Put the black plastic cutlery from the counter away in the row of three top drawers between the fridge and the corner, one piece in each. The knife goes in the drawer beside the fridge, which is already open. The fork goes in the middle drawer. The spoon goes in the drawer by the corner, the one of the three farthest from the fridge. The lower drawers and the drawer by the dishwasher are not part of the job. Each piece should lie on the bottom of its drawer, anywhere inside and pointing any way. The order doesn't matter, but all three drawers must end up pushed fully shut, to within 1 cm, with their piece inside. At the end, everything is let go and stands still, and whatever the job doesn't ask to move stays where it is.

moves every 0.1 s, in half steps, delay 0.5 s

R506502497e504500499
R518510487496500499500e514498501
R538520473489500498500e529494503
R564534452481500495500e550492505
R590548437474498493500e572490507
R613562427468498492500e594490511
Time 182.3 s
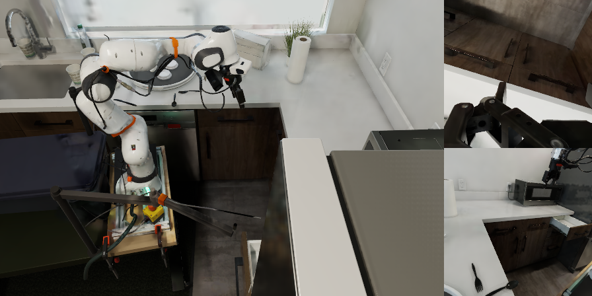C548 R519734521523597495469512594087e392671482

R628574422464494490500e610492514
R638584420457490489500e625496518
R646594420455486490500e636504522
R649604424452480491500e645512526
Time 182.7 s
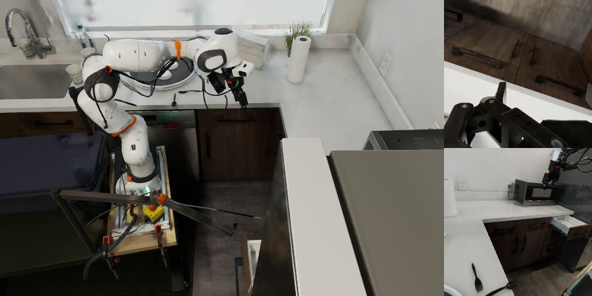C548 R523737517523597489469518593087e395670482

R648614428452474493500e652522529
R643626435450468495500e652532533
R634636443451464497500e651544535
R624646453451458501500e647554538
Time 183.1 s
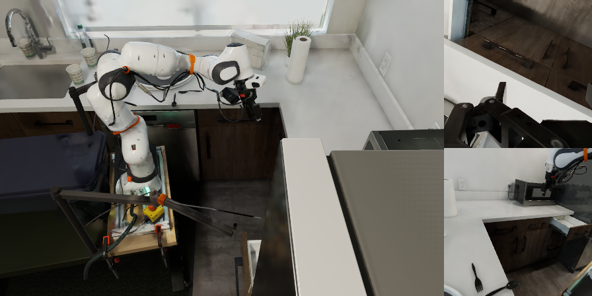C548 R539749503528592471466537586087e408669484

R609652462454454504500e642562541
R594658469457452508500e632570541
R577660474459450510500e621574541
R561658479464450513500e609578539
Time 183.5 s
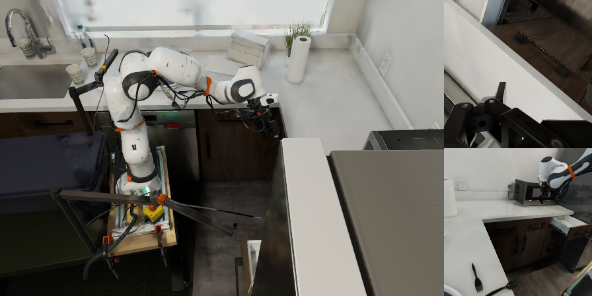C548 R558767491536581453457559568087e428672487

R544652484468452514500e596576535
R532640486472454515500e583574532
R520624488479458516500e568568528
R515602491482464513500e555558524
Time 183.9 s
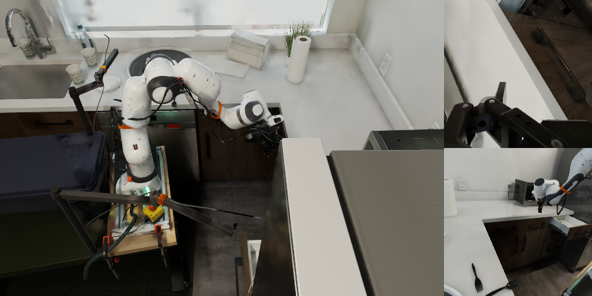C548 R571791483545570445441570540087e447680492

R511578494488472510500e540546521
R514548499491480506500e527532515
R515522503496488501500e516520511
R517504505500492498500
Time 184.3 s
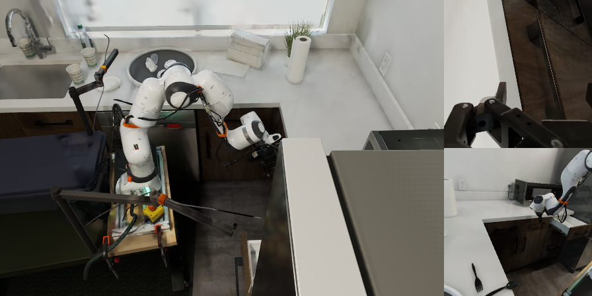C548 R574815480551566445427567512087e461690496

R518496507501496496500
R515494505
R513494504
R511496504
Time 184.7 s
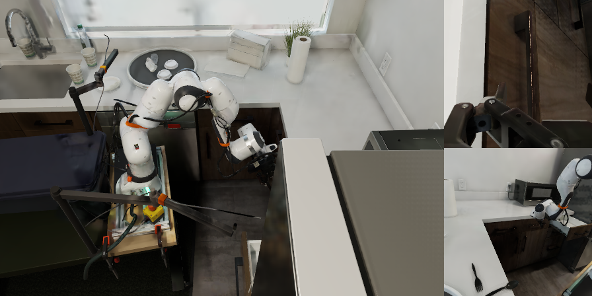C548 R573828478553566447422562498087e467697499

R509498502
R507500503
R504500501
hold
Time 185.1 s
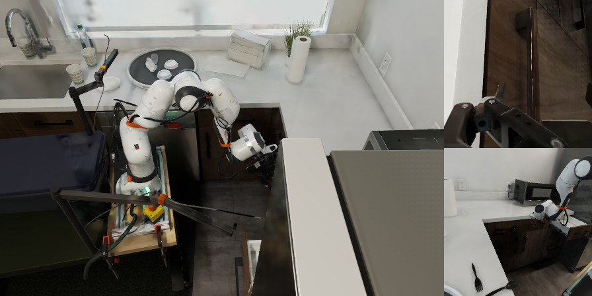C548 R574829478554565447422562496087e468697499

hold
hold
hold
R505506495500500502487
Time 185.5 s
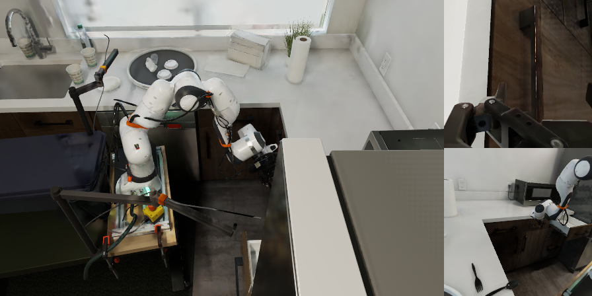C548 R575828478555565448423563496087e468698500

R510514488500500502487
R515520483500500500477
R519526480500500500487
R521528480500500500475
R521528480500500502486
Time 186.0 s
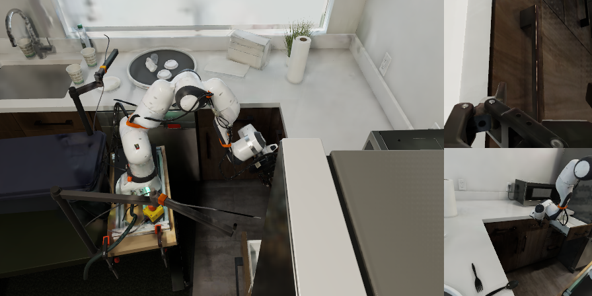C548 R575828478556565448423563496086e468698500

R523528480500500502474
R523526480502500502484
R524528477502500502481
R528530475502498500489
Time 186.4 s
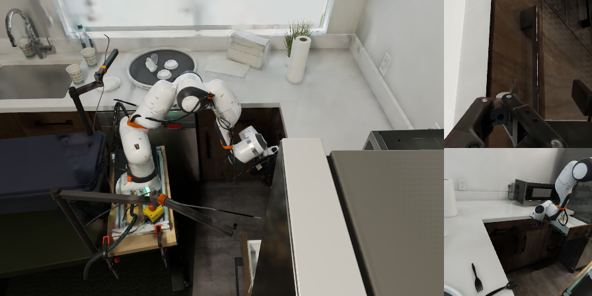C548 R577830476556565448423563496061e470700500

R531534472
R533538470
R531536472
R530534476
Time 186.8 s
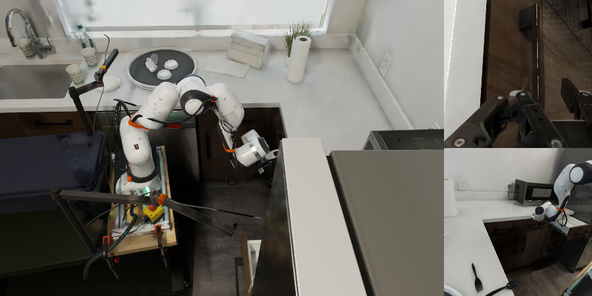C548 R580834474555565448422563496036e473704500

R525526483
R522520488
R515512493
R511506496
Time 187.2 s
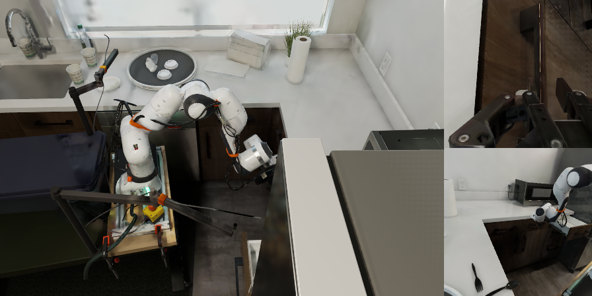C548 R583838470556565448423563495028e476708498

R506504497502502502471
R504502497502502502471
R501502496502502502475
R499504496502502502486
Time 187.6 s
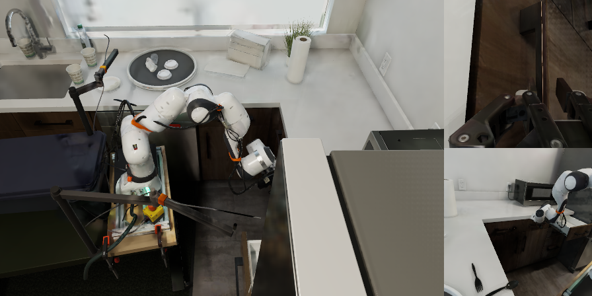C548 R586842467556565448423563495028e479712498

R499504496502502502485
R499504496502502502485
R499504496
R499504496
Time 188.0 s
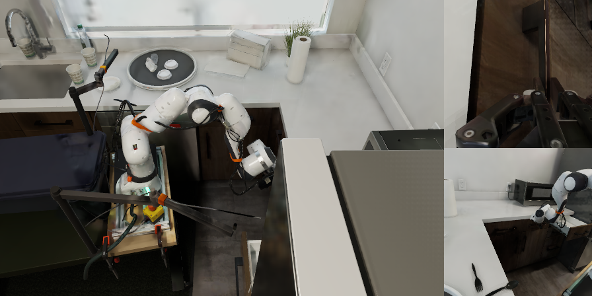C548 R587842467556564448423563495014e480713497

R499504496
R499504496
R485504495
R468504494
R438504493
R409504490
R386502488
R364502488501504506490
R353502486499506506490
R347502487499506506490
R345502486497506507490
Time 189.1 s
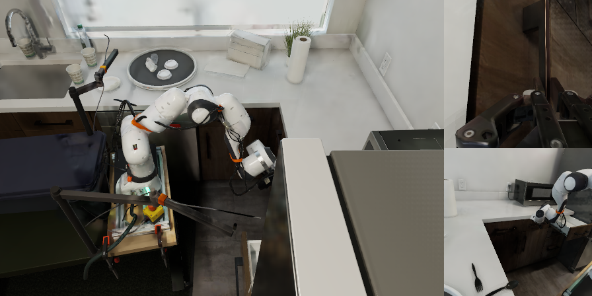C548 R586843467558564449424564494014e479713498

R343502486497506505490
R345500486497506505490
R345500486499506504490
R345500486499504504490
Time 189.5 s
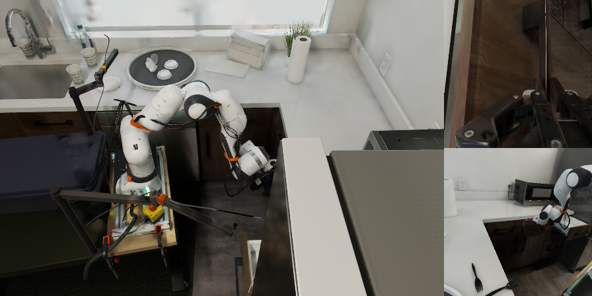C548 R576843467558564450424565494014e476708498

R349500485499504504490
R351500485499504504490
R353498484496504503490
R369498485496504503490
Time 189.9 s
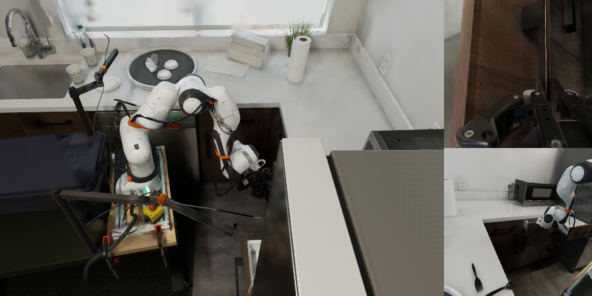C548 R561843466558565450424564495014e471701499

R381498485496504503490
R396498486
R406498487
R425496487
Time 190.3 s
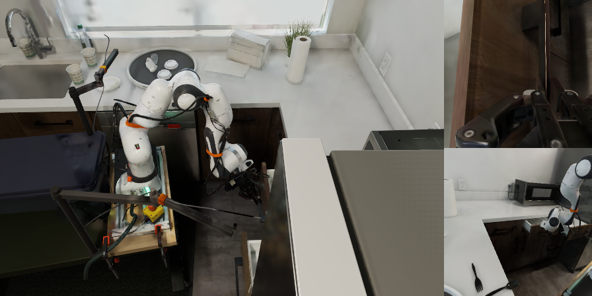C548 R546843465558565450423564495014e466696499

R441496488
R453496488498504502514
R461496489498502500514
R466496490498502500514
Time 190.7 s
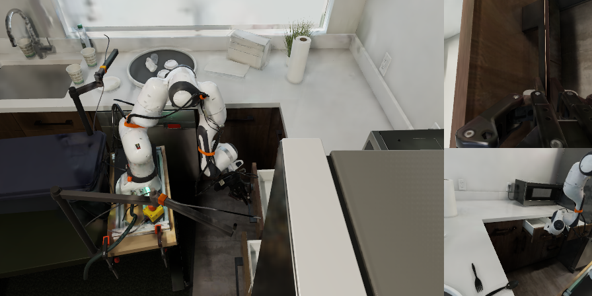C548 R534843465557565450423564495014e463692499

R474492491498502498505
R480490493
R482492493
R487494496
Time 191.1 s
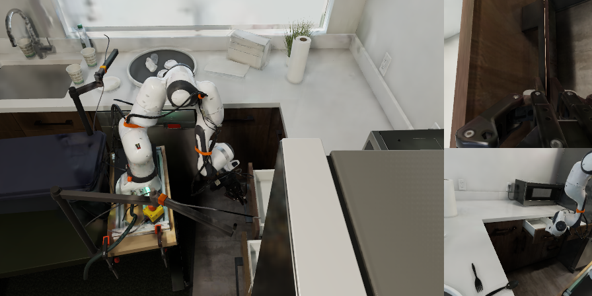C548 R530843465556566450422563496019e461691499

R493494497
R500496498
R504498499
R506500501
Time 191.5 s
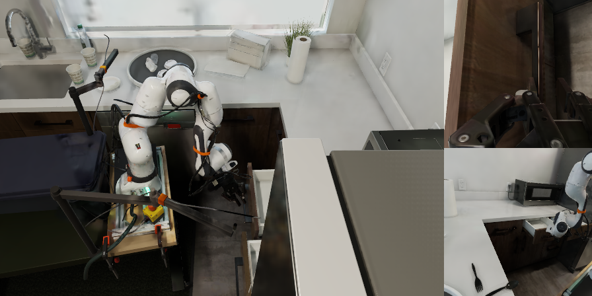C548 R527843464556565449423563495028e461690498

R486472525
R466446547
R458408559499498506516
R459378564496498513516
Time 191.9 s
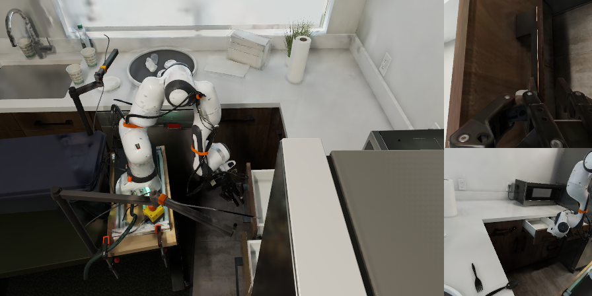C548 R525843463556565448423563496028e460689497

R472354560498498521534
R483344554499498527524
R489344549501496530540
R489350549504494534535
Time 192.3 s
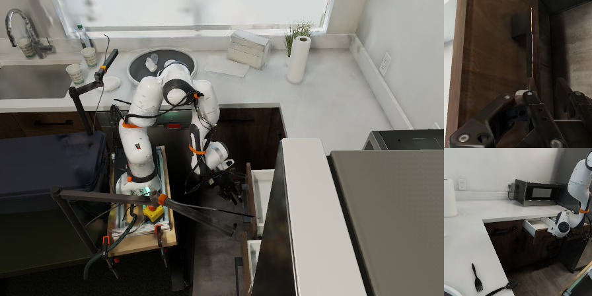C548 R522841465555566448422563497030e456686496

R491394538506494523526
R493436528504494513516
R493474518501494508506
R496494513501496506500
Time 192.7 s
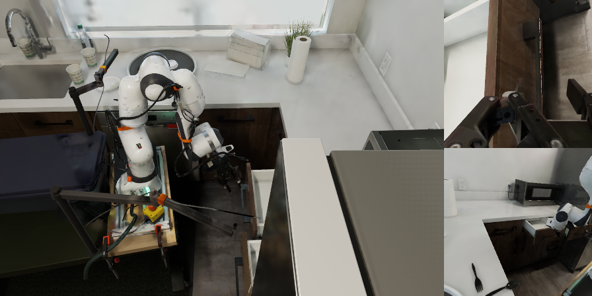C548 R518823472547569445416554496056e438675490

R504500513
R510496512
R512496512
R514494508
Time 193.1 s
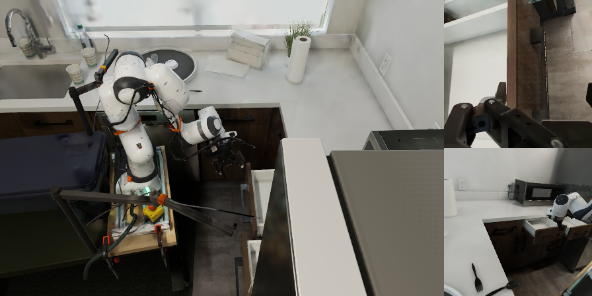C548 R517807476541574447411546496087e421670481

R515494503
R510496500
R506500499
hold
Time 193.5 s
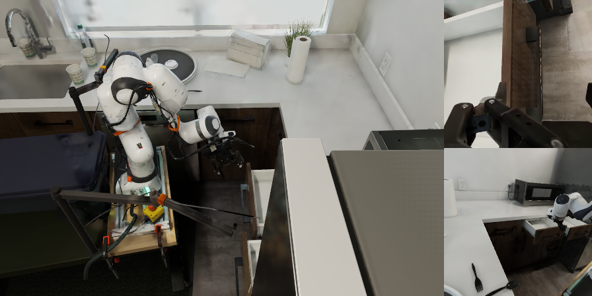C548 R515807477539575447410544495087e419670480

hold
hold
hold
hold
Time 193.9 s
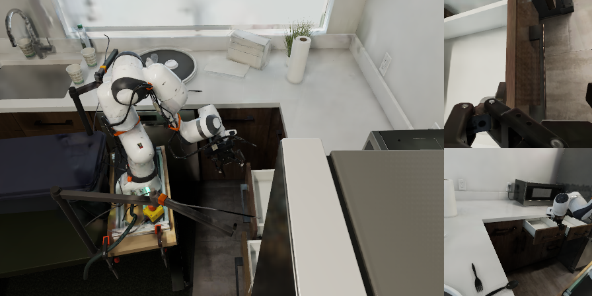C548 R516806478540575448410544495087e419670480

hold
hold
hold
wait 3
R503498506502502498500e502500502
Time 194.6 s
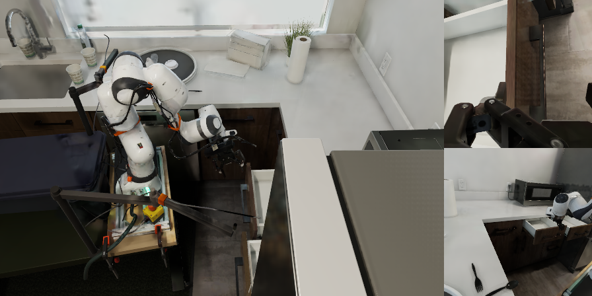C548 R516806478540575448410544495087e420670480

R509498519504506497500e507500507
R517496538509514492500e514502512
R525496560514522489500e524504520
R533496581519530484500e532506531
R537494603523538482500e538508542
R537494627527544479500e542510553
R534496654531550478500e544514565
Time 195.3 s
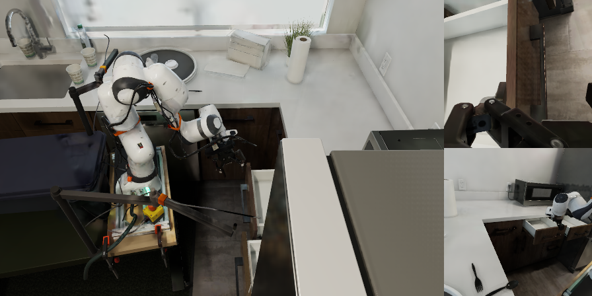C548 R517806479539576448410544496087e420670481

R525498680533554480500e544516575
R512500701535558481500e540520584
R496502722538560483500e533524594
R477502740540562485500e523526604
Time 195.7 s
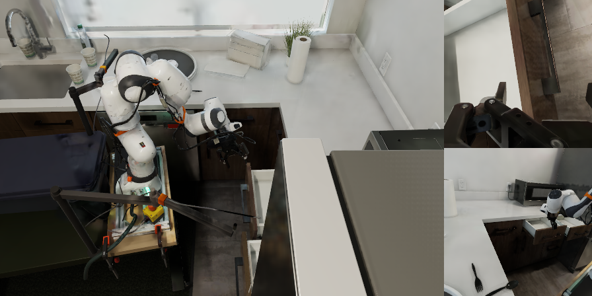C548 R521805492538579452414550515087e423671484

R455502752541564489500e510530610
R431502757539564493500e496532613
R409502757538564497500e486536610
R386502755537562501500e475538608
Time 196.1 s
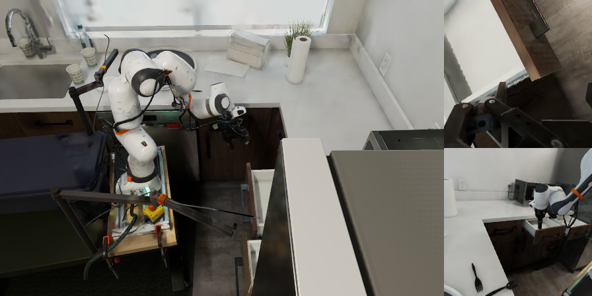C548 R524804521534585459427551546087e428672494

R364502746536560506500e464540602
R347502733532556510500e456540595
R336500713527552515500e449540587
R333498689523546516500e447538577
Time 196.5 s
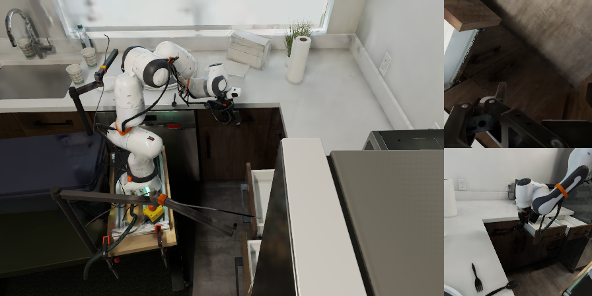C548 R514804562527592472448538576087e428676508

R339496664519540517500e447536567
R352496637515536518500e451532556
R373496607509530517500e457528544
R406496576506524513500e468524534
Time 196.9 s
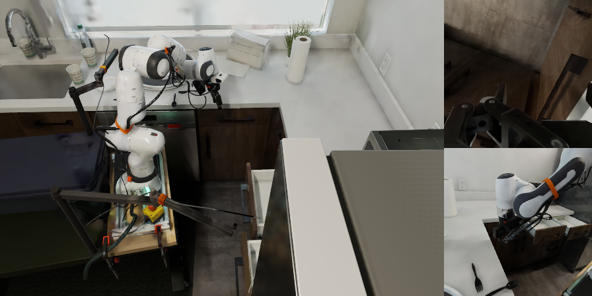C548 R489804602516598487471517594087e423681522

R443496545501518508500e480516524
R479498518499514504500e490510514
R500498502496510503500
R511498494496508503500
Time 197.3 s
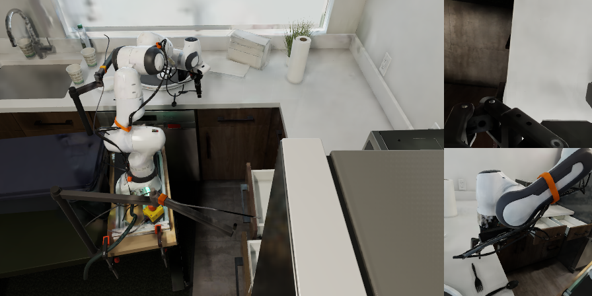C548 R461803628505600498487502599087e415685531

R511498492496508503500
R509498492496506503500
R507498493496506501500
R505498495
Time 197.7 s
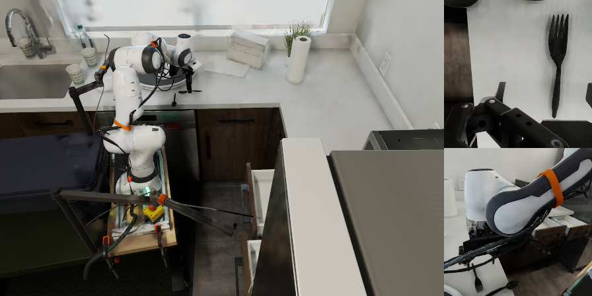C548 R450803637501600502493498600087e411687534

R504500497
hold
hold
hold
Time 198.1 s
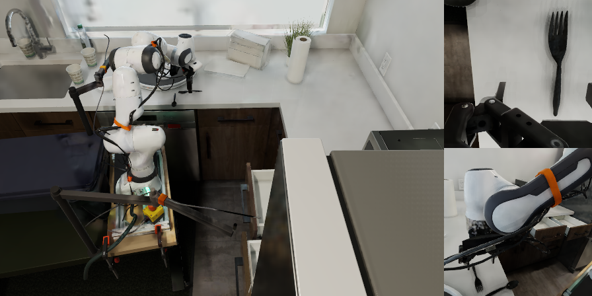C548 R451803637500600501495499600087e411688534

hold
hold
hold
R503508516500492500466
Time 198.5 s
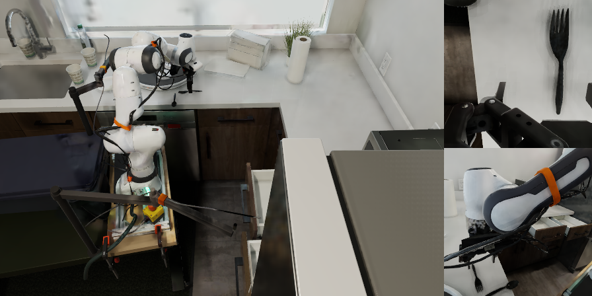C548 R451803636500600500497500600087e411688535

R504516532500486500466
R506526542500482500460
R504536544500480502460
R502542534500484502468
R502544524501488504479
R501536516501490504489
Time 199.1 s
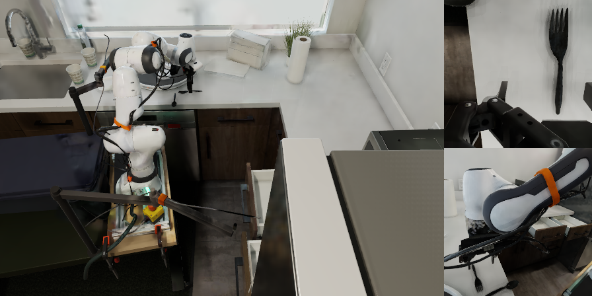C548 R451803637500600500497500600078e411689535

R500528512503492504500
R500516512505494503500
R498508511505494503500
R498504513505494503469
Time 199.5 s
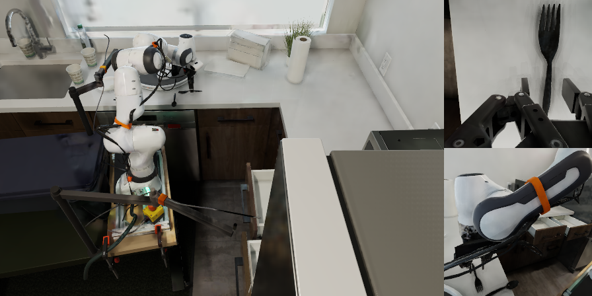C548 R452807642501600499491501600037e411693540

R498502511505494503469
R498504511505494503473
R498504509505494503484
R499504508505496503492
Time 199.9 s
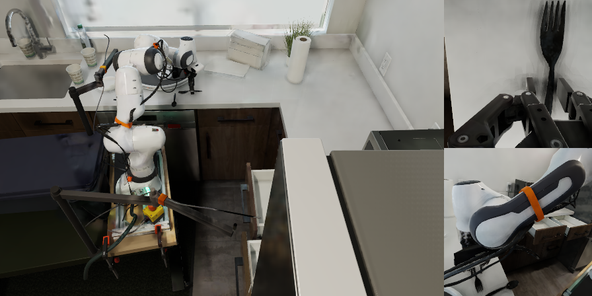C548 R452812642501600497490503599030e411695542

R499504506504496501492
R498504502502498502492
R498504500
R498504498
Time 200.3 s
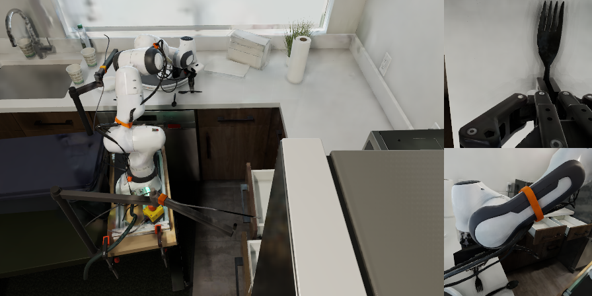C548 R452811643501600498489502599007e411695542

R498504498
R497504496
R497484496
R499464496
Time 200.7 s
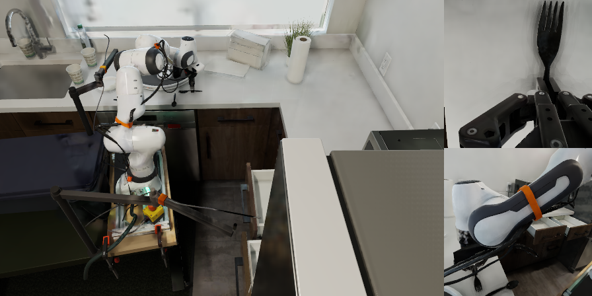C548 R452811644500600500487500599007e412695542

R499438496
R499414496
R499392492
R501382486
R505394481
R506412479495502495493
R508440478493502493493
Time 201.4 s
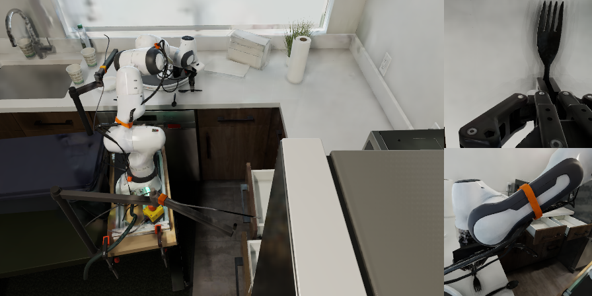C548 R452810645499600501487499599007e412695542

R506462479493502493493
R508476478491502494493
R509480480491502494493
R511480480493504493493
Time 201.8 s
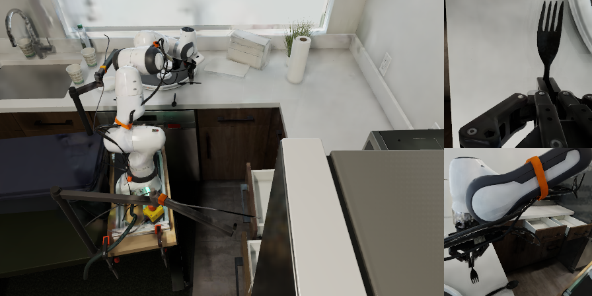C548 R451797646497600503486497599007e412691538

R511480482493504493493
R507480484495504495493
R502482489
R499488494
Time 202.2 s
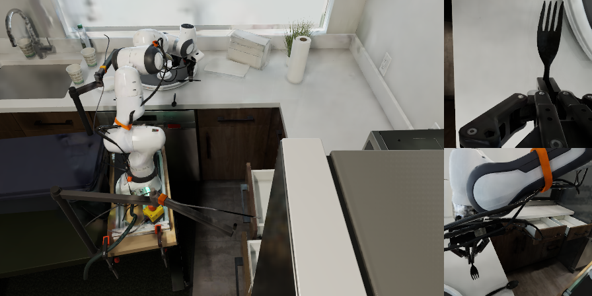C548 R451793646497600503486496599007e412689536

R499494496
hold
R500504500
R500506500
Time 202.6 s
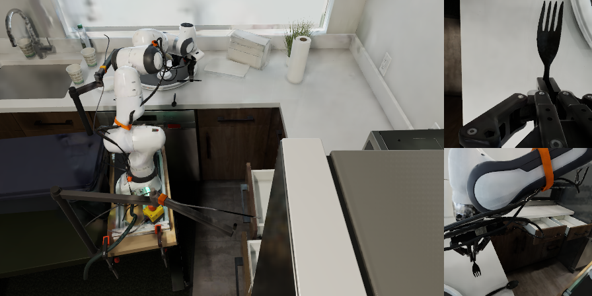C548 R452792644499600501486499599007e412689536

R500506500
R500506500
R500506500
R500506500
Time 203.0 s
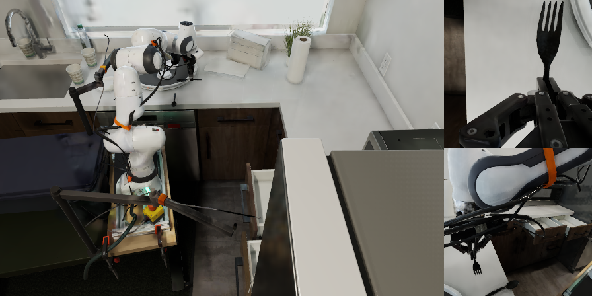C548 R452790643500600500487500599007e412688535

R500504500
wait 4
R510502500500502500493e504502501
R539506491500508500493e514502501
R584510472500518500493e530502499
R639514450500532500493e550500495
R689518423500542500493e569500487
R727520396502552500493e584498479
R748524365502562500493e594498469
R673518399504546499493e566496474
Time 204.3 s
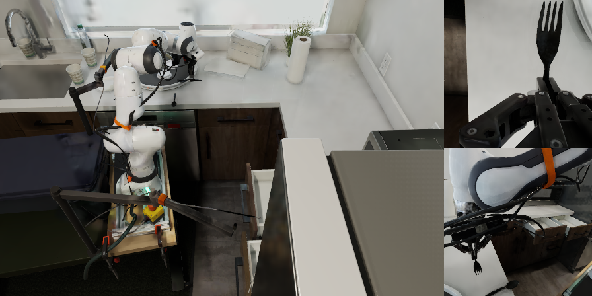C548 R454791642500600500489500599007e413688535

R675518379504550499493e569496465
R682520349504558499493e573494454
R711524297504570499493e586494438
R660516339504552499493e568492447
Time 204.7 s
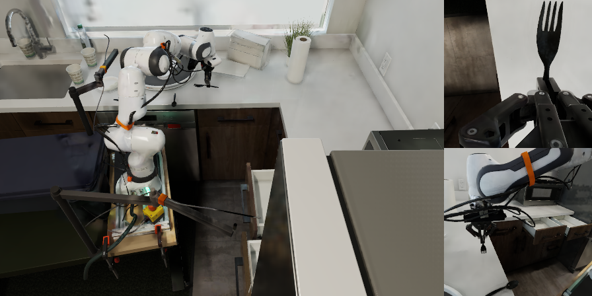C548 R483793629499600498511502599007e422689534

R660516308504556499493e567492435
R649514282504564497493e565490423
R653516236504574497493e567488409
R605510298504554497493e545488425
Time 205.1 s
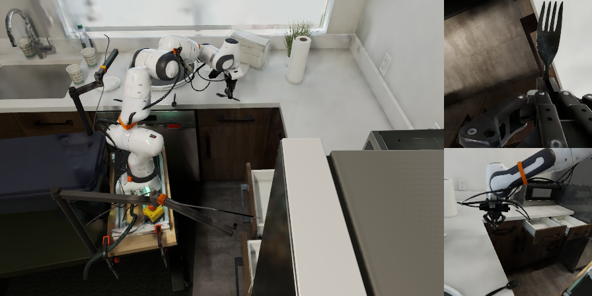C548 R514797607499600498539502592007e434689529

R592508282504556497493e540486418
R574506273504560497493e533486413
R567508244503566495493e531486403
R555508224503568495493e526484396
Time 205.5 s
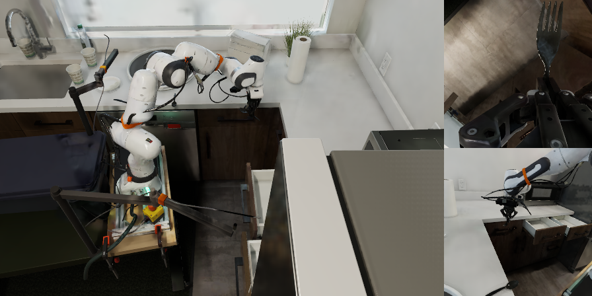C548 R543802573498600498567502574007e446689521

R533508234503564495493e518484399
R513504270503556495493e508486409
R500500319503546495493e499486427
R493498373503536495493e494486444
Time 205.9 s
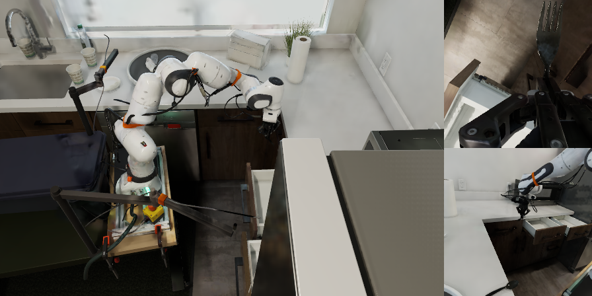C548 R560805535498600498587503550007e455689509

R491494426501524496493e491488463
R493492473501514496493e488488480
R496490499501506496493
R498490511
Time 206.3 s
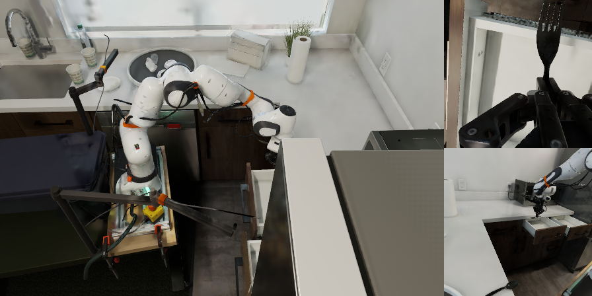C548 R566808491498600499598502519007e460688495

R499490508
R498490502
R498490500
R498490498
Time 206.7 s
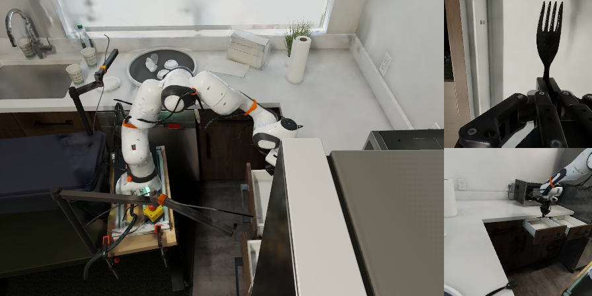C548 R565809477498600500600502507007e460688489

R496492499
R498496498
hold
hold
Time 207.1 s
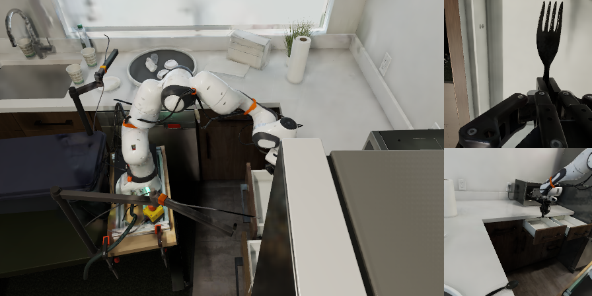C548 R566808478499600500600501506007e460688489

hold
hold
hold
hold
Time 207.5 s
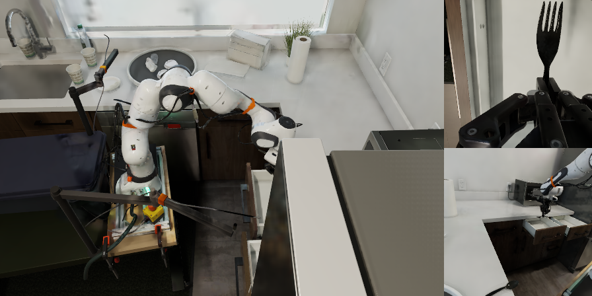C548 R565807478500600500600500506007e459687488

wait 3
R502532500
R502562500
R502584500
R502602500
R504606501
R507604503
R507602505
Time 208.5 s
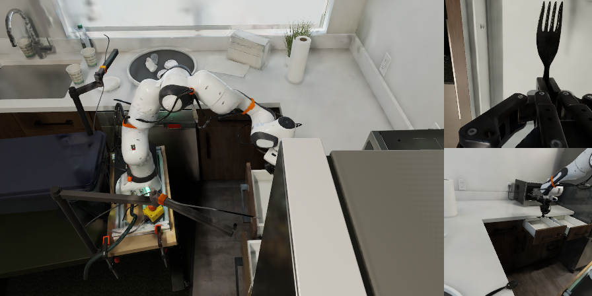C548 R565808478500600500600500506007e459687488

R509600504
R509598504
R511586504
R515574503
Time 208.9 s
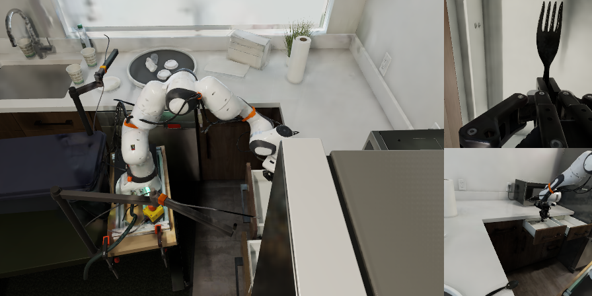C548 R564822478500600498600500506007e464692489

R517558503
R519548503
R519538503
R519532503
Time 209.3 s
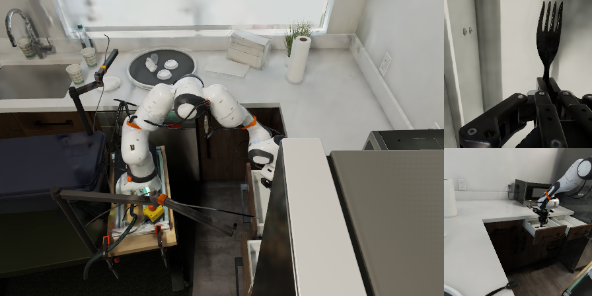C548 R563836478500600498600501505007e470698490

R519522503
R517514503
R517510503506498499522
R515506503506498499522
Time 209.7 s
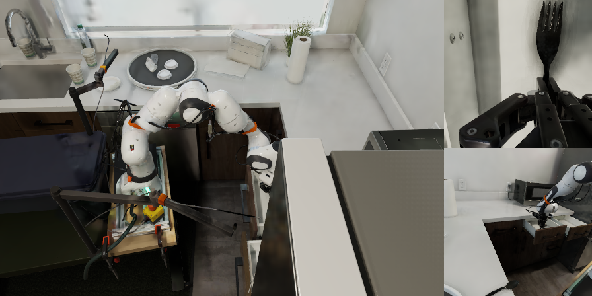C548 R563845478499600498600501504007e474703490

R515506503504498499520
R513506504504496499510
R511508502
R506506501
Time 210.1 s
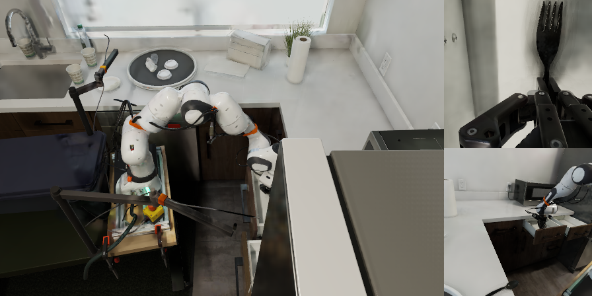C548 R563847478500600498600501504008e476705490

R504504499
hold
hold
R496498499
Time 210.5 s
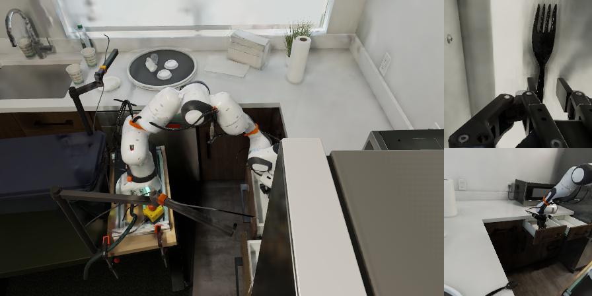C548 R564848478500600499600500505029e476705490

R496498499
R496456499
R496414499
R494388499500488502500
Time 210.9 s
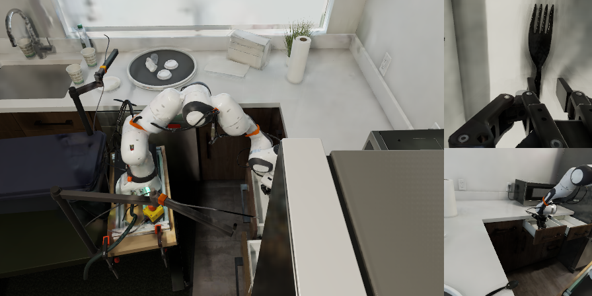C548 R566849478501600500600499506029e477706490

R490374502498474502500
R484376501498462500500
R477384498496454501500
R471394495494450501500
R466398494494448501500
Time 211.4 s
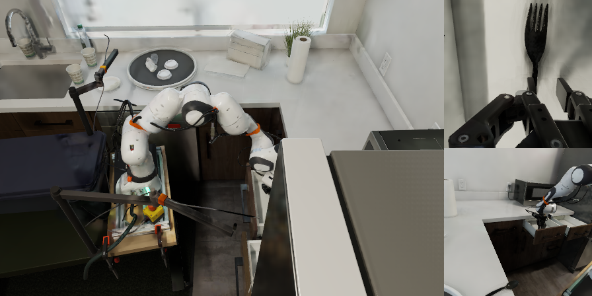C548 R567845478501600501600499506029e475705490

R466414494494456501500
R467430496496464503500
R467456498496478503500
R469476498496486503500
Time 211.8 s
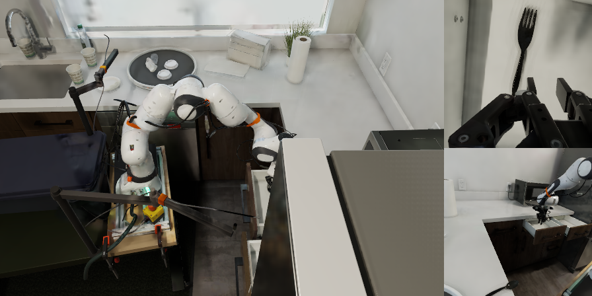C548 R569827479502600502597498524029e469697488

R471490497494492503500
R473496497494496503500
R475496496
R477494496
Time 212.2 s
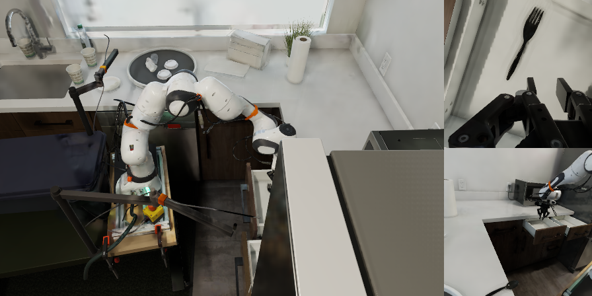C548 R569815479502600501590497543029e464691487

R479492498
R486492499
R492492499
R496496501
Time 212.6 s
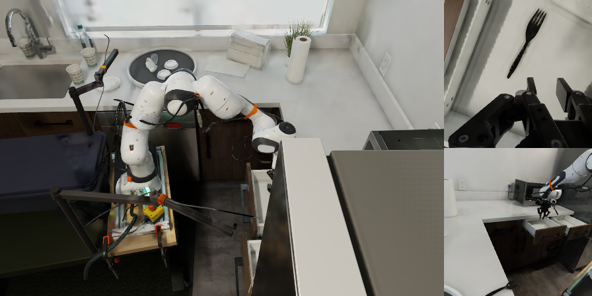C548 R568814479502600501588498547029e463690487

hold
hold
R504504499
R504504499
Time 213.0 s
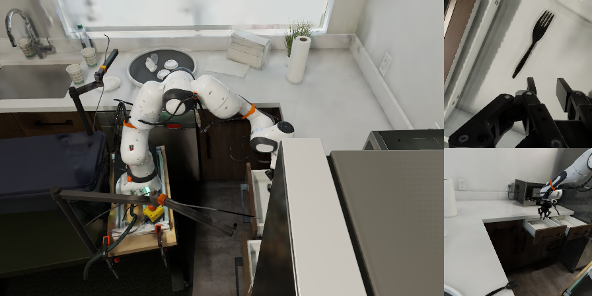C548 R565813478501600499587499548029e461689486

R504504499
R504504499
R504502499
R504504499
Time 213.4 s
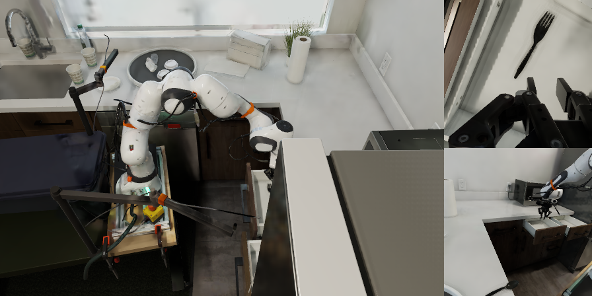C548 R565813478501600499588500547029e460688486

R504502499
R480504493500484500500
R455506486500468498500
R431506480500452498500
R414500475501444496500
R406494476501442494500
R402488477501440494500
R401488480501438494500
R401488480501438494500
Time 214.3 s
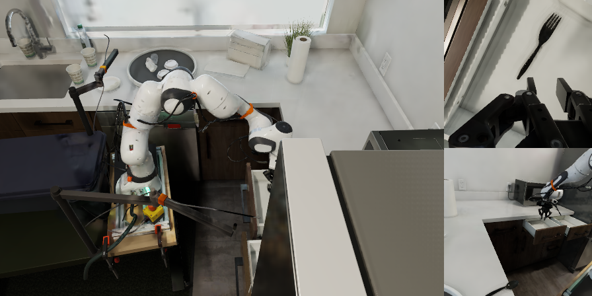C548 R562814477500600499584501554029e460687486

R403490479501438492500
R402490477501438492500
R404490477501440492500
R404490477501440492500
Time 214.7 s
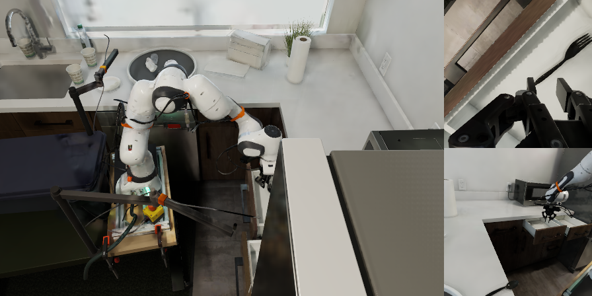C548 R550816473500600499567501574029e453683483

R409492478501440492500
R411494478499438492500
R421504480499442492500
R432514482500446490500
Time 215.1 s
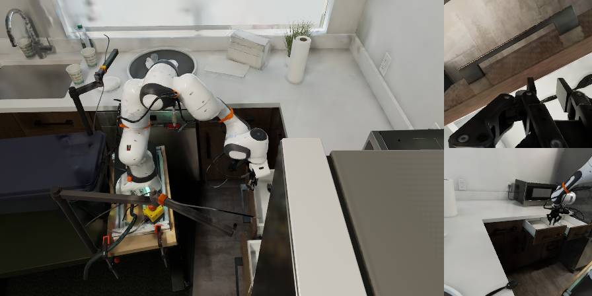C548 R536817470501600499543500591029e445678481

R453540486500462490500
R470564489500476488500
R484578493502488489500
R497592492502494489500
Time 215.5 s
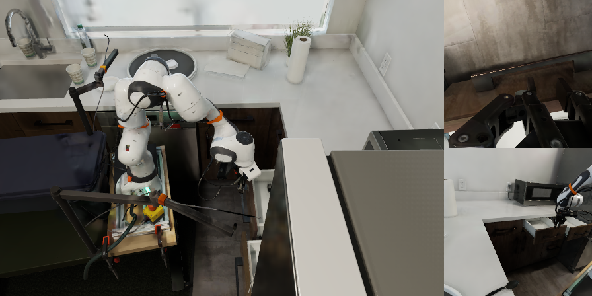C548 R523818467501600500515500599029e437674480

R507602493501496492500
R512604490501498492500
R521596490499498492500
R532586488499498492500
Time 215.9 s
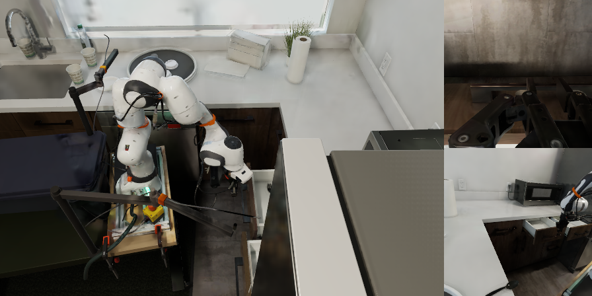C548 R515824465504600500497500600029e436674479

R550560487498498490500
R563540487498498490500
R569522487500500490500
R571510487500500490500
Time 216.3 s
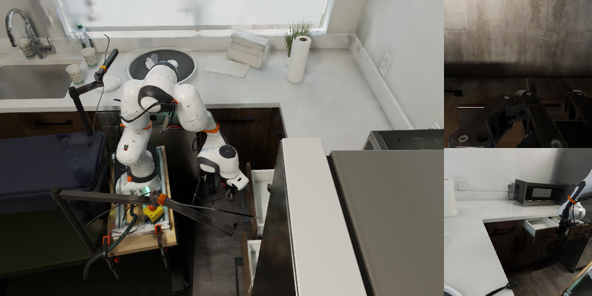C548 R513837466507600501495499600029e447679478

R579506490500500490500
R588504490498500490500
R598506492498500490500
R617506495498500488500
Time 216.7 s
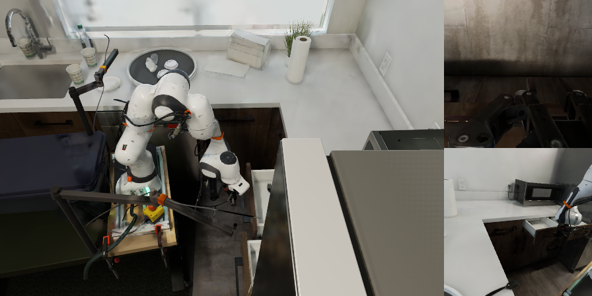C548 R517846466509600501495499600029e456685476

R629504495500500488500
R640504497499500486500
R642504496499500486500
R640504497497502486500
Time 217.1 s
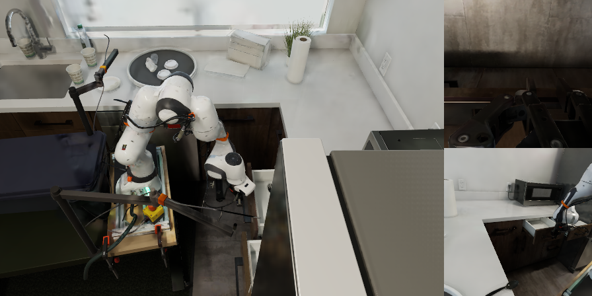C548 R525846466512599502495499600029e460688475

R640506497498502488500
R638506497498500488500
R636506498498500488500
R636506498498500488500
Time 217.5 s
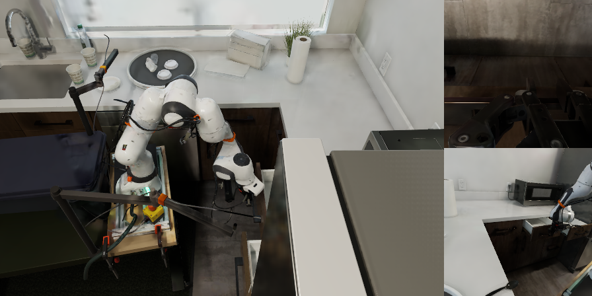C548 R538846467516599502494499600029e464691475

R636506498498500488500
R636506498496500489500
R628506497496500489500
R619506497496500489500
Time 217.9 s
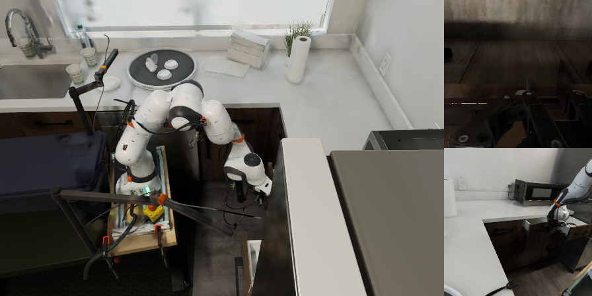C548 R553846468521598503495498600029e469697475

R603506495496500491500
R588506494497500492500
R578504494497500492500
R574502493497500492500
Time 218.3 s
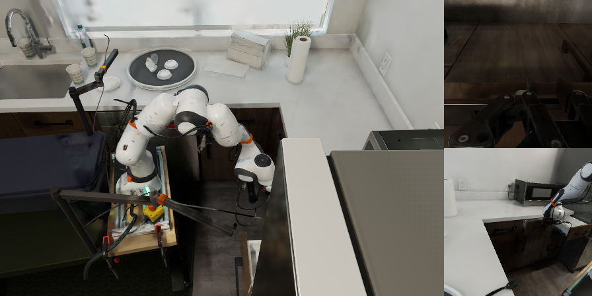C548 R567846469525597503495498600029e474702476

R560502493497500494500
R548500493495500495500
R511494492
R480488489
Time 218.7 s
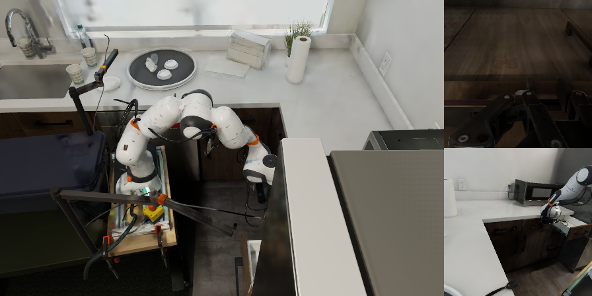C548 R578847469528596503495498600029e478708476

R447460487
R418432486
R400404486
R390382486
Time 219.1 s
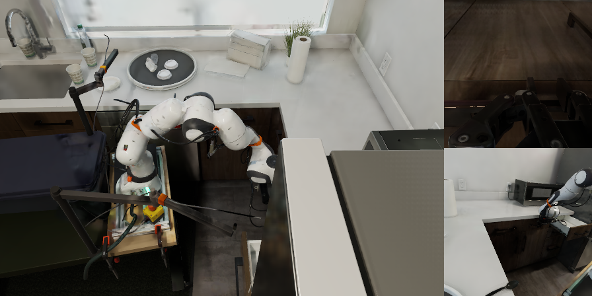C548 R583847469529596504495498600029e479710476

R394384489
R399394492
R405408493
R411418494
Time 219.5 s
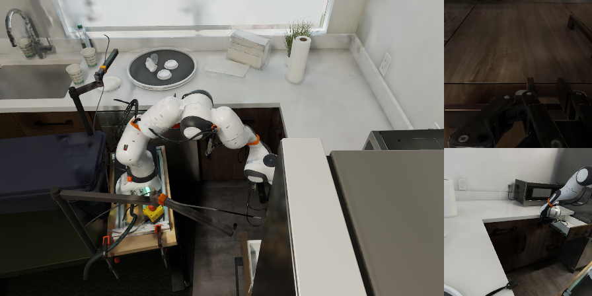C548 R578844469530595503495499600029e476706476

R434442494
R452462494
R470480493
R480490493
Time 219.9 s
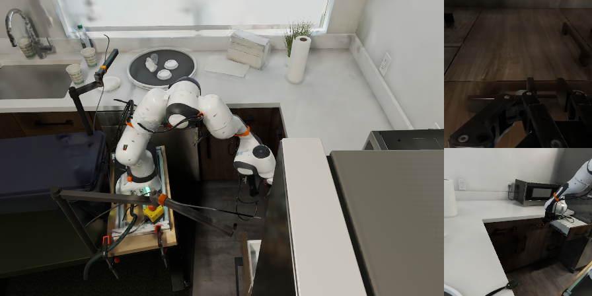C548 R567830468530595502496499600029e465692476

R486494492
R489494494
R491492494
R493492497
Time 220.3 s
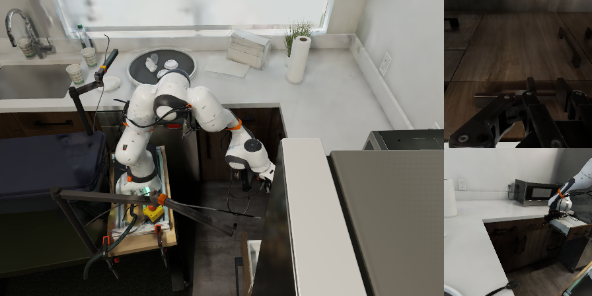C548 R559822468531595502496500600029e457685477

R498494498
hold
hold
hold
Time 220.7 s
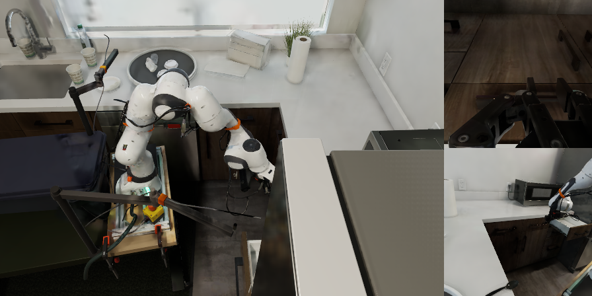C548 R558822467531595501496500600029e456684477

hold
R503502506500498502500e502502500
R509504519498494500500e507504505
R521504539494484501500e514508512
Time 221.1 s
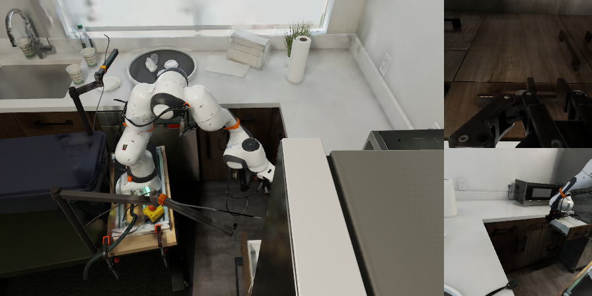C548 R557821467531595501494501600029e455684477

R534508565490474502500e522514520
R545512591486464503500e530520533
R557518612482458501500e540528543
R564526627476454500500e550538554
R564534639471450499500e555544565
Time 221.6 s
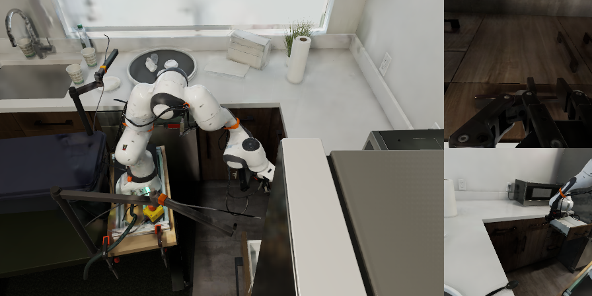C548 R557821468530595502493501600029e455684477

R564540649467446498500e556550575
R561542656463442497500e554554584
R558542660460438493500e549558593
R554540663457436489500e543560600
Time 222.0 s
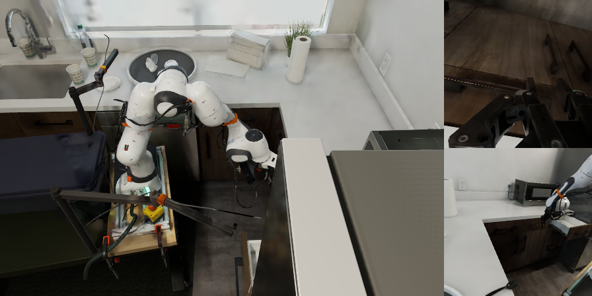C548 R560820482529596502472507596029e456684481

R548538664455436486500e535562603
R544536665456438482500e526562607
R540532662457440477500e518562609
R537528656459442475500e509562606
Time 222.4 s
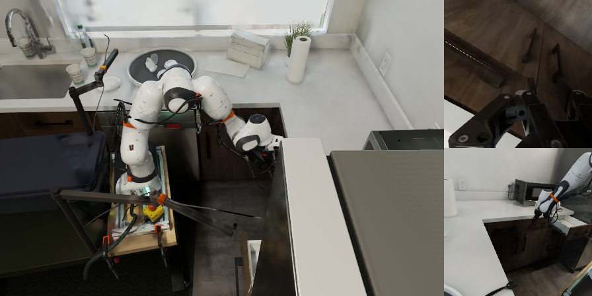C548 R565823506530595496444521580029e461689491

R532524651461444475500e503560603
R528518641465450474500e497558596
R526514629471454473500e493554587
R522512612475462474500e493550574
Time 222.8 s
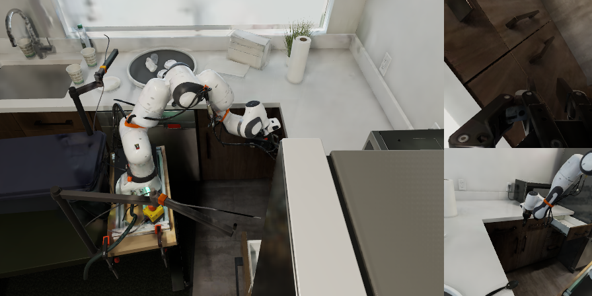C548 R568827531538592488422539549029e463694504

R520512590482470479500e495544562
R520512563487480484500e498538547
R519512539494488489500e502530534
R519512525496494491500
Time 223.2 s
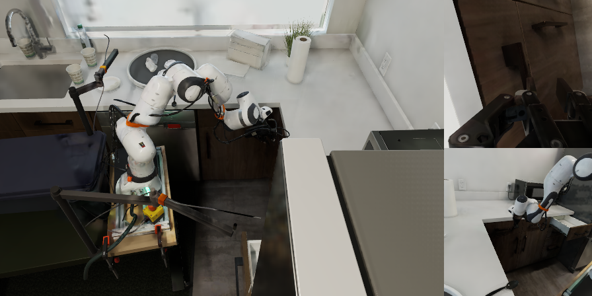C548 R568828553551585485417553516029e462699516

R517514517499498492500
R515514518501498494500
R511514518501498494500
R510514521501498494500
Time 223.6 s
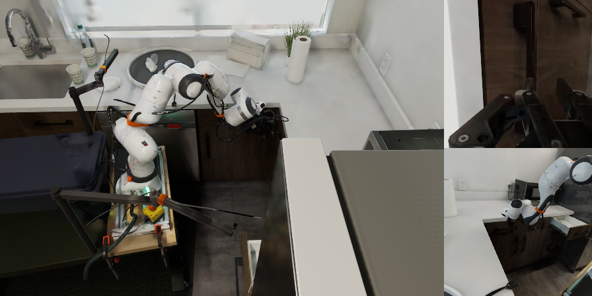C548 R569828564560579485420560498029e461703523

R508514519
R505512515
R504508509
R503502504
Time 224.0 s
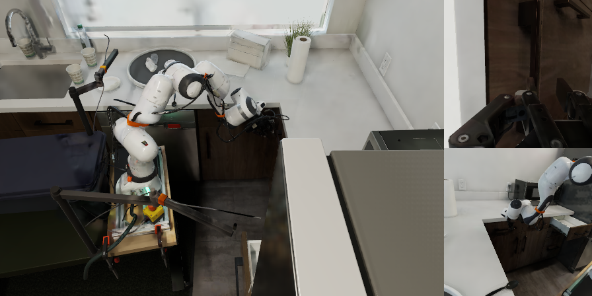C548 R570828564561578485421561496029e461703524

hold
hold
hold
hold
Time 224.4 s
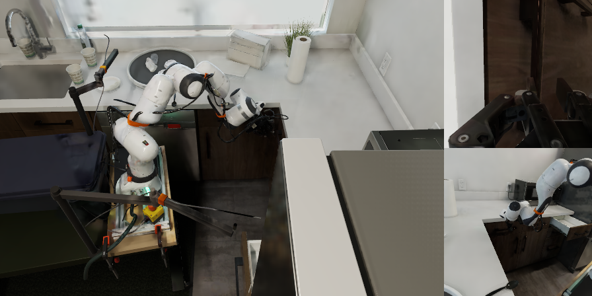C548 R571830567563576485422563495029e461705526

R496498499
R496498499
R498498498
R497498496
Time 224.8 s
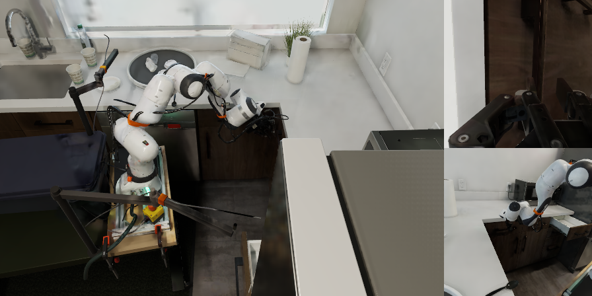C548 R571830567563576486423563495029e461706527

R497498496
R513518496
R530538495
R542556496
R555570498
R552566505
R546558508
R539548511
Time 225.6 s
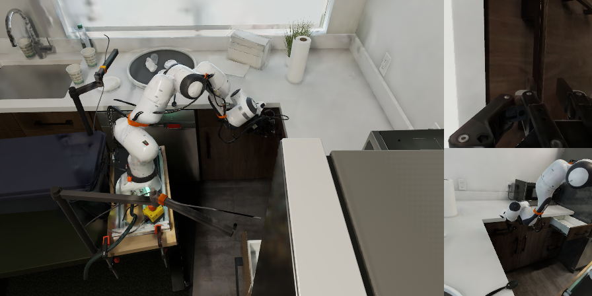C548 R572830567563576486423563496029e462707527

R535540512
R527528513
R519520513
R512514512500498502471
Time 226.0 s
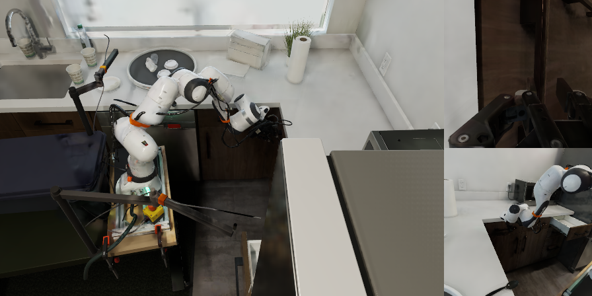C548 R577837564563576485422563496029e466713527

R508512513500498502471
R508512511500498502475
R506512509500500502485
R506512509500500502486
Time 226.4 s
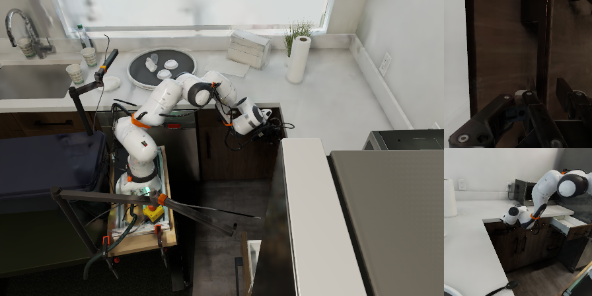C548 R581841564563576485423564496029e468718527

R506512509500500502486
R506512509
R506512509
R506512509
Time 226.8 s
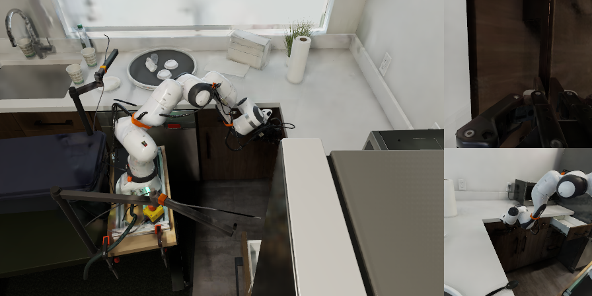C548 R581841564564576486423564496014e469718527

R506512509
R489512508
R475512507
R444512506
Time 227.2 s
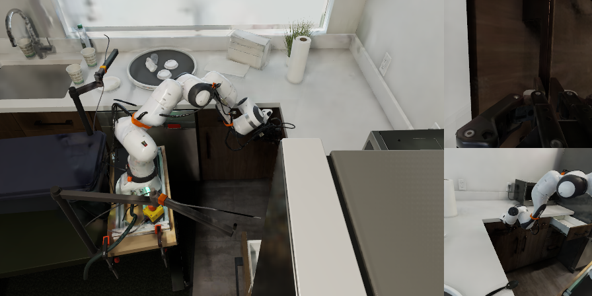C548 R581841564563576486423564496014e468718528

R415512503
R393512503
R368512502
R352512501501498506490
R345512500501498508490
R341512499501498508490
R341512499501498508490
R343510498501498508490
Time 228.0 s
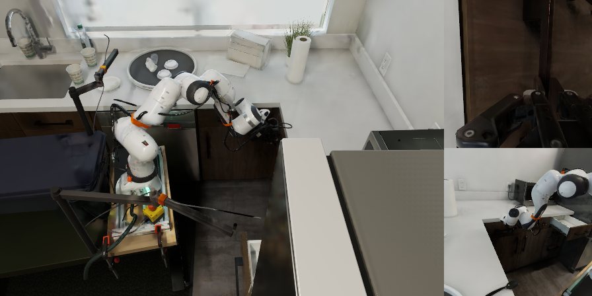C548 R577842564565575485424565496014e466716530

R343510498501498508490
R343510498501498508490
R345510498501498506490
R349510497
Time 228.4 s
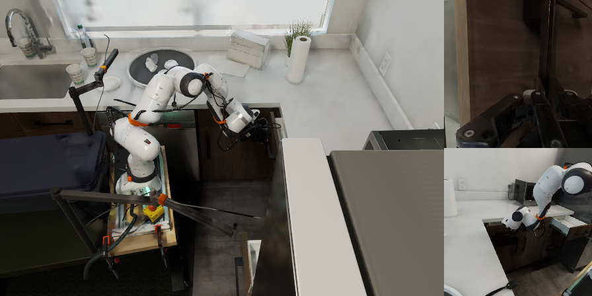C548 R563842563565574485424565496014e459710533

R351510499
R365510498
R380508500
R394508501
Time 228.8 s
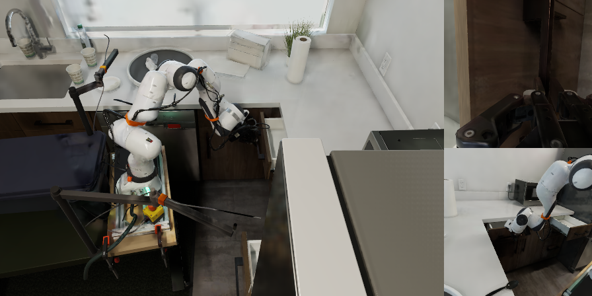C548 R548842563564575485424565496014e451704534

R405508501
R423508502
R438508503
R450508503502498502515
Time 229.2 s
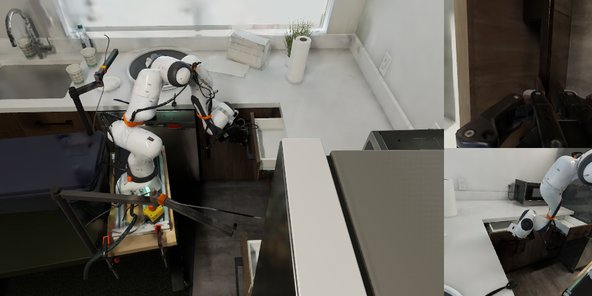C548 R534842562564575485423564496014e445699534

R458508504502498502515
R460508503502500502514
R467504500500500502505
R475500498
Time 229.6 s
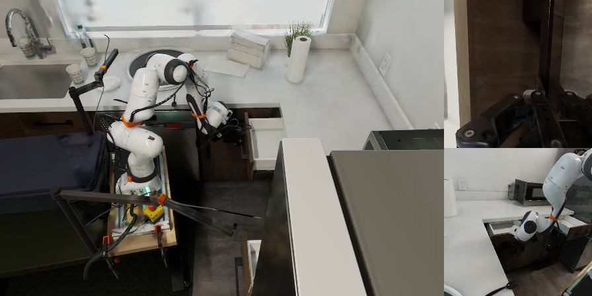C548 R526842561563576485423564496014e442696534

R477502498
R477502498
R477502498
R477502498
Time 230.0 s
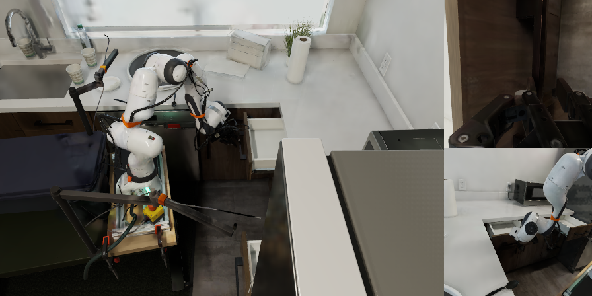C548 R524843562563576486423563496029e441696534

R477502498
R479502498
R456470504
R433438510
R425400524501500506516
R438368526498502511516
R468346524495502517534
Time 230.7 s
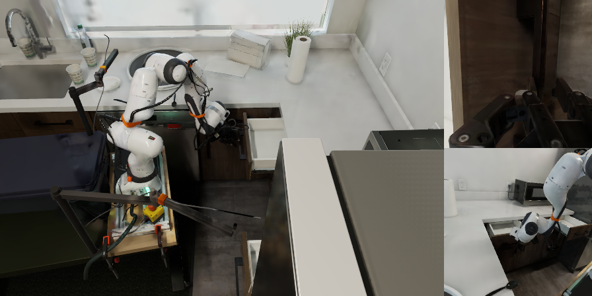C548 R523843562563576486422563495028e440695533

R487340521494502523525
R499344516493502528540
R501352516494502532535
R500398502494500523525
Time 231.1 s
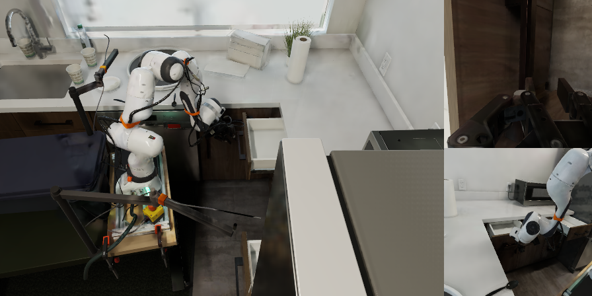C548 R514838567560579488420560496036e437691530

R505438493494500513516
R505474483495500505506
R506494479494502503500
R506498479494504503500
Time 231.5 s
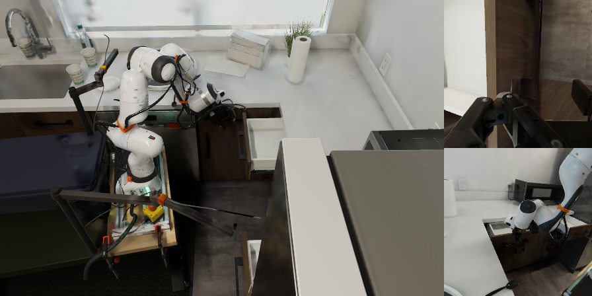C548 R511817576551585487414551496066e431681518

R508498478494504503500
R507496484
R506494491
R504494497
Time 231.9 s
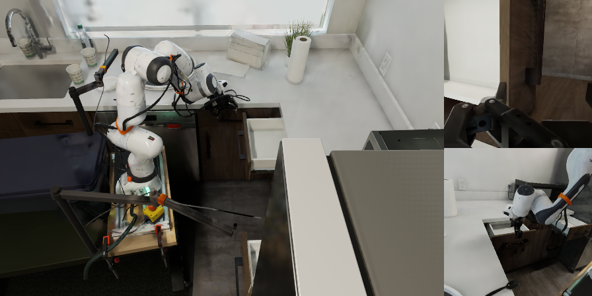C548 R511807578546588487411545495087e429677511

R502494502
R501494504
R501494504
R502496502
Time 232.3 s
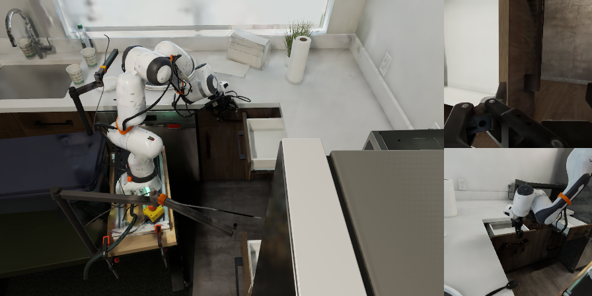C548 R511808575544588485410544495087e429677511

hold
hold
hold
hold
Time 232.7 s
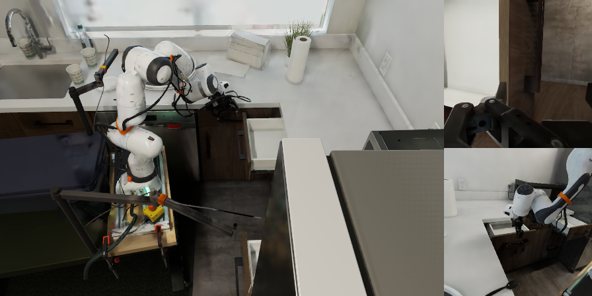C548 R511807575544588484410544495087e429677510

R495500505e498500502
R480500522503500504500e495500507
R454500549505502507500e486502513
R423498579508504513500e478502522
R391496603509504517500e469504530
R365496618510504521500e462506535
R342496624511504524500e454508539
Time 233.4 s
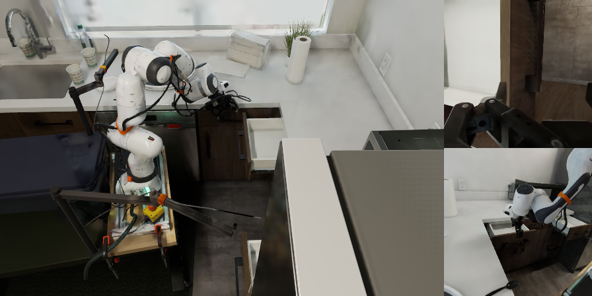C548 R511807575544589485410544496087e429677510

R324498626511504526500e450508540
R311498622509502529500e446510540
R305500615509502529500e444512541
R309498602507500529500e446512538
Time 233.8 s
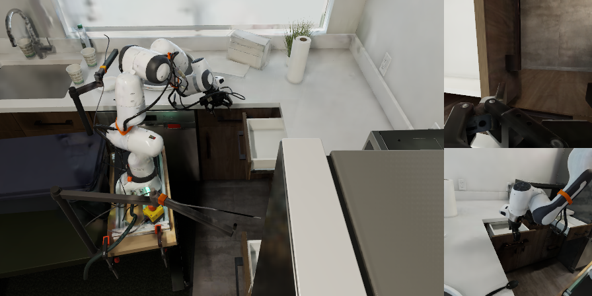C548 R498806587536592488407537500087e425677512

R321498588505500528500e447512534
R344498571504498524500e452512529
R380498554503500518500e460512526
R427502536502500510500e471510521
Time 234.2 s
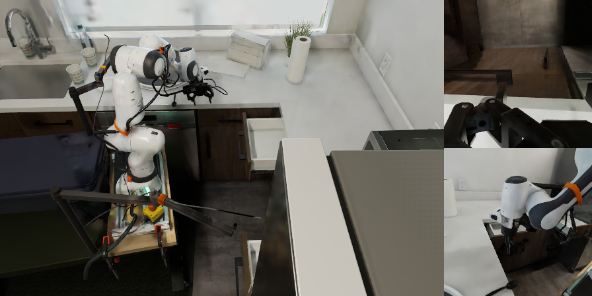C548 R468804606520598495402520503087e418677515

R473506521e483508517
R504508511
R518508507
R520510507
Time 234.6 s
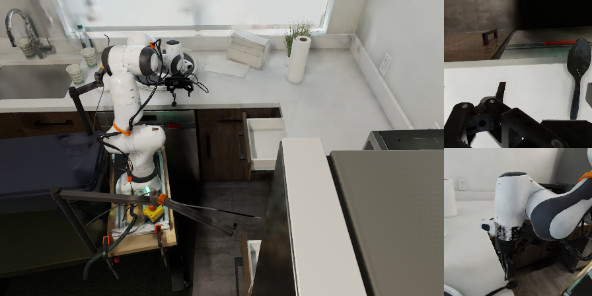C548 R437802618503600499400503502087e411677518

R516510507
R511510506
R505508505
R501504504
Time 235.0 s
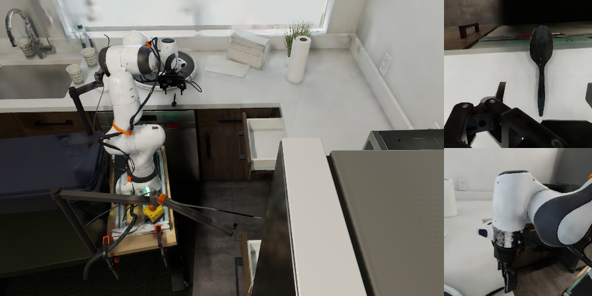C548 R428802621499600500400499502087e408678519

hold
hold
hold
hold
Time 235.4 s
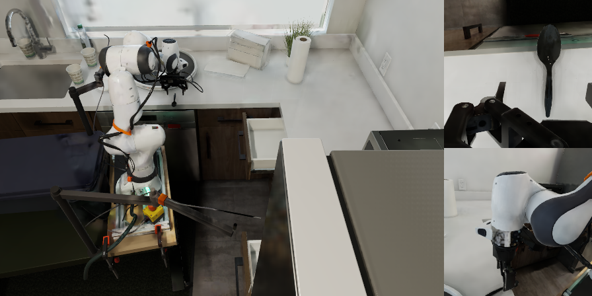C548 R431803621500600500400500502087e408678520

hold
hold
hold
hold
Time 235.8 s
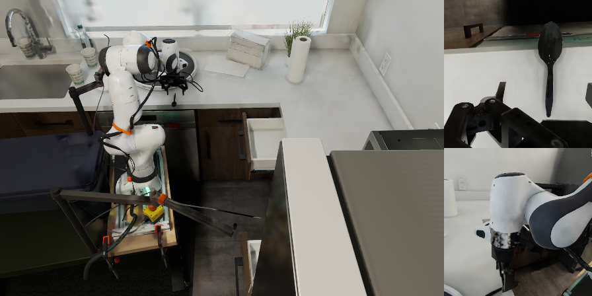C548 R431803622501600500400501502087e408679521

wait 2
R487510508500494502460
R477524518500486502460
R475534521500484500460
R480544522500486500460
R489550520500490498468
R500552520502492498479
R504540520504494497489
R506528519506494499500
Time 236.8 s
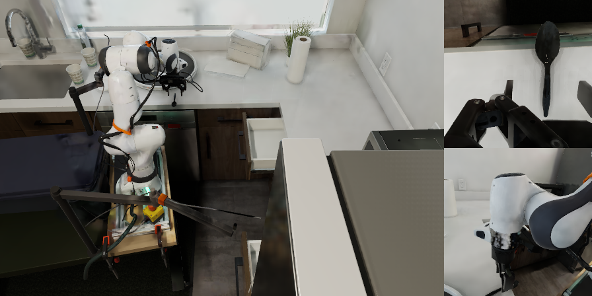C548 R429804622499600499400499500067e407679521

R503516518506496499469
R503510518506496499469
R503508516506496499473
R503508516504496499484
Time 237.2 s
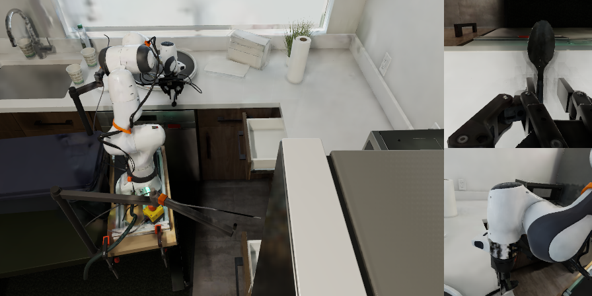C548 R427809623499600497400499497030e406681525

R504508511504496499491
R504508509502498500491
R503508508502500500491
R503508504
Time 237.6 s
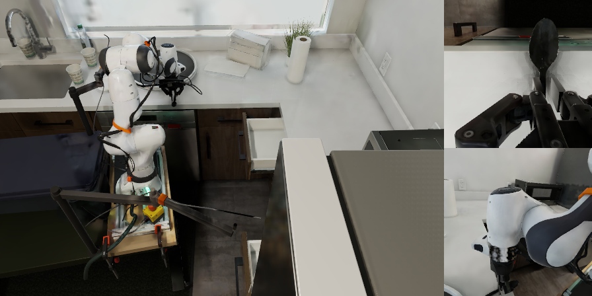C548 R427811623500600498400500496012e406682526

R502508502
R502508500
R502508498
R502488498
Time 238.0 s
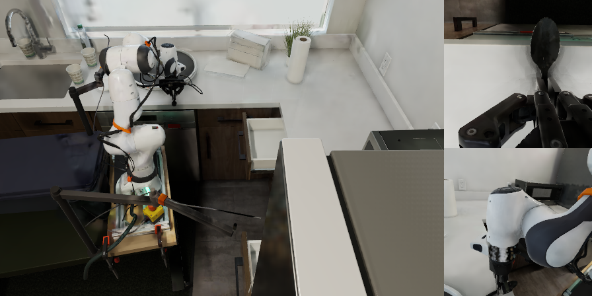C548 R427811625500600500400500495008e406682526

R502468498
R499442496
R501418496
R500396488
R502382479
R504390475494502499491
R503406471493502497491
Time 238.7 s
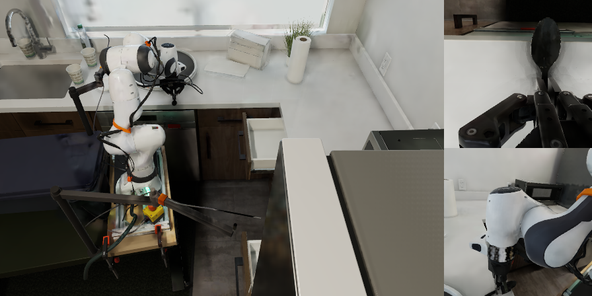C548 R427810626500600501400500495008e406682526

R502434469493504497491
R502458469493504495491
R503472471493504495491
R503476471493504495491
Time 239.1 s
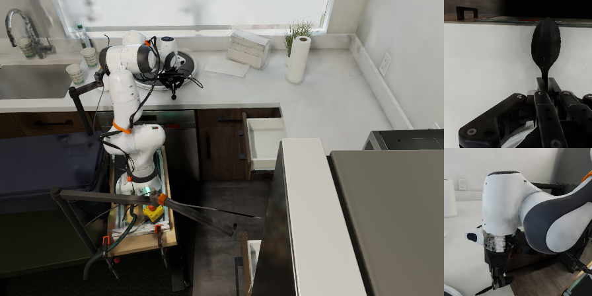C548 R427801629499600502400499493008e407680523

R503478471493504495491
R503478471493504495491
R502478475495504497491
R499480482
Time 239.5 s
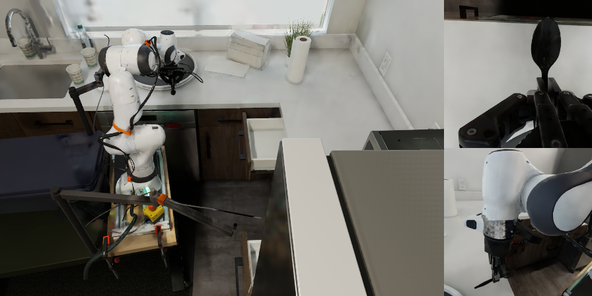C548 R427793629498600503400498493008e408678520

R500488488
R499498492
R499504494
R499508496
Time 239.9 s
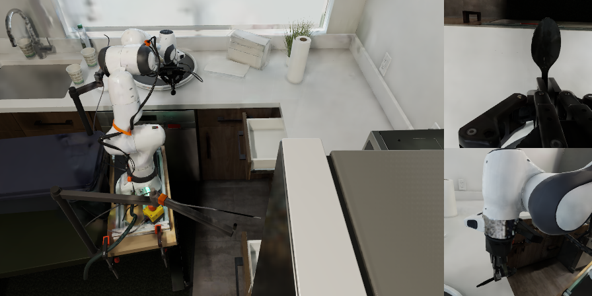C548 R427793627500600500400500493008e408678519

R500506500
R501502504
R501500506
R501500506
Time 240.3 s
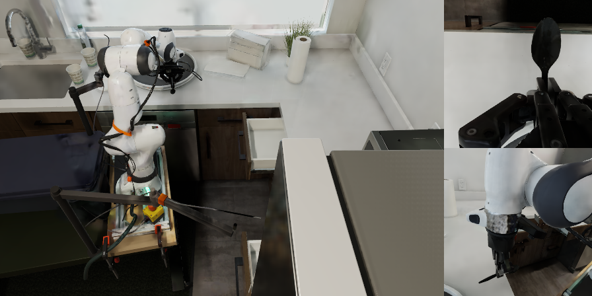C548 R427790625500600500400500495008e408677517

R501500506
R501500506
R501500506
R501500506
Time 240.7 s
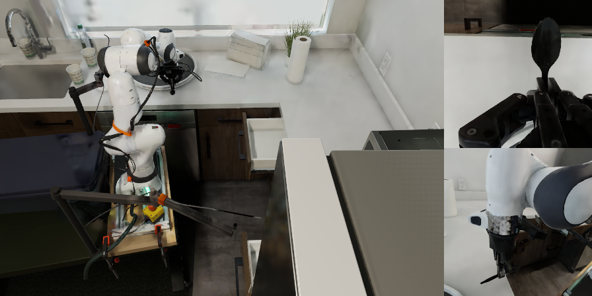C548 R427791624500600499400500495008e408677516

R501500504
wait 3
R507502503e501502504
R529504503e506504509
R564506507e513508516
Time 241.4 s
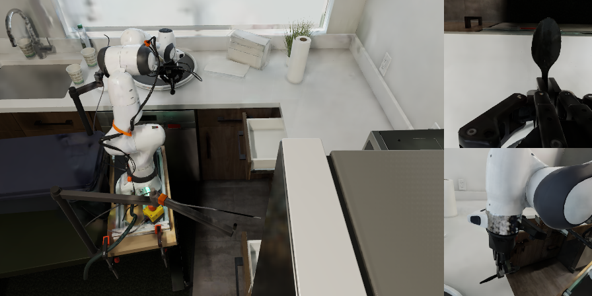C548 R427790625500600500400500495008e408677517

R607508507499498496491e525512524
R650514507e537518534
R682518505497496494491e549526544
R707524499495496497491e560532552
R727530487495494497491e573538554
R743536470494494499491e586542549
R753540450494494499491e601546542
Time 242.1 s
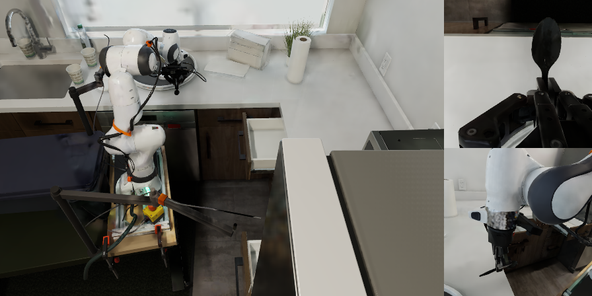C548 R436790624501600500400501496008e411677517

R755542429494494501491e612550532
R754544409495494505491e619552519
R747544392497494507491e625554506
R734544378498496509491e626556491
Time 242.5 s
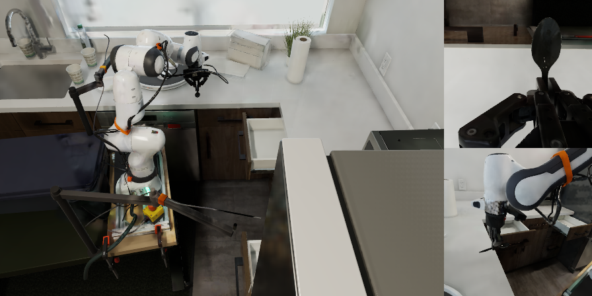C548 R467792621504600500400504496008e419679521

R716544369499496508491e624556477
R693542365499496508491e616554467
R667538366502496510491e607552460
R640534377502496510491e592548459
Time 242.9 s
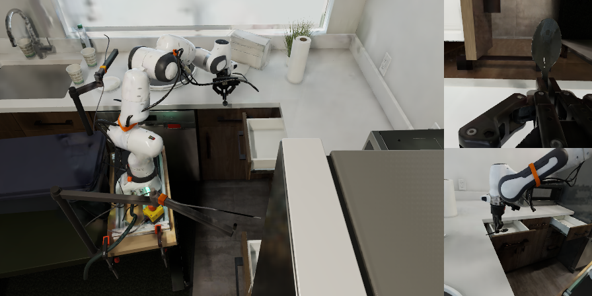C548 R507797607505600498400505495008e434684523

R613528394504496509491e578544459
R583522418502496510491e563538466
R552518450501496508491e545530478
R525512481501494508491e531524490
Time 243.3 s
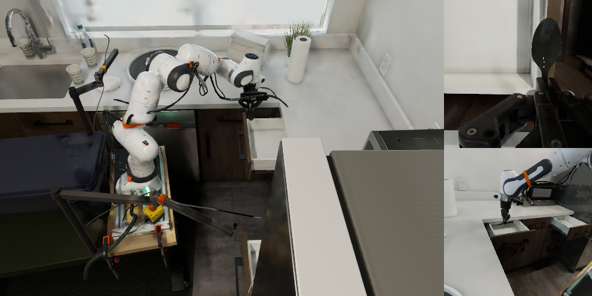C548 R541803583504600498400504496008e450690518

R509508502501494508491
R500506510499494508491
R498506509499496508491
R501508504499496506491
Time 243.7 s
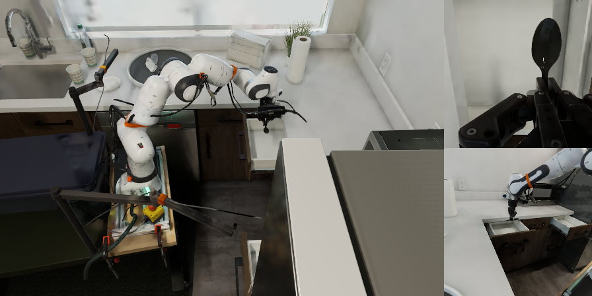C548 R559806564503600499400503497008e460694512

R502508500499496506491
R502508500501498506491
R504506499
R502504502
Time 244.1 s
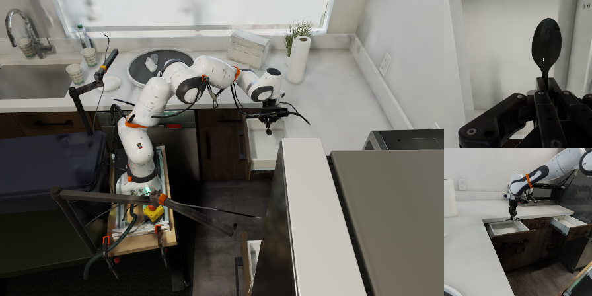C548 R561806563503600500400503496008e462695511

hold
R497498505
R496498503
R496498503
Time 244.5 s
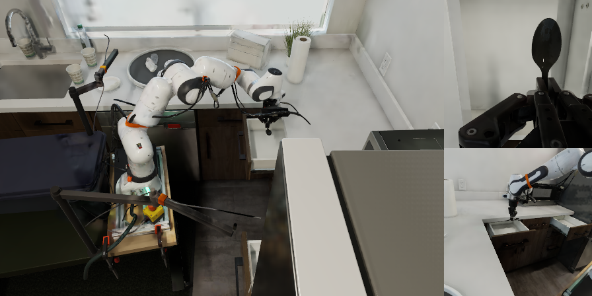C548 R561807563501600499400500495008e462696511

hold
hold
hold
hold
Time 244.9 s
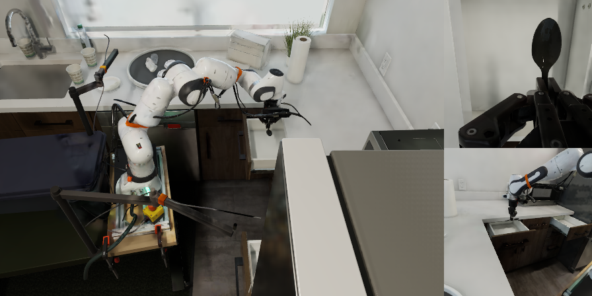C548 R561808563500600499400500495008e464697511

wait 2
R498528498
R498558498
R498582498
R502602500
R504610501
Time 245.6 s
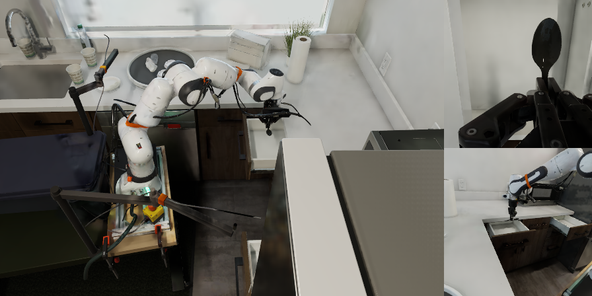C548 R561808564500600500400500495008e464698511

R506610501
R508608501
R508604501
R511600502
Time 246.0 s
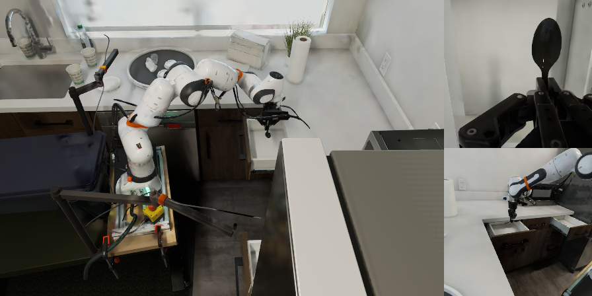C548 R560814563498600499400498495008e465700512

R511588502
R513578504501498494491
R517562505501498494491
R519552505501498494491
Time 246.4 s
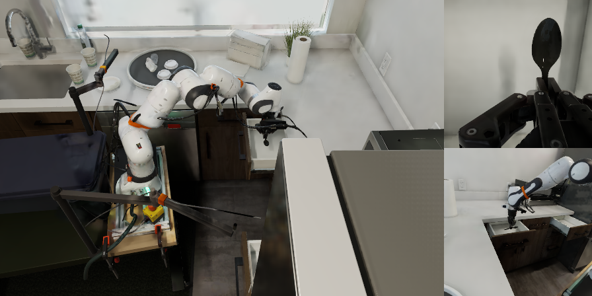C548 R560829563497600499400497495008e469706514

R519540505501498494491
R519532505501498494491
R519522505501498494491
R519514505501498494491
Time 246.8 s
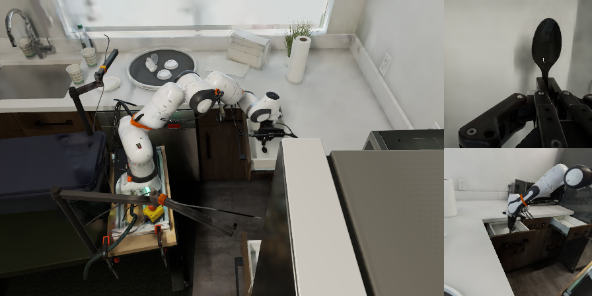C548 R558842563497600499400497495008e473712515

R519510505501500494521
R517508503501500494521
R515508503501500494520
R514510501501500494510
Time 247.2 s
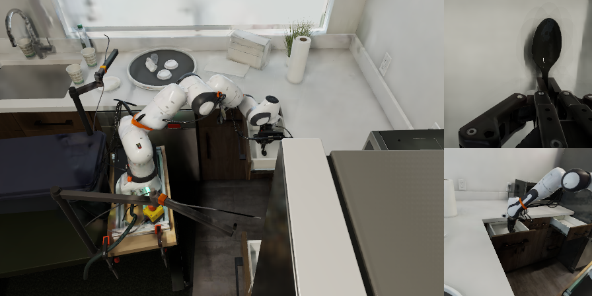C548 R559847563497600499400497495008e474715516

R513510502
R508508501
R506504499
hold
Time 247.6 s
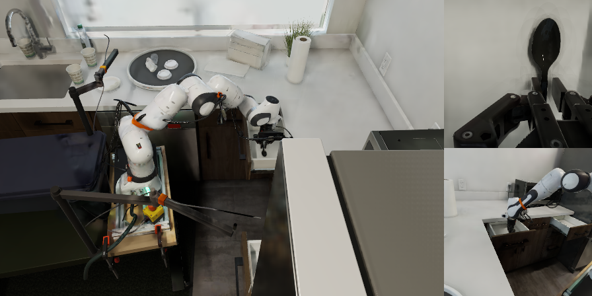C548 R559848563497600499400497495024e474716516

hold
hold
hold
R498480500
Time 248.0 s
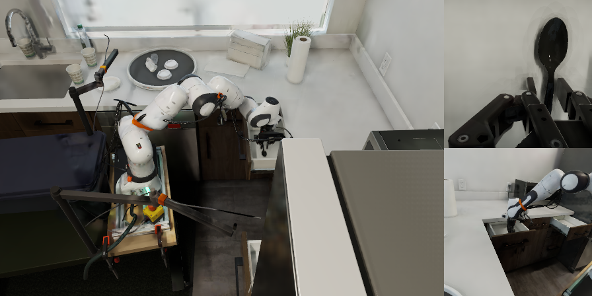C548 R561849563499600500400499495029e475717517

R498460500
R498452498
R493448495
R488458492
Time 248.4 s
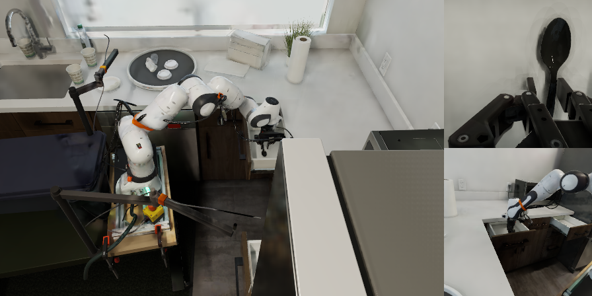C548 R561849563500600500400500495029e475717517

R481472487497500505500
R479482486497500507500
R477488486495500507500
R477488486497500507500
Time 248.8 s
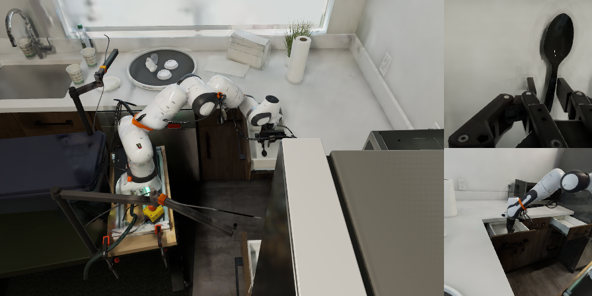C548 R563846565501600501400502495029e474717517

R477488486497500505500
R482488489
R484490491
R488492492
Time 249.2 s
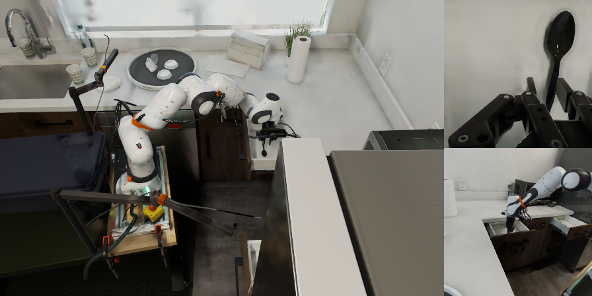C548 R564843565502600501400502495029e474715516

R493496495
hold
hold
R504504499
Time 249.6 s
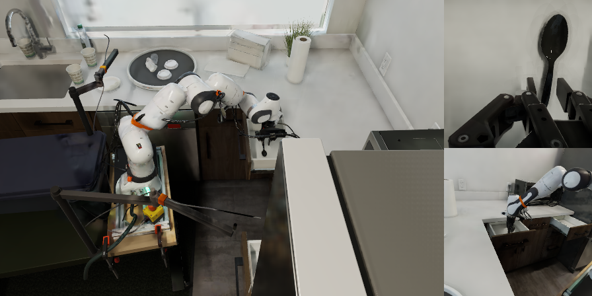C548 R562843564500600500400500495029e473714516

R504502501
R504502501
R504502501
R505502503
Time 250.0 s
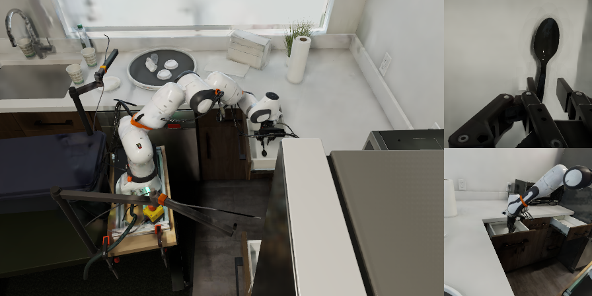C548 R560842563500600500400500495029e472712516

R505502503
R505502503
R505502503
R504460501
R504416499500502500500
R502392498502518500500
R497384494500536502500
R486392492500548502500
R477406494501554504500
R461428497503558504500
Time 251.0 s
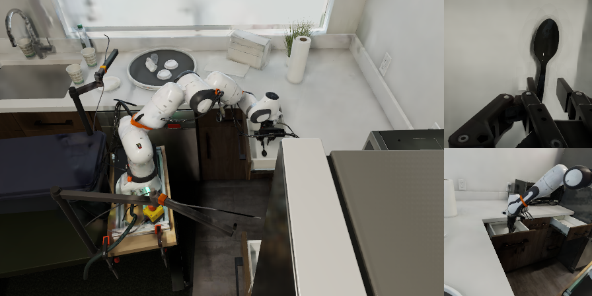C548 R561840563500600500400500495029e472711515

R447442500505558505500
R433460500505560505500
R422472498505560505500
R412484496505560503500
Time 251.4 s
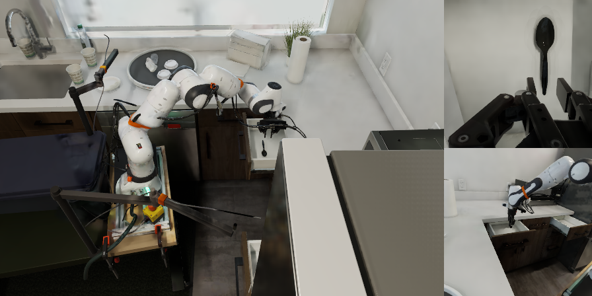C548 R564824563503600500401503510029e468704514

R406492497506560501500
R402498498506560499500
R402498498506560499500
R402498496506560499500
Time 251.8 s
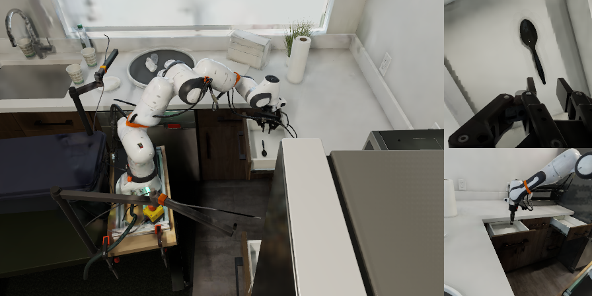C548 R559816563503600499407503538029e462698513

R404496495508560499500
R404496495508560499500
R406494495508560499500
R406494497508560499500
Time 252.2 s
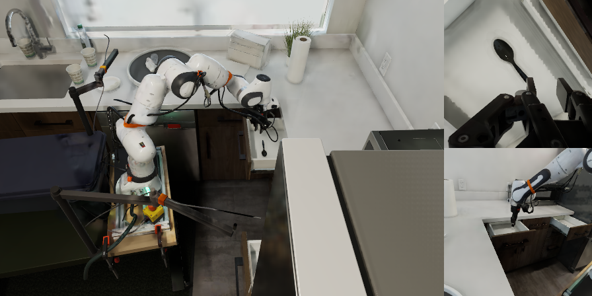C548 R548815562502600499422503563029e455691513

R406494497508560499500
R410498496508560497500
R414500495508560497500
R426512493506554497500
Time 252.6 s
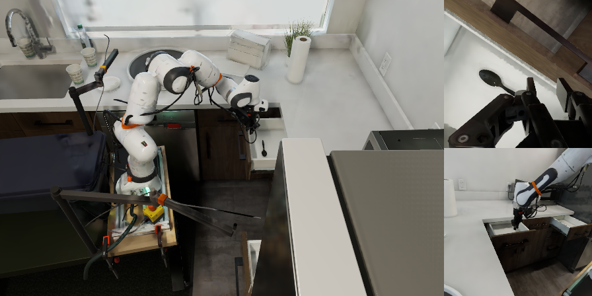C548 R535816562503600498443503582029e448686512

R434522494506550497500
R456548494503534495500
R473568495503520493500
R485582497501510494500
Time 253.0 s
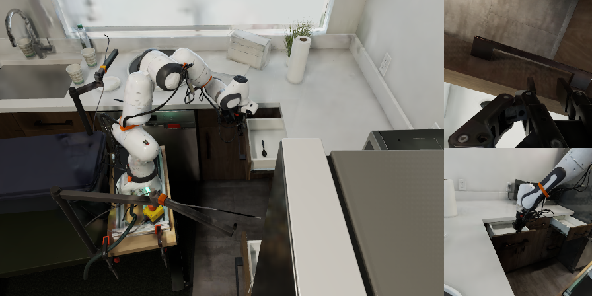C548 R523817562504600499470502595029e441681511

R498596498501506494500
R505604503501504494500
R507608507501504494500
R516598511503504495500
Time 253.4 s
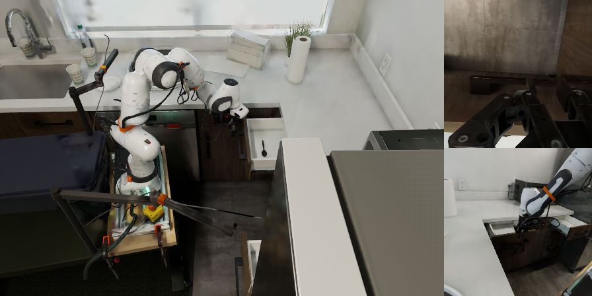C548 R513821561505600500491500600029e438680510

R525586514503506495500
R544558516503506495500
R556536518503504495500
R564520519505504495500
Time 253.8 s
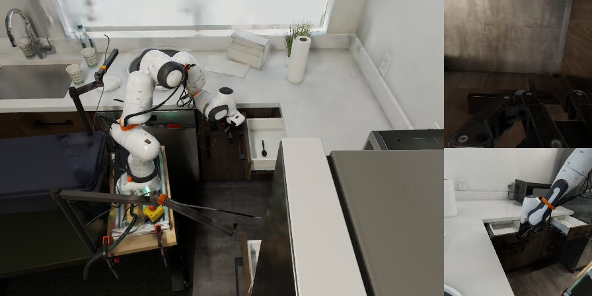C548 R512833559508600499492501600029e442684516

R566512518505504495500
R580512516503502495500
R595512517503500493500
R599514517503500493500
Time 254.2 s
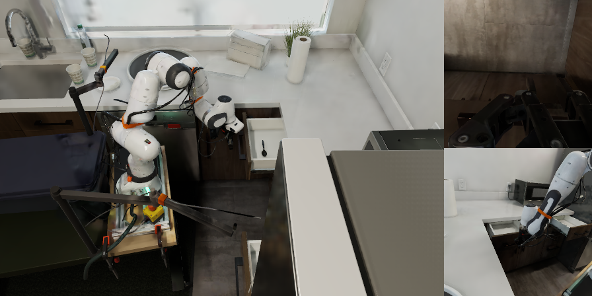C548 R513844559511599499493502600029e447690522

R617512515502498491500
R629512515502498491500
R633510516502498491500
R637512516502498491500
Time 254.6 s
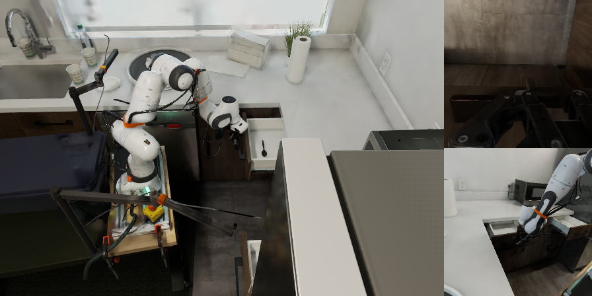C548 R521845560513599500495501600029e450693523

R635512516501498492500
R633512516501498492500
R631512517501498492500
R633512516500498490500
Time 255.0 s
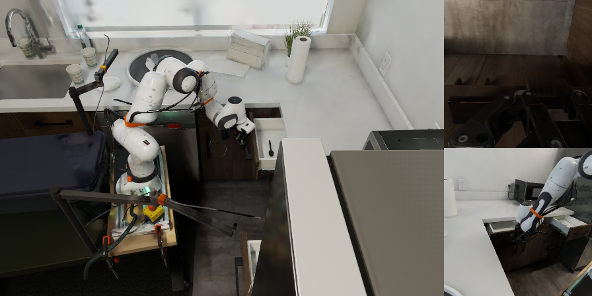C548 R532845561517599500495500600029e454697524

R631512517500498490500
R629512517502498489500
R629512517502498491500
R613512516501498494500
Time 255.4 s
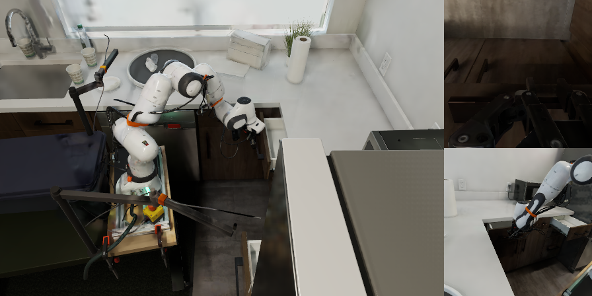C548 R548845562521598501495500600029e459703525

R598512515501498494500
R584512513
R572512513
R561512511502498498500
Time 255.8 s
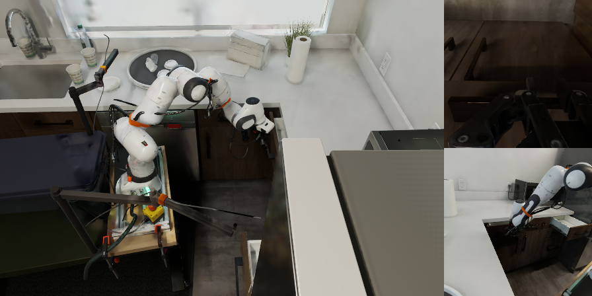C548 R562846563526597501495500600029e464710526

R553510511
R543508511
R532508508
R497496507502498500506
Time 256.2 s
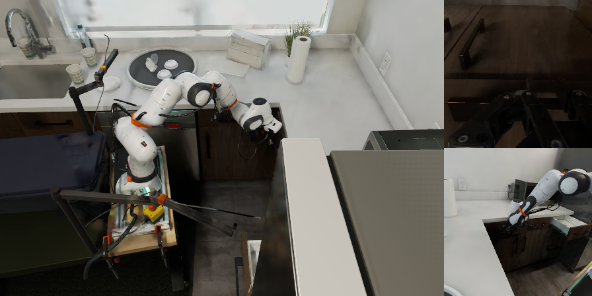C548 R573846563529596501496501600029e468716526

R466484504502498500506
R443476502
R416444497502498502519
R397414492500500502519
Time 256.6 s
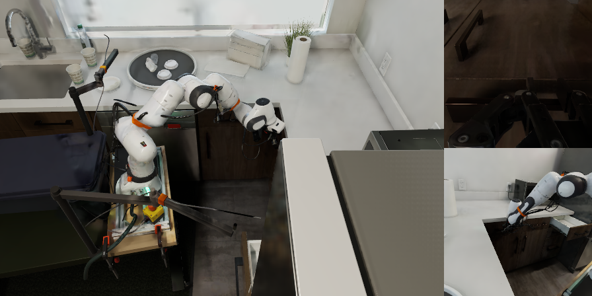C548 R578846564530595501496501600029e470719526

R386390488503502504535
R377376486503504504525
R383386485503504504529
R391402481503504504519
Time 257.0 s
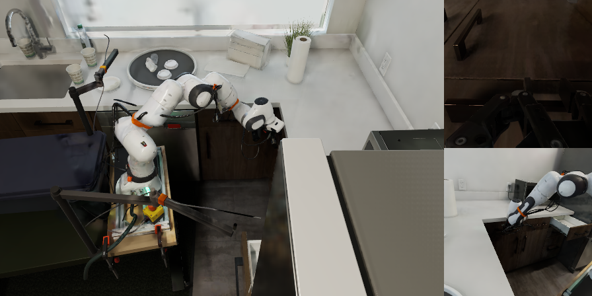C548 R576845565532595501494501600037e468717527

R417438481501502504509
R444468482
R469490483
R483500487
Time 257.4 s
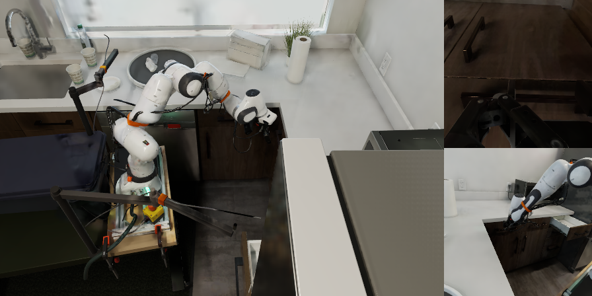C548 R564831565532595501493501600073e458703526

R490502492
R493500495
R493496497
R496496499
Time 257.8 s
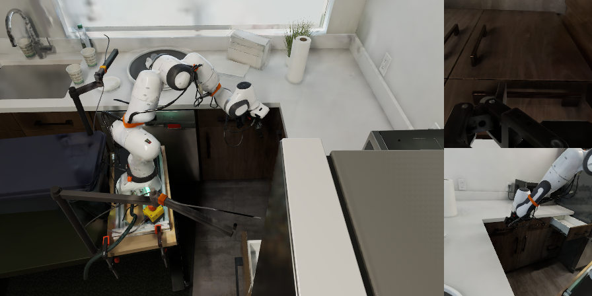C548 R554821565532595502494500600087e449693523

R496496499
R496496499
hold
hold
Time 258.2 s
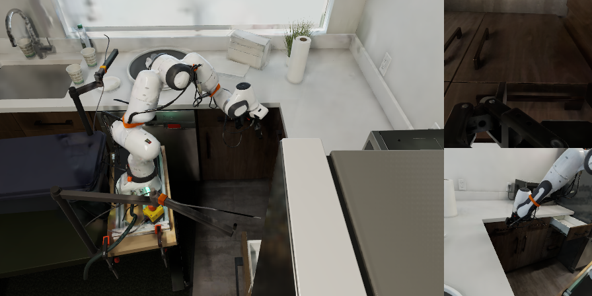C548 R553821563531595502494500600087e449692522

hold
hold
hold
hold
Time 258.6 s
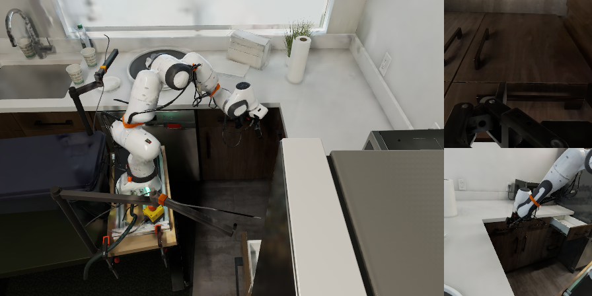C548 R552821563531595502494500600087e448691522

R473496507501502506500
R444492514502504512500
R422488520503504516500
R409484525506504519500
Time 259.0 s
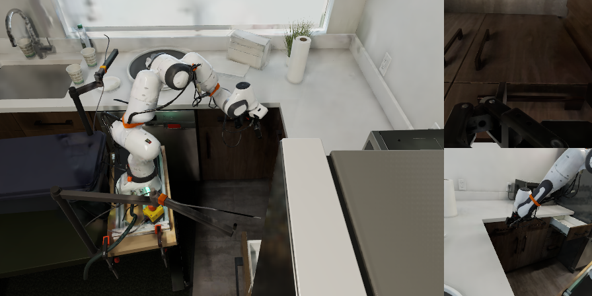C548 R552821563531595501494500600087e448691522

R401482526506506519500
R401482524508506521500
R397484527508506521500
R397484527508506521500
R399484529508508521500
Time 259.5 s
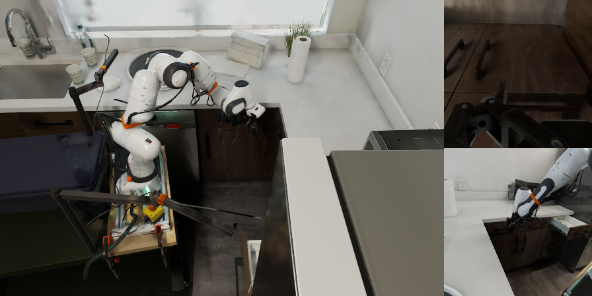C548 R545820565526597500496501600087e446689521

R398484529508508521500
R398482531510508523500
R400482530510508521500
R402482530510508521500
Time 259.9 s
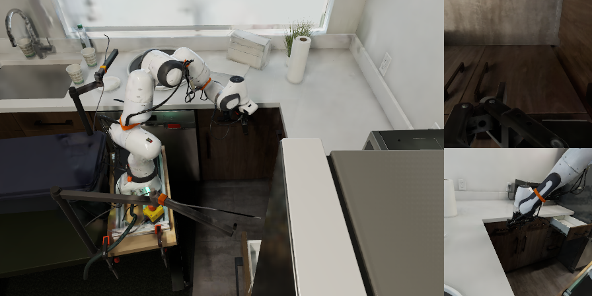C548 R531818567516599500498500600087e441684518

R402482530508508521500
R402482530508508521500
R402482532508508521500
R402482532510510521500
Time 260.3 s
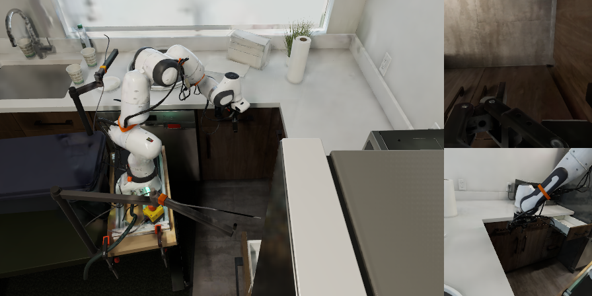C548 R516816571506600501501499600087e436681514

R402482532510510521500
R402482532508510523500
R402480532508510523500
R405480534508510521500
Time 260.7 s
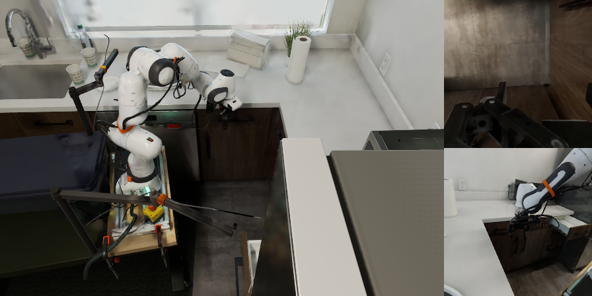C548 R502814574496600502503498600087e432678511

R405480536510510521500
R405480536510510521500
R405480534508510521500
R406480533508510521500
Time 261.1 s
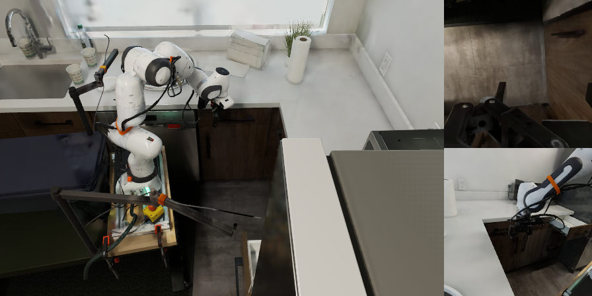C548 R487812577486599504507497600087e429676507

R405480536508510521500
R407480535508510521500
R407480535508510521500
R407480535508510521500
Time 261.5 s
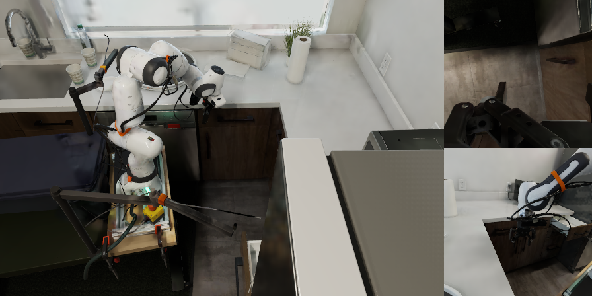C548 R473810580476597506510496599087e426674505

R407480535508510521500
R407480537508512521500
R407480537508512521500
R409480537508512521500
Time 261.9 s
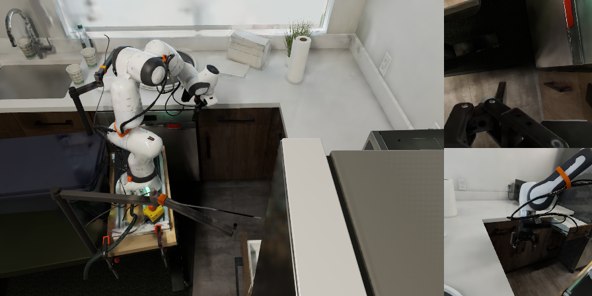C548 R458808584466594508513496599087e423673503

R409480537508512521500
R407478537508512521500
R409478537508512521500
R409478537508512521500
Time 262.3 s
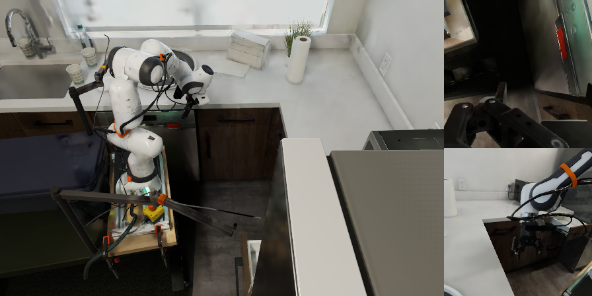C548 R444806587457590510515496599087e421672502

R409478537506512521500
R409478537506512521500
R410480539506512521500
R410480539506512521500
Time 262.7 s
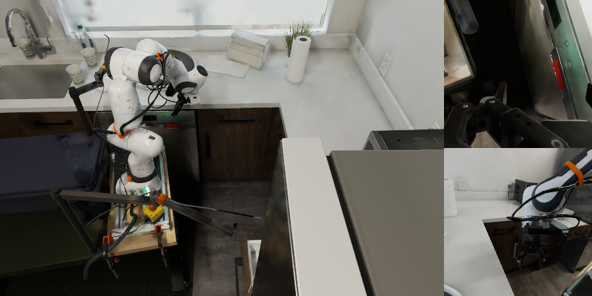C548 R429804590448585513519496598087e418672501

R411480539506512519500
R411480539506512521500
R410480539506512521500
R411480539506512521500
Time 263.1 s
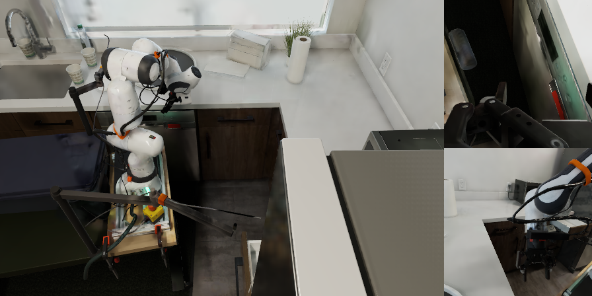C548 R415802593440579515521497598087e416672501

R411482539506512521500
R412482540506512521500
R414484540506512521500
R416494542506512519500
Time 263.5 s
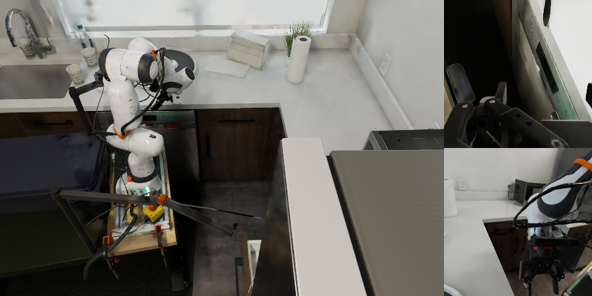C548 R400799597433572518524498597087e414672501

R422504541505510517500
R434514540507510515500
R446518540506508513500
R470518538505508507500
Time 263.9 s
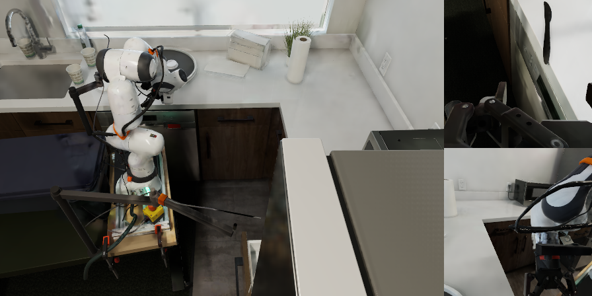C548 R386796600427565521528500596087e412672502

R483526540507508503500
R488528543506508501500
R490530545506508501500
R492532544506508499500
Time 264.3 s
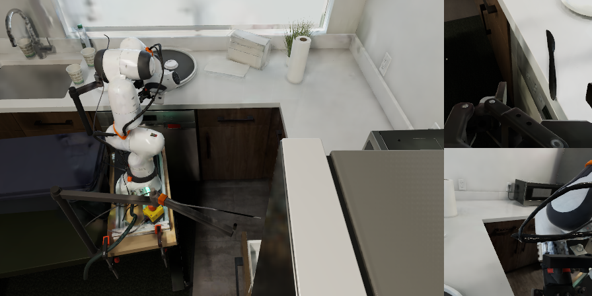C548 R373794602422558523530502595087e411672503

R492532544506508499500
R494532544506508497500
R494532544506506497500
R494530544506506497500
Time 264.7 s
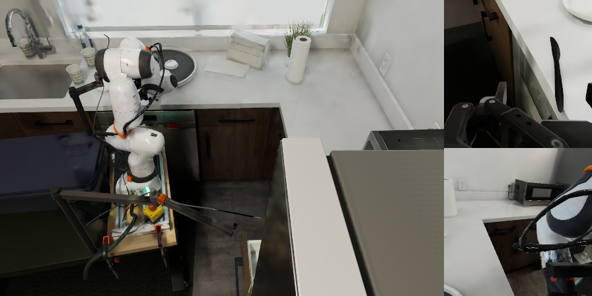C548 R368796602420556523530503595087e411673506

R498524543506508497500
R501520540506508499500
R503518538506508499500
R505516538506508497500
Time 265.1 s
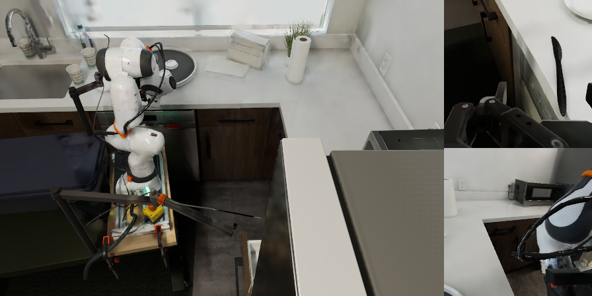C548 R366799603420555523530503595087e411673509

R505514538506508497500
R505514538506508497500
R503514530504506499500
R504512520
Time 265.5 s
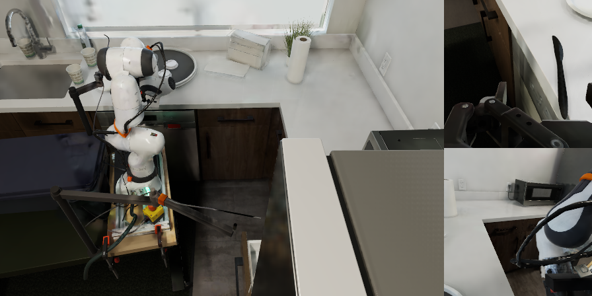C548 R365800603420555523530503595087e411674511

R504508511
R503502506
R504498501
R504494499
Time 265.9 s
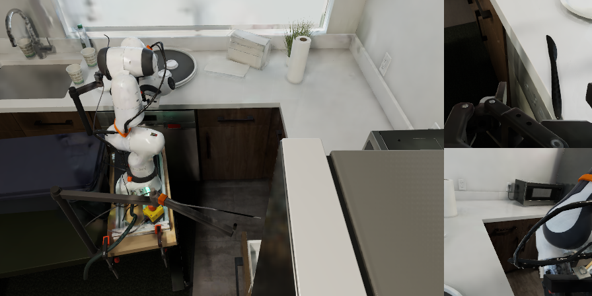C548 R365801606421556526532501595087e411675512

R502494498
R501496496
R499496494
R499496494
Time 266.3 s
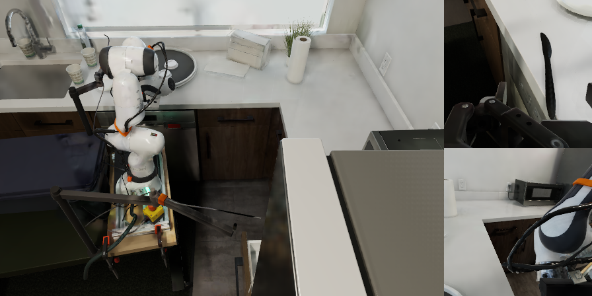C548 R366803608421556527533501594087e411676515

R499496496
R501496496
R501496496
R487500508500502500475
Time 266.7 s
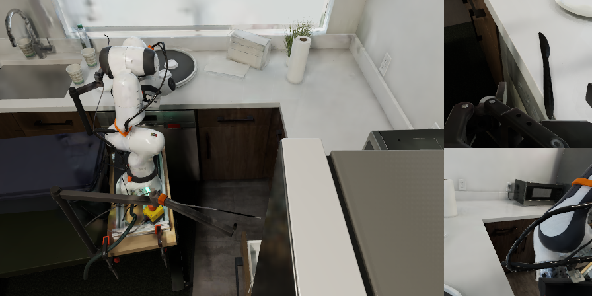C548 R366803609421556527533501594087e411676515

R475504521500502500475
R463510531500504500460
R457516542500506498464
R459528542500504498468
R462538537498504498479
R471546530498502500489
R476550527
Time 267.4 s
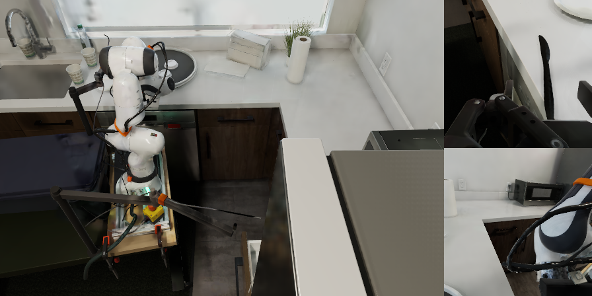C548 R364802609421555528534501594067e411676515

R482546522
R486542521
R487532517
R491524516
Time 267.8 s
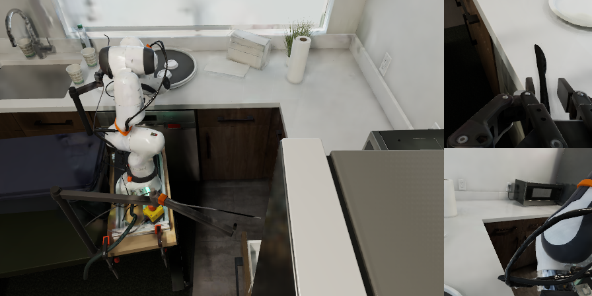C548 R359803613422555530536500593031e410677517

R492518514
R492516512
R494514511
R494516509
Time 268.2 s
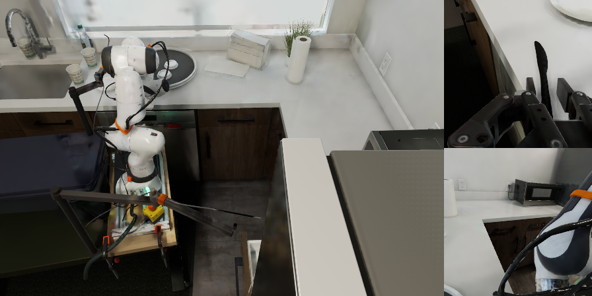C548 R357807614422555530536501593030e410679522

R494514509500500498469
R497512507500500498469
R499508504500500498473
R503502504500500500484
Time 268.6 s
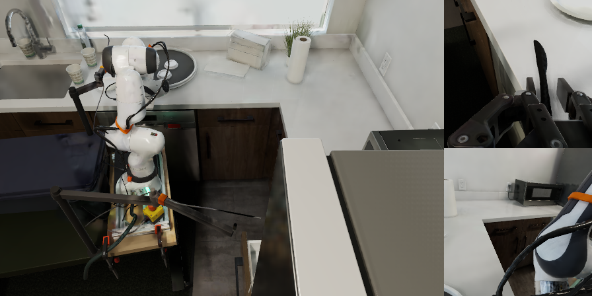C548 R357808615422555530536501593030e410680523

R504500499500500500491
R504500497500500500491
R504500497500500500491
R504500497
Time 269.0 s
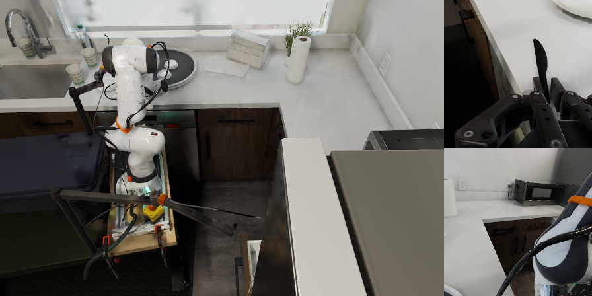C548 R356810616422556530536500593012e410681525

R503500495
R501500496
R501500496
R503480495
R503462495
R518444489
R531428482
R545420469
R554416460
R549426458494498503491
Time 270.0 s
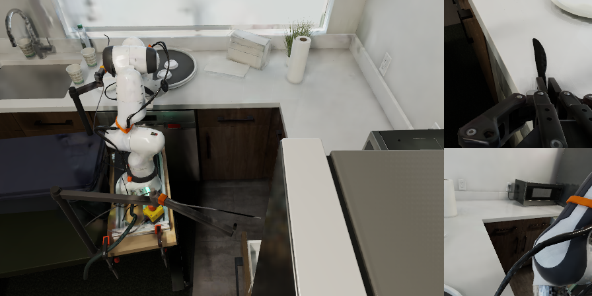C548 R356810617423556530536500593009e410681525

R539438458494498503491
R519456462494498503491
R506470466492496503491
R499480470492496503491
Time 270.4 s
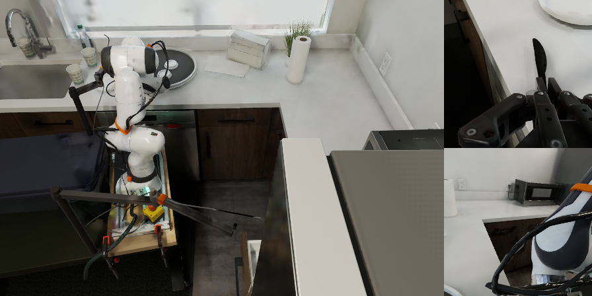C548 R361804618423556532537498593009e410678520

R497484474492496501491
R498486478494496501491
R498484480494496503491
R499484484
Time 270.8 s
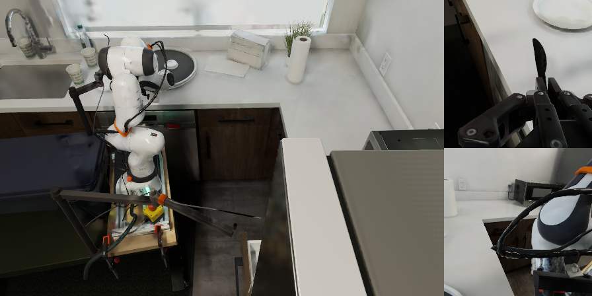C548 R367797616423555533538497593009e411675513

R500488488
R499494492
R497498496
R496500499
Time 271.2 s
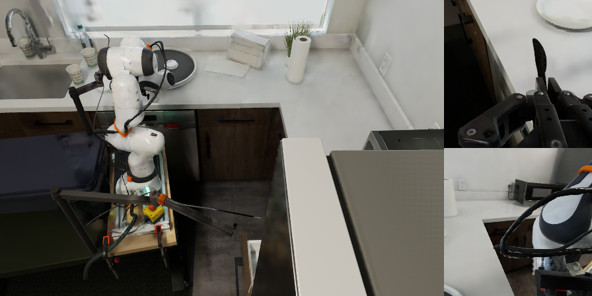C548 R367796614423556531537498593009e411675512

R496502503
R499502504
R501502504
R501502504
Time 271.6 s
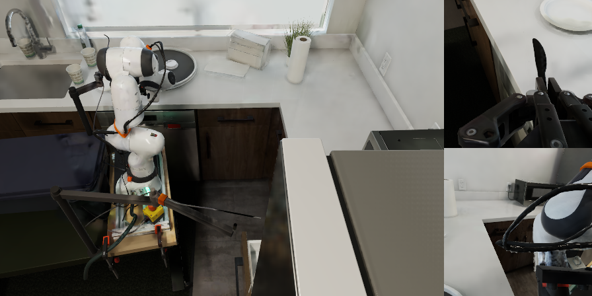C548 R367794612422555530536500593009e411674510

R501502504
R501502504
R501502504
R501502504
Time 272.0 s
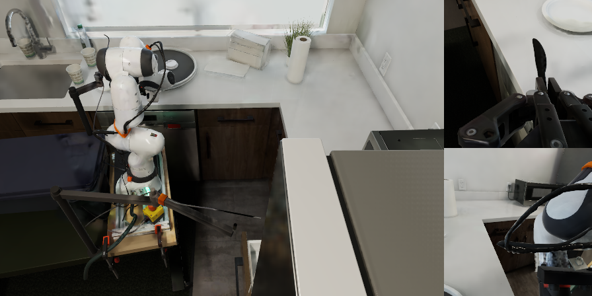C548 R367794612422555529536500593009e411674509

R530502495
R556500484
R577498476
R590494467
R593490463
R590488459
R588486458
R588486458
R586486458
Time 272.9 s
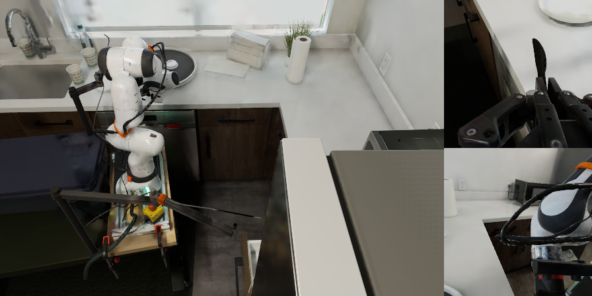C548 R374795611422556529536501593009e412674509

R586488460
R586488460
R585488462
R587488462
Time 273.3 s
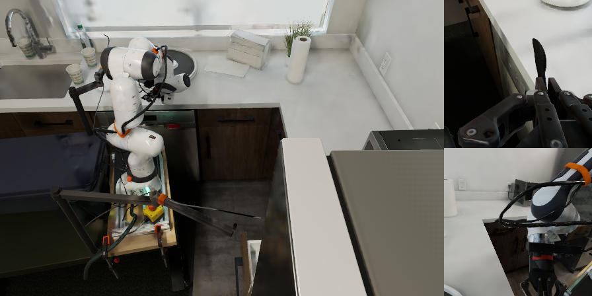C548 R389795606422556529537502593009e415673506

R587486464506498499491
R588486468506498499491
R588484472506498499491
R591484475506496499491
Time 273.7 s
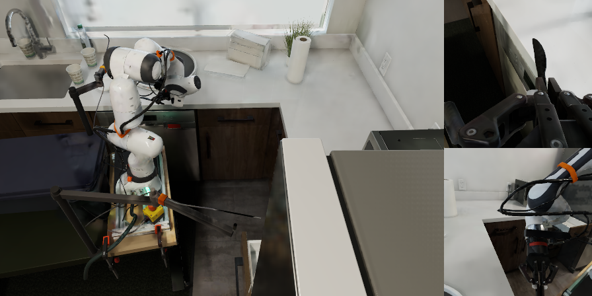C548 R403794601422556529537503593009e418673504

R589486478506496499491
R591488477506496501491
R594492479506496501491
R594496479506496501491
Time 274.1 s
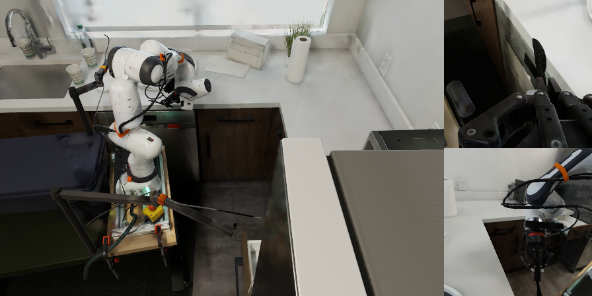C548 R416794595423556529537503593009e421672502

R596500480506496501491
R596500480506494501491
R596500480506494501491
R598500480504494501491
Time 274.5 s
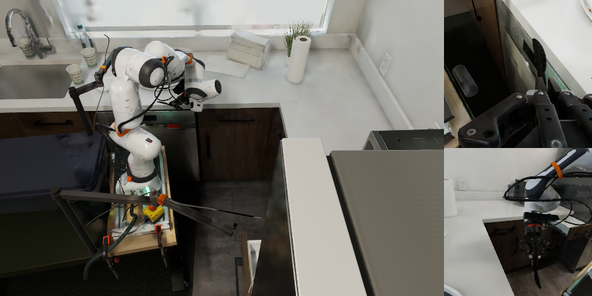C548 R429791590423557530538503593009e424673501

R598502480504494501491
R598502480504494501491
R595504475506494501491
R594504467506494499491
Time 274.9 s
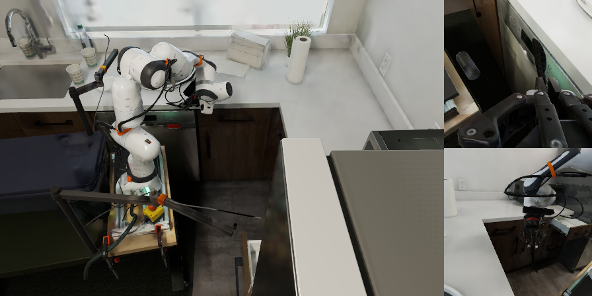C548 R443790585423557530538502592009e428674501

R591504463506494499491
R583504452506486499491
R577506443506478499491
R572508438506472497491
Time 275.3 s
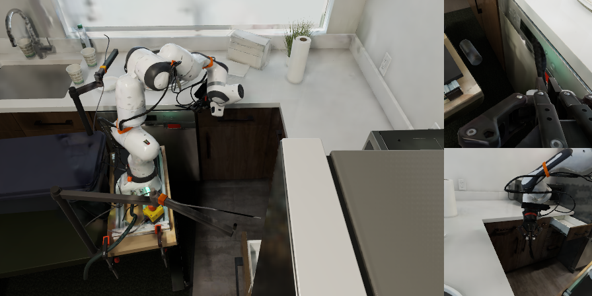C548 R456790580423556530538502592009e433676503

R565510433508470497491
R558512430508470497491
R554512427508470499491
R551512424508470499491
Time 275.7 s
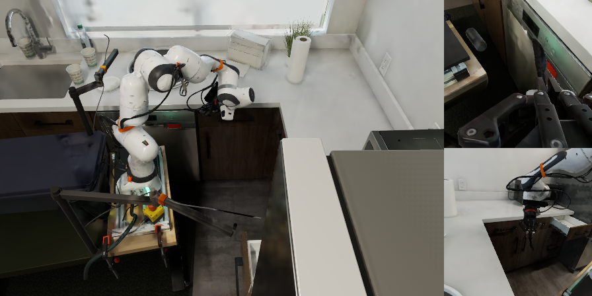C548 R468790572423557529536502593009e438678504

R551512422508470499491
R551510424508470497491
R551510424508470497491
R551508424510470498491
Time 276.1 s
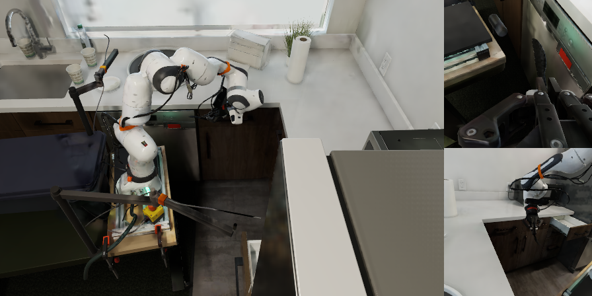C548 R477790560421558520525501597009e443680505

R551508424510470498491
R553510421508470499491
R553510421508470499491
R551510422508470499491
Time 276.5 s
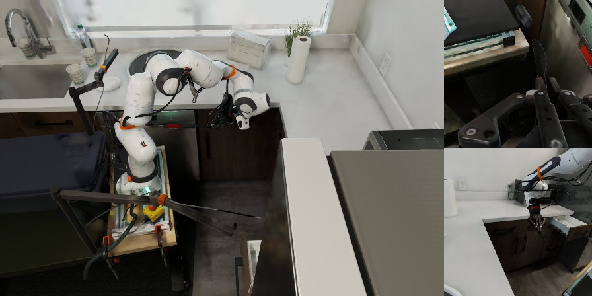C548 R483792547420559510512500599009e447682505

R551510422508468499491
R551510422508468499491
R551508424508470499491
R551508424508470499491
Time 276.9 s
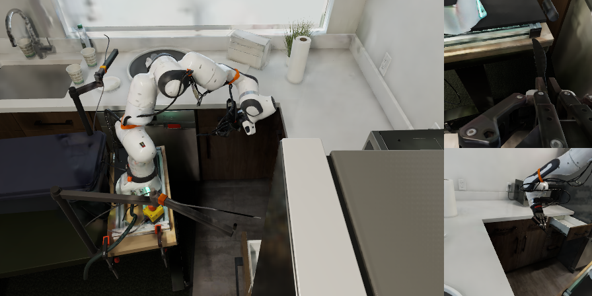C548 R489793533420560501500498600009e450684504

R553508421508470501491
R553508421508470501491
R553510421508470501491
R553510421508468499491
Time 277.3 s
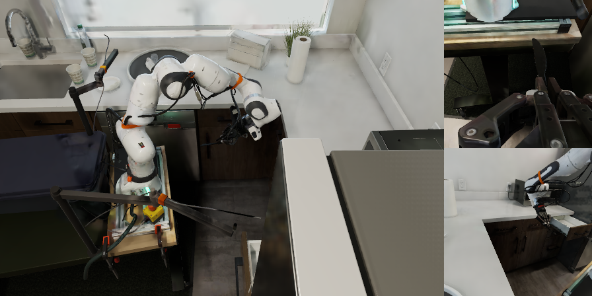C548 R495794520422561491486497599009e453686504

R553512423508468499491
R557514422509468496491
R559518422509470496491
R561518422509470496491
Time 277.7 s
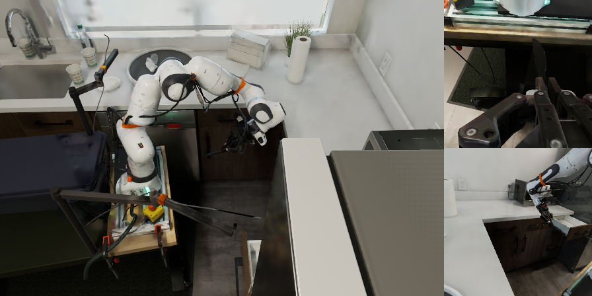C548 R501795506424562482474496597009e455687502

R561520422509470496491
R561520422509468496491
R561518422509468494491
R561518422509468494491
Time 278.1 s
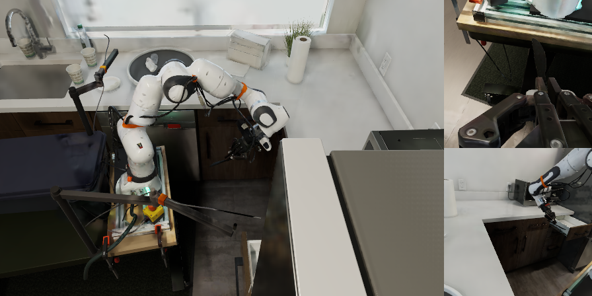C548 R506795493427563473462495592009e457688501

R561518420509468496491
R559518422508468497491
R561518420508468497491
R561518420508466497491
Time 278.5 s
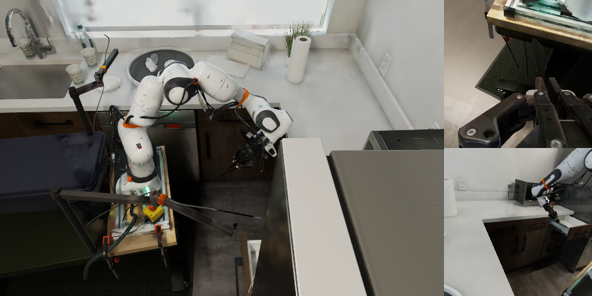C548 R512796479431564465451495587009e459689499

R561518420508466497491
R559518420508466497491
R559518420508466497491
R557518421508468499491
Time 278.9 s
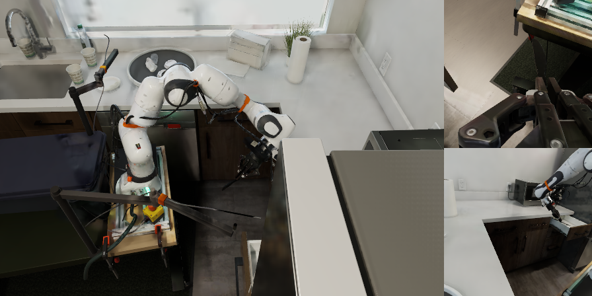C548 R519797466437566458440494580009e460689497

R555518421508468499491
R556518419508466499491
R557518421508466497491
R557516421508466497491
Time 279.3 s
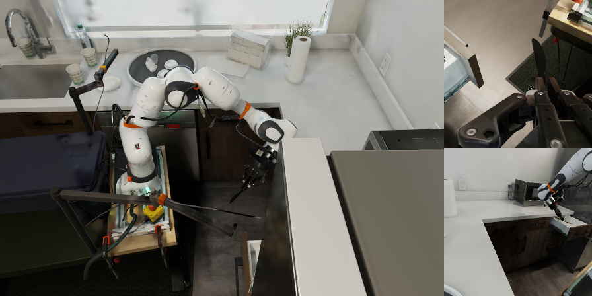C548 R526798452445567451430495572009e461690495

R557516421508466499491
R555516421508466499491
R555518421508466499491
R556516419506466497491
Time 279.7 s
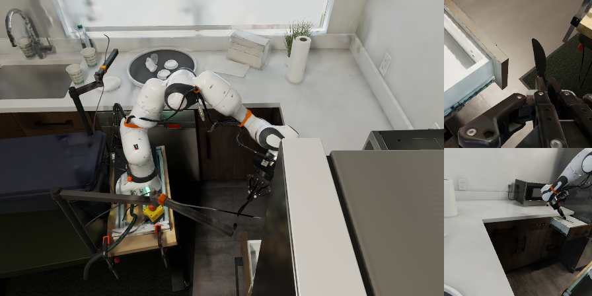C548 R532799439452569446422495562009e463691492

R559516420506466497491
R559516420506466499491
R561514420506464499491
R563514419504466499491
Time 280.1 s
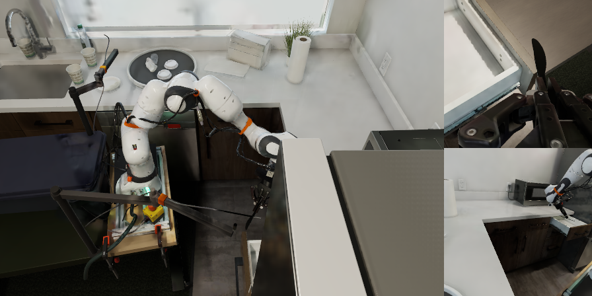C548 R538801426460571441415495552009e464692489

R566512419504466497491
R568512418504466497491
R570510418504464497491
R570510416502464500491
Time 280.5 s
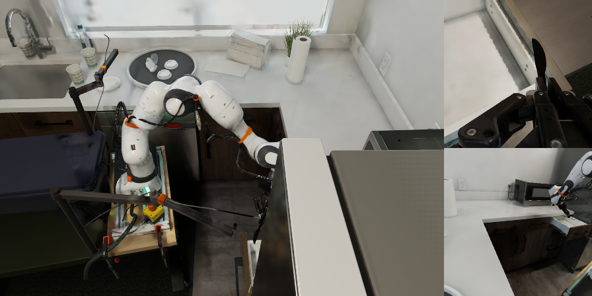C548 R544802412469572438409496541009e466693485

R570510416502464500491
R569510422502466498491
R561508444502472498491
R557510455500474500491
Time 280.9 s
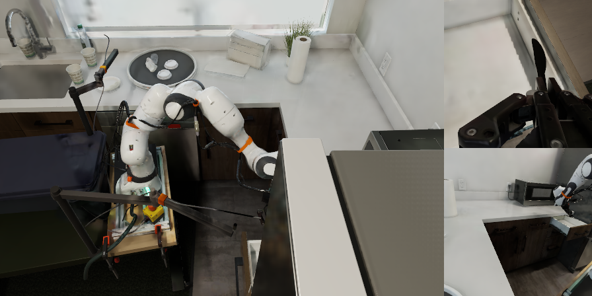C548 R549804399479574436404497529009e468695480

R554512464500474500491
R553514470500476500491
R550514473500478500491
R547512477502480500491
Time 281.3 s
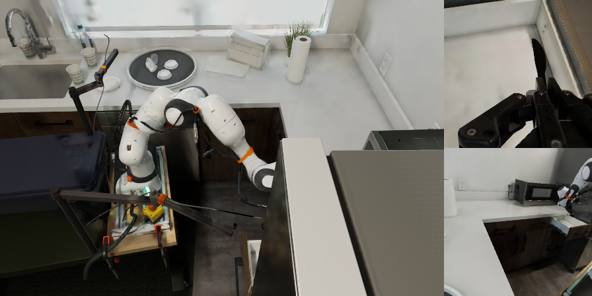C548 R555804386488575435401498517009e470697475

R546510484502480500491
R542510486502482498491
R541510489502482498491
R541510490502482500491
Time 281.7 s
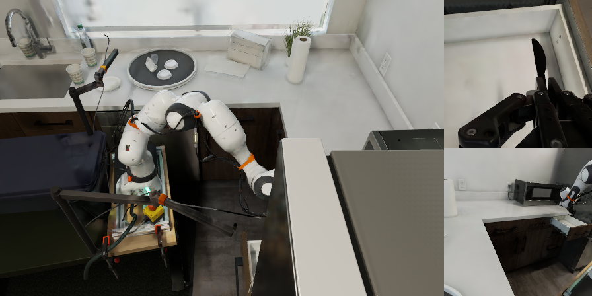C548 R558806380492575435401499510009e471700472

R539508491502482500491
R538506495500484500491
R535506500500486500491
R534506506500488500491
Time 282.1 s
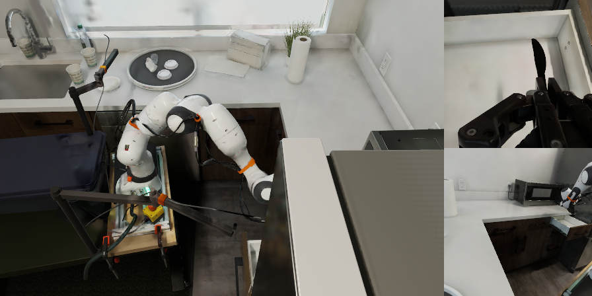C548 R560807376495576435400499506009e472702470

R532504506500488500491
R532504506500488500491
R532504506500488500491
R525504506500490500491
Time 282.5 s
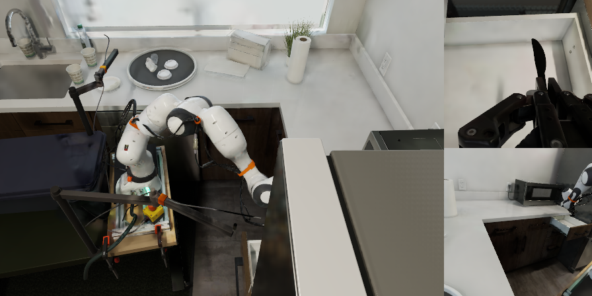C548 R561807374497576435400499503009e473703468

R517504503
R508502501
hold
hold
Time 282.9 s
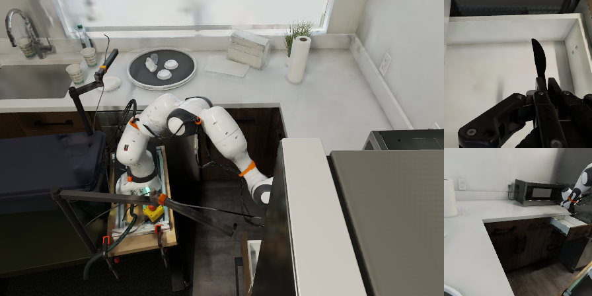C548 R562807374498576435400499501009e473703468

hold
hold
R504526487502498498491
R511550474502496498491
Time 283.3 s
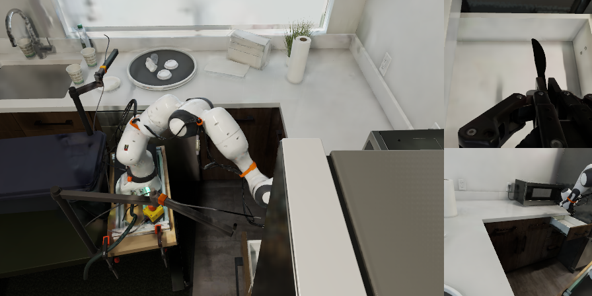C548 R565808374501576435400499498009e474704468

R516570463502494498491
R515590469
R513600479
R513602492
R512596500
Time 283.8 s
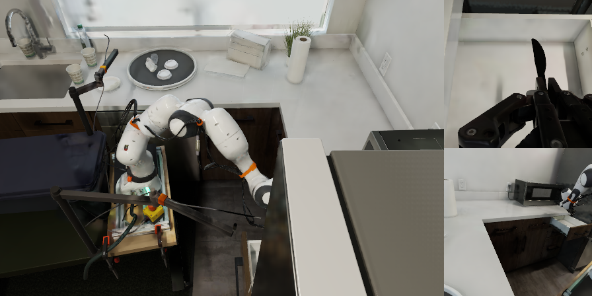C548 R566809374502576435400499497009e475705467

R513590502
R513574502501504496491
R510558500501506496491
R510546498501506496491
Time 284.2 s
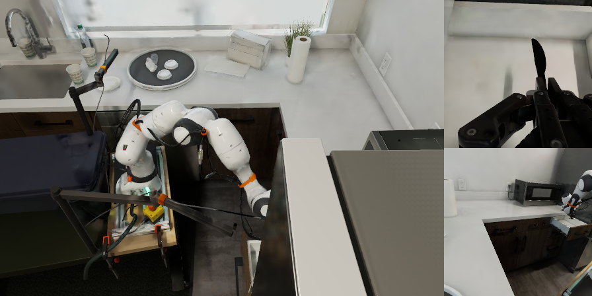C548 R566821369504576435400499493009e478713464

R510538498499506494491
R508526501499506494491
R506516501501506494491
R506506499499506496520
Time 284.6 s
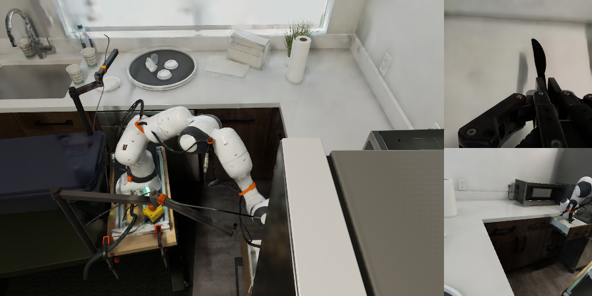C548 R566835369503576435400498492009e482721463

R504500499499506496520
R504500499501506496519
R500500502501506496509
R500502500
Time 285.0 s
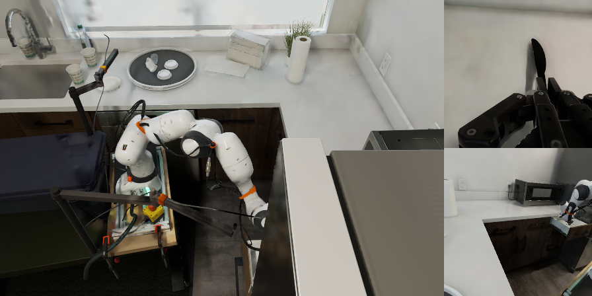C548 R567840369503576435400498492009e483725462

hold
hold
hold
hold
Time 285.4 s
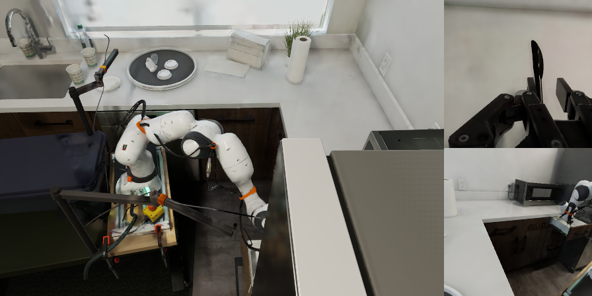C548 R567840369504576435400499493029e484726462

hold
hold
R498458500
R498416500
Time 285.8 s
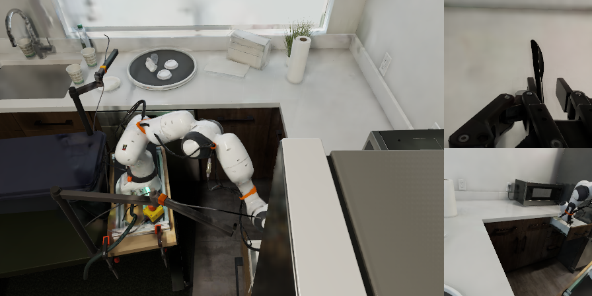C548 R567841369504577436400500495028e484726462

R496390501503512495500
R489376504509524492500
R481380509514534489500
R481390516518538487500
R481398520519540484500
R483402517519542482500
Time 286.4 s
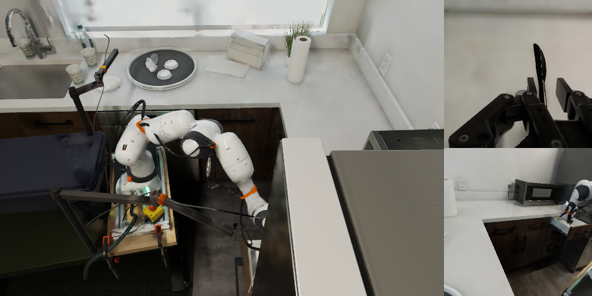C548 R569837368505576435400502496028e483725462

R484420515518538485500
R486434515514532487500
R486462515511520494500
R488482514508510497500
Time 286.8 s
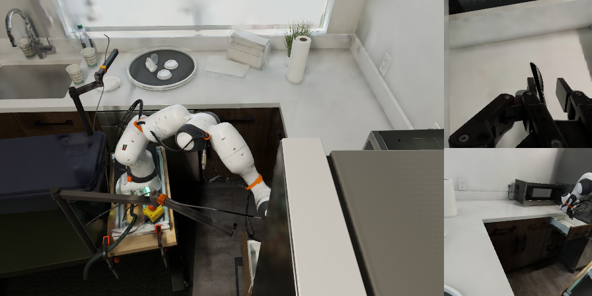C548 R569819367500579439401510513028e479716462

R488494512504506501500
R488498512
R488496510
R490496510
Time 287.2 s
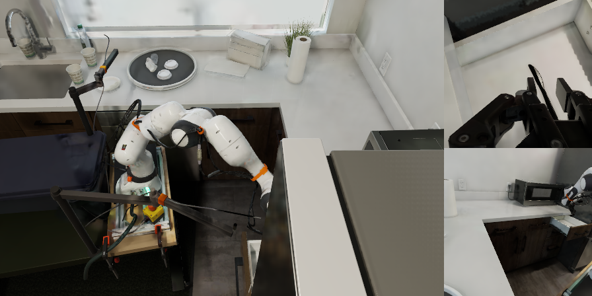C548 R569807368497583445406517531028e476711462

R491494508
R493492507
R495492505
R494496503
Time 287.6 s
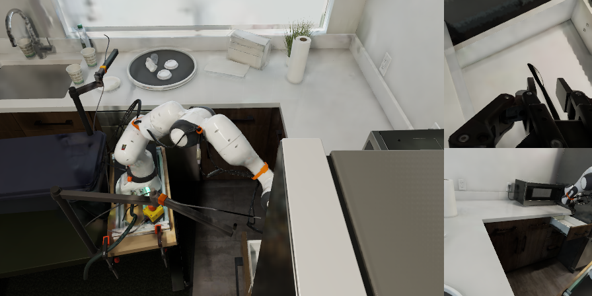C548 R568807368496584446408517534028e476710461

R494500501
R496502501
R496504501
R496502501
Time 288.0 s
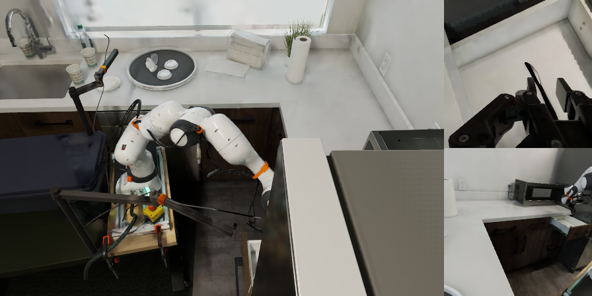C548 R568806369495584447408516535028e476709462

hold
hold
hold
hold
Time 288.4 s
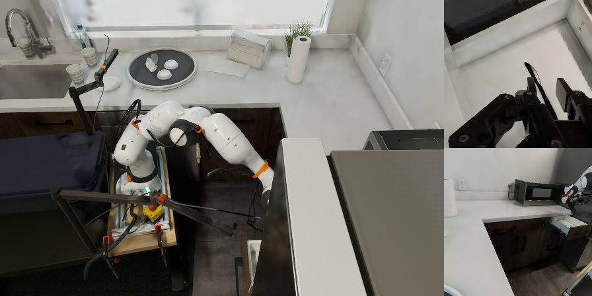C548 R568806369495585447408516535028e475709462

hold
hold
hold
hold
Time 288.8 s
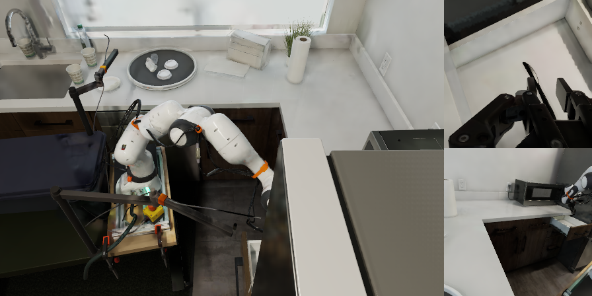C548 R567806370494585447408516536028e475709462

R477504510503510493500
R451508523508522488500
R429512535511532482500
R416512544514538479500
R410510551516542477500
R406508552516544477500
R404508552516544475500
R403508550516546475500
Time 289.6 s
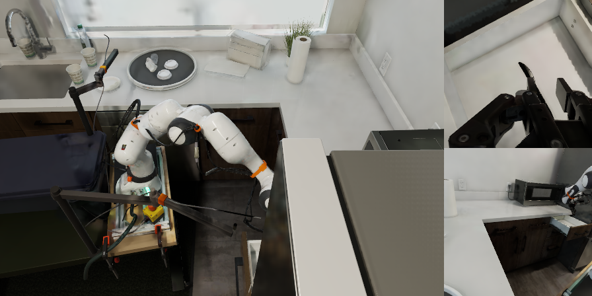C548 R564807371493586449410518541028e474706462

R403508550516546475500
R405508548516546475500
R407506547516546475500
R409506545516546475500
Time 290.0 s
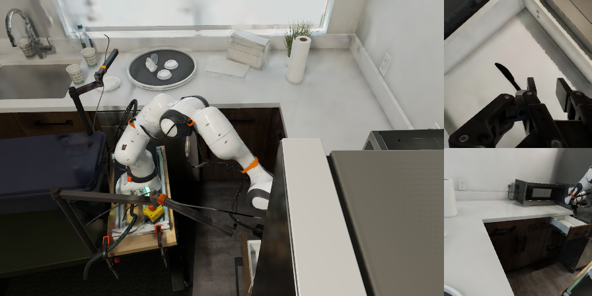C548 R551809376492589456422522558028e468698464

R411504545516546475500
R412504542516546475500
R412502540516546475500
R414502540514546475500
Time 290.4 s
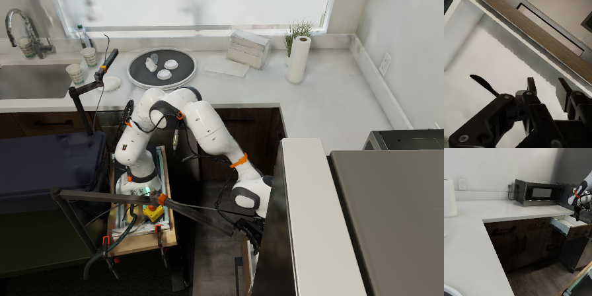C548 R538812383493593464439524575028e460690466

R415504536515548473500
R418508531515550473500
R431524511512544475500
R443540490508536478500
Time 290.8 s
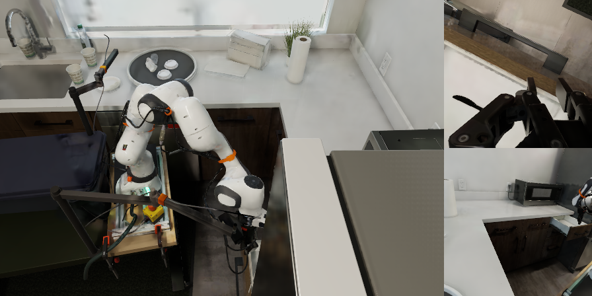C548 R524814390496596473459523588028e452684467

R467556463505524483500
R488570443502512487500
R503578428499506492500
R511588417497502494500
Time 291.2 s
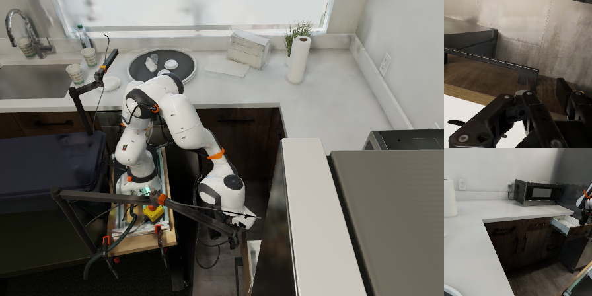C548 R512817397501598481481519596028e444679467

R518594411
R524596408
R528594409497500496500
R532592411497500494500
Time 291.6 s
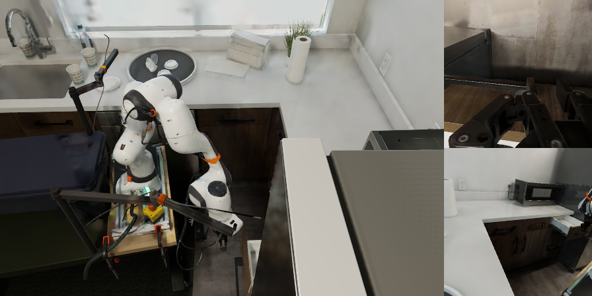C548 R505824397507599485494516599028e444680464

R543572425497500494500
R552554438497502494500
R560536452499502494500
R567522463499502492500
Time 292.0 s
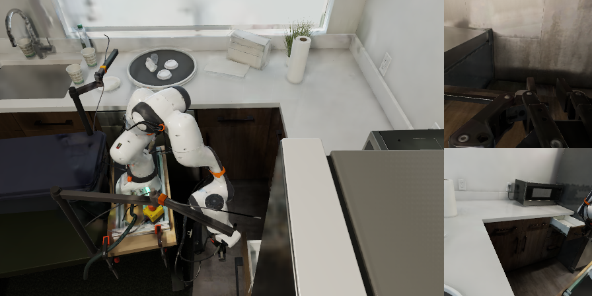C548 R504835390508598485494516599028e451686457

R570516469499502492500
R572516471499502494500
R584516472499502494500
R605516475499502492500
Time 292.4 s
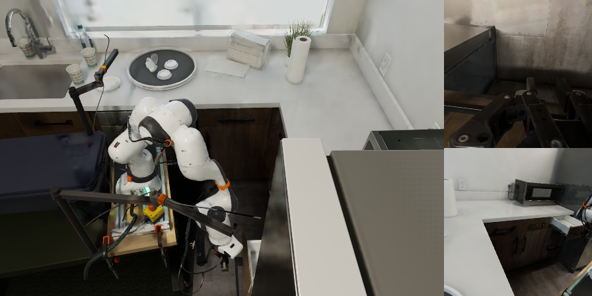C548 R508844384510598485494516598028e456694450

R624516477500504490500
R635516480500504490500
R639516481500504490500
R637516481500504490500
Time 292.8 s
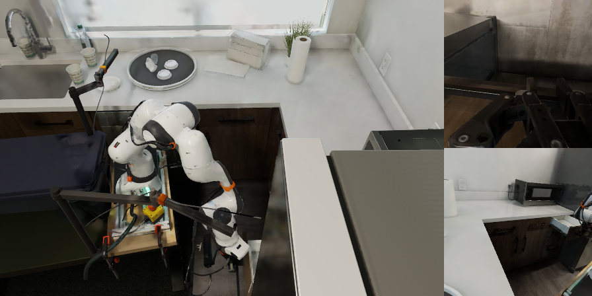C548 R516844384513598484493517598028e459696449

R636516479500504490500
R635516480502504489500
R633516480502502489500
R635516480502502489500
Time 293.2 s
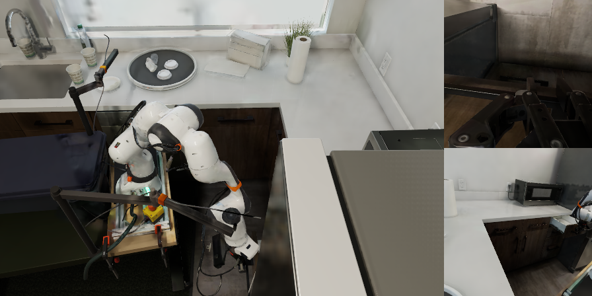C548 R528844384516597484493517598028e463700449

R635518481500504490500
R635518481500504490500
R635518481500504490500
R635518481500502490500
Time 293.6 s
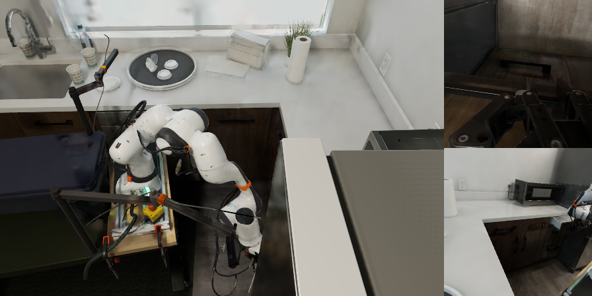C548 R543844385520597484493517598028e468705450

R633518482501502492500
R631518482501502492500
R631520482499502492500
R614520481499502492500
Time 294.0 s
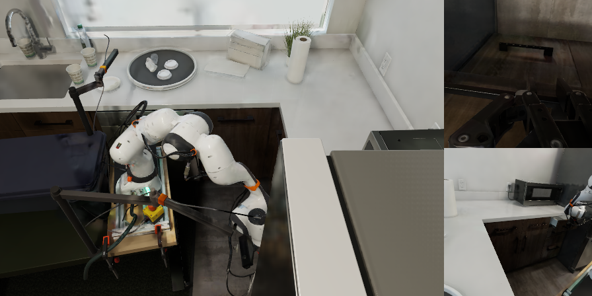C548 R557844385523596485493517598028e472711450

R600520480497500492500
R584520479497500494500
R571520479
R560520481
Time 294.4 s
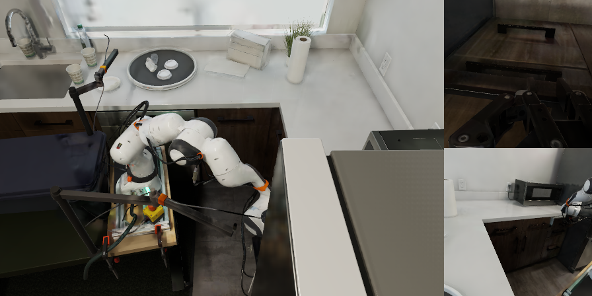C548 R572844386527595487494516599028e476719450

R552518482497502496500
R542518484
R532516486
R502504489496500499506
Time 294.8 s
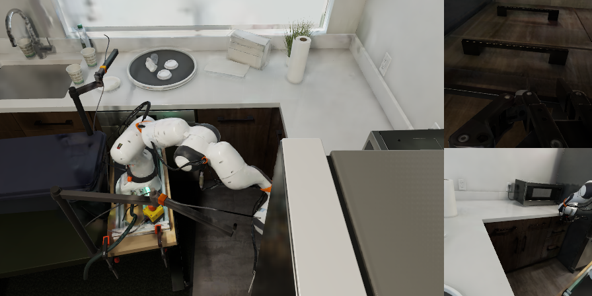C548 R584845386530595487494516599028e479726450

R473492495498500498506
R453484496
R425456512498500500517
R403430528500498500518
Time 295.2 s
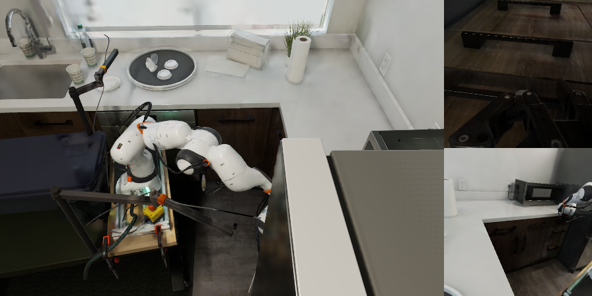C548 R587845385531594487494516599028e480730450

R392408542500498500532
R382396554502498502522
R377394561502498502531
R375396561502500502521
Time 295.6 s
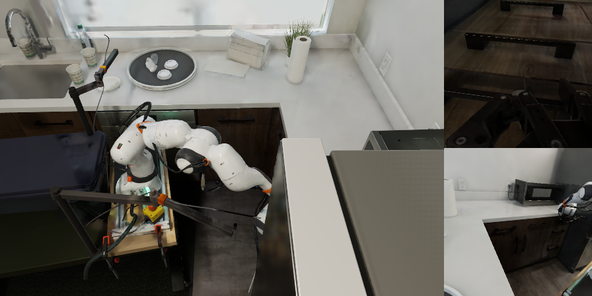C548 R585844385531594485495517598036e479727450

R404428544502500502517
R432460527500500502510
R459486508
R477504494
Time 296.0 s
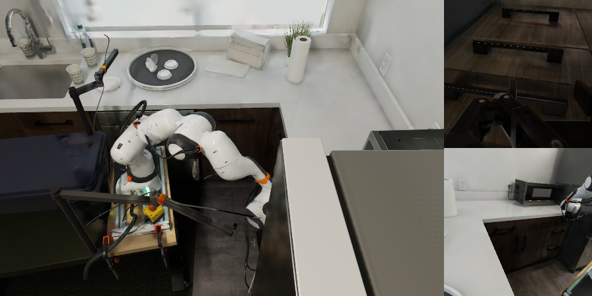C548 R574832389532594484495518598068e473711454

R487508486
R493508483
R497504484
R502502489
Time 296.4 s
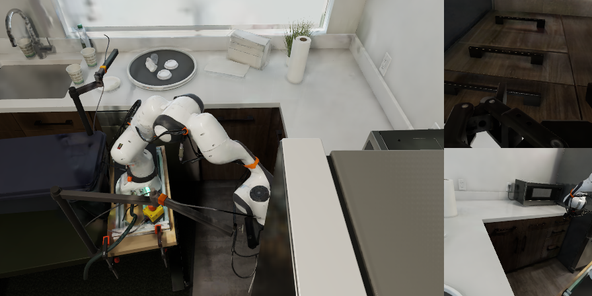C548 R563820396531594486494516599087e464696458

R505504493
R506504497
R506504499
R506504497
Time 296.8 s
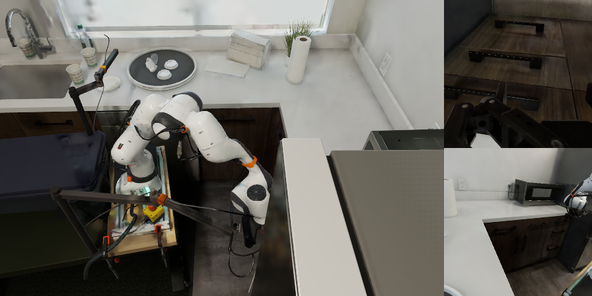C548 R560820396530594486494517598087e463695459

R506502497
R506502497
R506500497
R506498497
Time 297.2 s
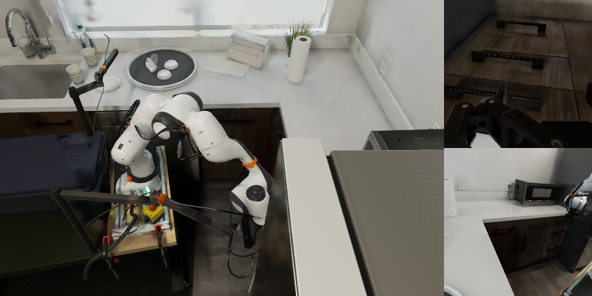C548 R560820395531594485494517598087e463695460

R504498497
hold
hold
hold
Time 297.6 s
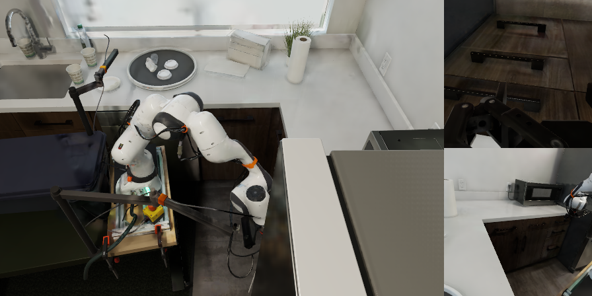C548 R560821396531594485494517598087e463695460

hold
hold
hold
hold
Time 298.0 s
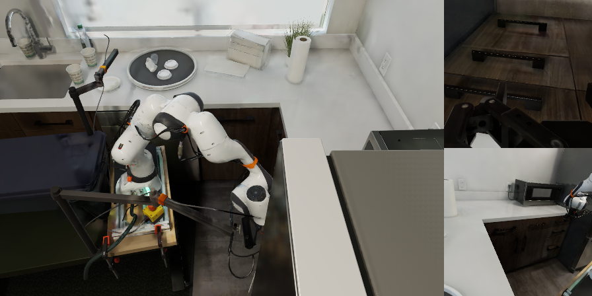C548 R560821395531594485494518598087e464695460

hold
hold
hold
hold
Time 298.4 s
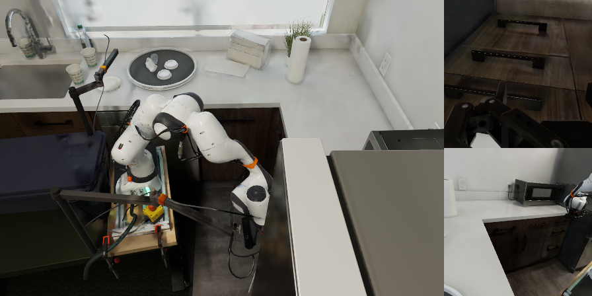C548 R560821395531594485494518598087e464695460

hold
hold
hold
hold
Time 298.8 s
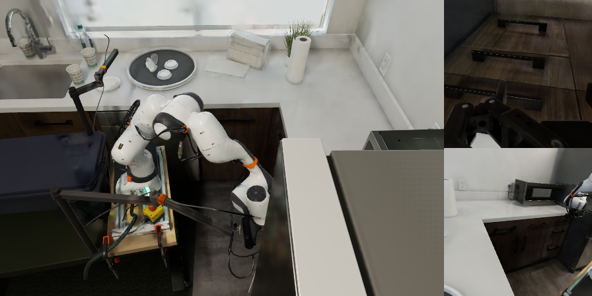C548 R560821395531594485494518598087e464695460

done
